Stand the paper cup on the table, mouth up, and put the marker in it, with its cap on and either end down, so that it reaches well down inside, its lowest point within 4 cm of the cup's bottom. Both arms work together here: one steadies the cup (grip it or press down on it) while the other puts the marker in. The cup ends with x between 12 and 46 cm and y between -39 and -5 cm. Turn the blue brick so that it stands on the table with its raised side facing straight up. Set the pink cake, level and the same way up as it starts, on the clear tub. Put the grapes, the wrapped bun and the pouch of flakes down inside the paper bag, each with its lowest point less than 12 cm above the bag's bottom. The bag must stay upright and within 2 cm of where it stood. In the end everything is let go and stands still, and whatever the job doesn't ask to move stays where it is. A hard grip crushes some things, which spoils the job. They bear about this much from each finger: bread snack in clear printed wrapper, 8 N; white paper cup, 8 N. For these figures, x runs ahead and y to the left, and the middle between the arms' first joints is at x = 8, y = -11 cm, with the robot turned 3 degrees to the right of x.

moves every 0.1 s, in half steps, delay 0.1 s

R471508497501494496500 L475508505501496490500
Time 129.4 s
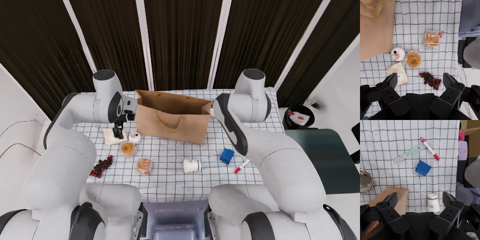C556 R562706377500600498499498400085e560621260 L436709374498600496499496400085e434621260

R446514493500488494500 L450516511502492480500
R419524491501482490500 L427526511501488471500
R404532486501480490500 L415536509500486466500
R400538485503480490500 L418542506501486465500
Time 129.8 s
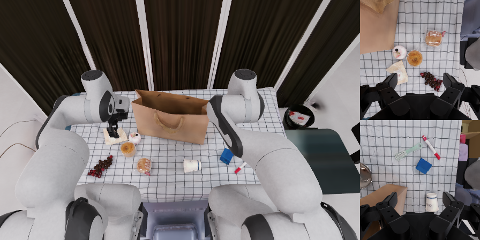C556 R553707376505600499508498400085e560621260 L427711376508600497504497400085e433620261

R400540483502480492500 L424546501503486463500
R405542482502482494500 L429550498505486464500
R405542482502482494500 L430550495505486464500
R407542483501482496500 L435554488505486464500
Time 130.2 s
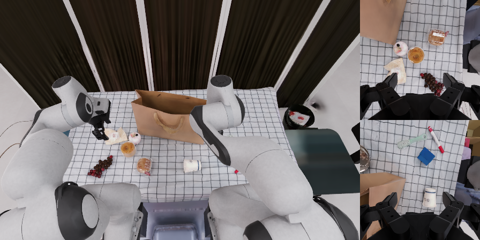C556 R538711374510600501520499402085e561621261 L414717376526597500511497401085e430618266

R404544484501482496500 L436558484507486464500
R406544485501482496500 L438560483506484466500
R406546487499482497500 L442564477508484467500
R406546487499482497500 L448566473508484467500
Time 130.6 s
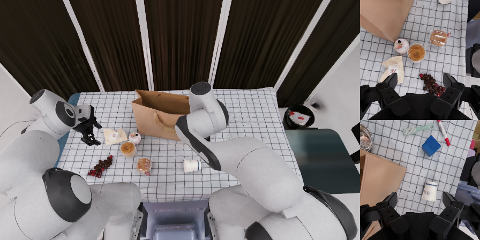C556 R525716373512599504531500405085e561619264 L404724373541591506519498402085e426617271

R405544489499482497500 L451568470508484467500
R401542494498482499500 L455570465510482470500
R398540499498482499500 L457572463510480470500
R397540501498482499500 L462572463511480472500
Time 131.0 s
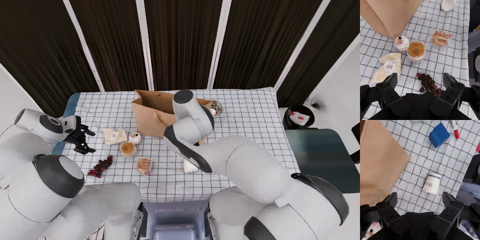C556 R511722371513599506542500409085e559617270 L397734367555582514528498404085e422616278

R398542505498484499500 L467574460511480472500
R398544510498484499500 L472576457510480474500
R402546513496484499500 L477574455510480474500
R404546518497484497500 L481574454510480474500
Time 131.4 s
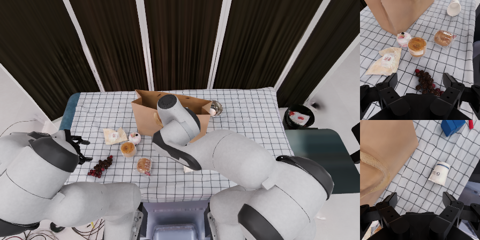C556 R497727371512599508551501414085e555615280 L391744361563573527539500408085e419615290

R403548522499484497500 L484572453510480474500
R402550524499484497500 L479574453510480476500
R404550526499484497500 L477574453509480478500
R403552528499484497500 L474576450509480480500
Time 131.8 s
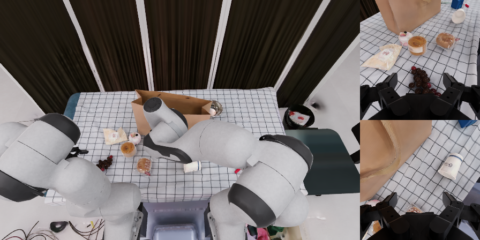C556 R484732374513599510559501419085e550614293 L390753354568561540551501414085e414617308

R404552532499486497500 L475576448510480482500
R405554535499488497500 L482568457509482484500
R404556537499488497500 L488558467509484486500
R404556537499488497500 L493548477509484486500
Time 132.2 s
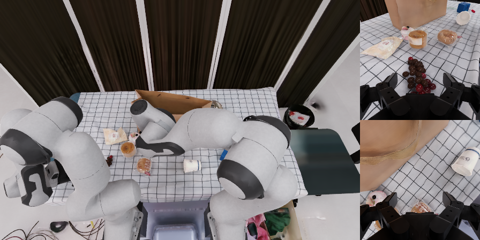C556 R472738378513598512566500424085e544616307 L387762346568554550559500420085e407625327

R404558539499490497500 L495532490507490490500
R402560538499490497500 L494518498506494494500
R404560539499492497500 L496508505505496497500
R409560542499494496500 L495502509
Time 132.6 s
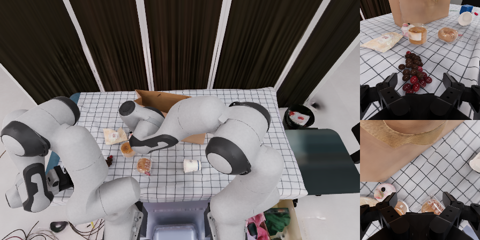C556 R458744383512598514571501429085e538621322 L387766344567552553562499422085e402631333

R414560546502494494500 L497500510
R419560550502496492500 L499500510
R424560549503498490500 L500500506
R432558548503498490500
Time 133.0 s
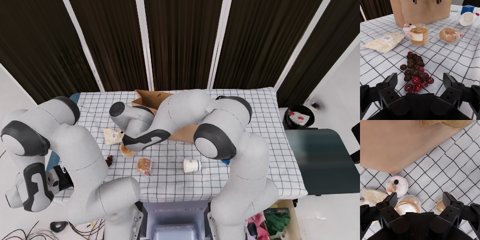C556 R446751388512598515574502432085e531629333 L387766345567550554563500422085e401631334

R442552544503500490500
R452544539503500490500
R464536533505502491500
R472530529505502491500
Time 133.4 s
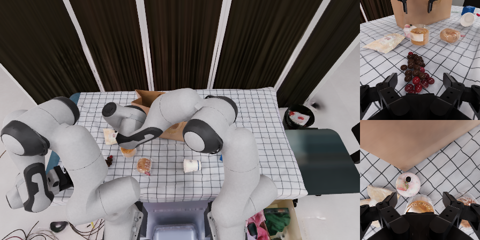C556 R438757393513598516575501434085e524636340 L387766345567550555563500423085e401631334

R478526524505502491500
R483524522504502493500
R486522519504502493500
R488522517504504493500
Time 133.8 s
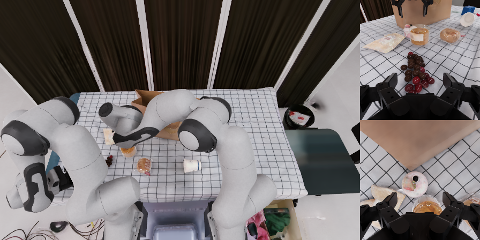C556 R435760395514598517575501434085e521640342 L386766345567550555563500423085e401631334

R490522518504504493500
R490522518504502493500
R493518515504502493500
R496514511504502493500
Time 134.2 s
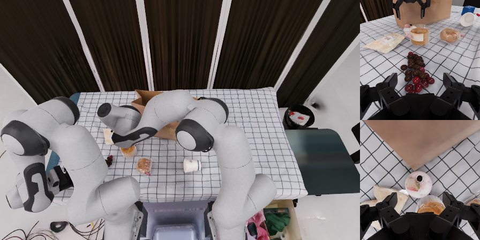C556 R433761397514597518575501434085e520642343 L386766345567550555563500423085e401631334

R499510508502502492500
R502508507502502492500
R504508508504502493500
R505508506504502493500
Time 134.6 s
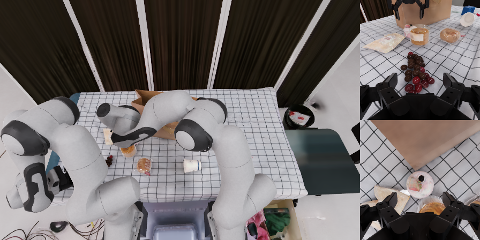C556 R433761397515597518575501434085e519643343 L386766345567550555563500423085e401631334

R503510505502502494500
R499508502
R499504502
hold
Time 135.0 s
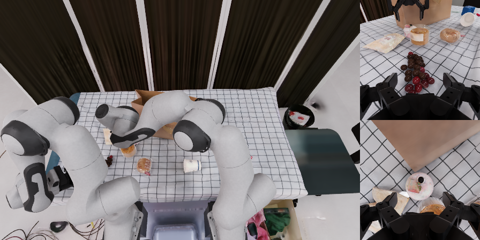C556 R433763398518597519574499433085e518644344 L386766345567550555563500423085e401631334

hold
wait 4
R506520502
R510540507
R512558510
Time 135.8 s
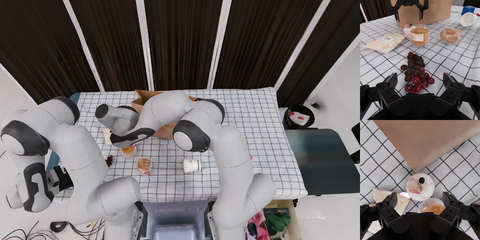C556 R434764398518596519574499433085e517645344 L386766345567550555563500423085e401631334

R512570510
R503566509
R498556508500500506500
R493542508502500507500
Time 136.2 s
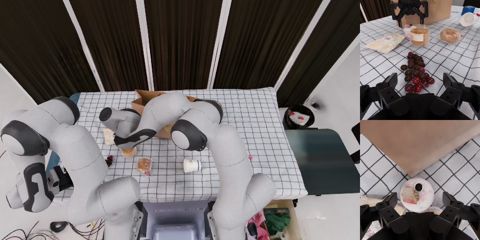C556 R437773400520596518574497433085e516648346 L386766345567550555563500423085e401631334

R491532508502500507500
R487520507502498507500
R486512504500498506500
R486506504500498506500
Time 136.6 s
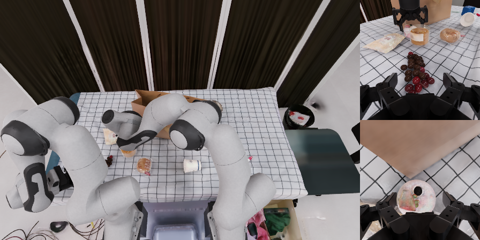C556 R438777400520596519574498433085e515650347 L386766345567550555563500423085e401631334

R486504504500498506500
R489504503500498506460
R489506503500498506460
R491506501501500504460
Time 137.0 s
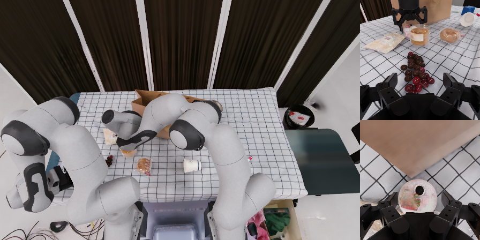C556 R437776400519596519574499433071e515650347 L386766345567550555563500423085e401631334

R496506501499500504460
R498506499499500502460
R498506499499500502460
R501506498499500502460
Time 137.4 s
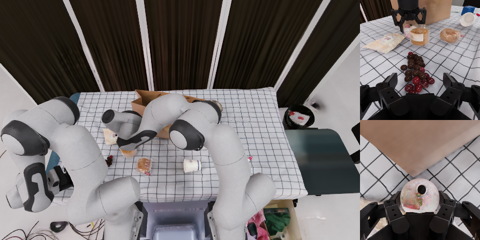C556 R436776401518596519574500433067e515650348 L387766345567550555563500423085e401631334

R501506498
R501506498
R501506496
R501506496
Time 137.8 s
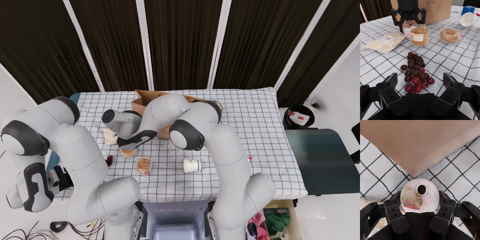C556 R436776401517597520574500433067e515650347 L387766345567550555563500423085e401631334

R501506496
R501506496
R501506496
R501506496
R500482494
R498458493
R483438501
R468420507498504499490
R446398506498512499490
R432382503497518495490
R450384465495524494490
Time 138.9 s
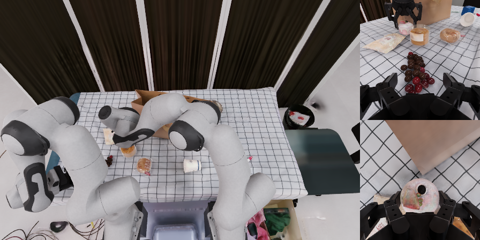C556 R429768404516597520571503430067e514650346 L387766345567550555563500423085e401631334

R474394431495530494490
R506426403495530494490
R531448396495526494490
R545462403495522494490
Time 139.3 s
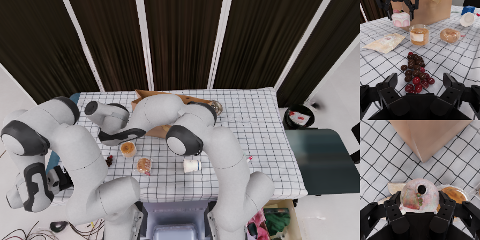C556 R422758395517597518562503422067e512647342 L387766345567550555563500423085e401631334

R552470422496518492490
R548476435496514492490
R541480444497510495490
R534484446497508497490
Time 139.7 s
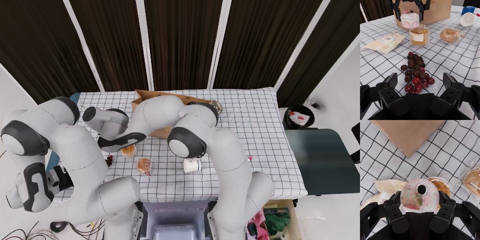C556 R426759387520597516557502418067e513644339 L387766345567550555563500423085e401631334

R528484450497506497490
R523478461497506497490
R520474471
R518478476
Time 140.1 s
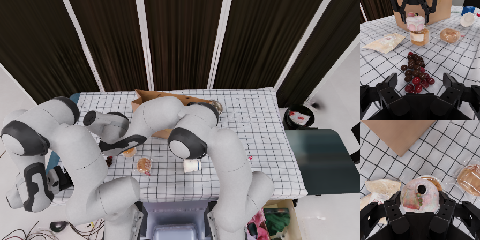C556 R427760384521597515555501417067e513643338 L387766345567550555563500423085e401631334

R517484478
R517488478
R517494478
R517500478
R517500478
R517500478
R517500480
R517500480
R517500480
R517500480
R517500480
R517500480
R517500480
R517500480 L499514502500502500500
R517500480 L500528506500504500500
R517500480 L507544511
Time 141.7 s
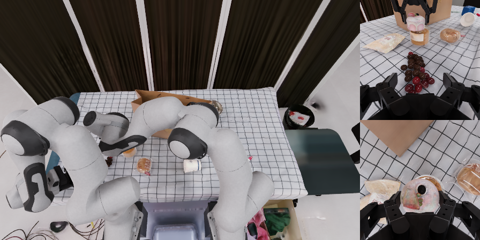C556 R427760383521597515555501416067e513643338 L387766345567550555563500422085e401632334

R517500480 L512558516
R517500480 L512562514
R517500480 L511560512
R517500480 L506554508
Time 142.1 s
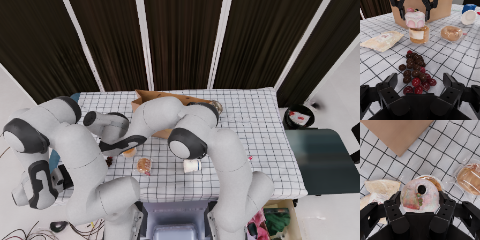C556 R427760383521597515555501416067e513643338 L390771348568551553562499422085e400634337

R517500480 L500546506
R517500480 L494536505
R517500480 L491528503
R517500480 L489524503
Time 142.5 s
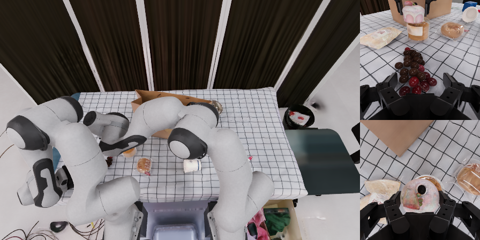C556 R427760383521597515555501416067e513643338 L391775348568551553562498422085e399637340

R517500480 L489520503
R517500480 L491518501504502499460
R517500480 L496512501503502499460
R517500480 L499506502503500499460
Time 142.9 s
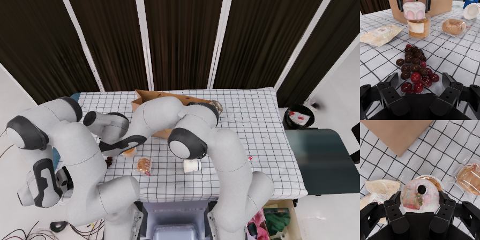C556 R427760383521597515555501416067e513643338 L390777348568551553562500421073e397639341

R517500480 L501500503501500498460
R517500480 L502500501500500500460
R517500480 L504498499500500500460
R517500480 L504498499500500500460
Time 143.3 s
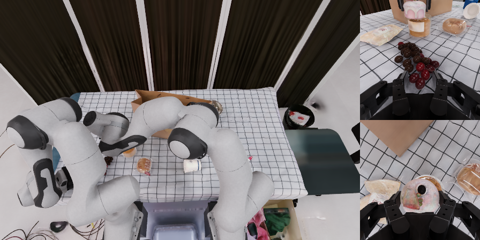C556 R427760383521597515555501416067e513643338 L390778348568550554562500421037e396640342

R517500480 L504498499500500500463
R517500480 L503500499500500500471
R517500480 L503498499498500499480
R517500480 L503498499498500499489
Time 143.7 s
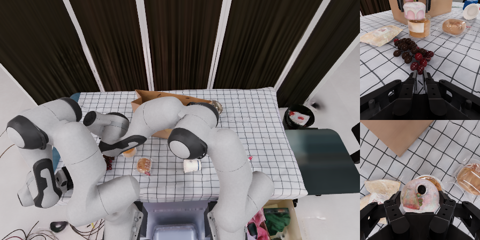C556 R427760383521597515555501416067e513643338 L390777348568549554562500421002e396640342

R517500480
R517500480
R517500480
R517500480
R517500480
R517500480
R517500480
R517500480498502499518
R517500480498502499518
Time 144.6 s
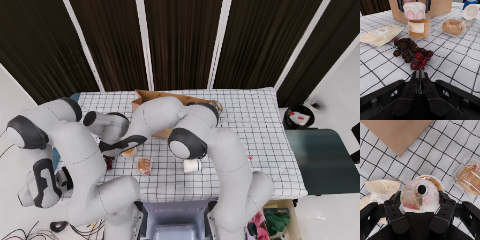C556 R427760383521597515555501416067e513643338 L390777348568549554562500421001e396640342

R517500480498500499518
R516494484498500499510
R511486493
R507480498
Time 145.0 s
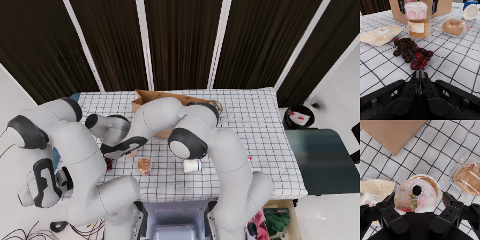C556 R429763381522597514555500416085e513642337 L390777349568549554562499422001e396640342

R504480501
R504486501
R502494501
hold
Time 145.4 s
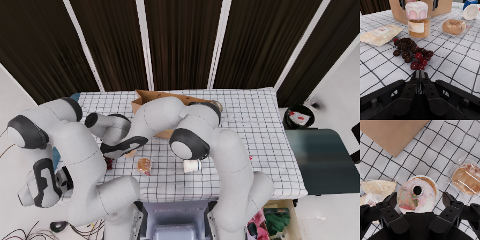C556 R429759381521597515554501416084e514641337 L390777349568550553562499421001e396640342

R500506500
R498506499
R498504499
R496504499
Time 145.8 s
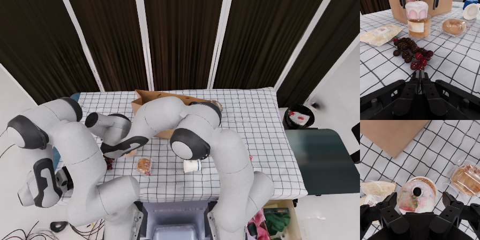C556 R430760381521597515554501416084e515640336 L390777348568550553562499422001e397639341

R496504499 L501470498
R496504499 L498442499
R490478497 L496420507
R485452493 L493406517
R485438493 L487404534503498503499
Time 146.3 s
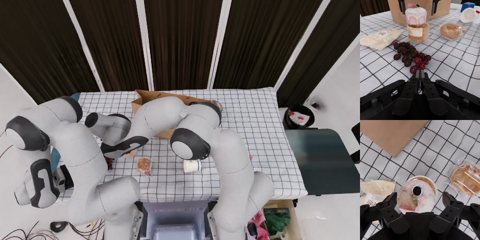C556 R429759380521597514555500416084e515640336 L389770348569550552561498421001e401633336

R489430494 L484406545501498504499
R495430496 L484410551
R520444498 L487410555498498508499
R542456499501504496500 L489410555497498510499
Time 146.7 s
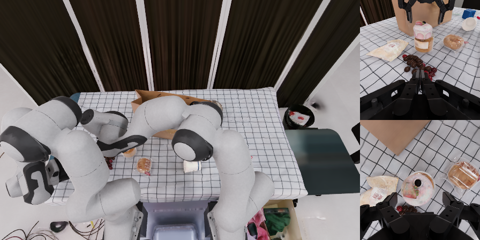C556 R427751379520597514555501416084e517637334 L386757354568553552561499421001e408623324

R562466497501504496500 L491406556497498510499
R560476496502504494500 L495424542500496506499
R574478492501506496500 L499422542498496508499
R584478487501508496500 L502422539495496509499
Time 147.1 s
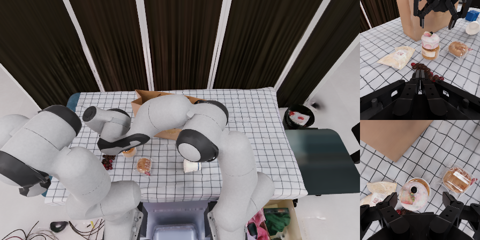C556 R433748379522597513553499415084e520633332 L385747362565557550562499421001e415617307

R597476485503510499500 L504414545494496513499
R580478488504506501500 L506426542499496510499
R584478487504510501500 L511422543496496511499
R587480484504514501500 L516422541493496515499
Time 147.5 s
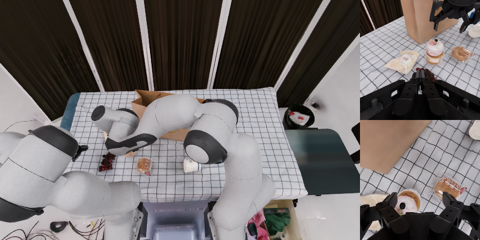C556 R445747378524596511549498413084e526628328 L385736368561563548563499422001e419615289

R596482482504516501500 L518416543488496517499
R578484487505514504500 L513432531493496515499
R580484486508518502500 L518430529491494514499
R585484485508522502500 L523432526489494515499
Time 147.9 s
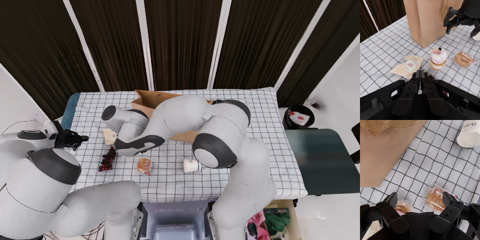C556 R456746375525596509543497410084e532623323 L388726375556569546564500423001e424616276

R594486482508526502500 L529428528486494519499
R575486488508520502500 L522442522489496515499
R579486489508524502500 L529444520486494517499
R584488487508526502500 L534446519484494518499
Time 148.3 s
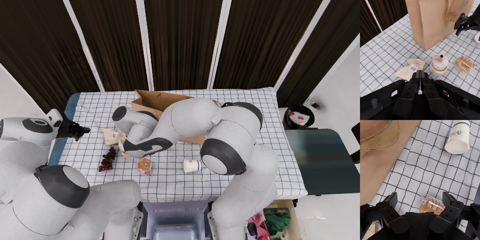C556 R468746373527596506534497406084e537620318 L392716380549576543565500424001e429617269

R593490485508530502500 L543440524481492521499
R574488490508524502500 L534454517484494516499
R577490489508526502500 L539454517484494518499
R580490488508530502500 L541454517481492519499
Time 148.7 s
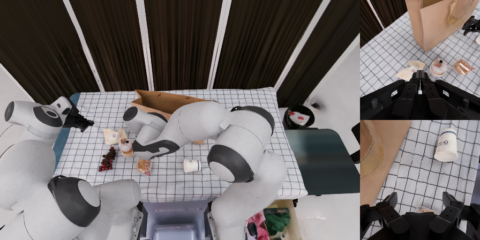C556 R479747371528596503523496403084e541617312 L399708385541583538568500426001e434619264

R591492485508534502500 L548448521478492522499
R573492489508526502500 L536456518482494517499
R576492491508528502500 L543458518480494517499
R579494489508530502500 L548460515478492516499
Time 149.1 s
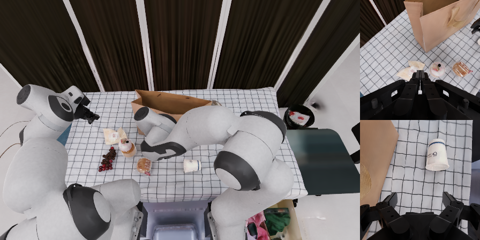C556 R491747368530596499509496401084e545615307 L407700388531589534570502429001e439620262

R588496488508534501500 L560456517473490519499
R569496493508526501500 L546464513477494514499
R571496493508528501500 L550466514476492516499
R574498492508530502500 L555468513474490515499
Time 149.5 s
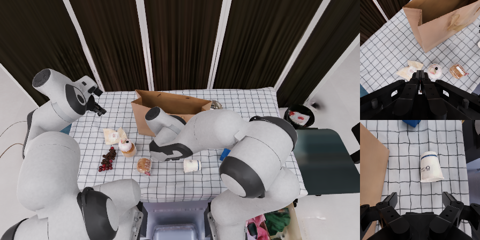C556 R503749367531595495496497400084e548614303 L416694392522594528574503432001e442620262

R586500494508532502500 L566466517470488516499
R568498497508526502500 L552474514475492513499
R572498498508526501500 L555478518473492512499
R573500500508528501500 L558482521471490512499
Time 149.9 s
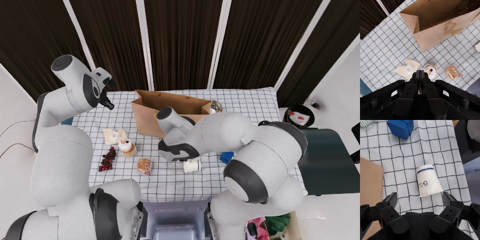C556 R514750365531595491483497401084e551613299 L426689394513597521577504436001e445620264

R584504501508530501500 L570480524469488513499
R566502502508524501500 L555486524474490510499
R570502505508524501500 L559486525474490510499
R574502511509524499500 L563488526472486510499
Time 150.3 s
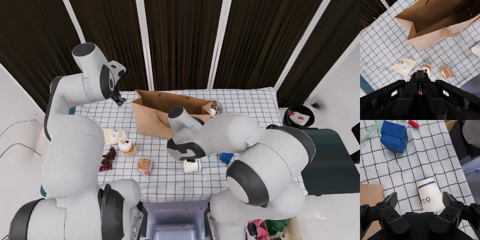C556 R525752365531594487471497404084e553613297 L436685396506599514581503441001e446618268

R584504514507524498500 L575486528469484511499
R569502515507518498500 L559490527474488509499
R573502521508516496500 L564492531474488509499
R578504525508514496500 L566494531473486506499
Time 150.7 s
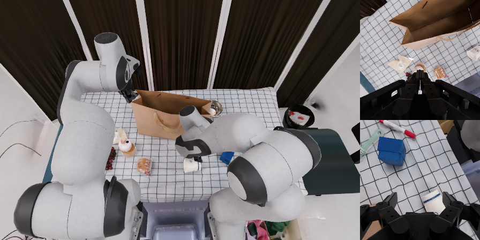C556 R536754365530594483461496408084e554613297 L447683398500600506585504447001e447616275

R588506528508516496500 L578494533470482507499
R570504524508514496500 L562498530475486505499
R571506527506510495500 L567498534475486505499
R572508531504508495500 L568500536476482503499
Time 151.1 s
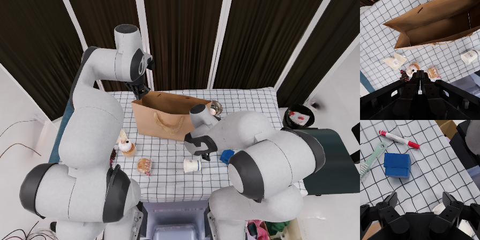C556 R547755367530594482454498411084e556613298 L457681401496600499589503455001e447615283

R581512536504508495500 L580500538474480502499
R566512531503506497500 L564502535479486502499
R555514530 L566504538479484500499
R543512530501500496500 L561506538479484500499
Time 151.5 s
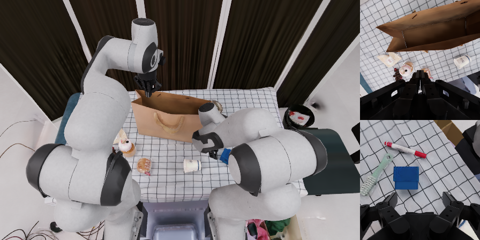C556 R557757370531593481449499414084e557613301 L468681405494600493593503464001e446614293

R536510530 L562506536482482498499
R534508532 L556506535482486498499
R528506532 L545506529484488497499
R520504529 L538508527484492497499
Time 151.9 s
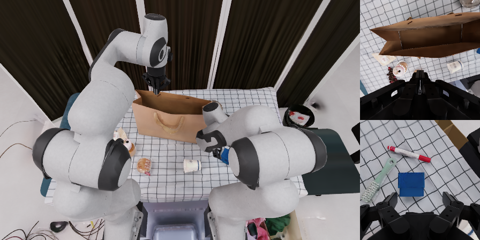C556 R561758371531593480449499414084e557613303 L476681409495599490596502473001e445614301

R513502525 L531508522486492498499
R509500524 L527510519486494498499
R509498524 L526510517488496498499
R509498524 L525510514488496498499
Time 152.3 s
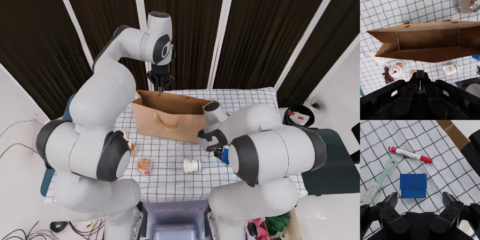C556 R562758372532593480449499414084e557613304 L480681412496599488597502478001e444614306

R507498519 L523510514488496498499
R503500511 L523510514488496498499
R500502506 L517508512488498498499
L512508508488500498499
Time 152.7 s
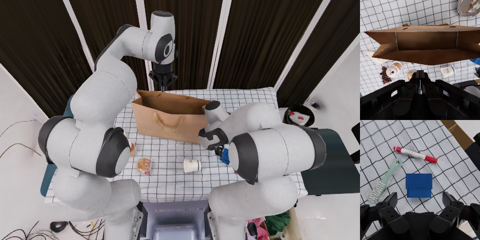C556 R564758374532593481450500413084e558614305 L482682413496599488598502481001e443615309

L509508505488502498499
R497500497 L505506504488504498499
R497498497 L506506502488504498499
L506506502488504498499
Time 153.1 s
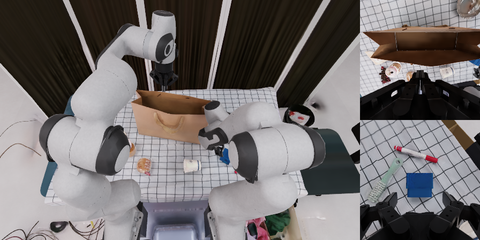C556 R563758374532593481450500413084e558614306 L483682414496599487598502481001e443615310

L505508504490502499499
L503508505494502498499
L501504504
hold
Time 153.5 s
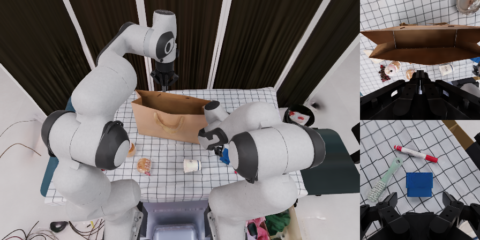C556 R563758374532593481451500413084e558614306 L483683414497598483598500480001e442615313

hold
L499496497
L499498497
L497500497
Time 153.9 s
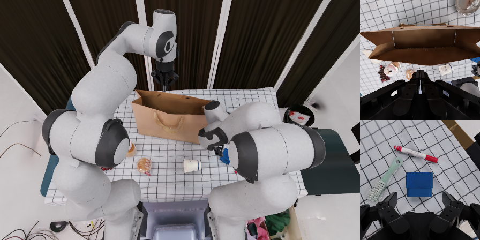C556 R563758374532593481451500413084e558614306 L484683415497598483598500479001e442616314

L495500496
L495500496
L495500496
L497500497
L497500495
L499502496
L499504496
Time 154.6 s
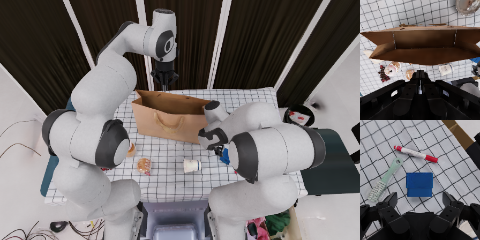C556 R563758374532593482450500413084e558614306 L483682415497599483598500480001e442616314

L499504496
L499504497
hold
hold
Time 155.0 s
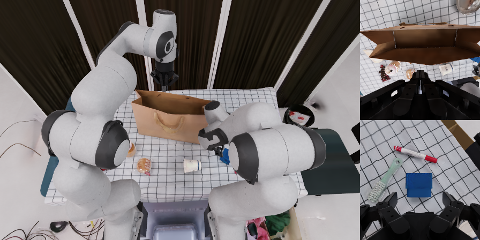C556 R563758374532593482450500413084e558614305 L483683414496598483598500480001e442615313

hold
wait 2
R507522498 L483518486498500499499
R514542494 L465536470498498499499
R514542496 L469534473
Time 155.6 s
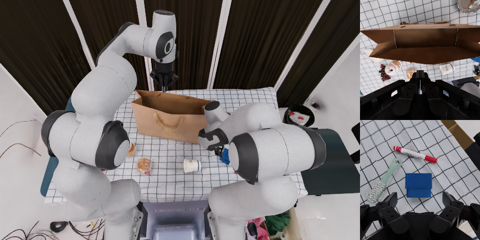C556 R564759373533593481450500413084e558614306 L481684413495598482598501480001e442615312

R516548497 L459540464
R516550501 L454544460499498496499
R518554504 L446552453497498495499
R517544505 L460538462
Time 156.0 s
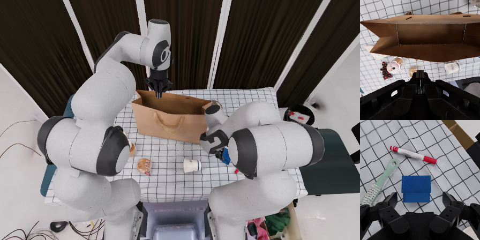C556 R565763371533593481450500413084e558614309 L474691408494598481598502481001e443614307

R515542505 L458542461
R513540506 L458544461502498494499
R513540506 L451552457502498494499
R510534507 L463538465502498494499
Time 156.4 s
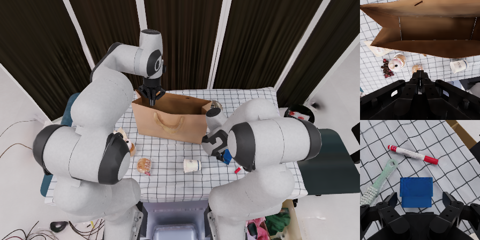C556 R566767371533592481450500413084e558615314 L466699403494598480598503482001e444614301

R511532506 L460540462500500494499
R510530507 L458542459502500494499
R510530507 L451548455502500494499
R510528507 L465536466502500494499
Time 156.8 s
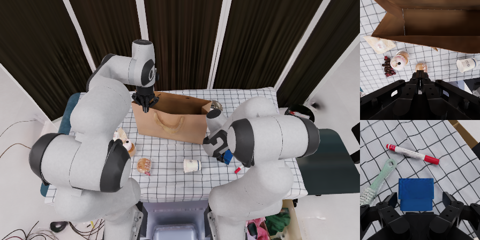C556 R567769371533592481450500413084e559616316 L458706398494598479599503483001e445614296

R508524509 L464536461502500494540
R506520508 L462538461502500492540
R505518510 L456546454502500492540
R505518510 L467534464502500492540
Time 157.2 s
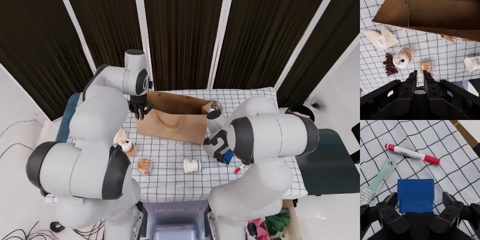C556 R567770370533592481450500414084e559616317 L451713392494597478599503484021e446614292

R505516510 L466534462502500492540
R506516508 L465536459502500494540
R504512508 L458542453502500494540
R501506509 L470532463504500495539
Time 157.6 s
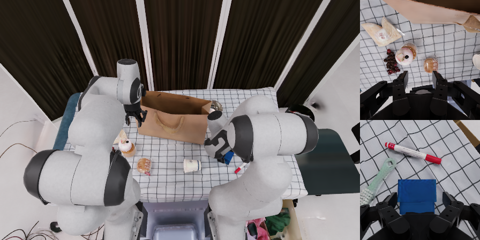C556 R568772371532593481450500413084e559616319 L443719386494597477599502484054e447614288

R499502508500500500460 L466534462504500495530
R498498506501500498460 L463536459504500495522
R499498502501500498460 L456542453504500495514
R498496499500500500460 L467530464504500495505
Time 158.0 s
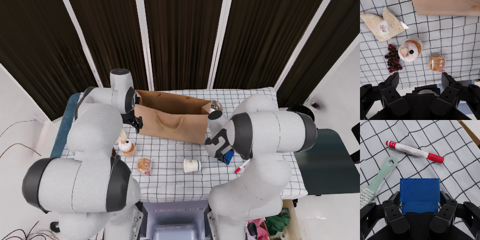C556 R568773372532593482450500413061e559617321 L437726379494597477599502485085e447615284

R499498497500500500460 L465534464504500495500
R499498496498500499460 L461536464
R499498496498500499460 L454544460504500495500
R499498496498500499460 L464532470
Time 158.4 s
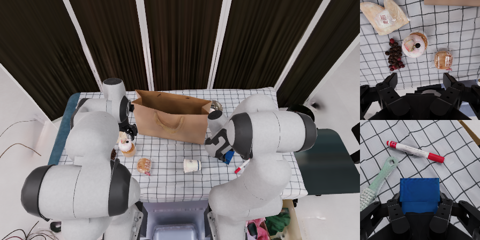C556 R568773372532593482450500413060e559617321 L430732373496597478599501487085e448615282

R499498496 L458536472501500496500
R499498496 L454540473
R499498496 L446550470500500500500
R499498496 L457538478
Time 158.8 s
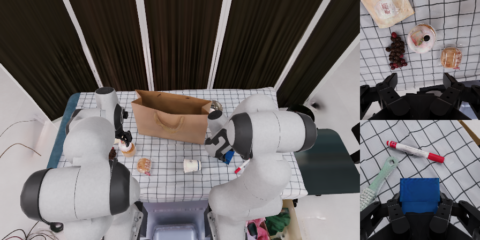C556 R568773372532593482450500413060e559617321 L423739367497597478599500489085e448615282

R499482496 L455546484
R499468497 L451552491498502499500
R498452499 L442564490498500499500
R499452502 L458552495
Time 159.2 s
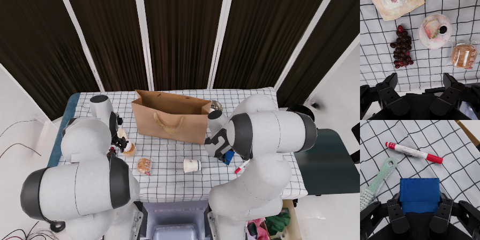C556 R568771371532592480449499414060e559616319 L416746363496598478599502490085e447614285

R499452504505494504490 L456558501495500496500
R497454503508490509490 L453562510495500496500
R495456496507488513490 L445572514495498496500
R495436503512482523490 L446578518493496496500
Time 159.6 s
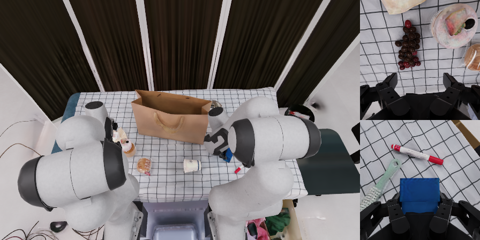C556 R568766373531593482452500412060e559615312 L408754361496597477600502491085e442613294

R494418513516476530490 L450580524493496496500
R504408528521472538490 L468558530495496496500
R513404540524468543490 L482538530495496496500
R526436531523468545490 L491520529
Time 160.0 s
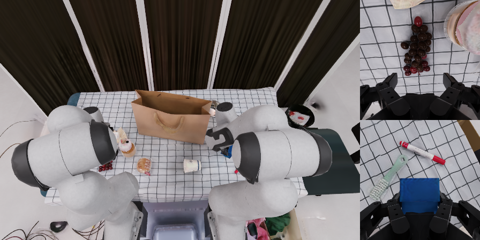C556 R569756377518598489462497408060e561613301 L403763361498597475600500493085e434613304

R535468522523468545490 L492508525
R529506503519468546490 L491504522
R518530491517466545490 L491502520
R504540487515466545490 L495504517
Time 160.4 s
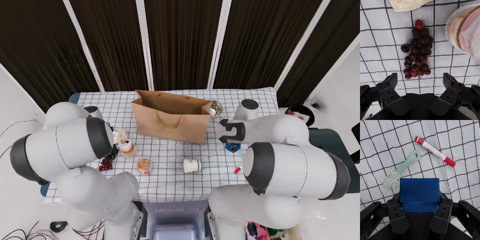C556 R574753379495600498477497403060e566613294 L403764363498597475600500493085e432614307

R497542489513466544490 L499504510
R494540492512468542490 L503504505
R497538495510468541490 L504502499
R499532497506468540490 L505498497
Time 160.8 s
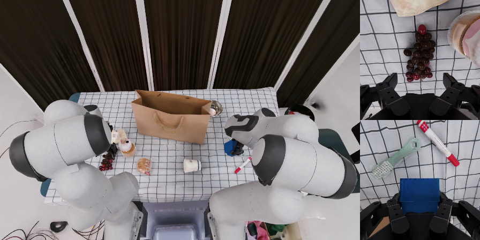C556 R572759376471596501493499400060e570614299 L402765365499597475600499494085e430614309

R502528501504466541490 L503496497
R503524503500466540490 L501494496
R506526506498466539490 L499496497
R509528505497468537490 L499496497
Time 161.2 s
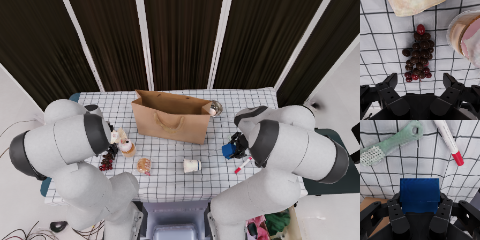C556 R569762374449586495510500400060e569615311 L403765365499597474600499494085e430614310

R511530506495468536490 L499496497
R512532502492466537490 L499496497
R515532500490468539490 L499496497
R514532502488468538490 L499496497
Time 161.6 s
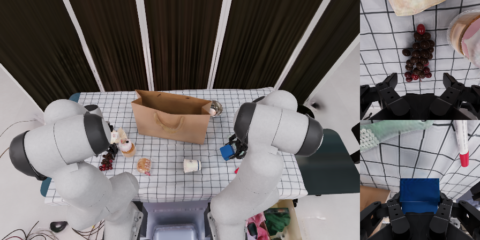C556 R568764372434573482526500403060e564621329 L402765365499596474600499494085e430614310

R514532502487468540490 L501496498
R511532504485468539490
R509532505485468539490
R511530506485472533490
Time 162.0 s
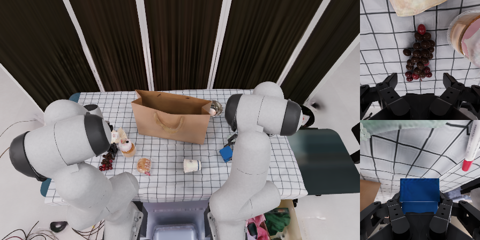C556 R567766372425557467540500408060e562631346 L402764365499597474600500494085e430614309

R516526503487476527490
R518518502491482516490 L501502496
R521510500495488509490
R521504500499492504490
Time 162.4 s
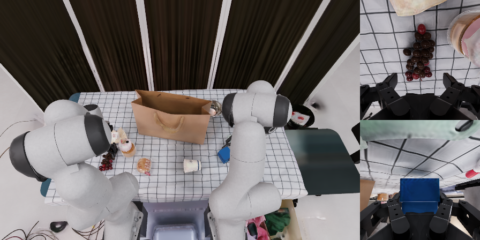C556 R566769372422546457548499412060e563640356 L402764365499597474600500494085e430614309

R518498502
R518502502
R517508499
R515514499
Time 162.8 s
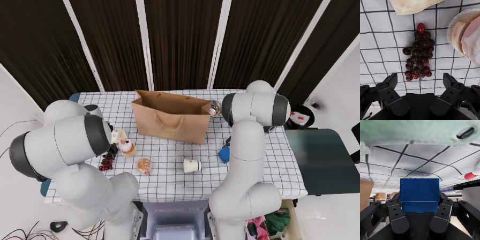C556 R567769372423546456549499413060e564642358 L402764364499596474600500494085e431614309

R511520497
R511524497
R509520499
R510516501
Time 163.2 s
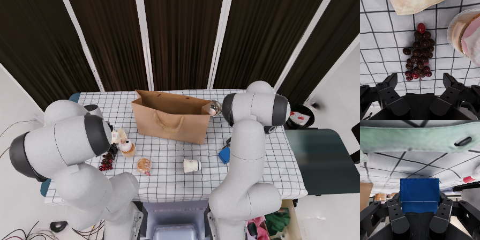C556 R567771372423545455550499413060e564643359 L402764364499596474600500494085e431614309

R510512503
R510508503
R510506503
R510506503
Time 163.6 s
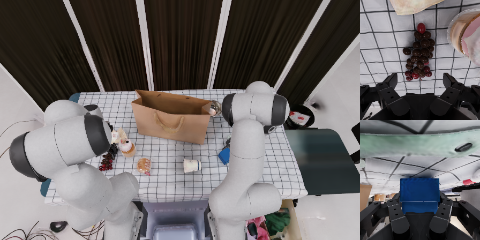C556 R567772372423545455550499413060e564644359 L402764364499596474600500494085e431614309

R508506502
R506506502
R504506501
R502506501
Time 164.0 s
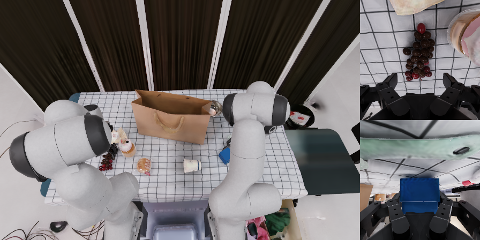C556 R568772372423545456550500413060e565644359 L402764364499597474600500494085e431614309

R502506501
R502506501
R502506501500500500525 L497514497
R502506501500500500525 L492528493
R502506501500500500525 L492544493
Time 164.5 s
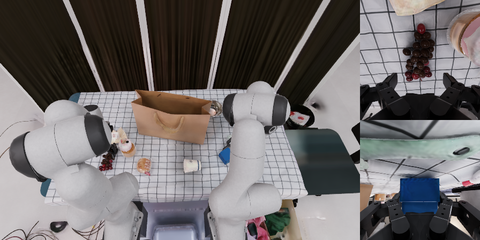C556 R568772372423545455550500413067e565645360 L402765364498597475600500493085e430614310

R502504501500500500518 L491558495
R500500500500500500508 L494562498
R498496499 L496562501
R508480507 L497552503
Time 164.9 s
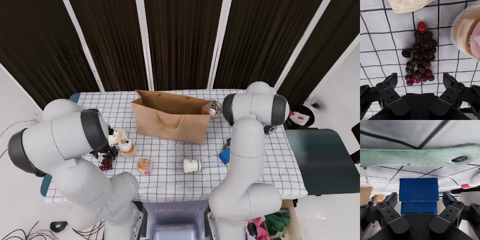C556 R569774372423545455550500414085e565646360 L402771363498597475600500491085e427616314

R517468512 L496542505
R523458514 L494532506
R520456510 L493522510
R517452507 L490516512
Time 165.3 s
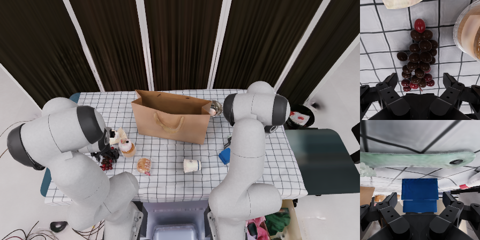C556 R571773374424546455551501414085e566645360 L402775362499597475600499491085e423617318

R513452506 L490514512
R511452504 L490512512
R510454503 L493512510
R508454502 L493512510
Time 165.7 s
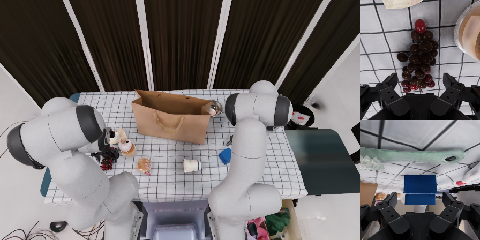C556 R574770375424547456551502414085e567644359 L402775362499597475600499492085e423617319

R508456502496504501500 L493512508
R506456500496504501500 L496508507
R504460499494502500500 L497506503
R501464496493502502500
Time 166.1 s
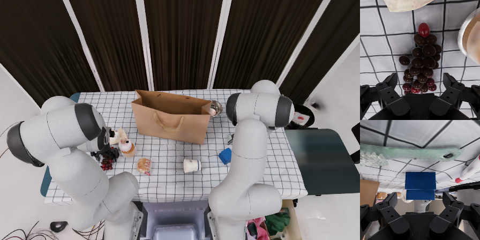C556 R575768376424547456551502414085e568644359 L401777364499597474600499494085e421618320

R497468495493502502500
R495472494493502502500 L501496498
R495472494494502500500 L501494498
R497472495494502500500 L501494498
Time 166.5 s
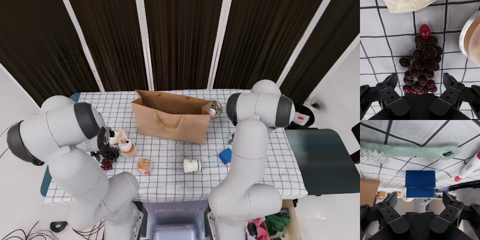C556 R575767376423546455551501414085e568643358 L401777364499597474600499494085e420619321

R497476497 L501494498
R499482497 L501496498
R499490497 L501496498
R497496497 L501496498
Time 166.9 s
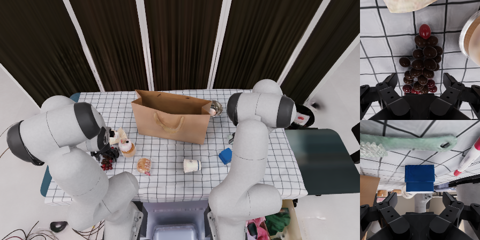C556 R576764376423545455550500413085e568642357 L401777364499597474600499494085e420619321

R495502494 L501496498
R495504494 L501496498
R495504494 L501496496
R497504497 L501496496
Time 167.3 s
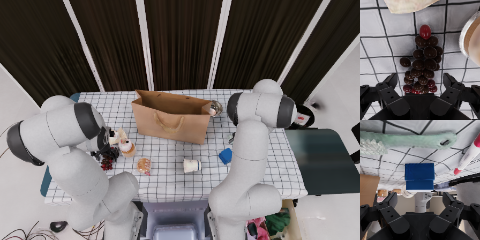C556 R575763376423545455550499413085e568642357 L401777364499597474600500494085e421619321

L502498494
L504498495
R502504501 L504500495
R502504501 L503500497
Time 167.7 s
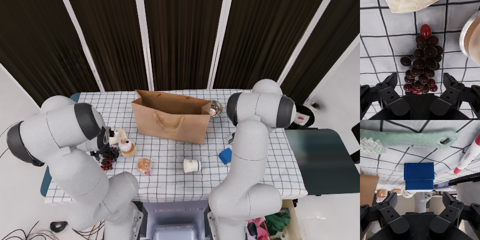C556 R575763376423545455550499414085e568642357 L401777364499597474600500494085e421618321

R501504503
R501504503
R501504503
R501504503
R501504503
hold
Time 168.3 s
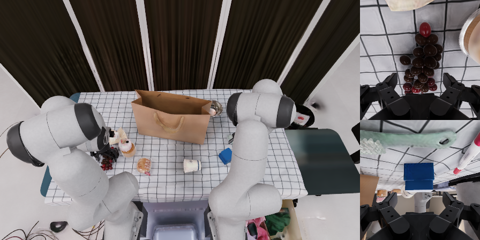C556 R575764376423545455550499414085e568642357 L401777363499597474600500494085e421618320

hold
L502500501500502500460
L502500501500500500460
L500500500500500500460
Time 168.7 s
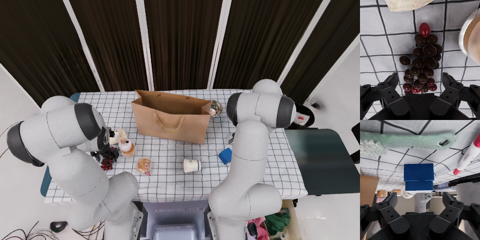C556 R575764376423546455550499414085e568642357 L401777364499597474600500493073e421618320

L500500500500500500460
L500500500500500500460
L500500500500500500460
L500502500500500500460
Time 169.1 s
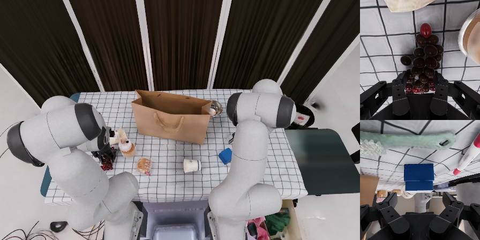C556 R575764376423546455550499414085e568642357 L401776364498597474600500493048e421618320

L500502500500500500460
L500502500500500500460
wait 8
L488502486500494500490
L476502471500486500490
L462502454500480500490
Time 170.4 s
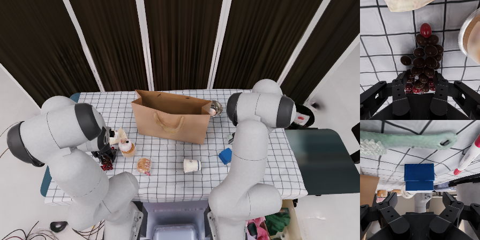C556 R575764376423545455550500414085e568642357 L401776363499597474600500494048e421618320

L453502443500474500490
L450500438502472501490
L452500439502472501490
L457500442503474499490
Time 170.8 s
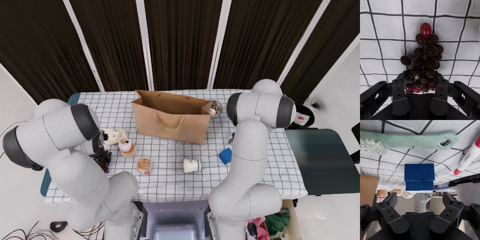C556 R575764376423545455550500414085e568642357 L394776355501596473600500506048e420618318

L462500448503476499490
L468500456504480499490
L472500464504482499490
L481500475504488499490
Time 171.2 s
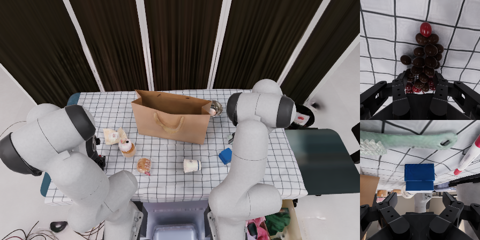C556 R575764376423545455550500414085e568642357 L389776349504596473599500516047e419617315

L488500484503494499490
L494500492503496499538
L495500494503498499538
L495500494503498499538
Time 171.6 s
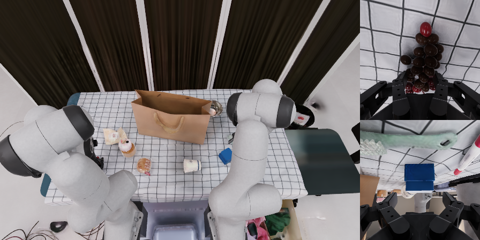C556 R575764376423545455550500414085e568642357 L388776348505596473598500518054e418617314

L495500496504498499530
L494500498504498499522
L494498500503498499514
L497498501502500501506
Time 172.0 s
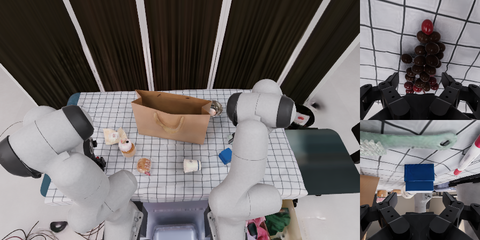C556 R575764376423545455550500414085e568642357 L388777347505596474598500519085e418617314

L499498504
L501498504
L501498503
hold
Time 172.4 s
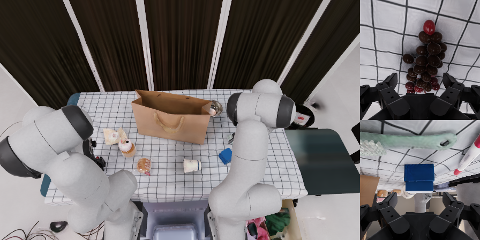C556 R575764376423545455550500414085e568642357 L387776347505597475598500519085e419617313

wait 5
L504472501
L504444501
L502416501500504500500
L503396499500510500500
L503410497499510502500
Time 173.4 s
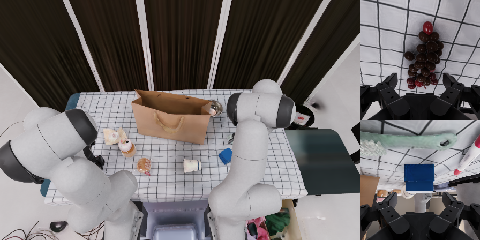C556 R575764376423545455550500414085e568642357 L387769348505597475598499518085e425615307

L502410501504520501500
L502410507506528502500
L502424507506528500500
L499430516510532501500
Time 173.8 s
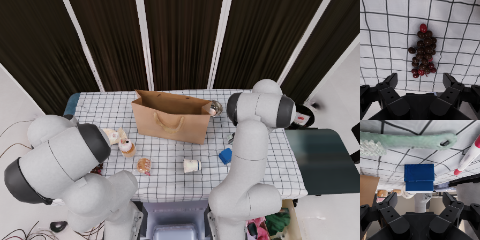C556 R575764376423545455550500414085e568642357 L386756350501597478600500506085e435613296

L495436523515538500500
L493450529518544497481
L492460533518546495481
L491474535519546493484
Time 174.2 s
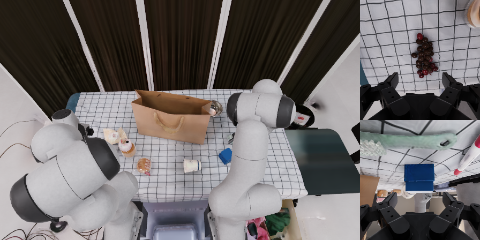C556 R575764376423545455550500414085e568642357 L385748355497599487599500484073e440613287

L490484537521546494493
L490492537521546492500
L493498536519546492500
L494504534520546490500
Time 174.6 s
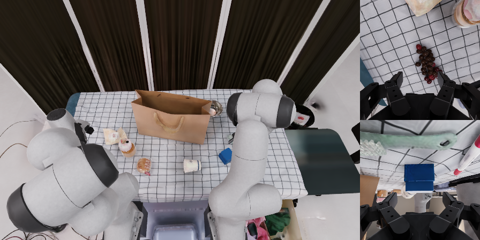C556 R575764376423545455550500414085e568642357 L384745360499600498592500460065e439614284

L496508532520548490500
L497514529519548487500
L498520527517546486500
L497526522515546486500
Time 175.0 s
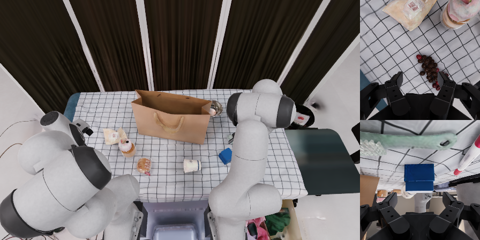C556 R575764376423545455550500414085e568642357 L385746365507599509579500439065e435614282

L496530520513546485500
L492530518513548485500
L488528519511548485500
L484526518509546486500
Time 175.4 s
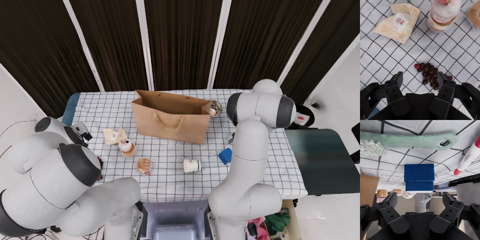C556 R575764376423545455550500414085e568642357 L387749366518597515561501421065e430614284

L483526515507546485500
L483526514504548482500
L484526512502548480500
L482526511500548479500
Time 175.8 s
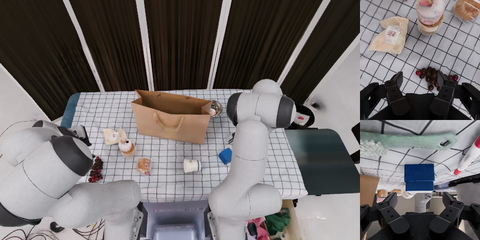C556 R575764376423545455550500414085e568642357 L388751368530594516540503409065e425614290

L480526510500548481500
L478526510498550480500
L478528510498550480500
L476528509496550480500
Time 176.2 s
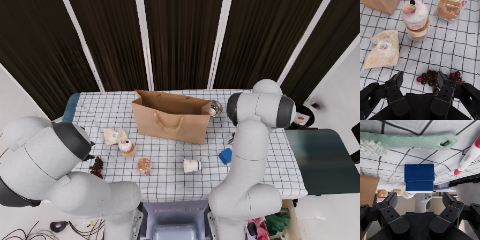C556 R575764376423545455550500414085e568642357 L389753368544589510516504401065e422614301

L477530507493550481500
L477530507492550481500
L477530505490548480500
L477530505488548479500
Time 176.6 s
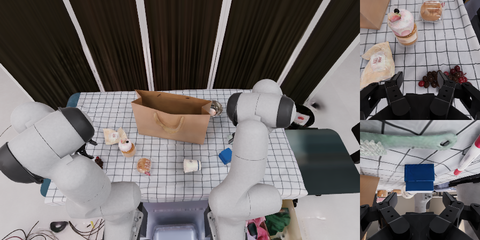C556 R575764376423545455550500414085e568642357 L390755369554584499491504400065e420617314

L479532506485550481500
L479532506485550481500
L477534501483552482500
L474534496481552481500
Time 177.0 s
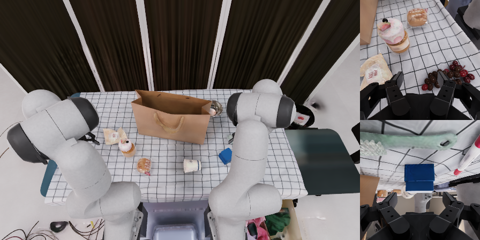C556 R575764376423545455550500414085e568642357 L391757371560578484468505405065e418622327

L470532490478554483500
L468530488476554482500
L468528490476554484500
L468528490475554486500
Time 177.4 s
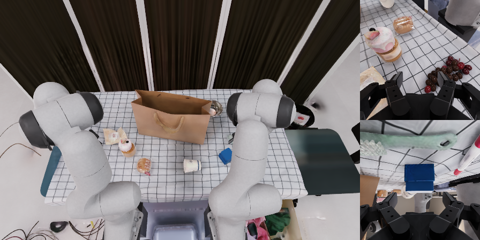C556 R575764376423545455550500414085e568642357 L391759371561571465446505416065e417628338

L470528490473554485500
L470528490473554487500
L468526490472552489500
L467526492470552490500
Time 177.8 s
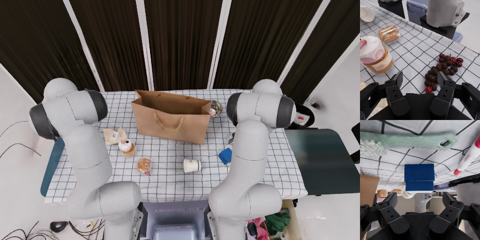C556 R575764376423545455550500414085e568642357 L391761370554564445426504433065e417635347

L467524492470552490500
L469524492469554492500
L468524494468554494500
L470524495468554496500
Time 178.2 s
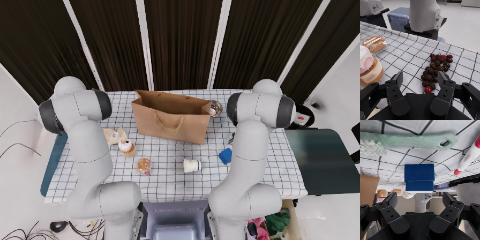C556 R575764376423545455550500414085e568642357 L391763370542554427412504452065e417641354

L470522497470554497500
L470520497471548499500e499558544
L468518496475540500500e495550536
L470514497480526502500
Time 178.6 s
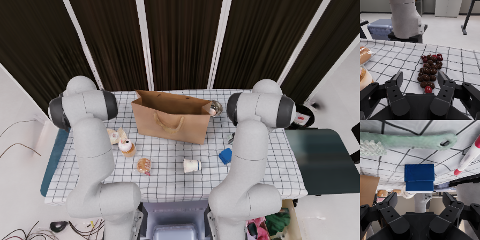C556 R575764376423545455550500414085e568642357 L391765369524546414403503474065e420646359

L468512496486514504500
L466508495488508505500
L466506495490506505500
L470506497491506503500
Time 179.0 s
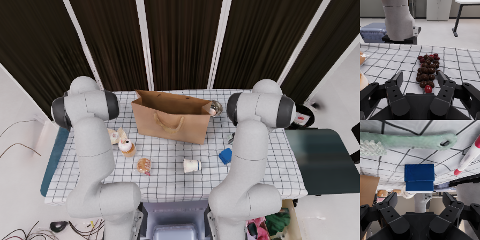C556 R575764376423545455550500414085e568642357 L390765369520544413402503479065e420648360

L471506497491506503500
L477508499491504503500
L485510500493502502500
L493508502
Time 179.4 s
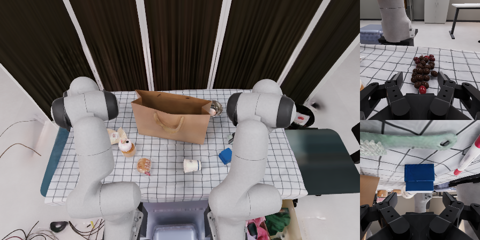C556 R575764376423545455550500414085e568642357 L387765369518541411402501481065e419650361

hold
hold
L502494501
L503494499
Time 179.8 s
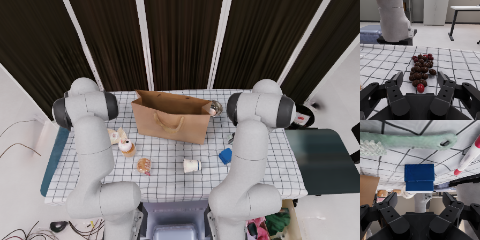C556 R575764376423545455550500414085e568642357 L386767369518540410402501481065e418652362

L503494499
L503496497
L503496497
L503496497
L503496497
L503496497
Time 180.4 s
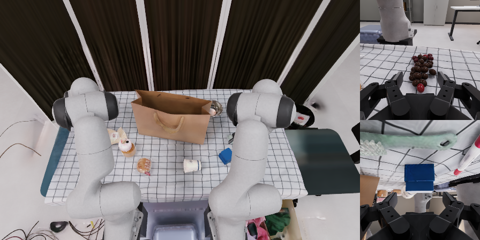C556 R575764376423545455550500414085e568642357 L386766369518540410402500481065e418652362

L503496497
L504498495
L502500494
L502500494
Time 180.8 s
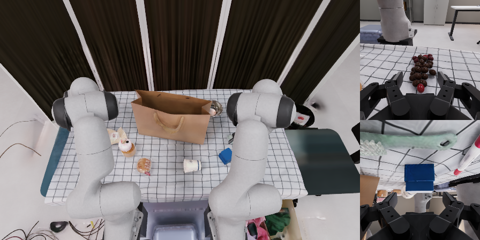C556 R575764376423545455550500414085e568642357 L386766369518540410402500481065e418651362

hold
hold
hold
hold
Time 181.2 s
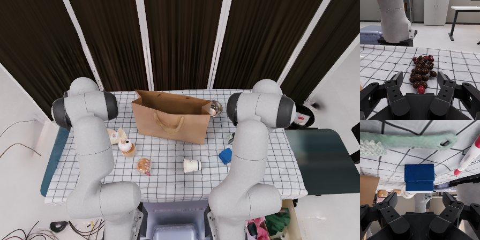C556 R575764376423545455550500414085e568642357 L387766369518540410402500480065e418651362

L499502502
L505516497
L513530493
L514544483
L516554478
L512554476e483518507
L509554478e479520508
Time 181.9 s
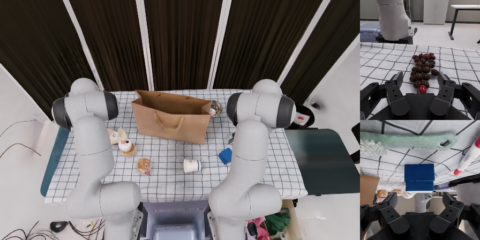C556 R575764376423545455550500414085e568642357 L388770366517540410402500481065e418651362

L505548483
L500540487
L496530492
L494522498
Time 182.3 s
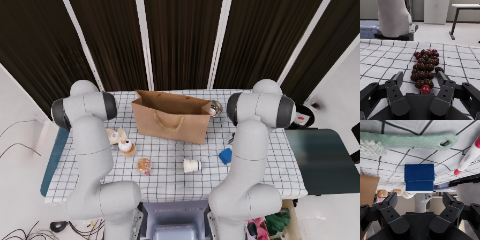C556 R575764376423545455550500414085e568642357 L390775363518540410402500481065e417652362

L496516501
L495516503
L495514503500500500460
L495514503500500500460
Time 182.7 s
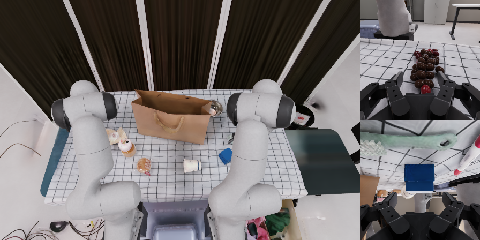C556 R575764376423545455550500414085e568642357 L390775363518540410402500481062e417653362

L496514501500500500460
L496510501500500500460
L497508503500500500460
L496506505500500500462
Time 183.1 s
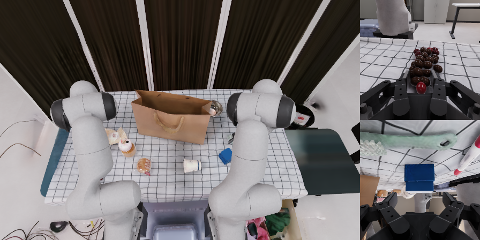C556 R575764376423545455550500414085e568642357 L390776363518540410402500481038e416653362

L496506505500500500462
L496506505500500500462
L496506505
L496506505
L496506505
L496506505
L496506505
L496506505
L496506505
L496506505
L496478505
L496452505
L502434507
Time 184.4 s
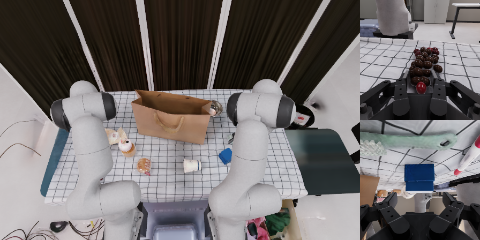C556 R575764376423545455550500414085e568642357 L389776363518541410402500481038e416652362

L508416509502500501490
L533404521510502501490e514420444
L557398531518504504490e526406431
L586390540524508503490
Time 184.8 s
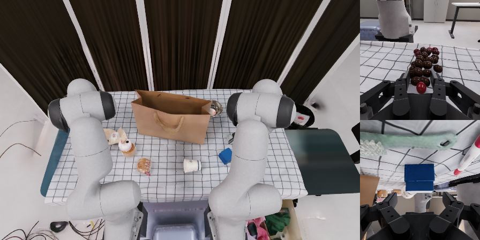C556 R575764376423545455550500414085e568642357 L391768367517544412402500481038e418646358

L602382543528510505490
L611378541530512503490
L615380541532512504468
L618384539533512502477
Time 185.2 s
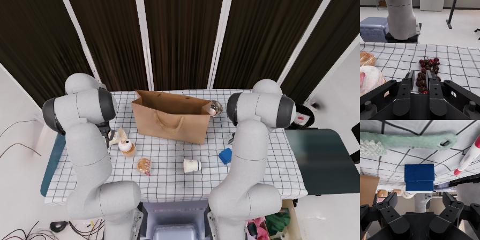C556 R575764376423545455550500414085e568642357 L404753377508557418401499489014e423634348

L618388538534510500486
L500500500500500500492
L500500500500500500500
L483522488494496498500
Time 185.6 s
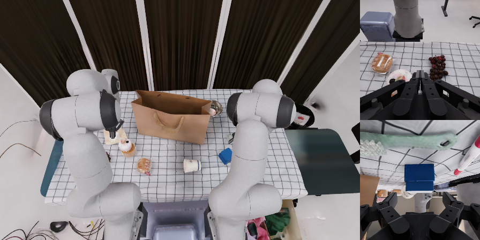C556 R575764376423545455550500414085e568642357 L412743383502565424400497494001e428627340

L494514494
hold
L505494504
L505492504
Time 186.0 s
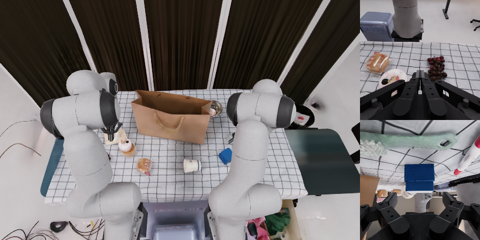C556 R575764376423545455550500414085e568642357 L411746382504563423400497493001e428628342

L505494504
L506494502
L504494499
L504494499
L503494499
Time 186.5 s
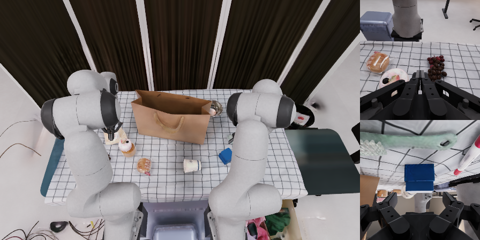C556 R575764376423545455550500414085e568642357 L411745382503564423400497494001e428628342

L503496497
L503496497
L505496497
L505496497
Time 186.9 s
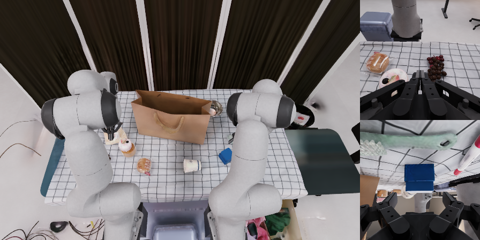C556 R575764376423545455550500414085e568642357 L411745382503564423400497494001e428628342

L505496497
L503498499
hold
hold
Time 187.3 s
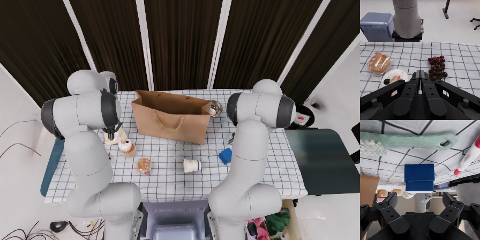C556 R575764376423545455550500414085e568642357 L412745382504563423400498493001e428628342

hold
L478496489496500499499
L457492482492500498499
L434504471489500496540
L417518465486500498540
L420526468485500500540
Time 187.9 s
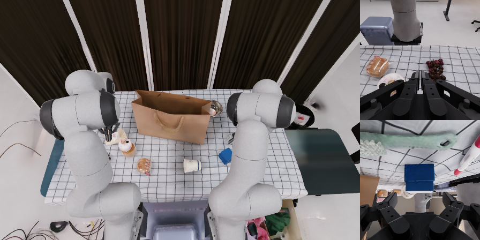C556 R575764376423545455550500414085e568642357 L406744379507561421400500491012e427629342

L431550467484502499540
L443570467482502498540
L453576470484504499540
L462580475487506502540
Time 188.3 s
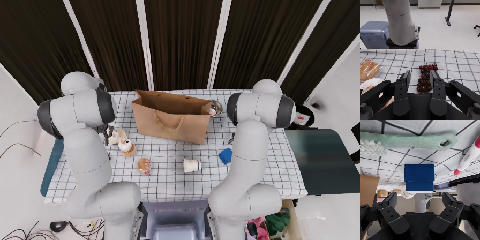C556 R575764376423545455550500414085e568642357 L399749372511554417401502488046e423632346

L466578481491506501539
L471570485493506502530
L473560487495506503522
L473550492497506503514
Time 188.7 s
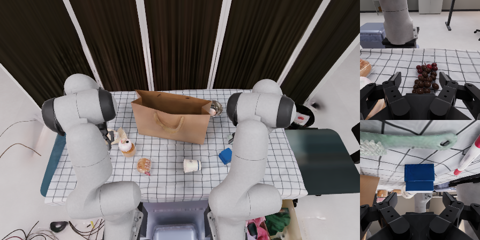C556 R575764376423545455550500414085e568642357 L398758368512550414401503488080e422636350

L475542494499506504505e476524517
L475538494499506502500e477520514
L478536495499506502500
L480536496501506503500
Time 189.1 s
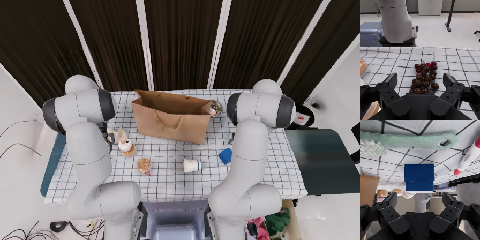C556 R575764376423545455550500414085e568642357 L397762367512549414401503488085e420639352

L483538495501506504500
L485538495501506504500
L485532495499506504500
L487528496501506504500
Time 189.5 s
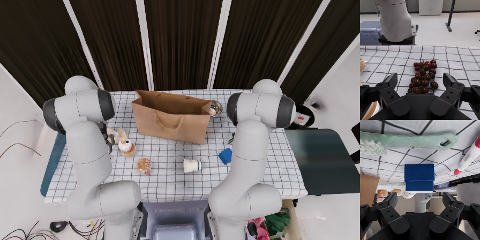C556 R575764376423545455550500414085e568642357 L397764366512549414401503488085e420640353

L486524498501506504500
L485520500501506504500
L485520500501506504500
L485520500501506504500
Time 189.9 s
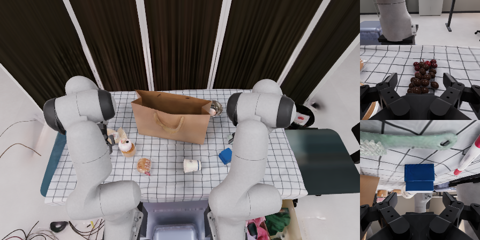C556 R575764376423545455550500414085e568642357 L396765366511549413401503488085e419640354

L488518498
L494512498
L496506499
hold
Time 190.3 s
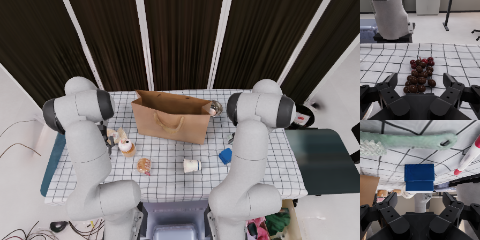C556 R575764376423545455550500414085e568642357 L395767366509549413400502490085e418641354

hold
hold
hold
hold
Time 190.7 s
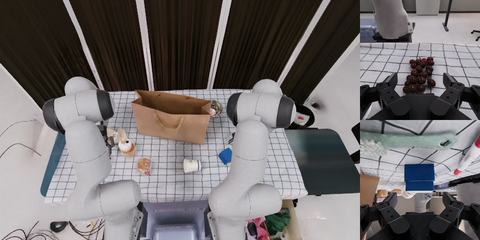C556 R575764376423545455550500414085e568642357 L395767366509549413400501490085e418641354

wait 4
L501514492
L503528484
L502530482
L504536474
L502538473
L502536473
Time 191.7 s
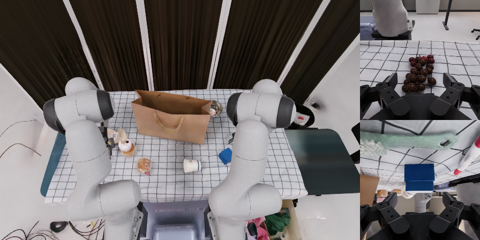C556 R575764376423545455550500414085e568642357 L395771365509550414400501490085e418642355

L502532475
L503528478
L502524480
L501518484
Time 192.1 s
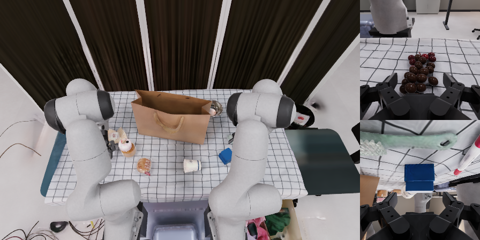C556 R575764376423545455550500414085e568642357 L395775363509550414400501490085e417644356

L501518484
L502520482
L502518482
L501516484e487504500
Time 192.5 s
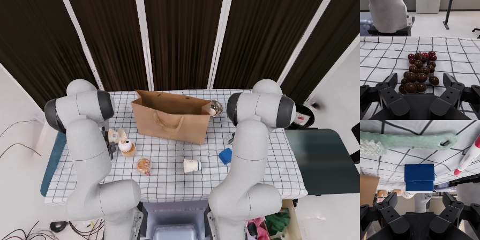C556 R575764376423545455550500414085e568642357 L395776362509550414400501490085e417644357

L500512485e488504498
L499510489
L501508490
L501508490500500500460
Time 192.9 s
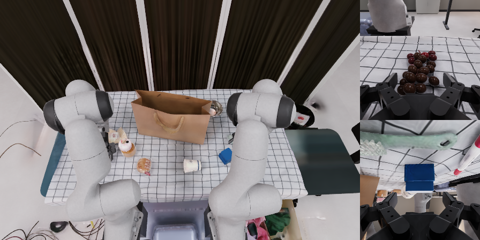C556 R575764376423545455550500414085e568642357 L395777361509550414400501490085e416645356

L503506490500500500460
L502504492500500500460
L501502496500500500460
L502504501501500498460
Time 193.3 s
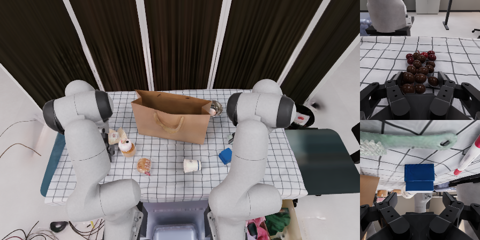C556 R575764376423545455550500414085e568642357 L395777360509549413400501490064e416645356

L502504501501500498460
L502504501501500498460
L502504501
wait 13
L502492501
L502480501
L502468501
L502456501
L501446498
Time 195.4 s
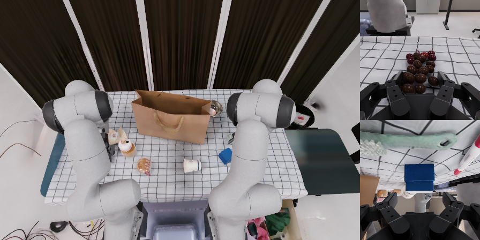C556 R575764376423545455550500414085e568642357 L395777360509549414400501490064e416644356

L501436498
L501442496
L500450494
L500460494
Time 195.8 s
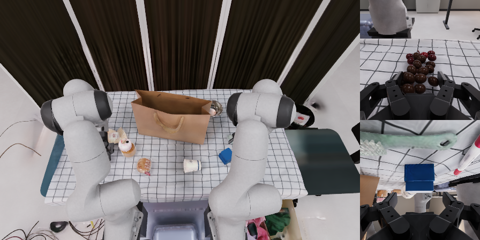C556 R575764376423545455550500414085e568642357 L395773361509551414400501490064e416642354

L501468492
L500470494
L500472494
L499474496
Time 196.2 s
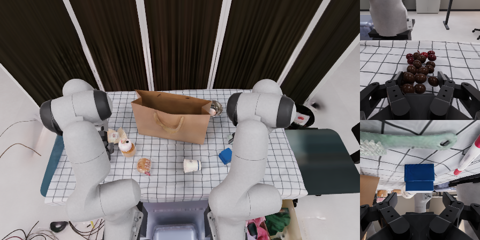C556 R575764376423545455550500414085e568642357 L396771360509550414401501490064e416640353

L499480497
L498488499
L498496499
hold
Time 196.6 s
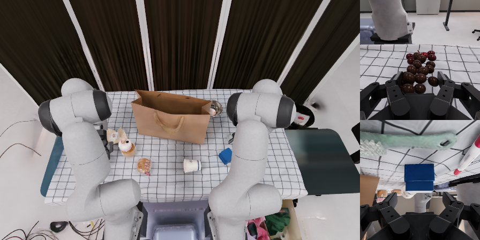C556 R575764376423545455550500414085e568642357 L396768360509550414400502490064e417639352

L499504497
L498504499
L498504499
L497504501
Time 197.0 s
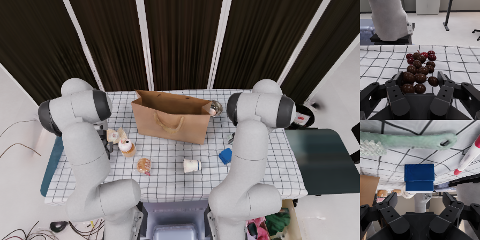C556 R575764376423545455550500414085e568642357 L395769359509549413400502490064e417639352

L497504501
L499504502
L499504502
L499504502
L499504502
L499504502
L499504502
L499504502
L499504504
L499504504
L499504504
L499502504
L499500504
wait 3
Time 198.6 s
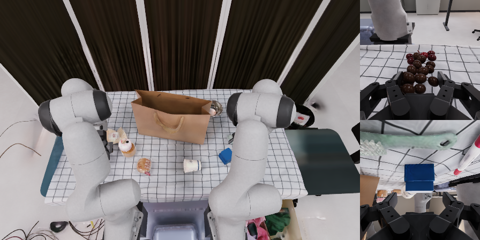C556 R575764376423545455550500414085e568642357 L395769360509549414400502490064e417639352

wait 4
L510474509504502501490
L519448519510504501490
L539414536518506502490
L558384548525506502490
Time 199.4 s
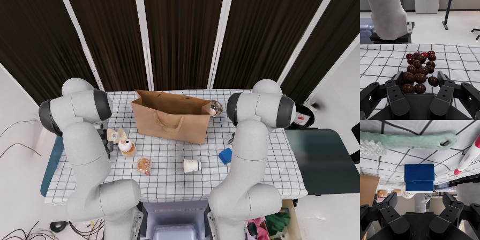C556 R575764376423545455550500414085e568642357 L396767363507552415400501492064e419636349

L576364551529506501490
L590358547534506500490
L598362542534504500490
L600368536534502500490
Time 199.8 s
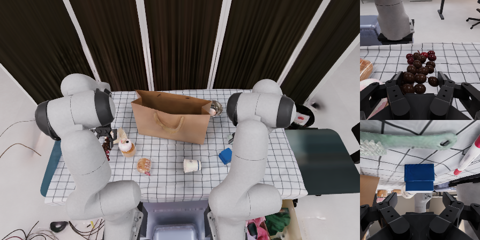C556 R575764376423545455550500414085e568642357 L405749375501564423400501500064e425627339

L600376534534500500490
L599382533534500498490
L600386534534500498490
L600388534534500498490
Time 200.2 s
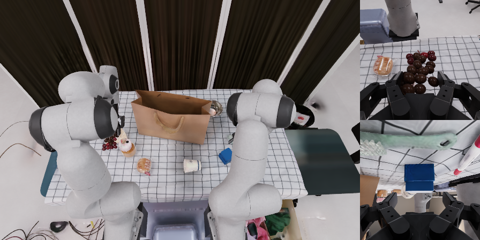C556 R575764376423545455550500414085e568642357 L417731385497577436400501506064e431619325

L602390537534500498490
L604390542535500496490
L606394548537500497490
L607398553537500495490
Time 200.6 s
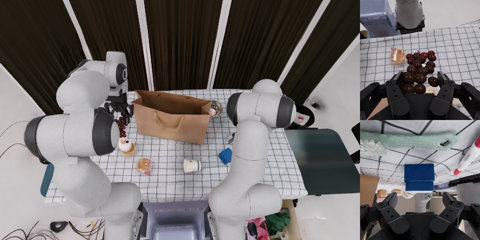C556 R575764376423545455550500414085e568642357 L431716393495587451401501511064e435615314

L610404556537500495490
L612410559535500494490
L605424552532500493490
L596438547528498492490
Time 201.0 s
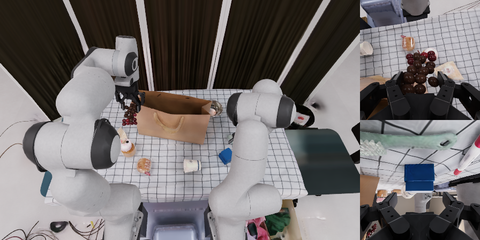C556 R575764376423545455550500414085e568642357 L446702403494594468401499516064e437614308

L589448543525498493490
L562466528517494493490
L564470529517496493490
L569470533519496493490
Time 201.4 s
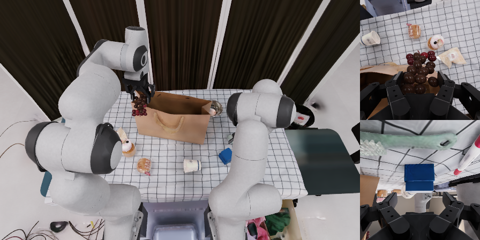C556 R575764376423545455550500414085e568642357 L456696409495597478402499519064e438614307

L582466541521496492490
L569474528514496494490
L571478529515496492490
L567486532513496492490
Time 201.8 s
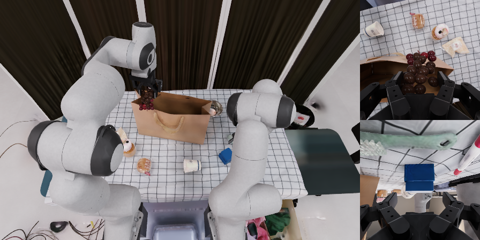C556 R575764376423545455550500414085e568642357 L465692414496599487402498521064e439614307

L566490536513496492490
L563492533511496493490
L555492526509494492490
L546496521506494494490
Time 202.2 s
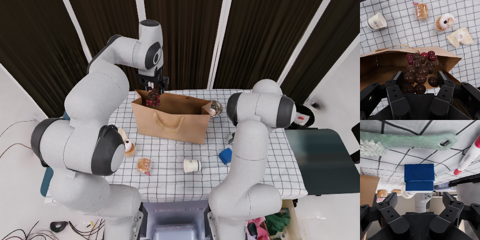C556 R575764376423545455550500414085e568642357 L472691419497600494403499523064e440614308

L538496518506494494490
L535498515506494495490
L531498514506494495490
L532498512504494495490
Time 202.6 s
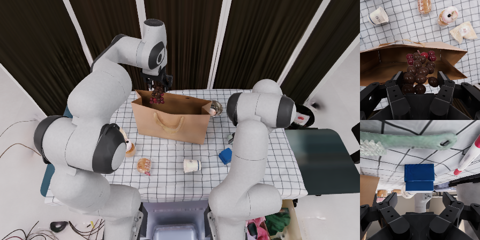C556 R575764376423545455550500414085e568642357 L476691422498600497403499524064e441615310

L530500512504494495490
L529500514506494495490
L524498510503494497490
L520498504503492497490
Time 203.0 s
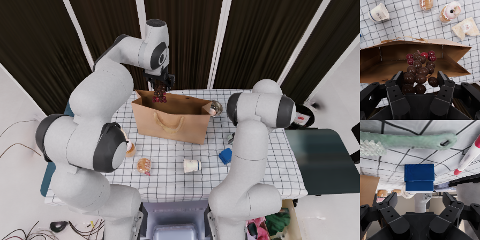C556 R575764376423545455550500414085e568642357 L478691423499600498403500525064e441615311

L514496502501492498490
L512496502501492498490
L512496502501494498490
L511496499501494498490
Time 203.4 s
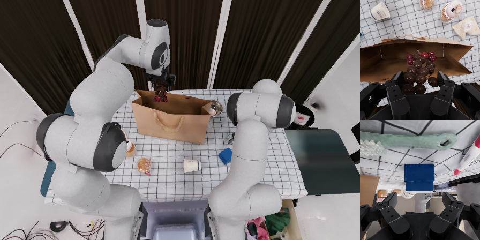C556 R575764376423545455550500414085e568642357 L479691424499600499403500524064e441615311

L509498499501494498490
L506498500
hold
hold
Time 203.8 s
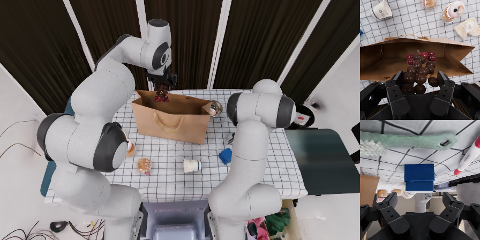C556 R575764376423545455550500414085e568642357 L480691423499600499402500522064e441615311

hold
hold
hold
hold
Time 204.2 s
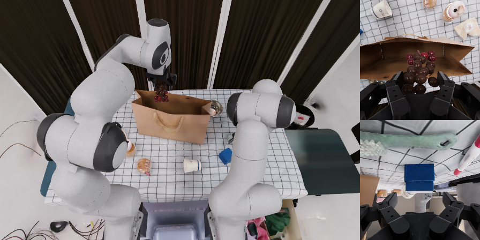C556 R575764376423545455550500414085e568642357 L480691424500600499402500521064e441615311

hold
hold
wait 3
L499530497
L499558496
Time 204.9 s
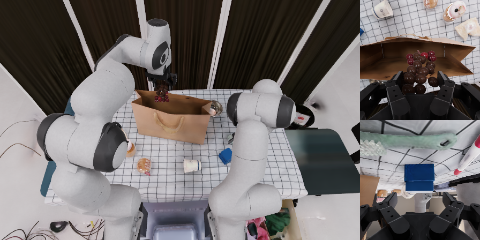C556 R575764376423545455550500414085e568642357 L480691424500600499402501521064e441615311

L496586492
L495604488
L494594486
L494592486
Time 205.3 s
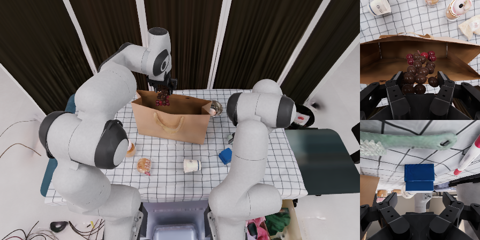C556 R575764376423545455550500414085e568642357 L481704424501600499402501521064e441615314

L492590485
L492578485
L492582485
L492588485
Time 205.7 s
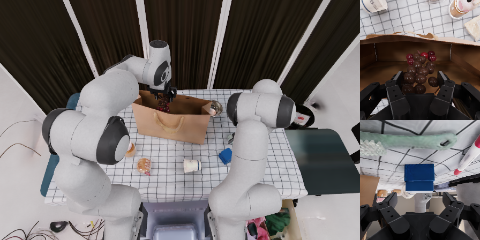C556 R575764376423545455550500414085e568642357 L481716423502600498402502521064e442616317

L492580485
L492586485
L492590487
L491578489
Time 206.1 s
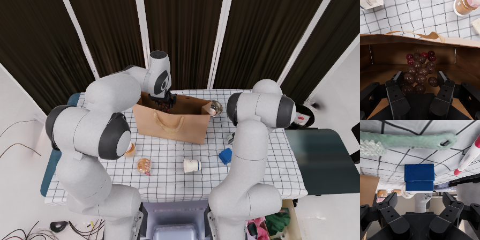C556 R575764376423545455550500414085e568642357 L481729422503600498402503520064e442618321

L489578488502500507490
L489576488502500507490
L488570490504500508490
L488564490502500507490
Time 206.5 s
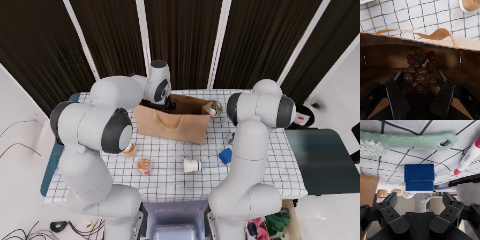C556 R575764376423545455550500414085e568641357 L481740422503600498402504520064e442619325

R486482491507500492500 L490552491502500507490
R474466483512500483500 L490542493502502507490
R452450474517500472500 L490528493504502508490
R429436465521500467500 L490516493504502508490
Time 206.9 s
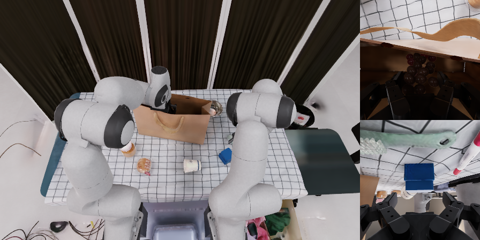C556 R575763375426550455551498414085e566637352 L481747421504600498402504519064e442621329

R420432460523500467500 L488508492504502508490
R408434454526498471500 L488502492504502508490
R404440451526498472500 L490502493502502507490
R401446448526500472500 L488502492502502507490
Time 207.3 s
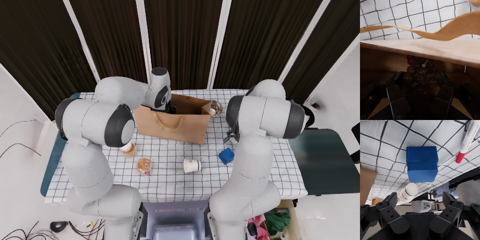C556 R565755373438565457554496416085e563623334 L480747422503600498402503520064e442621330

R422460456523502482500 L490502491503500505490
R417464457522500484500 L494500494503500505521
R415468456522498484500 L495498494501500503521
R405470455521496481500 L497494495501500503521
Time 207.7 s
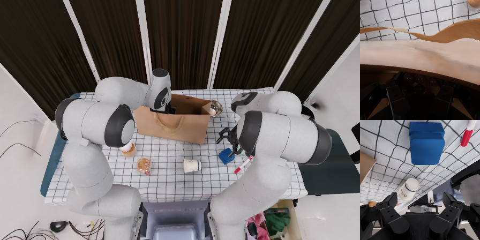C556 R555749368446575461555497417085e566615313 L480749421501600499402501520070e442621329

R419476464519496487500 L499492497500500500515
R417476463519494487500 L499494497500500500507
R416480461519494487500
R408480458519492485500
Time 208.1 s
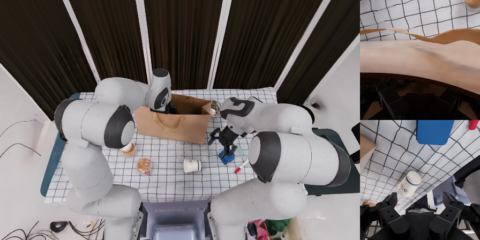C556 R544745365453581464558497419085e570614299 L479747421500600500402500520085e443621328

R425486464516494488500
R422488463516492488500 L502482501
R421492464518490489500 L501462503
R412494461518488489500 L501442503
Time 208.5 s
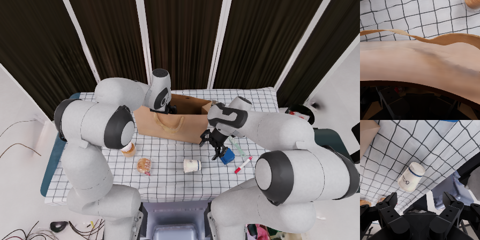C556 R532743361461585466563498422085e571614290 L479746421500600500402500520085e442620327

R429496467515492492500 L503446503
R426498468514490494500 L505430504
R422502469514490494500 L507420504
R409504469514488494500 L511406506
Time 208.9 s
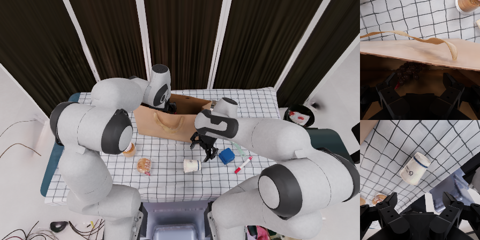C556 R522742358468589468568498427085e571614287 L478738421498600501402498519085e442618322

R423504471511492497500 L511422504495502494500
R421508473509490499500 L513420504495502494500
R417514478509488499500 L514416502495504494500
R407518481509486499500 L513408504495504494500
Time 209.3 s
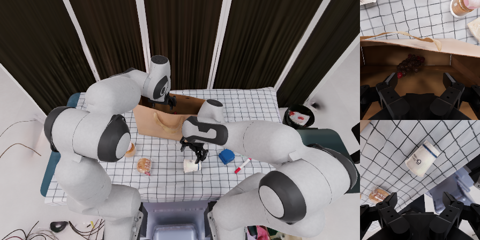C556 R510742355474592470574499432085e570614288 L478726421498600501402498518085e442616317

R425518485507488498500 L513426504495504494500
R421524492507486498500 L513436504494504494500
R416528499507486498500 L514444502494504494500
R405532501507482498500 L513444504494504494500
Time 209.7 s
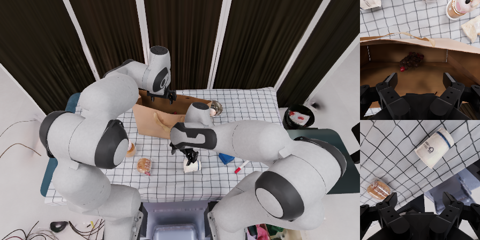C556 R500743353478593471579500439085e566613292 L478715422498600502402497518085e441615313

R422528500505486497500 L513458504494504494500
R418534506503484499500 L510468503494498494500
R415538509504484499500 L504480501494492494500
R405542514504480499500 L500486500494486494500
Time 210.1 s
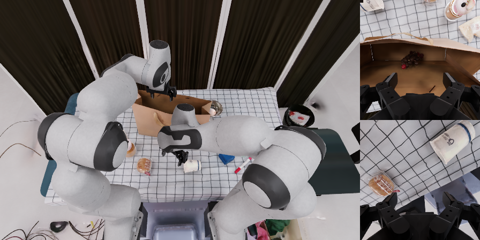C556 R489746353483594472585499447085e558613298 L478710422498600502402497517085e441615311

R424536509504484501500 L499488502494488494500
R420540512504480501500 L496486501495482494500
R419542516504476501500 L489484501495474494500
R409546522506472502500 L484482499495468494500
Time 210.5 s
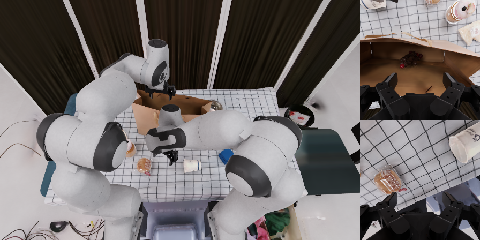C556 R478750354487595472589499455085e548615306 L476709422498600501400498509085e441615311

R427540519506478502500 L488486498495476494500
R426546521506476500500 L486486498496474492500
R425548524506472500500 L485488495496470492500
R417550530508468501500 L479488493495466494500
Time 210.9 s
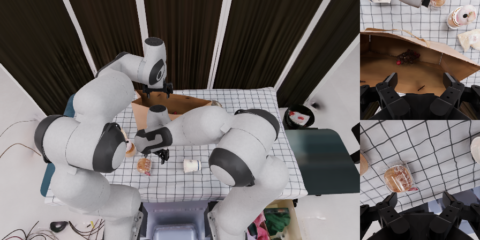C556 R467754356490595472594499466085e539618313 L473707422498600501400498495085e440615310

R415554530508466501500 L468486490495458494500
R416558528508468501500 L461484490495452494500
R441546521506476500500 L454484487495448494500
R462534513504486501500 L450484486496446492500
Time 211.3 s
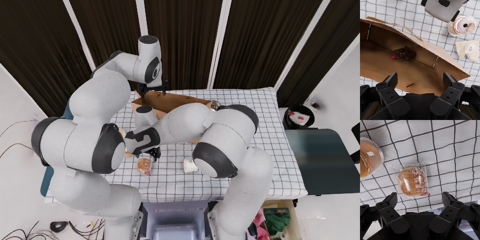C556 R456760360495596473598499479085e530622318 L467705422498600501404498473085e440614308

R481520508504492501500 L449486484498446493500
R492512506503494503500 L447486483498446493500
R494506505503494503500 L445488481497446495500
R497506503503494503500 L445488481495444494500
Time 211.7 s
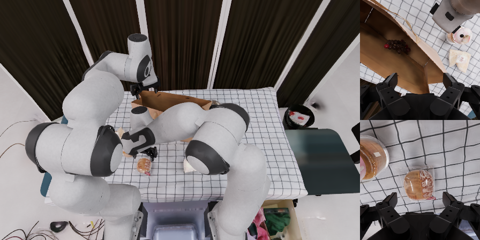C556 R454762360496596473598499481085e527624321 L458703421498600501415499448085e438614305

R497506503 L441490481495444494500
R497506501 L436492482498444493500
R500506500 L432496483498446493500
R501504498 L429500479498446493500
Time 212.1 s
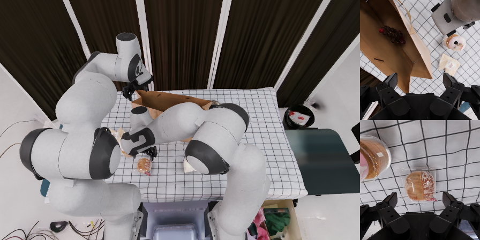C556 R454762361495596474599501483085e527624321 L447702419498600501433499426085e437613302

L425510478498446493460
L421518477498446493460
L424532476499446491460
L427542479501448492462
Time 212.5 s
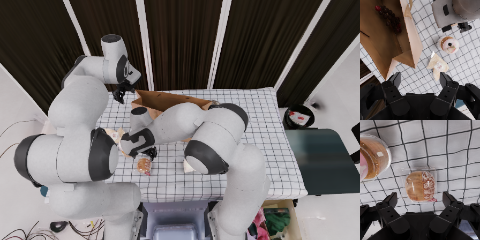C556 R454762361495596474599501484085e526625321 L433704416499600499456499410064e436613300

L448538486502460492471
L456548486502464494480
L461556485502462494489
L462558488502464494500
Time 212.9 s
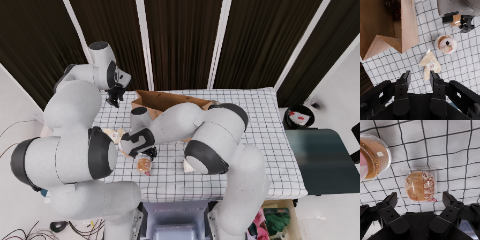C556 R454762361495596474599501484085e526625321 L424711413500600499475499403035e436613299

L460566487502464492500
L459574489502464492500
L459582489502464492500
L461588490502464492500
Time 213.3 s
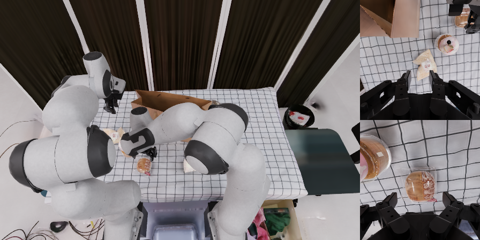C556 R454763361495596474599501484085e526625321 L416720409501600500493500400035e435613300

L461592492502464492500
L463592492502464492500
L473570498502472494500
L473570498502472494500
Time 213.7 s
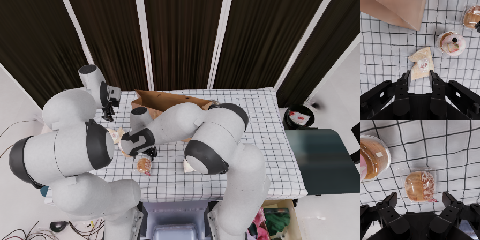C556 R454763361495596474599501483085e526625321 L410733406503600500509500400035e433613304

L471574499502470492500
L468584496502466492500
L473568498502472494500
L473568500502474494500
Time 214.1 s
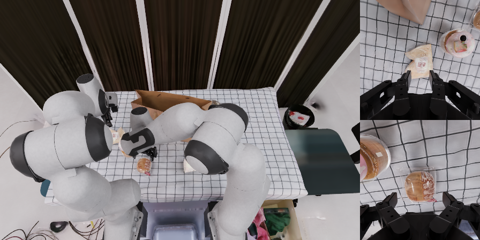C556 R454763361495596474599501483085e526625321 L406743404504600501523500403035e431614309

L476562503502474494500
L478560503502474494500
L478556503502476494500
L482550505502480494500
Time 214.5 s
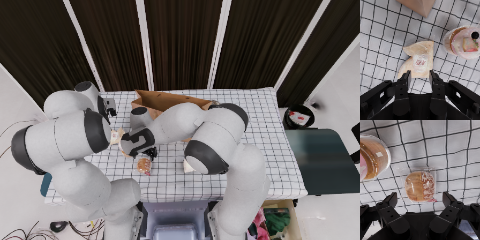C556 R454763361495597474599501483085e526624321 L403751402505600502534500406035e429615313

L484542505502482494500
L487536508501484496500
L489530509503486497500
L491528510503488497500
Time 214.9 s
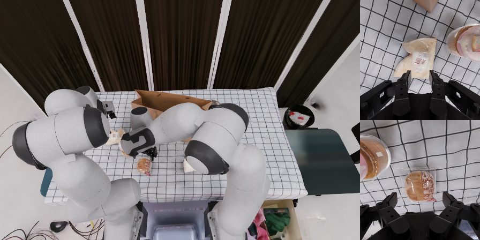C556 R454762361495597474599501483085e527624321 L401755402506600503541500409035e427616317

L491528508503488497500
L491528508501488496500
L491524508501490496500
L493520508501492496500
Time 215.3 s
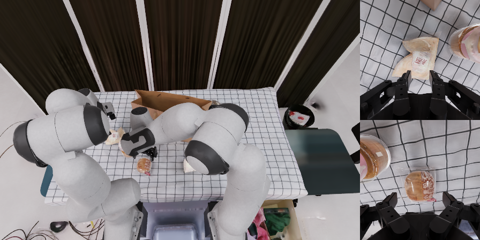C556 R454762361495597474599501483085e527624321 L401758401506600503544500410035e427617319

L494514511501494496500
L494512511501494496500
L494510511
L494510511
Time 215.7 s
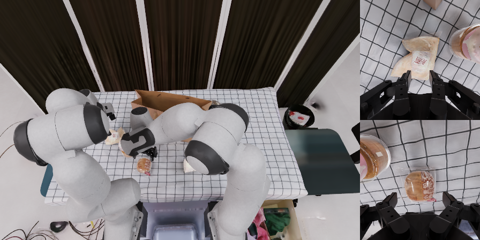C556 R454762361495597474599501483085e527624321 L400758401507600504546500411035e426617320

L494508511
L498506512
L501502511
L501500511
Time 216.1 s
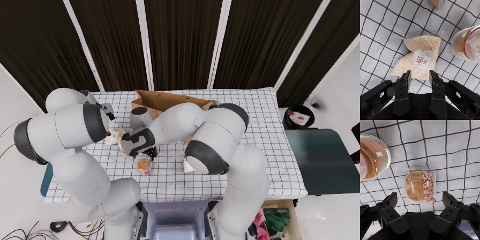C556 R454762361495597474599501483085e527624321 L400760402507600504548500412035e426618321

L500500506
hold
hold
hold
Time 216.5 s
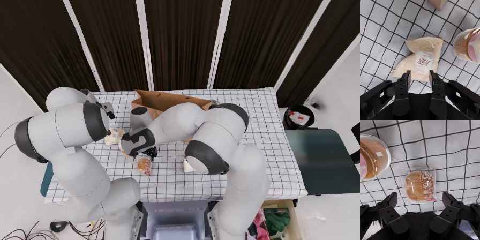C556 R454762361495597474599501483085e527624321 L400760403507600504547500412035e425618321

hold
hold
L503498497
L503498497
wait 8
R498522493 L526496510504500493500
R497542489500496500500 L551494525508500488500
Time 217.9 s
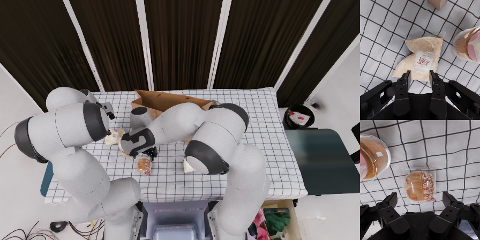C556 R454762361495597474599501484085e526625321 L400760403508600505548500412035e426618322

R497556484500494500500 L572498538513502479500
R493564483498492499500 L582502545517502474500
R492558487498492499500 L566506542516502476500
R488552490497492501500 L554520542517502472500
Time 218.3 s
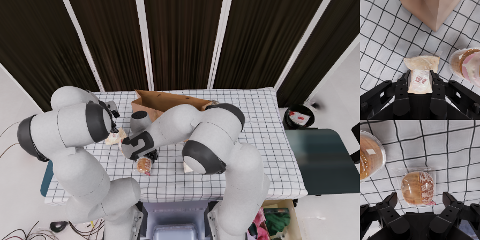C556 R455769358497597475599499485085e524626322 L413759408521597512548500412035e427618323

R488548492499494502500 L545532542519502468500
R485542493499494504500 L532546538519502466500
R485538493499494504500 L521554534519502466500
R487530494497494503500 L508556528514500475500
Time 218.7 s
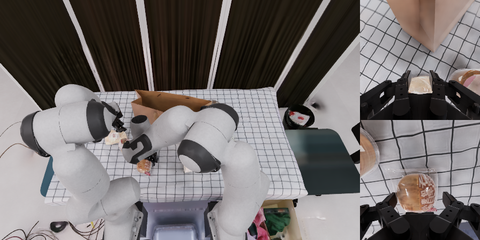C556 R455774357498597475599499487085e521628324 L421763411538590521547501412035e425620327

R487520496 L498554525509500484500
R486514498 L494552519505500491500
R485510500 L495550517
R485510501499498504481 L493546515
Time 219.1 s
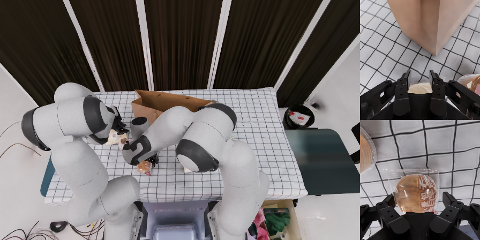C556 R455775357498597475599499488085e520629324 L422769412544586525548501412035e421623332

R485510501499498504481 L489544513
R487510502497498503485 L488534513
R491508501497500501495 L486526512
R495508503 L475518505
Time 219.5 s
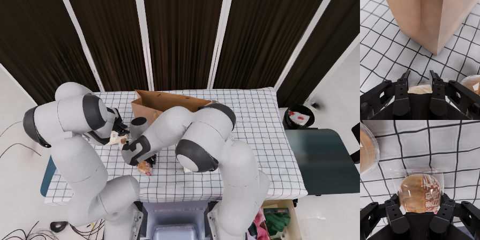C556 R453776357497597475599500489066e520630325 L422772413546586524547500412035e419625335

R497506501 L465514499
R499506502 L459512491
R502504501 L454510485
R502476501 L451510482499498502500
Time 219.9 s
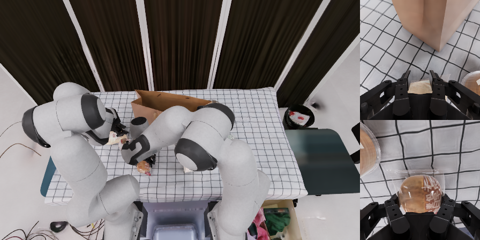C556 R453777357497597474599500489066e519630325 L418773412545586526548501412035e418626336

R502448501 L450510478497494501500
R505420510504500499500 L450510474497492501500
R511394518509500499500 L449508469497490501500
R517390518511500497500 L455508469497490501500
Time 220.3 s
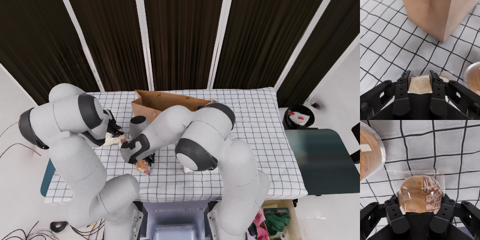C556 R451772359495597475599502489066e521629324 L412773411543586528552502414035e416626335

R528384526513502493500 L456508467498488499500
R535386530513502492500 L455506463498488499500
R540386534513504492500 L452504460498488499500
R540386538513504492500 L449504456497486501500
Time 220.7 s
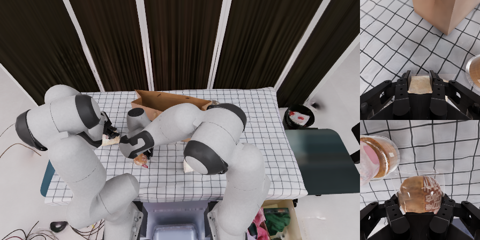C556 R451759364495598481599503490066e527624320 L405774409541586531557502418035e414626334

R540386540511506493500 L449502455497486501500
R540386540511506493500 L451502451497486501500
R539388542511506493500 L453500449497486501500
R541388542511506493500 L454502448498484499500
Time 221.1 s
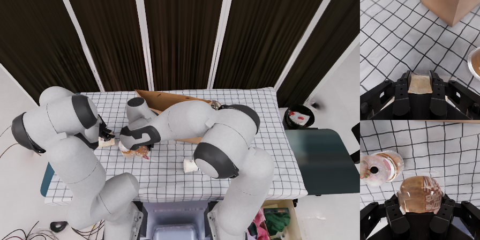C556 R453746371495599485599504489066e534620316 L398774405539586533563502422035e413626333

R541390542509506492500 L454502448498484499500
R541392542509506492500 L454502446498484499500
R540394544507506492500 L456502446497486501500
R540394544507506492500 L457502444496486501500
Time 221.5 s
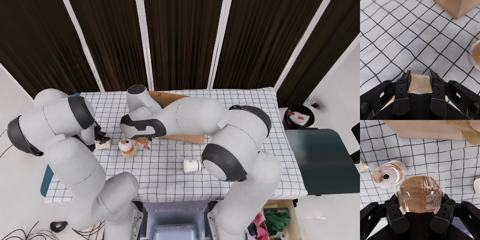C556 R455733379495599488599504488066e538618314 L392774400536586537569502428035e411625331

R542396547507506492500 L459502443496484501500
R543398549507506492500 L459500443498484499500
R544400552507506492500 L462500442498484499500
R548404555507506492500 L462502442498484499500
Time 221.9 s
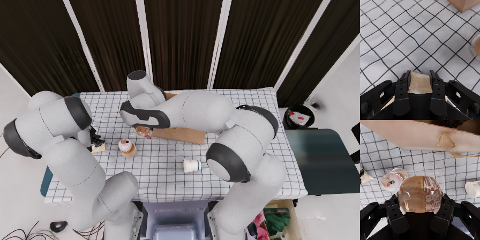C556 R458720387495599491599503486066e541617314 L385774395533586539575502433035e410624329

R548408559507506492500 L462502440498484499500
R550412560507504492500 L464500440498484499500
R552424567507504492500 L467500439498484499500
R554434574504502493500 L467500439498484499500
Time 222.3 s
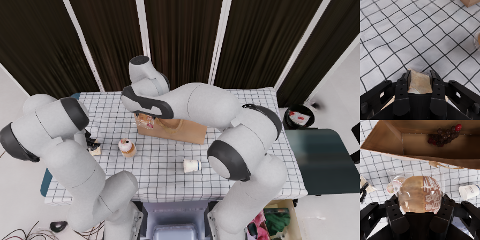C556 R462710397495600494599503484066e542617315 L379774390530586542580502440035e409624326

R555444578504502493500 L469502440498486499500
R555462585505502491500 L469502438498486499500
R554476588507502490500 L470502436498484499500
R552486586506502489500 L472500437498484499500
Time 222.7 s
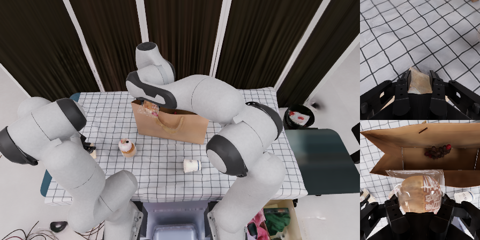C556 R468704410495600496598504483066e542618318 L374774384526586544584502446035e408623324

R548492580506502489500 L470500430498482499500
R545494575505502491500 L468500423498480499500
R534490551505502491500 L466500416498478499500
R524486529504500493500 L465500411498478499500
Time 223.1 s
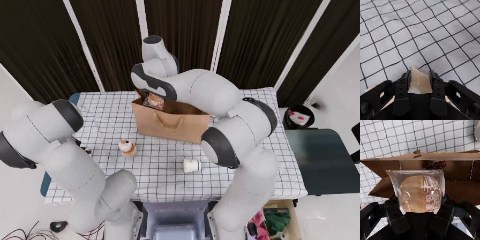C556 R473706421496600498598503482066e540620323 L368774376522586546589502455035e407622321

R518480510504500493500 L468500410498478499500
R515478500502500492500 L472500411498478499500
R515478499502500492500 L477500415498480499500
R516478497502500492500 L480500418498480499500
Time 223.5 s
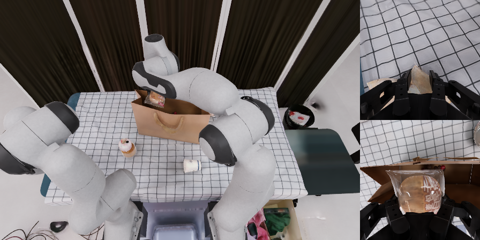C556 R473706423497600499598503482066e539621324 L362774365516586548594502465035e406622318

R514482496502502494500 L486500426499482497500
R511486493 L490500434499484497500
R509490492 L495500442499488497500
R507494492 L498500447500490500500
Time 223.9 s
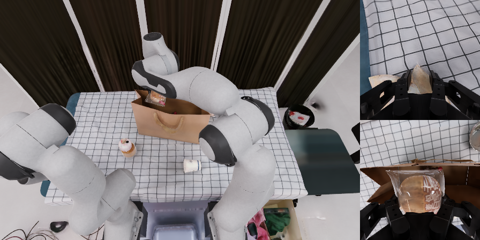C556 R474704423499600499598501482066e539621324 L358774357513586549596501473035e406621315

R504496493 L503476463500492500500
R504500495 L509450478
R504502495 L512436487498496499500
R503504497 L513426492
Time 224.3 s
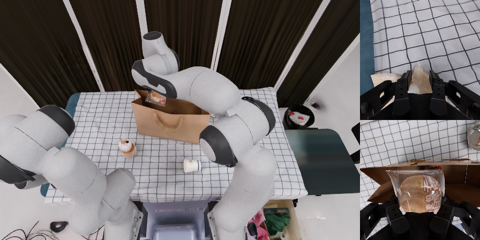C556 R475703423499600500598500481066e539621323 L357771355511586550597502476035e409619312

R501504496 L513430485485492501500
R501504496 L514440475476488503500
L514448462463482505500
L516450455458478508500
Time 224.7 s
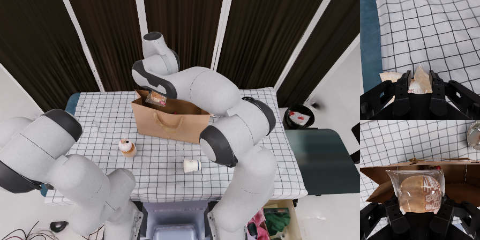C556 R475704422500600499598500481066e540621323 L357763353509590542598500480035e417616305

L513452445453476508500
L511454438455474509500
L510464449468480507500
L505476445475480507500
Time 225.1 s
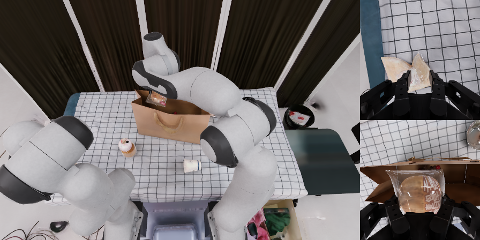C556 R475704422500600499598500481066e540620323 L357757347503598522599499489035e425614300

L505488445477482505500
L507496446476484503500
L507498452479486502500
L507496464483490501500
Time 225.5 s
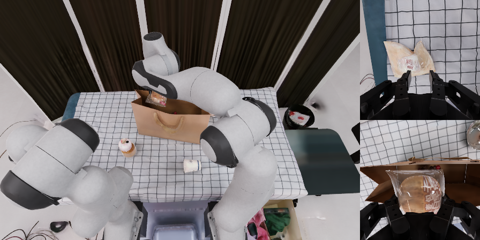C556 R475704422500600499598500481066e540620323 L357757340500599512600500497035e429613298

L507500473485492501500
L503502478487492502500
L502508482485492501500
L499512483485492500500
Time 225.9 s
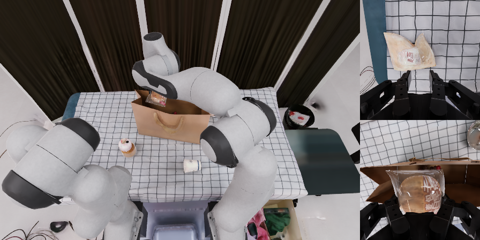C556 R475704422499600500598501481066e540620323 L356757338499600507600501500035e429613299

L499514485485492500500
L500512487490494499500
L499508491492496499500
L495506494494498500500
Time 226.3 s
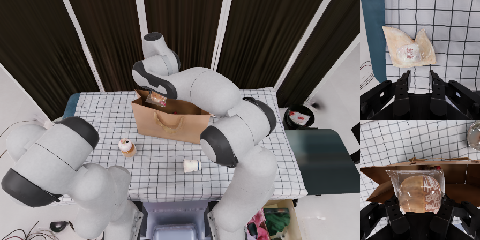C556 R475704422499600500598501481066e540620323 L357759336500600503600500503035e429613299

L495502496
L495502496
L495502496
L494502498
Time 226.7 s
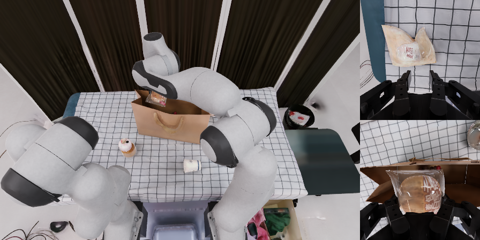C556 R475704422499600500598501481066e540620323 L357759336499600502600501503035e428613300

hold
hold
hold
hold
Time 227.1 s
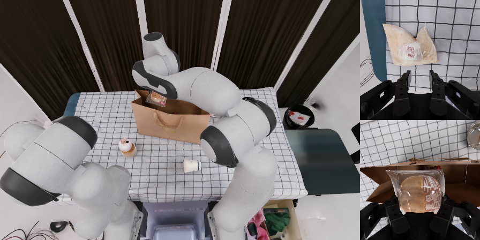C556 R475704422499600500598501481066e540620323 L356759336499600500600501504035e428613300

hold
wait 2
R500526500 L496498526
R500554500 L489500553
R503576499 L483504579
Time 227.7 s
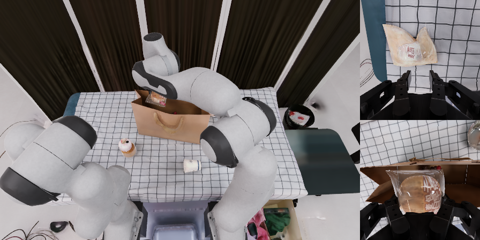C556 R475706422499600500598501481066e539621323 L356759338499600500600501504035e426614301

R503588499 L480510595
R503586499 L482514597
R502588501 L481524599
R502590501 L479530598
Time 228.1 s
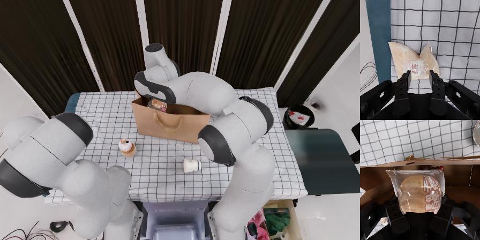C556 R475719422500600500598500481066e538622325 L353759351498600500600502503035e421615305

R502576501 L483532581
R502580501 L484542570
R501584503 L484550562
R501568504 L489544549
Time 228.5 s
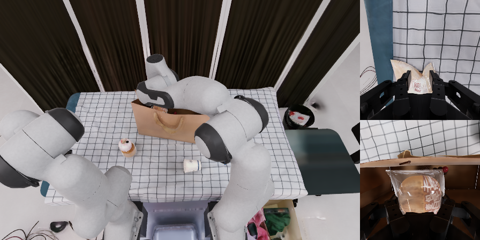C556 R475731421500600500598500481066e536623328 L351763361500600499600500503035e413618310

R501566504 L489548541
R501564504 L490552530
R499558504 L491552520
R499556504 L491552514
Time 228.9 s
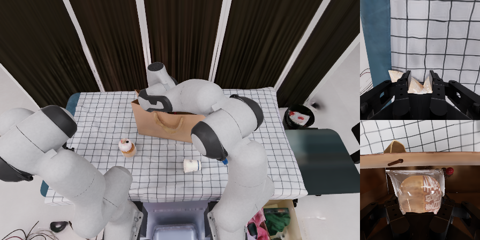C556 R476740421501600500598500482066e534625330 L350770366501600499600499503035e406621314

R499548504 L493546508
R498540506 L494538506
R498526506 L494526505
R498514506 L494514506
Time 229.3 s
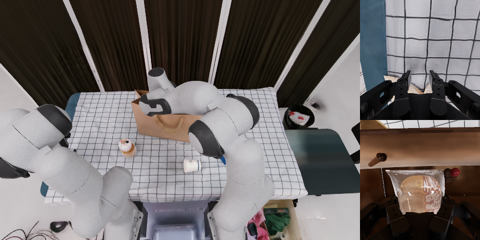C556 R476747420501600500598499482066e532627332 L350775366501600499600499504035e401623317

R498506506 L493508496
R498504506 L495504484
R498502506499500504519 L496502473
R499502504499500502519 L499502464
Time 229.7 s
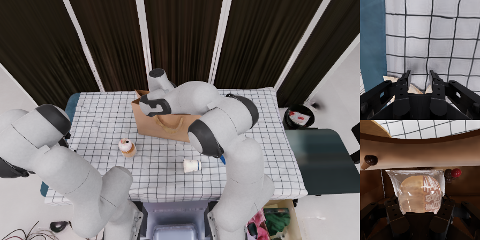C556 R476747421500600500598500481070e532627333 L349776365501600499600499505035e400624317

R497502503499498502515 L503502457
R497504501498498499506 L505500451503504503500
R497474501 L504496447503504503500
R499442504 L506494443503504503500
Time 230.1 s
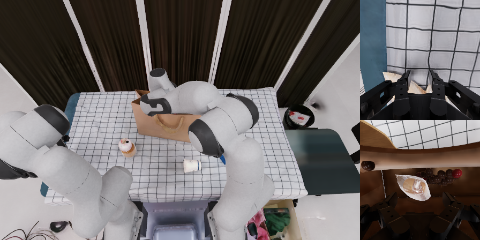C556 R476747421499600500598501481085e533627333 L349777360501600499600499505035e400624316

R499442504 L508494454
R505420497 L510494457
R509406492 L511494459
R511394491 L511494459
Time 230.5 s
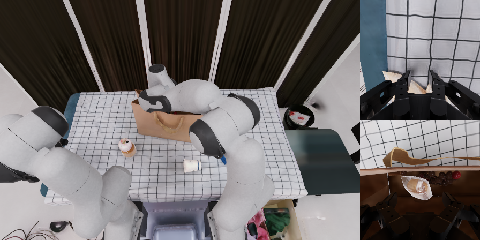C556 R474739423498600501598502481085e534626331 L349777356501600499600499504035e400623314

R512414489 L511494466
R514412490 L512494464
R514410488 L510494461
R516400490 L511494459
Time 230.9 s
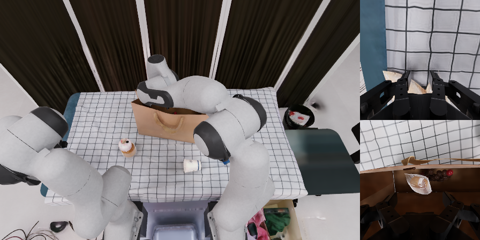C556 R474727423497600501598503481085e537623328 L349777352501600499600499504035e401623313

R516420490 L509496465
R516414490 L511496459
R518412491497500495500 L513496454
R534422479495500494500 L513496447
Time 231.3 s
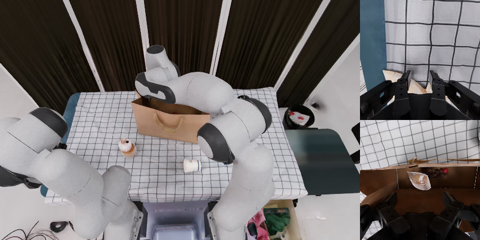C556 R474716423497600500598503481085e539622325 L349777349501600499600499504035e401622312

R550434468493500496500 L512494441
R573452450489500494500 L514494444
R587464437487502496500 L514496448
R593474425486502498500 L515496454
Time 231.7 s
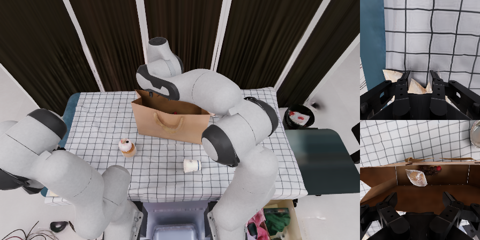C556 R480708421498600497598502481085e542619322 L349777343501600499600499504035e402621310

R596478417485504500500 L513496458
R597482411485504501500 L514496462
R599482408485506501500 L513496464
R579486424489504501500 L512496470
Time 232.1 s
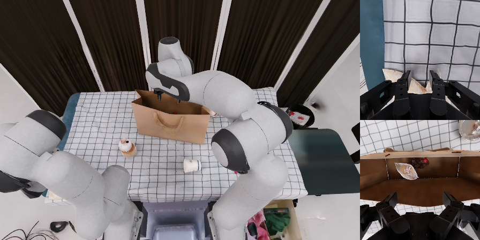C556 R491706413497600491598501479085e548616316 L349777339501600499600499504035e403621309

R577488424489504501500 L512496476
R580492420489506501500 L510496480
R588496415487508502500 L512496483
R574496427489506501500 L511496485
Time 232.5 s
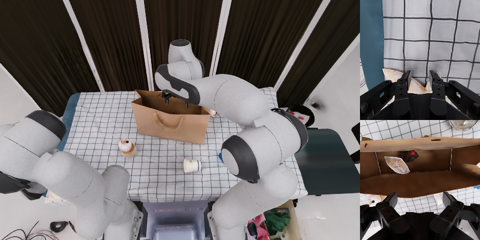C556 R500706406496599487597501477085e554614309 L349777338501600499600499504035e403620308

R576498426489506503500 L511496485
R579502422489508503500 L511496487
R585506416487508502500 L509496490
R570502430489506503500 L505498497
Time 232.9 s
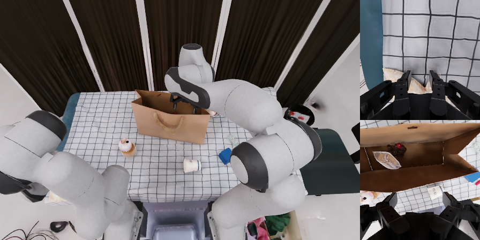C556 R510707399495598483596501474085e558613303 L350776336500600500600500504035e404620308

R570508430489508503500 L503482505
R573512429488510505500 L498466512
R583520424486510504500 L498452514
R567514433489508503500 L498456512
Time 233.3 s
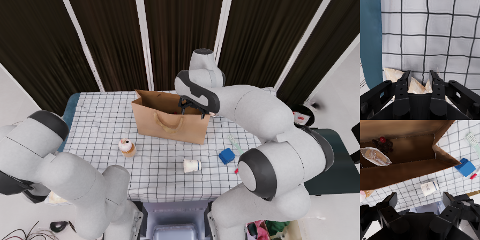C556 R519710393493598479595500470085e562613298 L351774336500600501600500504035e407619307

R569518434488508505460 L498454512
R569522434488510505460 L501456511499498497500
R579530431487512507460 L502456513
R563522440490508505460 L502466513
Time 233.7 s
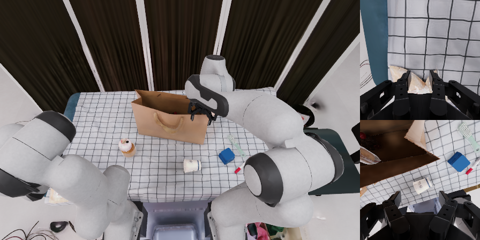C556 R529714387491596475594500465061e565613294 L350769336500600501600500505035e413617305

R564526445490510505469 L501466511501494492500
R565532447490510505478 L500468506500488487500
R572540445487512507488 L496466505501484484500
R559532454490510505500 L491470508500488487500
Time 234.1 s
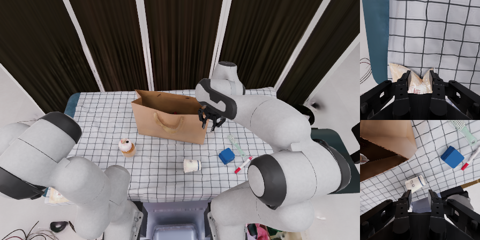C556 R538720382487595470592500460030e567613292 L352765336504600501599496510035e417615304

R560536458490510505500 L484470499502486486500
R561540461490510505500 L478472489502482482500
R569548461489512507500 L475470479503476478500
R556540469492510506500 L474476483501482484500
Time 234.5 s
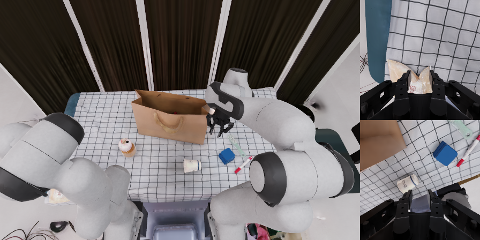C556 R547725378482592466589500455030e568613292 L352762335511599503598488518035e419615302

R559546473490512505500 L473480481504482482500
R562550476488512505500 L475482479504480480500
R569558476487514507500 L474484475505476478500
R555548480490510505500 L473488479504482482500
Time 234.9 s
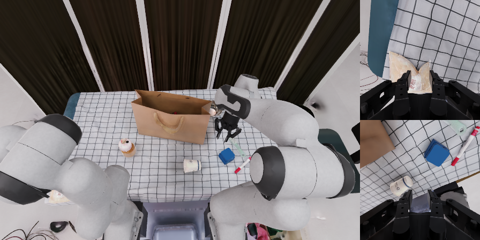C556 R556731375477590463586501449030e568613294 L351760331519598507594480528035e418615301

R557552480487510507500 L471492478505482483530
R557554480487512508500 L471496478507480479530
R565560481484514510500 L471500474507476477526
R552546487487512508500 L471502478506482481519
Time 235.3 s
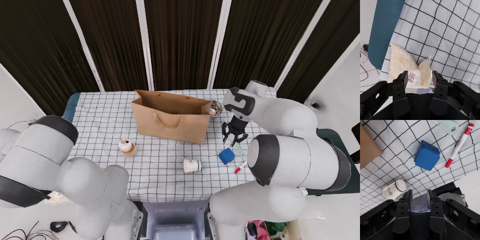C556 R565739372472587460583501444030e568614301 L350758327525596513589472536055e417615300

R557548491487512508500 L470504476506482481510
R563548495484512510500 L470504476507480479500
R571554495482514511500 L469504473510478476500
R558542495485510508500 L471504478506482481500
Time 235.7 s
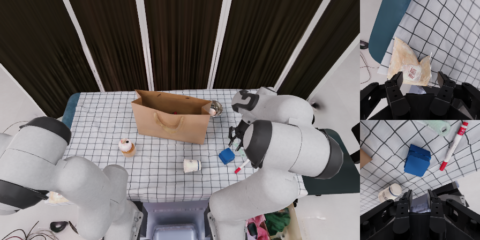C556 R573746371464583457579503439030e567615311 L348758323531593520582463544065e413616299

R563544493482510509500 L470506476508482482500
R563544493479512512500 L471506474509480480500
R570548491476514516500 L469506471512478476500
R557536491479510512500 L471506474508484482500
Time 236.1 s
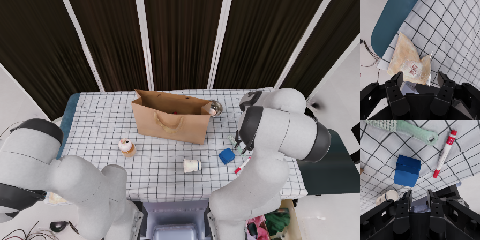C556 R582753370457579455574503433030e567619324 L347758319536589528574455550065e409617298

R563540493479510514500 L467508471510482482500
R563542493478510516500 L469508471512480481500
R569542495475512519500 L470508469513478479500
R556532495479508514500 L471508472510484482500
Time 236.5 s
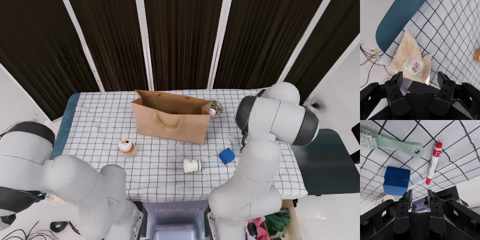C556 R591760369449572453570502428030e569626338 L345758315539585537565447554065e404619296

R552532495481508515500 L469510467512480481500
R540528498481506515500 L469510467515478480500
R534522500483506514500 L469512465515478480500
R522512503486504510500 L470514463517480480500
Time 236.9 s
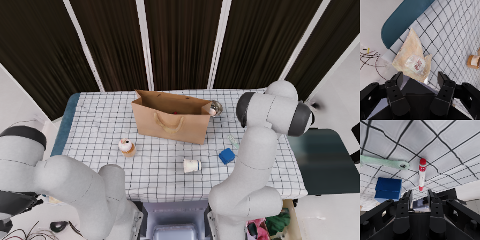C556 R598766367443565451566502425030e573634348 L343758311540579547555439557065e399621294

R512502502489502507500 L469514465517482480500
R503492503492500506500 L472514470514484481500
R499486504494500505500 L473514473512486483500
R497484503494500505500 L476514478511490487500
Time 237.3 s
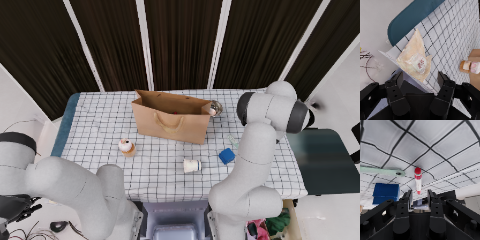C556 R600769368441563450566501425030e575638352 L342759307540573556545431557065e394624292

R498484499494500505500 L477514480510490488500
R500488500 L479514481510490488500
R503494497 L479514479511490487500
R503498497 L481512479508492488500
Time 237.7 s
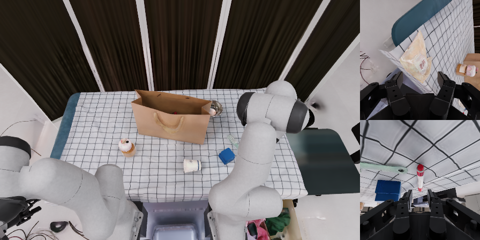C556 R599767368440561449566502425030e575638352 L341760305539569562540427556065e391626290

R504500495 L483512482506494489500
R503500497 L483510486504498493500
L486508491502500492500
L485506493502500494500
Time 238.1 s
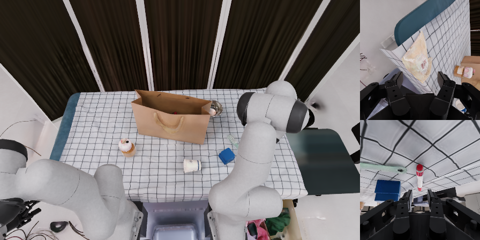C556 R600767368440561448566501425030e575638353 L340761304538567564538426555065e389627289

L487506494502500494500
R501498498 L487506494502500494500
R501498498 L490506493
R501498496 L492506493
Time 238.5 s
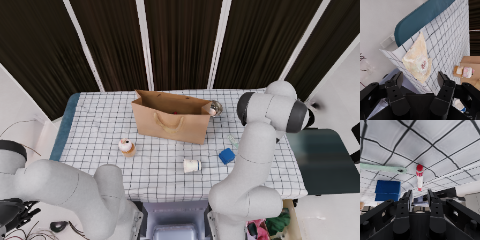C556 R600767368440561448566501424030e575639353 L339761304539566565537425554065e388628289

L495504496
hold
hold
L503498503
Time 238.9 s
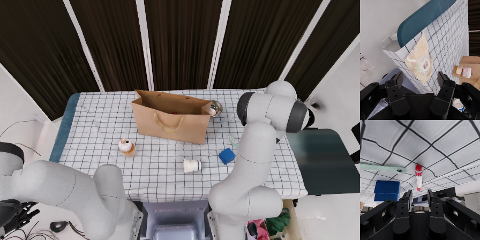C556 R600767368440561448566500425030e575639353 L338762303539565565536424554065e386629289

L504496501
L504496501
L504496499
L503496497
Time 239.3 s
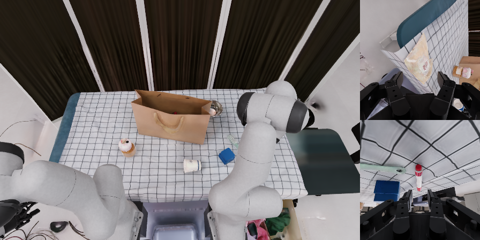C556 R600767368440561448566500425030e575639353 L338762303540565565535424554065e386629289

L503496497
L503496497
L504496499
L504498499
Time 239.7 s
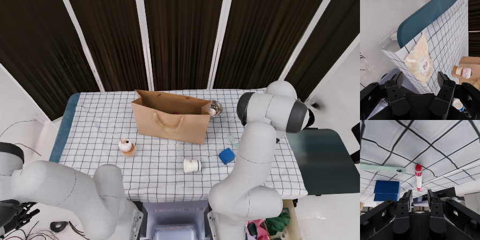C556 R600767368440561448566500425030e575639353 L338762303539565565535424554065e386629288

L504498499
L504500499
L504500499
L504502501
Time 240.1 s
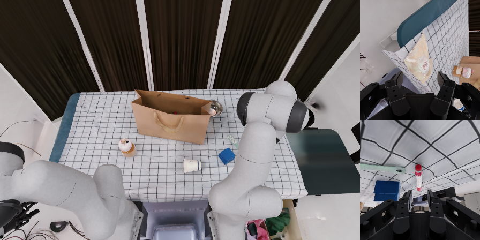C556 R600767368440561448566500425030e575639353 L338762303540565565536424554065e386629288

L504502501
hold
hold
hold
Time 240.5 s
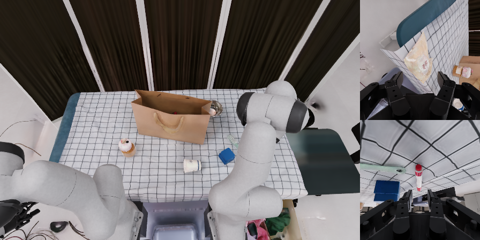C556 R600767368440561448566500425030e575638353 L339762303540565565535424554065e386629288

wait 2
R492514493 L490512493508500494500
R485530487 L481524486516500490500
R483542486 L473540479529500482500
R483552488 L461556471541500477500
R485556493 L456568473548502473500
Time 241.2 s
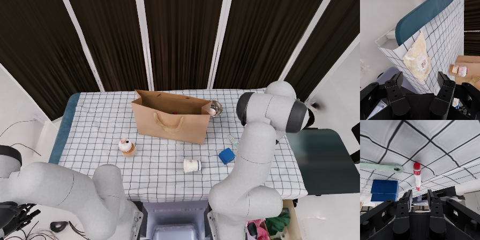C556 R598768365440560447566500425030e575639353 L339762301544557569530418549065e381635285

R487556496 L454574481553500473500
R489552501 L458572495553500473500
R491550503506502500500 L461568504555498473500
R494542506506502500500 L467558512554498475500
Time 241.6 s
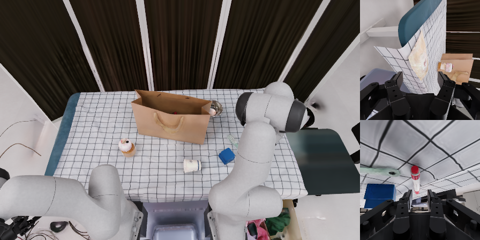C556 R596772363441560446566498425030e574639354 L337769298551533579516406529065e368652277

R497536510506502500500 L472550516554498475500
R498532512506502500500 L478542516548498480500
R500530513506502500500 L480536517543498482500
R500530513506502500470 L492534531531496489500
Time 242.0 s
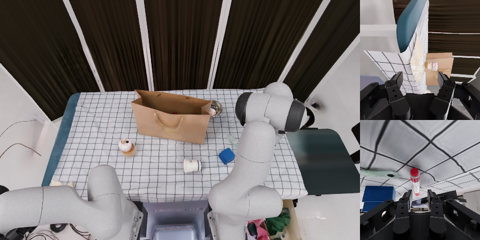C556 R596773363441560446566498425030e574640354 L337774301554509584503400508065e361668271

R500530513506502500470 L501532544520496496500
R499526508506500502475 L510524554513496500500
R503522505504500501484 L515516557510496501500
R503520503502500501489 L517512552508496502500
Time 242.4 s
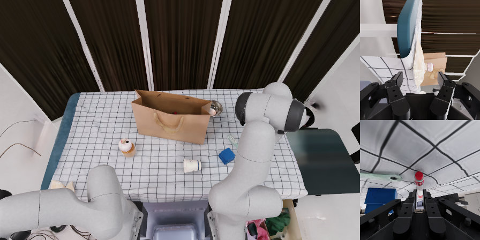C556 R596774364440561448566500425011e574640354 L339776307555501584499400502065e359674271

R503520503502500501489 L516514547505496504500
R503490503503502499489 L509512532503494505500
R503462503 L502508521503494505500
R503434497504512493490 L496506513503492505500
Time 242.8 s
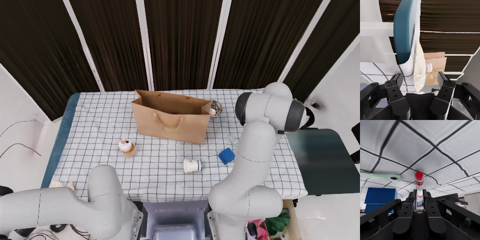C556 R595773364440561448566501425005e574639353 L341777311556500583499400500065e359674273

R504414487507524485494 L494506511503492505500
R498404479510534476500 L495506509503492505460
R491402474512540470500 L495508509503492505460
R481408473513540466500 L496508507501494504460
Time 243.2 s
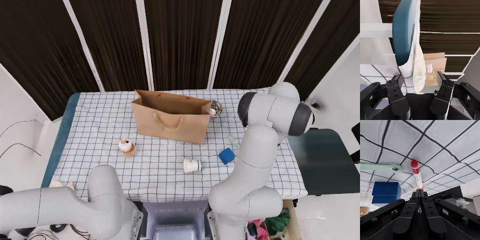C556 R598765364439568458555498416001e574631343 L341777312554500584500400500053e359674273

R471414474512540464499 L499506504499496502460
R464424476510540463499 L500504500499500502460
R460430479510542463499 L500502500499500502464
R459436483510542463499 L500478500500502500473
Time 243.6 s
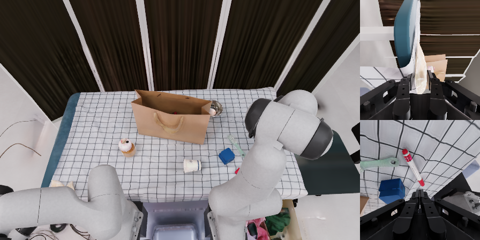C556 R597756362447580472537491407001e572619320 L341778312552500585501400499018e359673274

R459440483510542461499 L500452500500500500482
R459442485508540461499 L505430510500500500491
R458444487506540460499 L513416519501500498492
R461446490504540461499 L519410525501504498492
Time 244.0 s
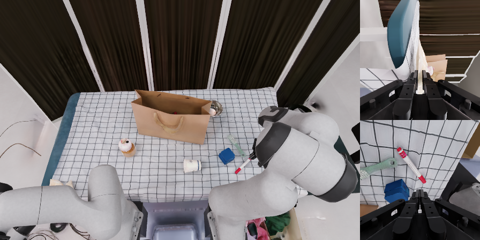C556 R593749360460590481516487402001e572614295 L340773313552501585503400500008e360668275

R466450487502542461499 L523410528499506497492
R471454486498540460499 L518404529494514500492
R476458484496538461499 L511398531489522503492
R483468486498530468499 L507412523489522501492
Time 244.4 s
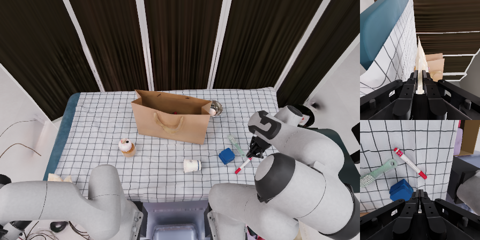C556 R588743360474595485495483402001e567615279 L342761318555504583506400501008e364658280

R488472486497528470499 L509412526487528502492
R490474484495528471499 L512416527484532503492
R490474484493528470499 L514416528484534503492
R488474484490528472499 L516414535484536505492
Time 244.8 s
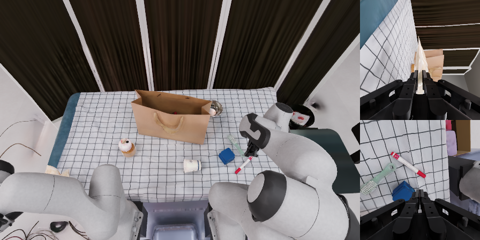C556 R585741360485598485480482404001e563616272 L341750324564512576511401505008e368648287

R487472481486528470499 L519414540483538507492
R488470477484528472499 L521418540481538507492
R489470475484528472499 L525420541481538507492
R490468478482528471499 L527420542482538509492
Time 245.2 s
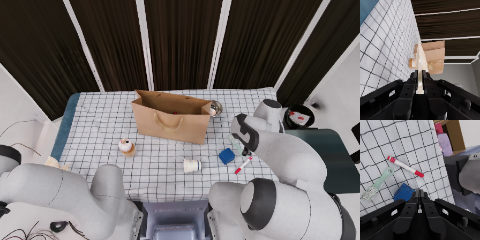C556 R581739359494598481466480408001e560617271 L342738333575521563519402509008e374640294

R493466481481528473499 L527424540482536509492
R493464483479528472499 L532426539482536509492
R492462485479528474499 L535426541484536510492
R490464486479528474499 L536430539484534510492
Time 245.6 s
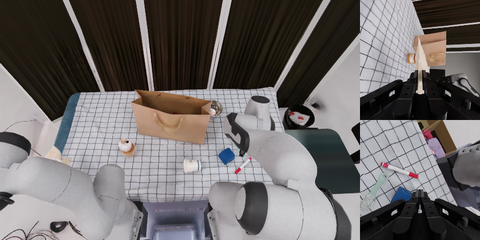C556 R577736357501596473452477415001e557617271 L345728342582529550529405510008e381633300

R484468491476528476499 L538432537484534512492
R479470493474530477499 L543434537483536514492
R475472494473530479499 L543436535483534514492
R465472497474532483499 L547438536485534514492
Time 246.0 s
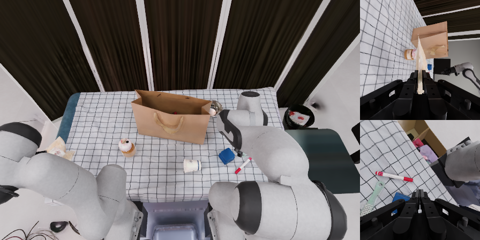C556 R574733356508593464440475424001e555616274 L351718352586538535538408507008e389628304

R456472501473532485499 L550438535484534516492
R453470502473532485499 L551442531484534516492
R451470503478528489499 L555444530486534517492
R449470503482526490499 L557446531486534517492
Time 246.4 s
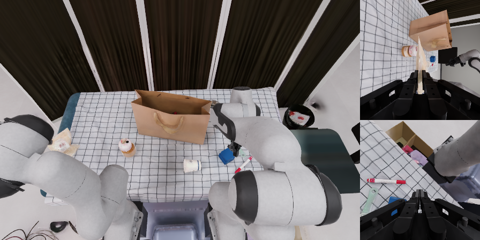C556 R567731355507588454428472436001e555614281 L358710361586546521547412502008e396624307

R451472503485524493499 L557448526486532517492
R466474500487516494499 L559450525488532517492
R481478500491510495499 L561452526488534519492
R492482499493508496499 L560454523490532520492
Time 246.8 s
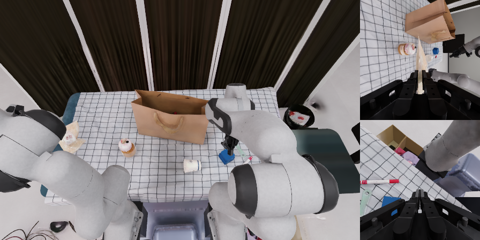C556 R562729356505586450423471443001e555614284 L367703369584554507554416494008e404620309

R494484498495506496499 L564456523490532520492
R495484496494506498499 L564458523491532522492
R497484497494506498499 L563462520491530522492
R496486499494504498499 L563464520493530523492
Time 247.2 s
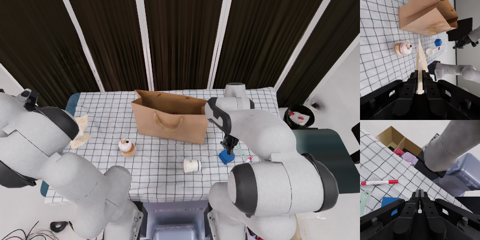C556 R561728356505586448422471444001e555614285 L379696376579561494559421484008e412618310

R497490501 L565466521495530523492
R497496501 L560470521495530523492
L560472521497530524492
L560474523498530525492
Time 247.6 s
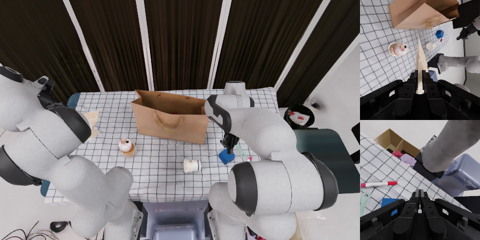C556 R561727356505585447421470446001e555614286 L391691382572567483562427473008e420616310

L558476523500528525492
L560478521502530526492
L560478521502530526492
L558480521505530525492
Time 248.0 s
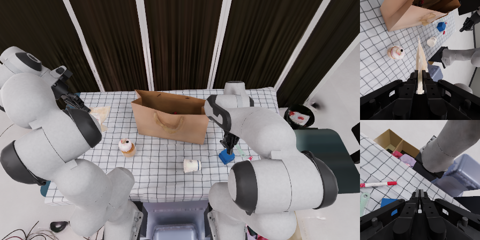C556 R561727356505584447421470446001e555614286 L403687387563574475563433461008e427615309

L558482521505530525492
L560482521507532523492
L557482520507532523492
L558482521510532522492
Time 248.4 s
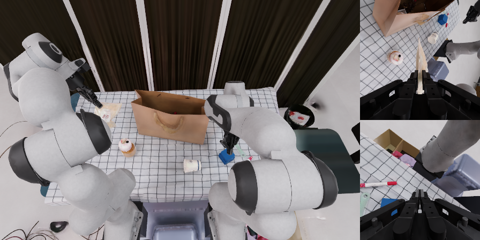C556 R561727356505584447421470446001e555614286 L416684392552580470561440448008e432614307

L558482523512532523492
L555482524512530523492
L557482525512532523492
L559482525512532521492
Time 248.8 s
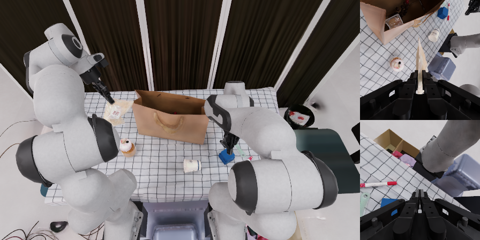C556 R561727356505584447421470446001e555614286 L429682396542585469556448435008e437614305

L557482526513532519492
L558480529513532519492
L557478531515532519492
L555478532515532517492
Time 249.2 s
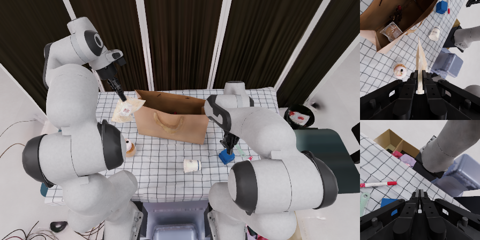C556 R561727356505584447421470446001e555614286 L442681399532589469547457423008e441614303

L558476535516532516492
L560476536518532516492
L557478537516530516492
L562478536519532514492
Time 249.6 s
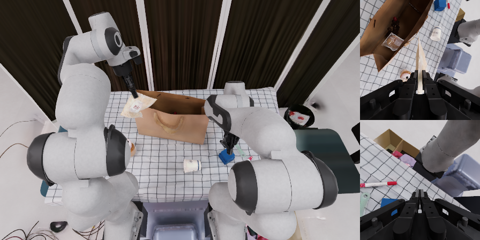C556 R561727356505584447421470446001e555614286 L455679403524593473535466413008e444614302

L564478537519532514492
L561478538517532512492
L563478539517532512492
L566478542518532510492
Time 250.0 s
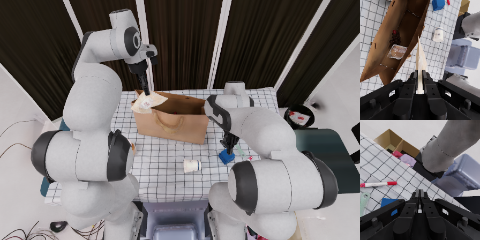C556 R561727356505584447421470446001e555614286 L468678406517596478522475406008e445614301

L564480543518530508492
L568482545518532508492
L571484546519532506492
L569484547517532505492
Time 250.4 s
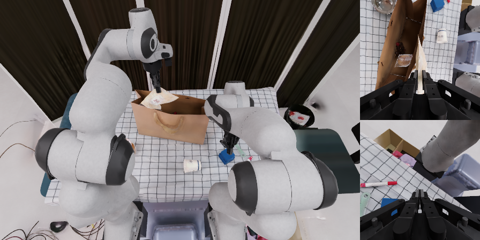C556 R561727356505585447421470446001e555614286 L480677409512598486507485401008e447614302

L569484547516530503492
L561486547516528503492
L551486545514524502492
L541486542512520502492
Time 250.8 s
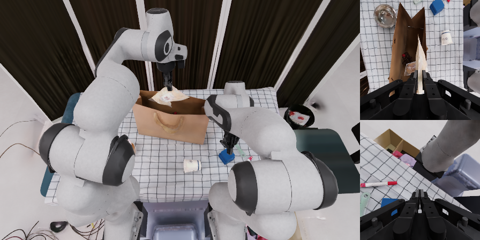C556 R561727356505585447421470446001e555614286 L492677412510599492492493401008e447614303

L528484538508514501492
L522484536508512501492
L516484535508510502492
L515486532506510502492
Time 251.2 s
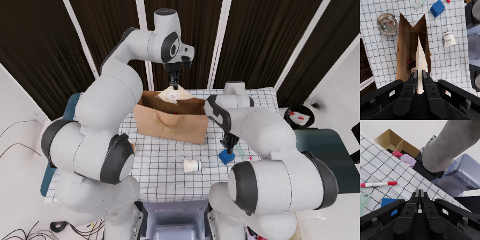C556 R561727356505585447421470446001e555614286 L497677414510599495486497401008e446614305

L514486530506508502492
L513486531506508502492
L513486531506508502492
L511484531506508502492
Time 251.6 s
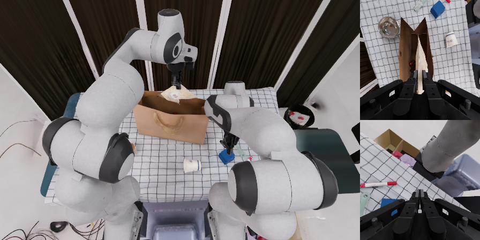C556 R561727356505584447421470446001e555614286 L500677414510599497482498402008e446615306

L505484529506506502492
L500484527
L496484526
L494484525
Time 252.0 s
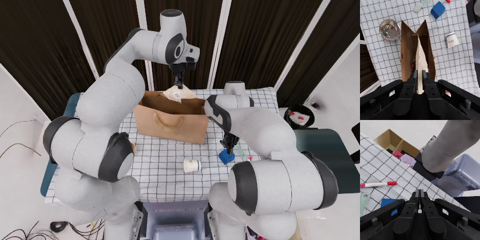C556 R561727356505584447421470446001e555614286 L502677415511599497480500402008e446615307

L494484525
L497486522
L497490516
L498494508
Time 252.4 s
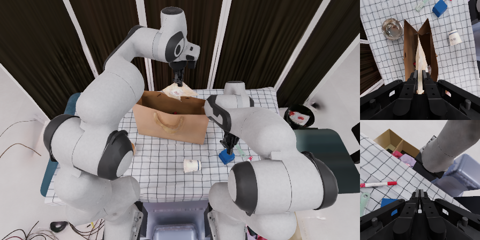C556 R561727356505585447421470446001e555614286 L501676418510600500478502402008e445615309

hold
L497500495
L499500491
L499500491
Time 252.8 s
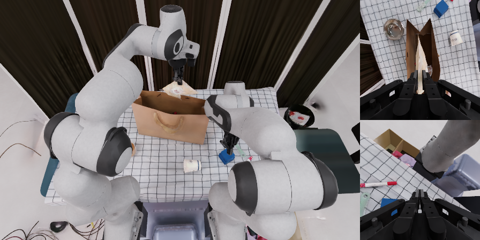C556 R561727356505585447421470446001e555614286 L501675419510599499479501402008e445615310

L497500495
L497500497
L496498499
L496498499
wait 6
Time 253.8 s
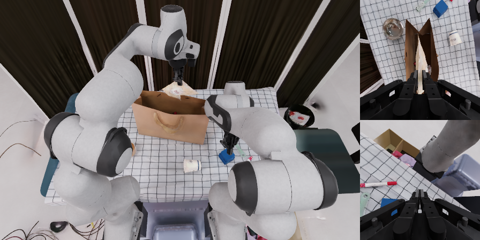C556 R561727356505585447422470446001e555614285 L501675418509600499479501402008e445615310

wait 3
R510508503508492502499 L498530499
R518516508513486504499 L499556497
R530524512520478509499 L498584499
R538528512524472510499 L501602503
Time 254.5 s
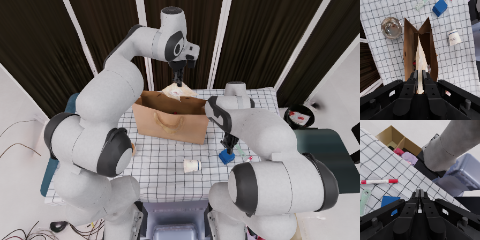C556 R562729357504587451425470441001e555614284 L500680418509600498480500402008e445615310

R537524508521474507499 L504590501
R540524506520472509499 L504592501
R541526509522470509499 L508592502
R537524510518474508499 L510580503
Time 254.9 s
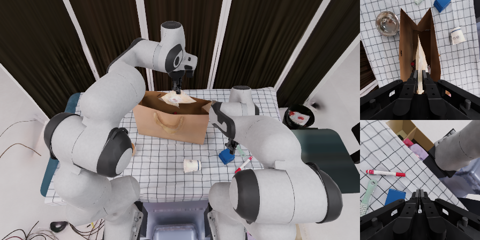C556 R566733359504592462436473428001e556615279 L499692417508600498481499402008e445615310

R539526508520472510499 L511588504
R541526511519470512499 L511594506
R537522510518474510499 L513584506
R539524508517472512499 L513592504
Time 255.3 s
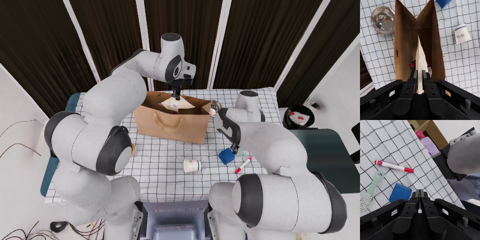C556 R571737361500596472448476418001e557615276 L499704417508600498481500402008e444615312

R541528511519470514499 L513596504
R536524507515474511499 L515578505
R539526508514472515530 L516576503
R541528509515468517530 L518572504
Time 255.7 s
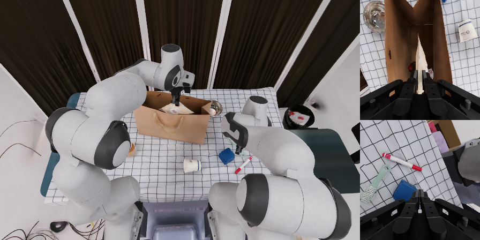C556 R575741362495598480462479410005e559615275 L498715417508600498479499402008e443616316

R546534513516464524526 L517568505
R548538513515464526517 L516566503
R546542515512464529508 L516558503
R543544518509464530500 L516550503
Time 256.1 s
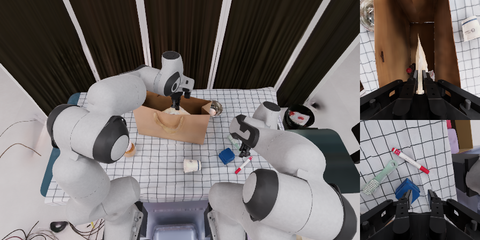C556 R581745363484598488482485403031e563615277 L498723417508600498479500402008e441617319

R542544520507462532500 L516536503
R545544525505462531500 L518524504
R550542528502462532500 L515516505
R554542528500462532500 L515512505
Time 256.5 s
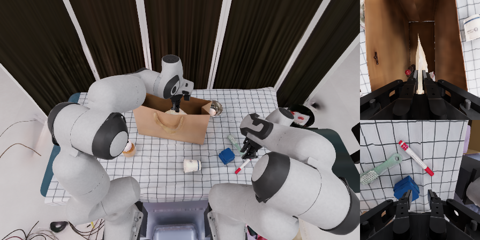C556 R584750364469595491503491400031e568614286 L498726417508600498479499402008e441618321

R555542524497462530500 L515512505503498499523
R552542521492460531500 L516512503503498499523
R550540520488460532500 L514512502501500498522
R550542520487458534500 L510510501501500498513
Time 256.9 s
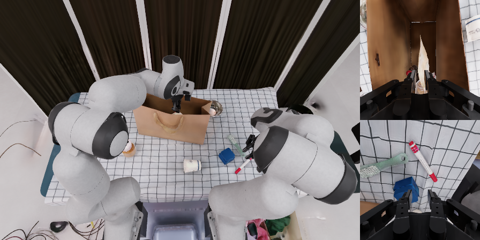C556 R589754366456588486523496403031e571615303 L500727417509600499480501402026e441618322

R550542520485458533500 L504478501499500497505
R551544518483460532500 L500444500
R542538513484470524500 L498440499
R538536512484472522500 L497416495
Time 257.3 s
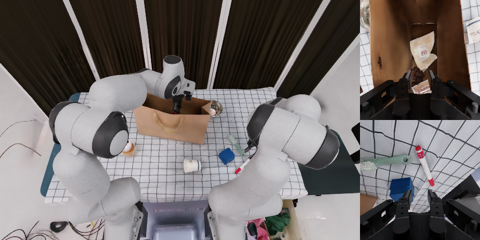C556 R594758368447581474542498409031e572619322 L501725419509600500480502402031e441618321

R534534511486472525500 L497402491
R528530511486476525500 L497404489
R529532514483472528500 L499416483496508499500
R531536514482470530500 L499432477496512499500
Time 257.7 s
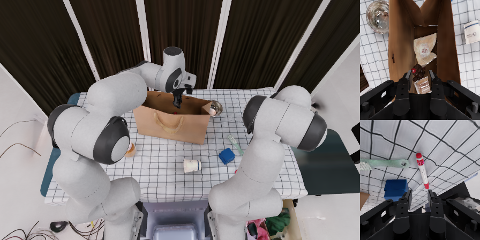C556 R598760368443574464553499415031e574625336 L501714419508600501481502402031e442616317

R528538511480470529500 L504450461494526498500
R527540508481472526500 L506460447494538498500
R522534505484480518500 L510468436494548498500
R518526502486486512500 L513470426496552499500
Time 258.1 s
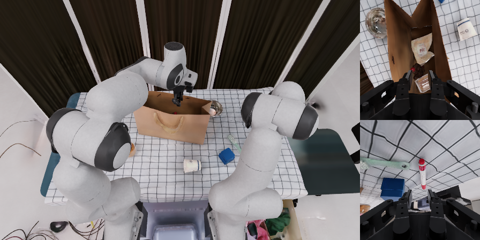C556 R600764370441566454563502422031e576632345 L501709416508600499467502406031e444615312

R515516499487490507500 L513476420498556499500
R511508497490494505500 L510478417497556501500
R510506495490494505500 L506482414497556501500
R510504495492496506500 L504484415498556499500
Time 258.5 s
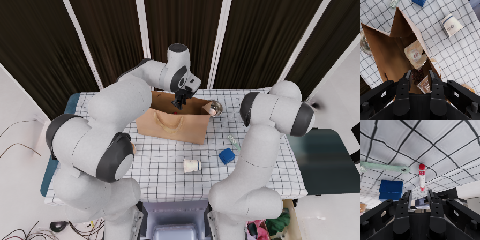C556 R600765370441564451565502424031e577636349 L505707407506600497443501418031e447615306

R509508497492496504500 L504488415498558499500
R507510498495498503500 L503490417498558499500
R503508499 L505496418498556499500
L507502418498556499500
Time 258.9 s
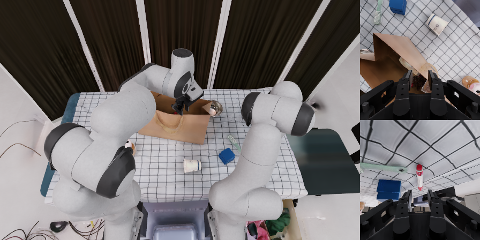C556 R602766369440561448566501425031e578637350 L507706398504600496422500437031e449614298

L506512420498556499500
R499496502 L505518424498558499500
R500494500 L505526430499558497540
R500494500 L505532437499556496540
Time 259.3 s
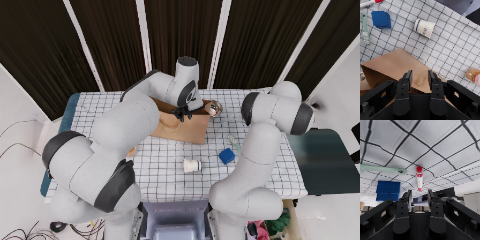C556 R602766369440561448566501425031e579638351 L508709389501600495408499462033e449614292

R499496497 L505540445499556496540
R499496497 L506544449501556496538
R499496497 L506546454501556496530
R499496497 L506548456501556496521
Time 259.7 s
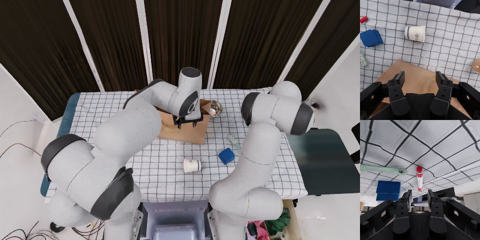C556 R602766370440561448566501425031e579638351 L510716382499600495401499488067e449614290

R499496497 L504548459501556496513
R499496497 L504548461499558496500
R499496497 L503550463499558496500
R499496497 L505552464499558496500
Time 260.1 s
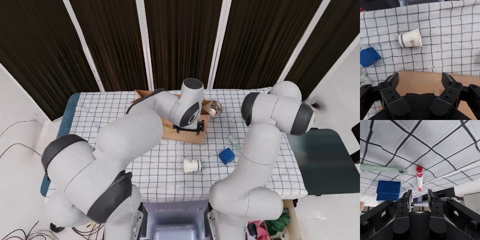C556 R602766370440561448566501425031e579638351 L511724377498600496401499516080e449614289

R497498497 L505554464499556497500
R497500495 L506554466499558497500
R497500497 L506554466501558498500
L506554468501558498500
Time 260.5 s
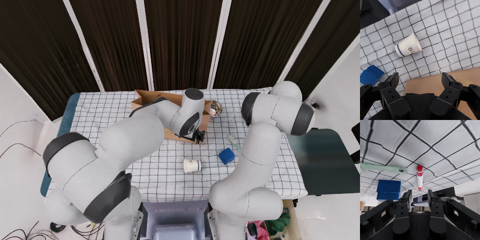C556 R601766369440561448566501425031e578638351 L513732372499600497409500542080e449614290

L504556468501558498500
L504556468500558500500
L504556468500558500500
L506554468500560500500
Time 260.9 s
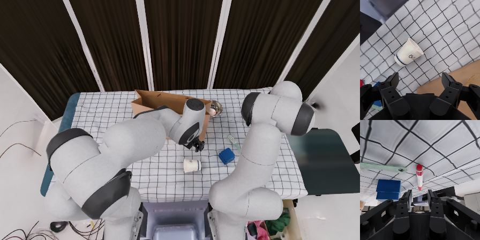C556 R601765369440561448566501425031e578637351 L514740368498600498424500565080e449614293

L506554466501560498500
L506554466501558498500
L507554464500558500500
L506550466500556500500
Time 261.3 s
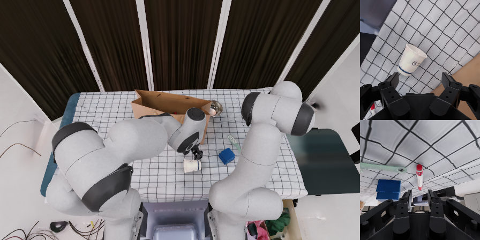C556 R601765369440561448566501425031e578637351 L515748363499600499445500584080e449614297

L506538475498542499500
L504532480498536499500
L503528484498532499500
L502524486500530500500
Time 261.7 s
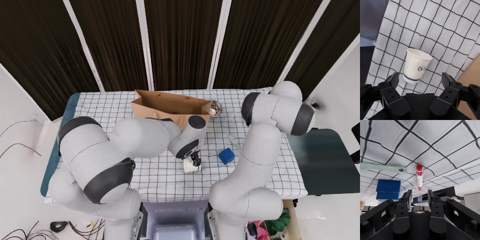C556 R601765369440561448566501425031e578637351 L516753360499600499462500593080e450615301

L503522484500528500500
L502516488500522500500
L502516488498520499500
L499516489498520499500
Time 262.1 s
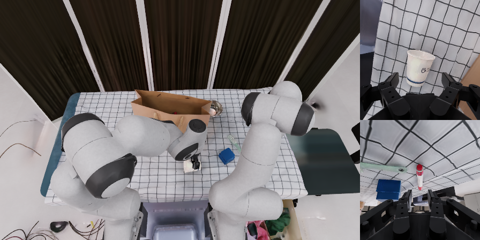C556 R601765369440561448566501425031e578637351 L517756358499600499472500596080e451615304

L499516489500522500500
L499514491500520500500
L500510494500514500500
L499504496500510500500
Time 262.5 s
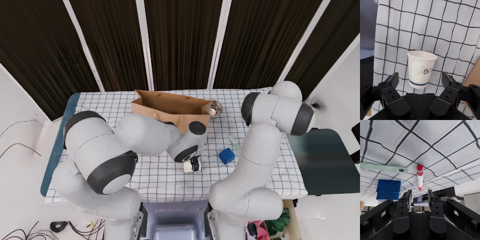C556 R601766369440561448566501425031e578637351 L517758357499600500479500598080e451615306

L499502497500506500500
hold
hold
hold
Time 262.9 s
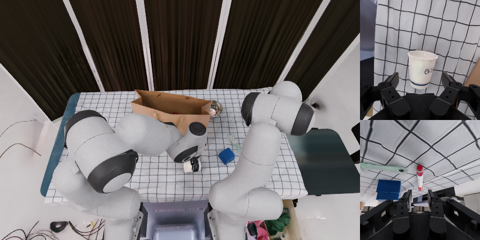C556 R601766369440561448566501425031e578637351 L518758356499600499481500598080e451615306

L496498501
L495498503
L494498505
L497498503
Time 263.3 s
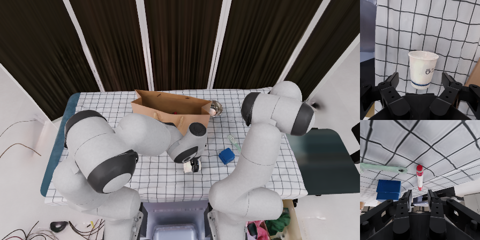C556 R601766369440561448566501425031e578637351 L517759356499600499482500598080e451615306

hold
hold
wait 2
L497504501500506500500
L497510501500514500500
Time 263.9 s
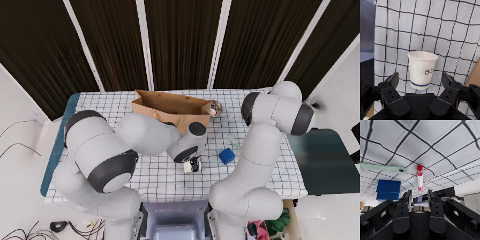C556 R601766369440561448566501425031e578637351 L517759356499600499483500598080e451615306

L496512501500514500500
L495516503500514500500
L497522503500514500500
L499522504498512499500
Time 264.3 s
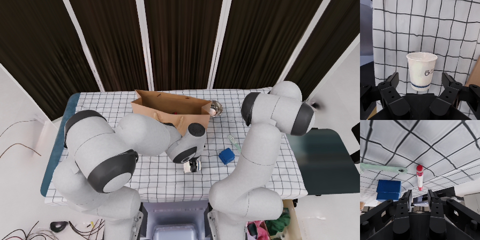C556 R601766369440561448566501425031e578637351 L516759356499600501489499599080e451616307

L501526503498508499500
L504528501
L504526501
L504528501
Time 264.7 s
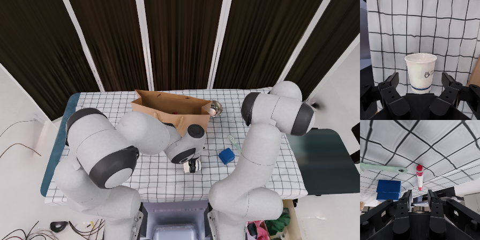C556 R601766369440561448566501425031e578637351 L516762356499600501494499600080e451616310

L504528501
L503526503
L504526501
L504528501e494514559
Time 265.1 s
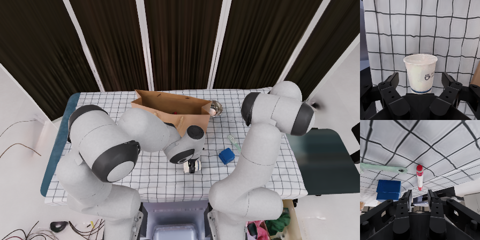C556 R601766369440561448566501425031e578637351 L516764357499600501494499600080e451617313

L506526500e492514558
L508520501496496499500
L511514499494496498500
L513510500496496499479
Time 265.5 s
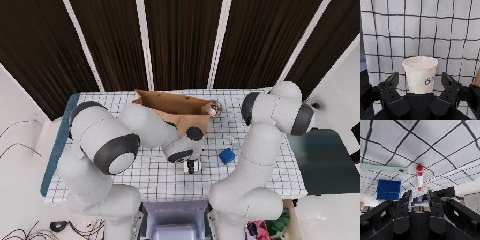C556 R601766369440561448566501425031e578637351 L515766357499600500494500600080e451618317

L514506502498496499479
L516504503498496499482
L514504502498498499491
L510504501
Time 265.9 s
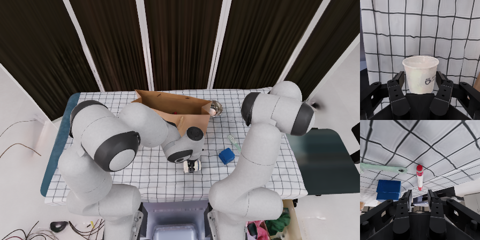C556 R601766369440561448566501425031e578637351 L516767357499600500493500600059e450618319

L504504501
hold
L495500503
L493500502
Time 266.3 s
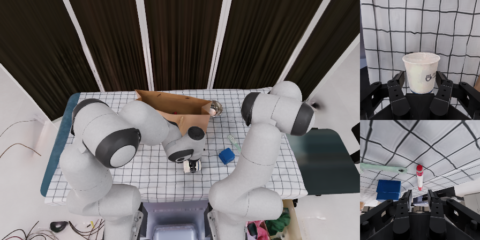C556 R601766369440561448566501425031e578637351 L518767356500600499493501600059e450619321

L493498502
L493498502
L495498503
L495498503
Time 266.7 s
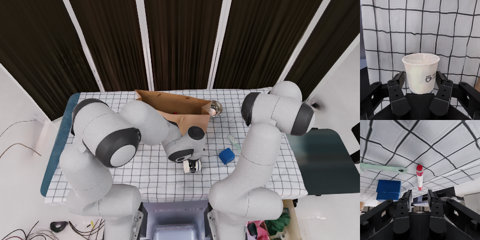C556 R601766369440561448566501425031e578637351 L517768356499600499492501600059e450619321

L497500501
hold
L500502500
L500504500
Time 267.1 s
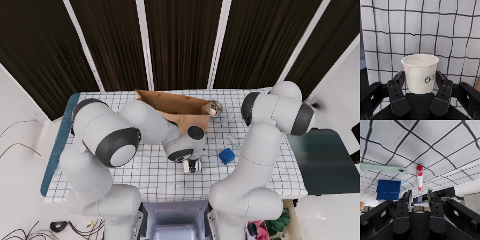C556 R601766369440561448566501425031e578637351 L516768357499600499493501600059e450619321

L501504498
L503506497
L504506495e491506520
L506508494e490508524
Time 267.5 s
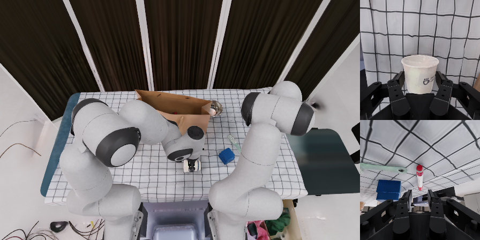C556 R601766369440561448566501425031e578637351 L516768358498600500494499600059e450619322

L507510492
L507510492497496497500
L509510492495496496500
L500500500500500500500
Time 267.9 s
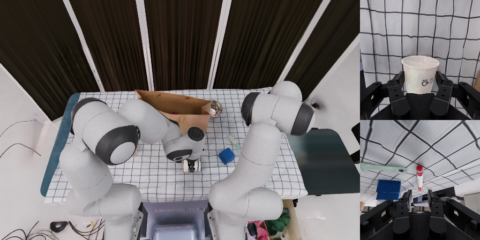C556 R601766369440561448566501425031e578637351 L516768358498600501493498600059e450619323

hold
hold
hold
L503492497
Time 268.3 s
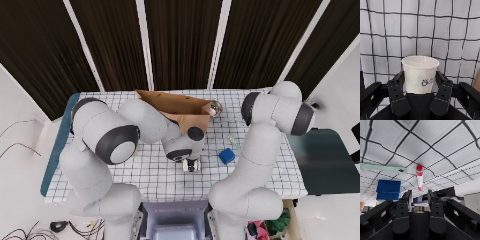C556 R601766369440561448566501425031e578637351 L515768358497600502494498600059e449619323

L504484495
L503472497
L501460498
L497448501
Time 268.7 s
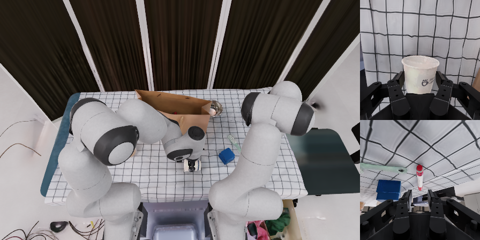C556 R601766369440561448566501425031e578637351 L516766357498600500493500600059e449618320

L493442502
L489456503
L489470503506502502500
L489484501
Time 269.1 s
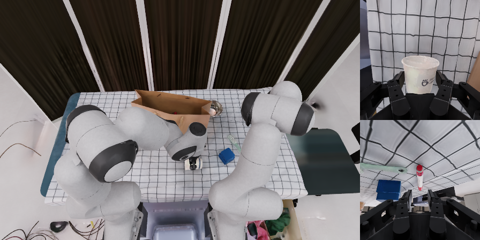C556 R601766369440561448566501425031e578637351 L517760358497600501493499600059e450616311

L490492497
L492498493
L494500494
L497500497
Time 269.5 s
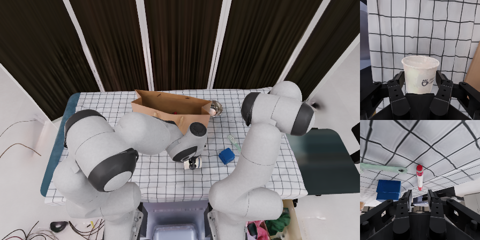C556 R601766369440561448566501425031e578637351 L516759358496600502492498600059e451616307

hold
hold
hold
hold
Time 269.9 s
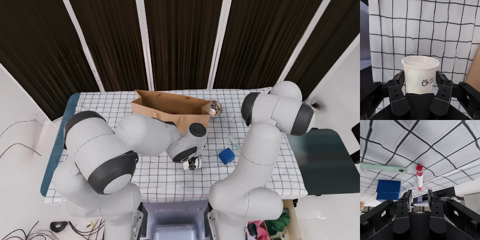C556 R601766369440561448566501425031e578637351 L515759358496600502491498600059e451615306

L502500501499504497500
L503500499499504497500
L503500499499506497500
L503500499499506497500
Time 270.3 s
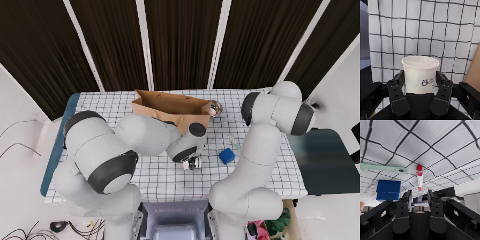C556 R601766369440561448566501425031e578637351 L515759358497600502491497600059e451615306

hold
hold
hold
hold
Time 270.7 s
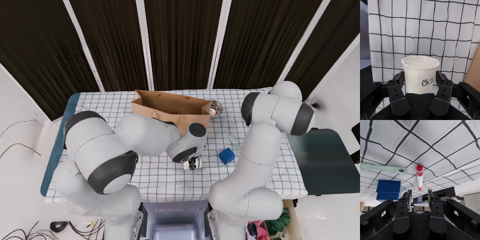C556 R601766369440561448566501425031e578637351 L516759358497600502492497600059e451615306

hold
hold
hold
R494516494 L501500498499492502500
R487532488 L500498500498482506500
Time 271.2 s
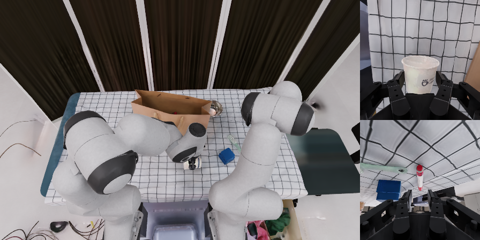C556 R601766369440561448566501425031e578638351 L516759358497600502493498600059e451615306

R483542482 L500496500497466510500
R481544479 L500492500498450514500
R480540483 L504488501497436516500
R483534488 L508486502496428518500
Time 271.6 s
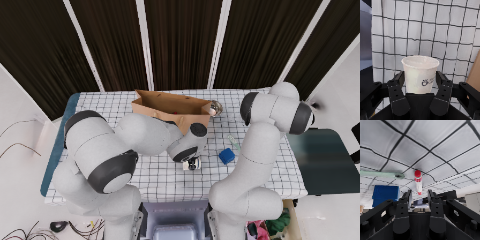C556 R599772366440561448565499424031e578639352 L515759357493600500484499599059e451616307

R484526491 L510486501495426517500
R487522494 L512486502495424517500
R490514497 L510488503495422517500
R492508499 L510488503494422519500
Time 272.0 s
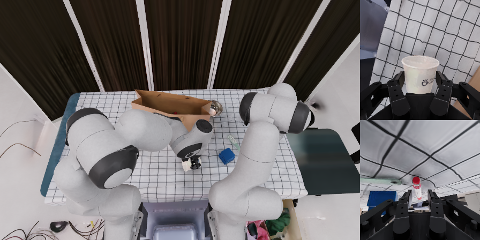C556 R598775365440561448565499424031e578641354 L515757356487599494460500592059e451616310

R493504502 L510488503492422518500
R493502502 L510488501492424518500
R493502502503496503469 L513486500492422518500
R493502502503496503469 L513486498490422518500
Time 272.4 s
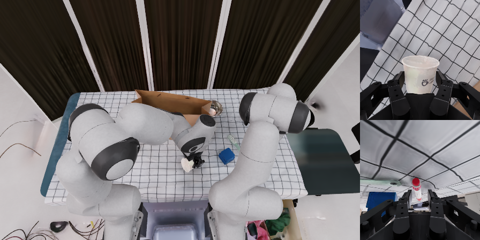C556 R598775365440561448565499424027e578641354 L515756356484598486438501579059e451617315

R495502503503496503473 L516484495488422517500
R497500501501498503483 L517484493486420517500
R500500500502500501486 L517484493484420516500
R500500500502500501486 L517484493484422516500
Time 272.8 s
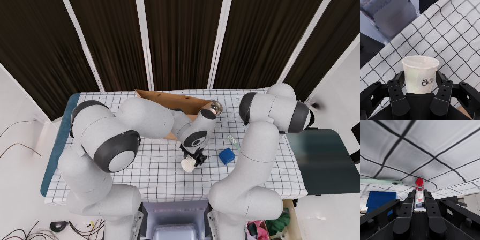C556 R597776365441561448566500425014e578641354 L516755356484596476420502560059e451618319

R500500500502500501486 L517482493484422516500
L519482493483422515500
L519480493483422515500
L517480493481422515500
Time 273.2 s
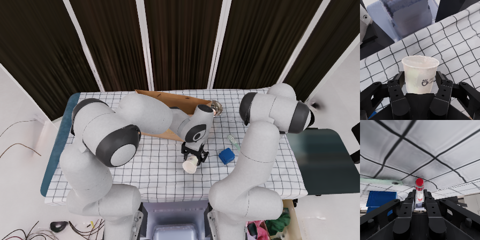C556 R597776365440561448566501425014e578641354 L518754355490593465407504536059e450619322

L516480495479422514500
L516480495479424514500
L516480497477424514500
L518480495475424511500
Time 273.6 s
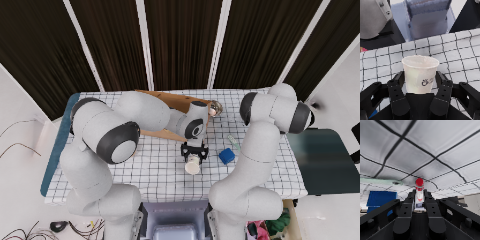C556 R597776365440561448566501425014e578641354 L520753354500589455401505510059e449620323

L518482495475424511500
L517482493474426510500
L513486492474428510500
L514488490472428510500
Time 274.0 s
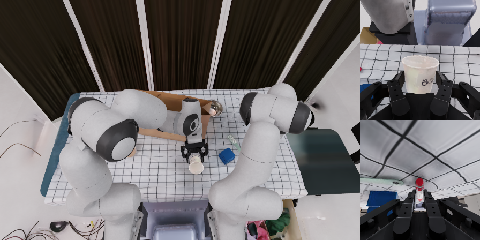C556 R597776365440561448566501425014e578641354 L523751353515584448402507484059e448620324

L513490492472428508500
L513492493472428508500
L514494494475428507500
L514494494473430506500
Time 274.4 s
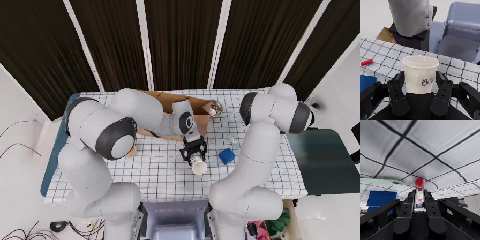C556 R597776365440561449566501425014e578640353 L525751352533577445409508458059e446620325

L513496493473432504500
L513496493474434502500
L512496495473434498500
L512496495474436496500
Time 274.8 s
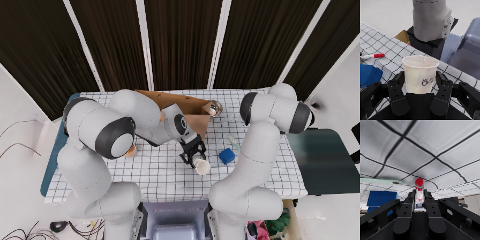C556 R597776365440561449566501425014e578640353 L528752352551568448424508435059e445620325

L509498497473438493500
L511500497473440493500
L511502499472442489500
L513502500473442487500
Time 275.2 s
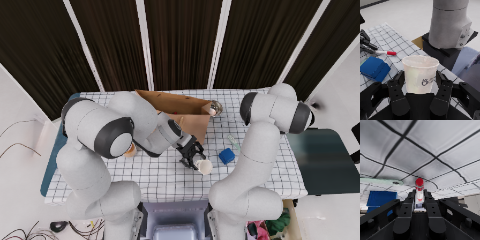C556 R597776365440561448566501425014e578640353 L529754351569559459443509418059e444619325

L514504502472444483500e494506519
L516506503471446478500
L518508504471448474500
L522506505470448469500
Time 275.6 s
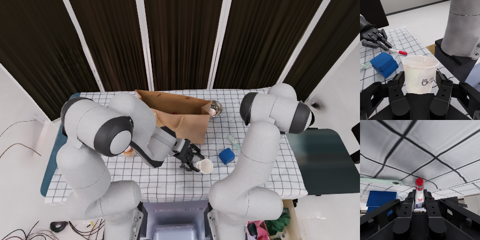C556 R597776365440562448566501425014e578640353 L530756351583550474464511407059e443621328

L523506505470450463500
L522504509470452461500
L519500512472464468500
L517498518473466466500
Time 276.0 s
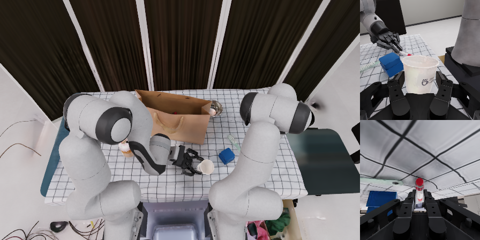C556 R597776365441562448566501425014e578640353 L531759350593536488483512402059e440626338

L518496523474464462500
L518492523475468467500
L517496520476470469500
L515494519476472469500
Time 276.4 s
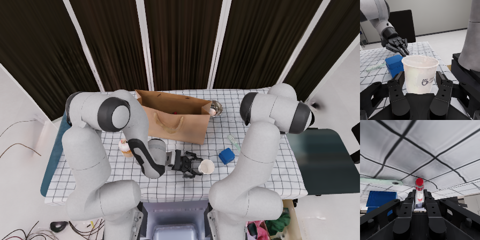C556 R597776365441562448566501425014e578640353 L532761350597524497494512401059e436633348

L514490521477476474500
L514486523477482480500e486530529
L513484525477486486500e493516515
L515480526478488489500
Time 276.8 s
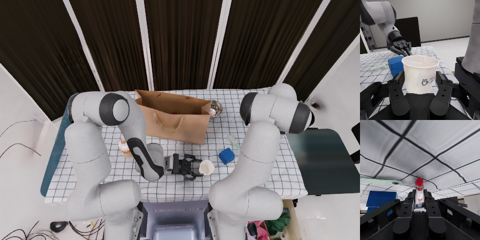C556 R597776365441562448566501425014e578640353 L532762350599517502500512401059e433638354

L516478524478490489500
L516478524478490489500
L513484519480492491500
L508490513478496495500
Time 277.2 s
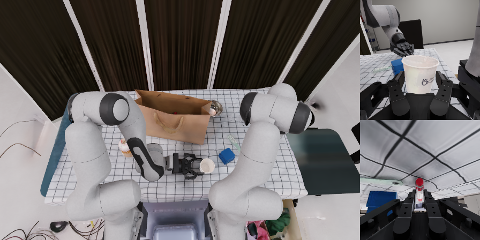C556 R597776365441562448566501425014e578640353 L533760352599514505503510401059e433639354

L506494506482498496500
L504496501485498500500
L503498499490500499500
L501498496492500499500
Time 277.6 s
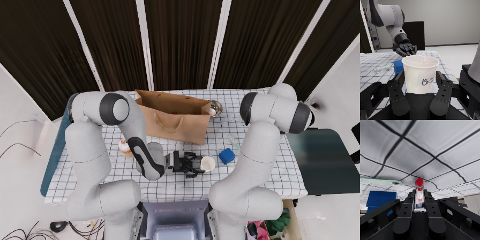C556 R597776365441562448566501425014e578640353 L534759353599513505505504400059e433639354

hold
hold
hold
hold
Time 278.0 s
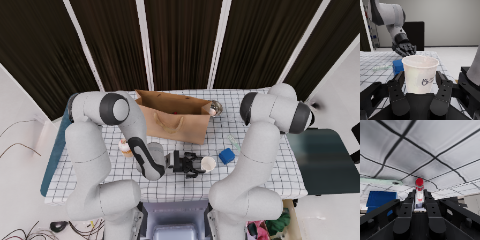C556 R597776365441562448566501425014e578640353 L534759353599512505505501400059e433639355

hold
R500476500 L496512499
R500450500 L496524499
R498440499501504496490 L496534499
R492434499504508495490 L494542498
R483432493506516487490 L494544498e516536530
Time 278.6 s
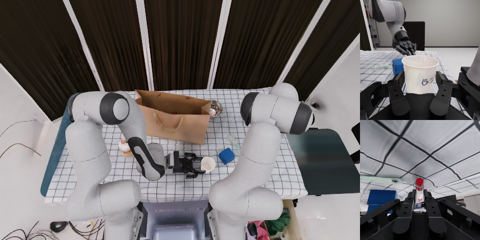C556 R600772366442564450565499424014e578637350 L534761353599512506506500400059e433641356

R476434484510524482490 L497544495506504502500e523534528
R473438481512530475490 L500532494506506500500
R467438477516534469490 L504520493506506500500
R463438478515536467490 L502510494507506498500
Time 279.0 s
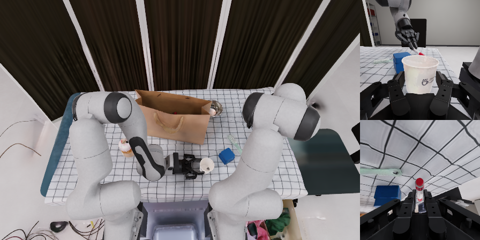C556 R600765365444573460554495416014e576628339 L533765353599514507507499400059e434644359

R459438477515536467490 L500508494507506498500
R457438478513536466490 L497506495507504498525e528498498
R455440477513538466490 L497506495507504498525e530496497
R454442479511538466490 L500506494506504500522
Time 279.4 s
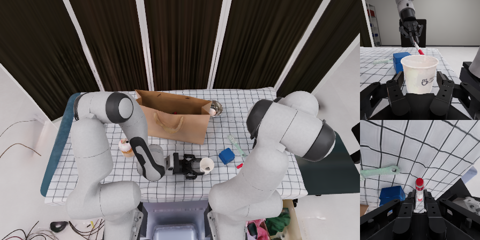C556 R599758363454585472536489407014e573618319 L533766353599513507507500400070e435645359

R454444479510538468490 L502502494504504501514
R454446481508538467490 L501470498502502501505
R453446483508538467490 L497442503
R453448483505538466490 L495422503
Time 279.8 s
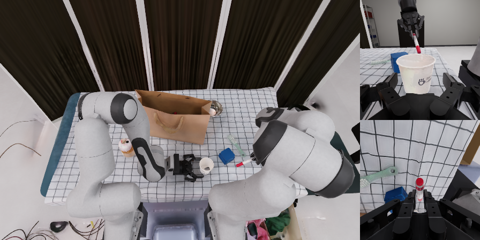C556 R597752361467592481515485402014e570614298 L534765353599512505505503400084e438643357

R457448482503540465490 L492408499e515394394
R460450481500540466490 L486428498e513410406
R462452480498540466490 L482452496496496505500
R460456481494538467490 L482474496496494505500
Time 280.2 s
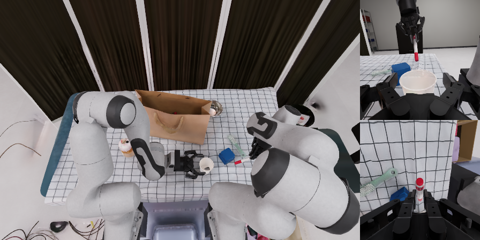C556 R592745360481597485493483402014e565615281 L535756353599511502502504400084e440635350

R459458478492538466490 L487488496494494505500
R455460477485538468490 L492494498494492505500
R455462475482540469490 L494494500492492504500
R455462475478540470490 L494494498495494503500
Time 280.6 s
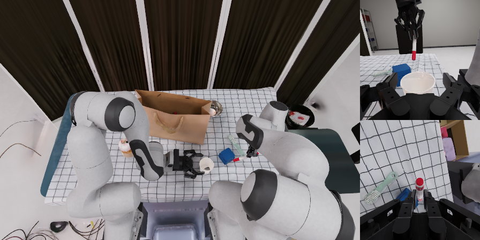C556 R586740360494598483470482406014e559616273 L534755352599512504504503400084e440632347

R455464475476540469490 L496494501
R454462479473540473490 L495496503
R453460483473540473490 L497498503
R445458487470540476490
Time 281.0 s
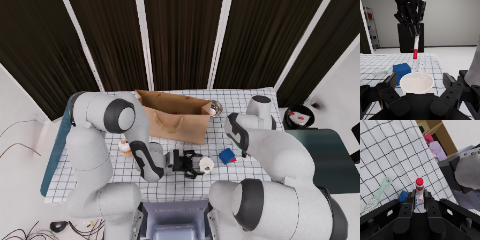C556 R580736358505596473449479417014e555616273 L534754352599513505505502400084e440631345

R438458491469540480490
R430464495469538486490
R429470498471532491490
R434476498473528493490
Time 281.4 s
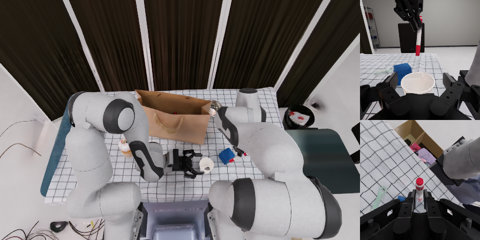C556 R573730357509592461432477431014e554615276 L533754352599513505505502400084e440630345

R444480497478522497490
R451484497481516500490
R455484496482512503490
R457486497484510503490
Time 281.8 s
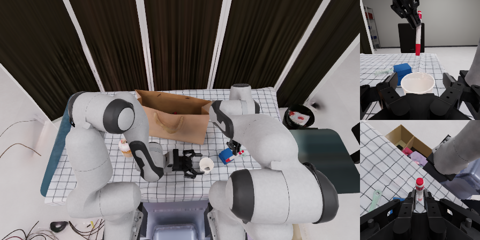C556 R568729357509589454425476439014e554614281 L533754352599513505505502400084e440630345

R458486495487510502490
R458486495487508502490
R458484495487508502490
R460486494488506505490
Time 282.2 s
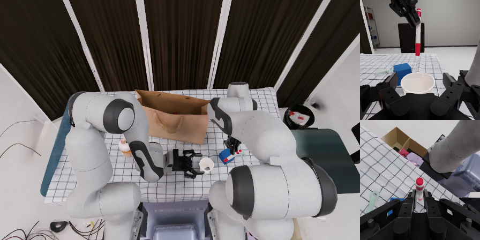C556 R565728357508587452422475442014e554614283 L533754352599513505505502400084e440630345

R466488495488506505490
R473490493490504505490
R475490494490502505490
R475492492492502506490
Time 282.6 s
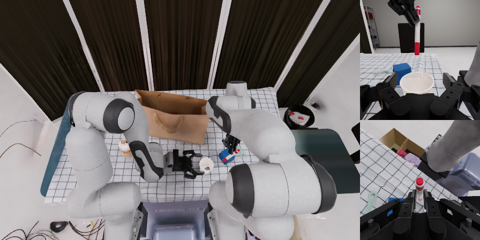C556 R564727357507587450421474444014e554614284 L533754352599513505505501400084e440631345

R475492492492502506490
R480492496492500504490
R488494498
R494498500
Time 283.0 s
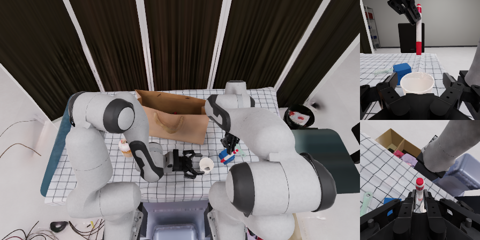C556 R561726357505585447422471445014e554614285 L533754352599513505505502400084e440631345

hold
hold
hold
hold
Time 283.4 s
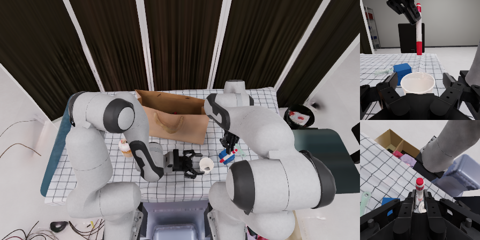C556 R561726357505584447422470445014e554614286 L533754352599513505505502400084e440631345

hold
hold
L506502502500500500474
L511504506500500500474
L513504506500500500477
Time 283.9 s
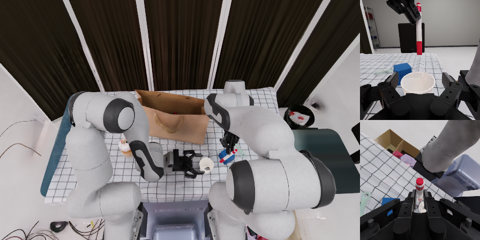C556 R561726357505584447422470445014e554614286 L534754353599513505505502400072e440631346

L513508504500502500486
L516512503500502500495
L513514500
L511516497
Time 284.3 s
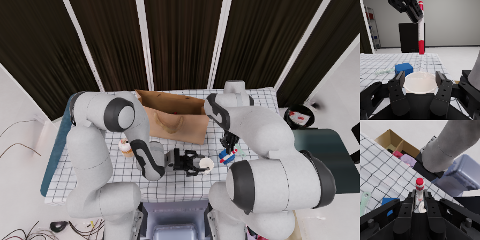C556 R561726357505584447422470445014e554614286 L535755354599513506506502400058e440632347

L508512494
L506510494
L504506495
L504504495
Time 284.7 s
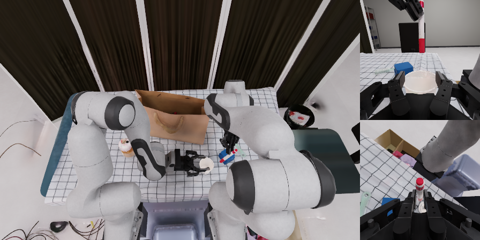C556 R561726357505584447422470445014e554614286 L535756354599512506506502400058e440634349

L504504495
L504504495
L501504496
L501504496
L499504497
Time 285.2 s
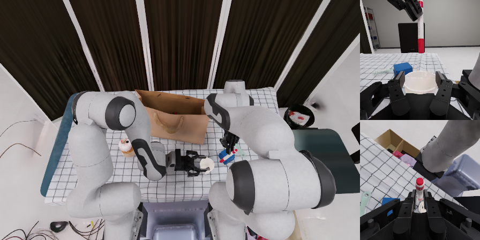C556 R561726357505584447422470445014e554614286 L536756354599512505505502400058e440634349

L497506497
L497506497
L497506497
L497506497
L497506497
R480498498 L497506497
R459496497 L497506497
R442494498 L497506497
R434494498 L495506496
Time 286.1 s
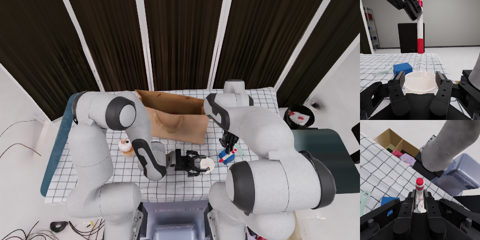C556 R558726357504585447421470446014e554614286 L536756354599512505505502400058e440634349

R438494497 L495506496
R448492498 L495506496
R456492499 L495506496
R464494501 L495506496
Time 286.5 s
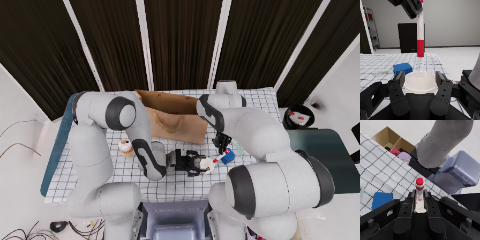C556 R551726356505585447422471445014e553614285 L536756354599512505505502400058e440634349

R466496502 L495506496
R468498502 L495506496
R468500502 L495506496
R467502504 L495506496
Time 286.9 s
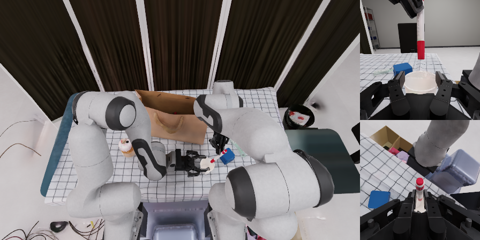C556 R548726356505585447421471445014e553614285 L536756354599512505505502400058e440634349

R472502504 L495506496
R477502505 L495506496
R481502507 L495506496
R483502507 L495506496
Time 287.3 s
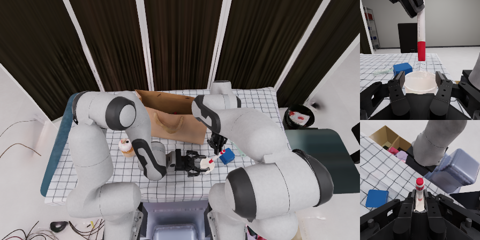C556 R547726356505585447421471445014e553614285 L536756354599512505505502400058e440634349

R483502507 L495506496
R483502507 L495506496
R486500506 L495506496
R489502507 L495506496
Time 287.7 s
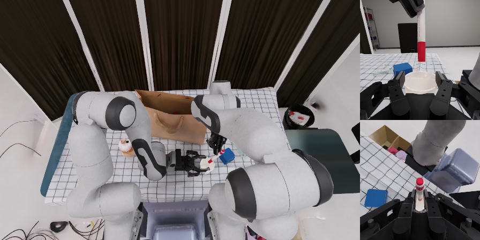C556 R545726356505585447422471445014e553614285 L536756354599512505505502400058e440634349

R496502507 L495506496
R499502504 L495506496
L495506496
L495506496
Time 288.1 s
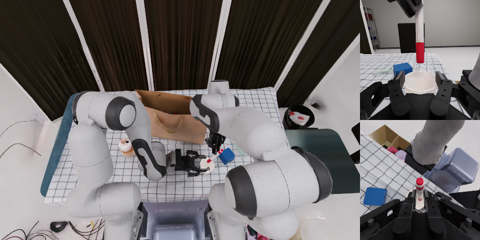C556 R545726356505585447422470445014e553614286 L536756354599512505505502400058e440634349

L495506496
L495506496
L495506496
L495506496
L495506496
L495506496
L495506496
L495506496
L495506496
L495506496
L495506496
L495506496
L495506496
R500518500 L495506496
R500538500 L495506496
R498558499 L495506496
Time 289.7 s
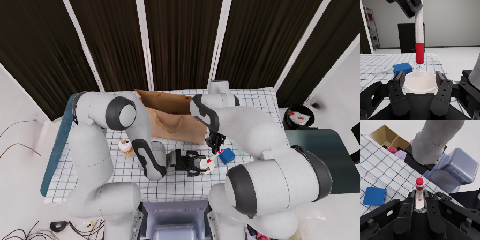C556 R545727357505585447422470445014e553614288 L536756354599512505505502400058e440634349

R496576499 L495506496
R492586498 L495506496
R490590497 L495506496
R488588498 L495506496
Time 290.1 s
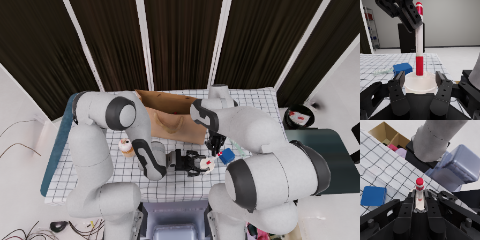C556 R545736357504585447421470446014e554613292 L536756354599512505505502400058e440634349

R488586498 L495506496
R488578498 L495506496
R490570499 L495506496
R490560499 L495506496
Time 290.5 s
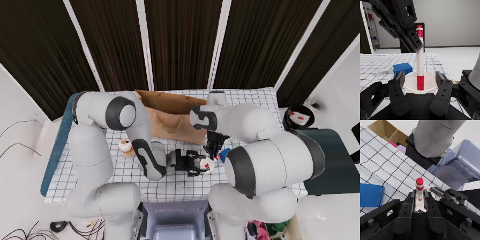C556 R544745356504585447421470446014e554613299 L536756354599512505505502400058e440634349

R492552499 L495506496
R494540498 L495506496
R494528498 L495506496
R496522499 L495506496
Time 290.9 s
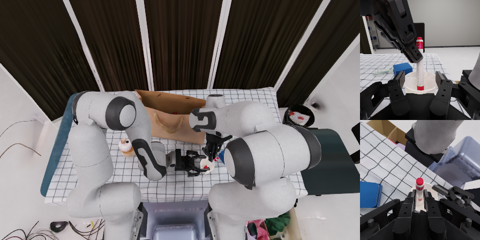C556 R543750356503584446421469447014e554614304 L536756354599512505505502400058e440634349

R496518499 L495506496
R498516499503496497526 L495506496
R498516499503496497526 L495506496
R499514497501496496525 L495506496
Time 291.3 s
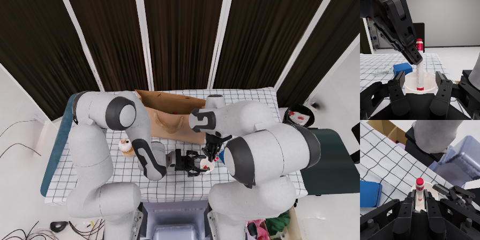C556 R543751357503585447421470446024e554614305 L536756354599512505505502400058e440634349

R501512496501498498516 L495506496
R503508499501498498507 L495506496
R503504499 L495506496
L495506496
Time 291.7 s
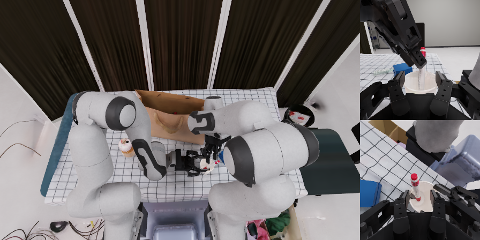C556 R543752356505585447422471445040e554614305 L536756354599512505505502400058e440634349

L495506496
L495506496
L495506496
L495506496
L495506496
L495506496
L495506496
R500474515 L495506496
R497452529 L497506497
R497428543 L495506496
R497410549 L495506496e512498495
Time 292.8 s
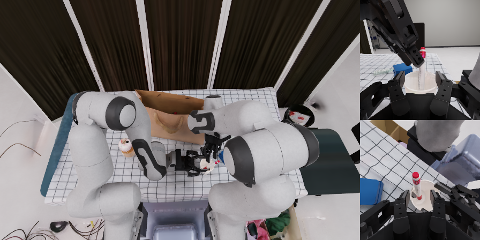C556 R542750359505586449422472445040e554614304 L536756354599512505505502400058e440634349

R498406539 L495506496e512496495
R502408526 L497506497
R505410510 L497506497
R508408501494502500500 L495506496
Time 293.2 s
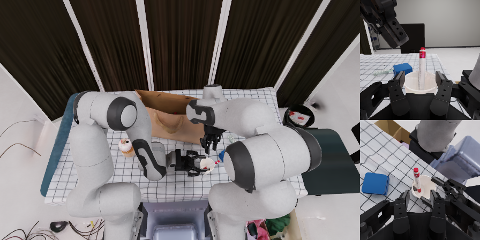C556 R541738365506586449422473444040e554613300 L536756354599511505505503400058e441634349

R508430496495502503500 L495488496
R508452496 L494470498
R506472495 L486460498499500508500
R504482493495502503500 L478450495498500514500
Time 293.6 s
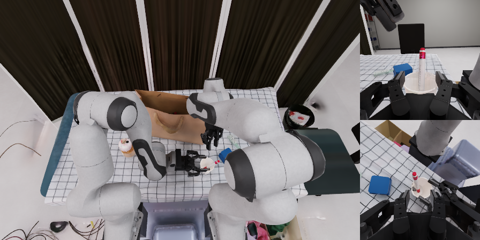C556 R542731365506586450421473444040e554613296 L537755354599512505504503400058e442632346

R504484493492502504500 L464446493496498520500
R501486496495500503500 L454446492497498524500
R500490500 L450450492497496524500
R497494501 L450456492497496522500
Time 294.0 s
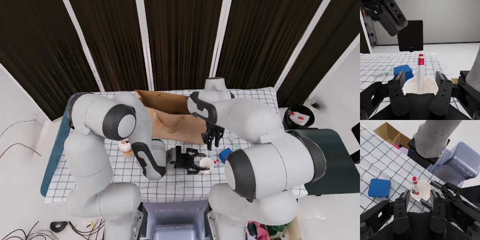C556 R542730364506585448421472446040e554613296 L534750354598519502502503400058e443624335

L456466494498494518500
L460472494497494516500
L464476495498494514500
L466478494498494514500
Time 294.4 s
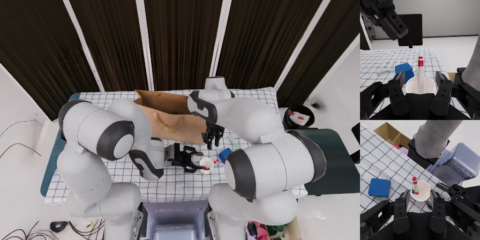C556 R542729364506585447421471445040e554613296 L531746354596526502502503400058e445618321

L468480494498494512500
L469480492496494511500
L473482493496494511500
L477486493497494510500
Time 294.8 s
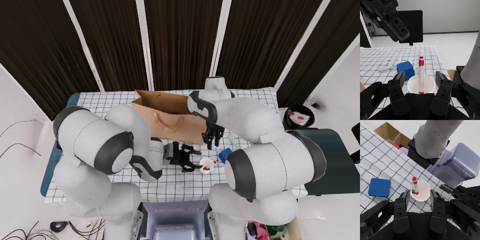C556 R542729364506585447422471445040e554613296 L528744354595530503502503400058e446616312

L482490490498496508500
L485494489496496505500
L487496489497496503500
L488496490497496503500
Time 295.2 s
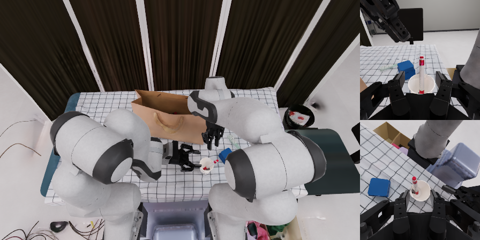C556 R542729364506585447422471445040e554613296 L527744354595532503502503400058e447615307

L490496493
L492494498
L496494501
L499496502
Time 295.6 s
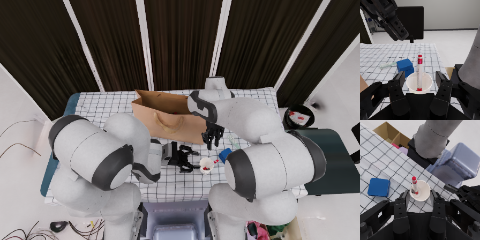C556 R542729364505585447422471445040e554613296 L526743353594534504504502400058e447615304

hold
hold
hold
hold
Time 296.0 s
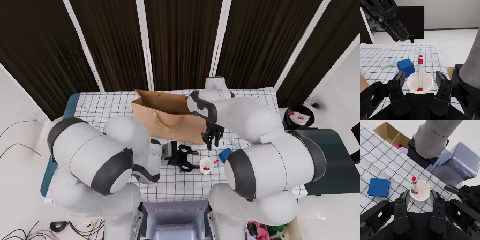C556 R542729364505585447422471445040e554613296 L525743353594534505504502400058e448614303

hold
hold
hold
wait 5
L501498504
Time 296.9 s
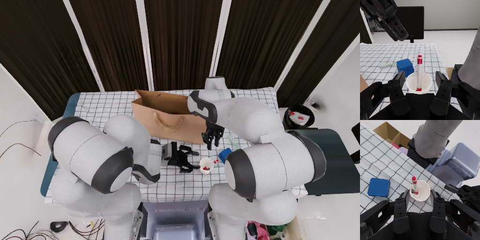C556 R542729364505585447422471445040e554613296 L526743352594533504504501400058e448614303

L501498504
L501500504
hold
hold
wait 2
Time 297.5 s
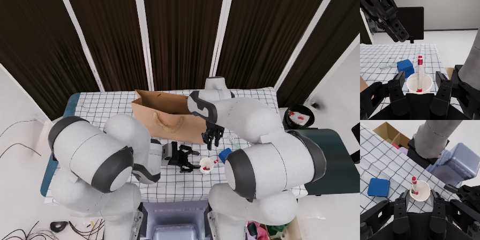C556 R542729364505585447422471445040e554613296 L526743353594533504504502400058e448614304

hold
hold
hold
hold
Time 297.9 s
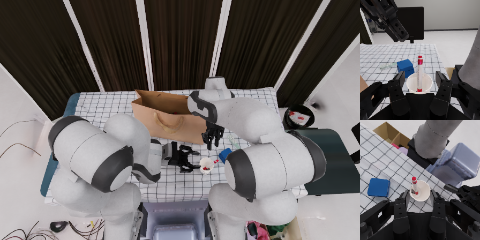C556 R542729364505585447422471445040e554613296 L526743353594533504504502400058e448614304

hold
hold
hold
hold
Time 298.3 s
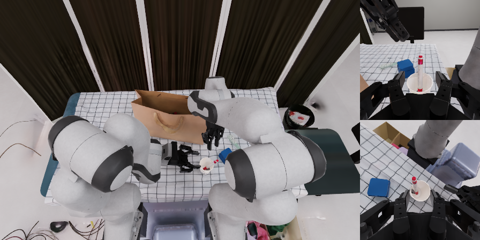C556 R542729364505585447422471445040e554613296 L526743353594533505504502400058e448614304

hold
hold
hold
hold
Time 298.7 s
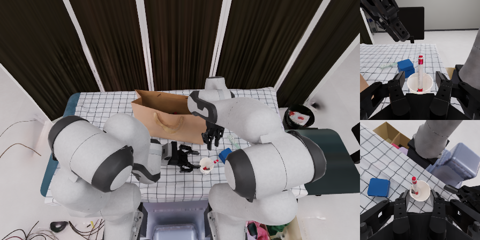C556 R542729364505585447422471445040e554613296 L526743353594533505504502400058e448614304

done
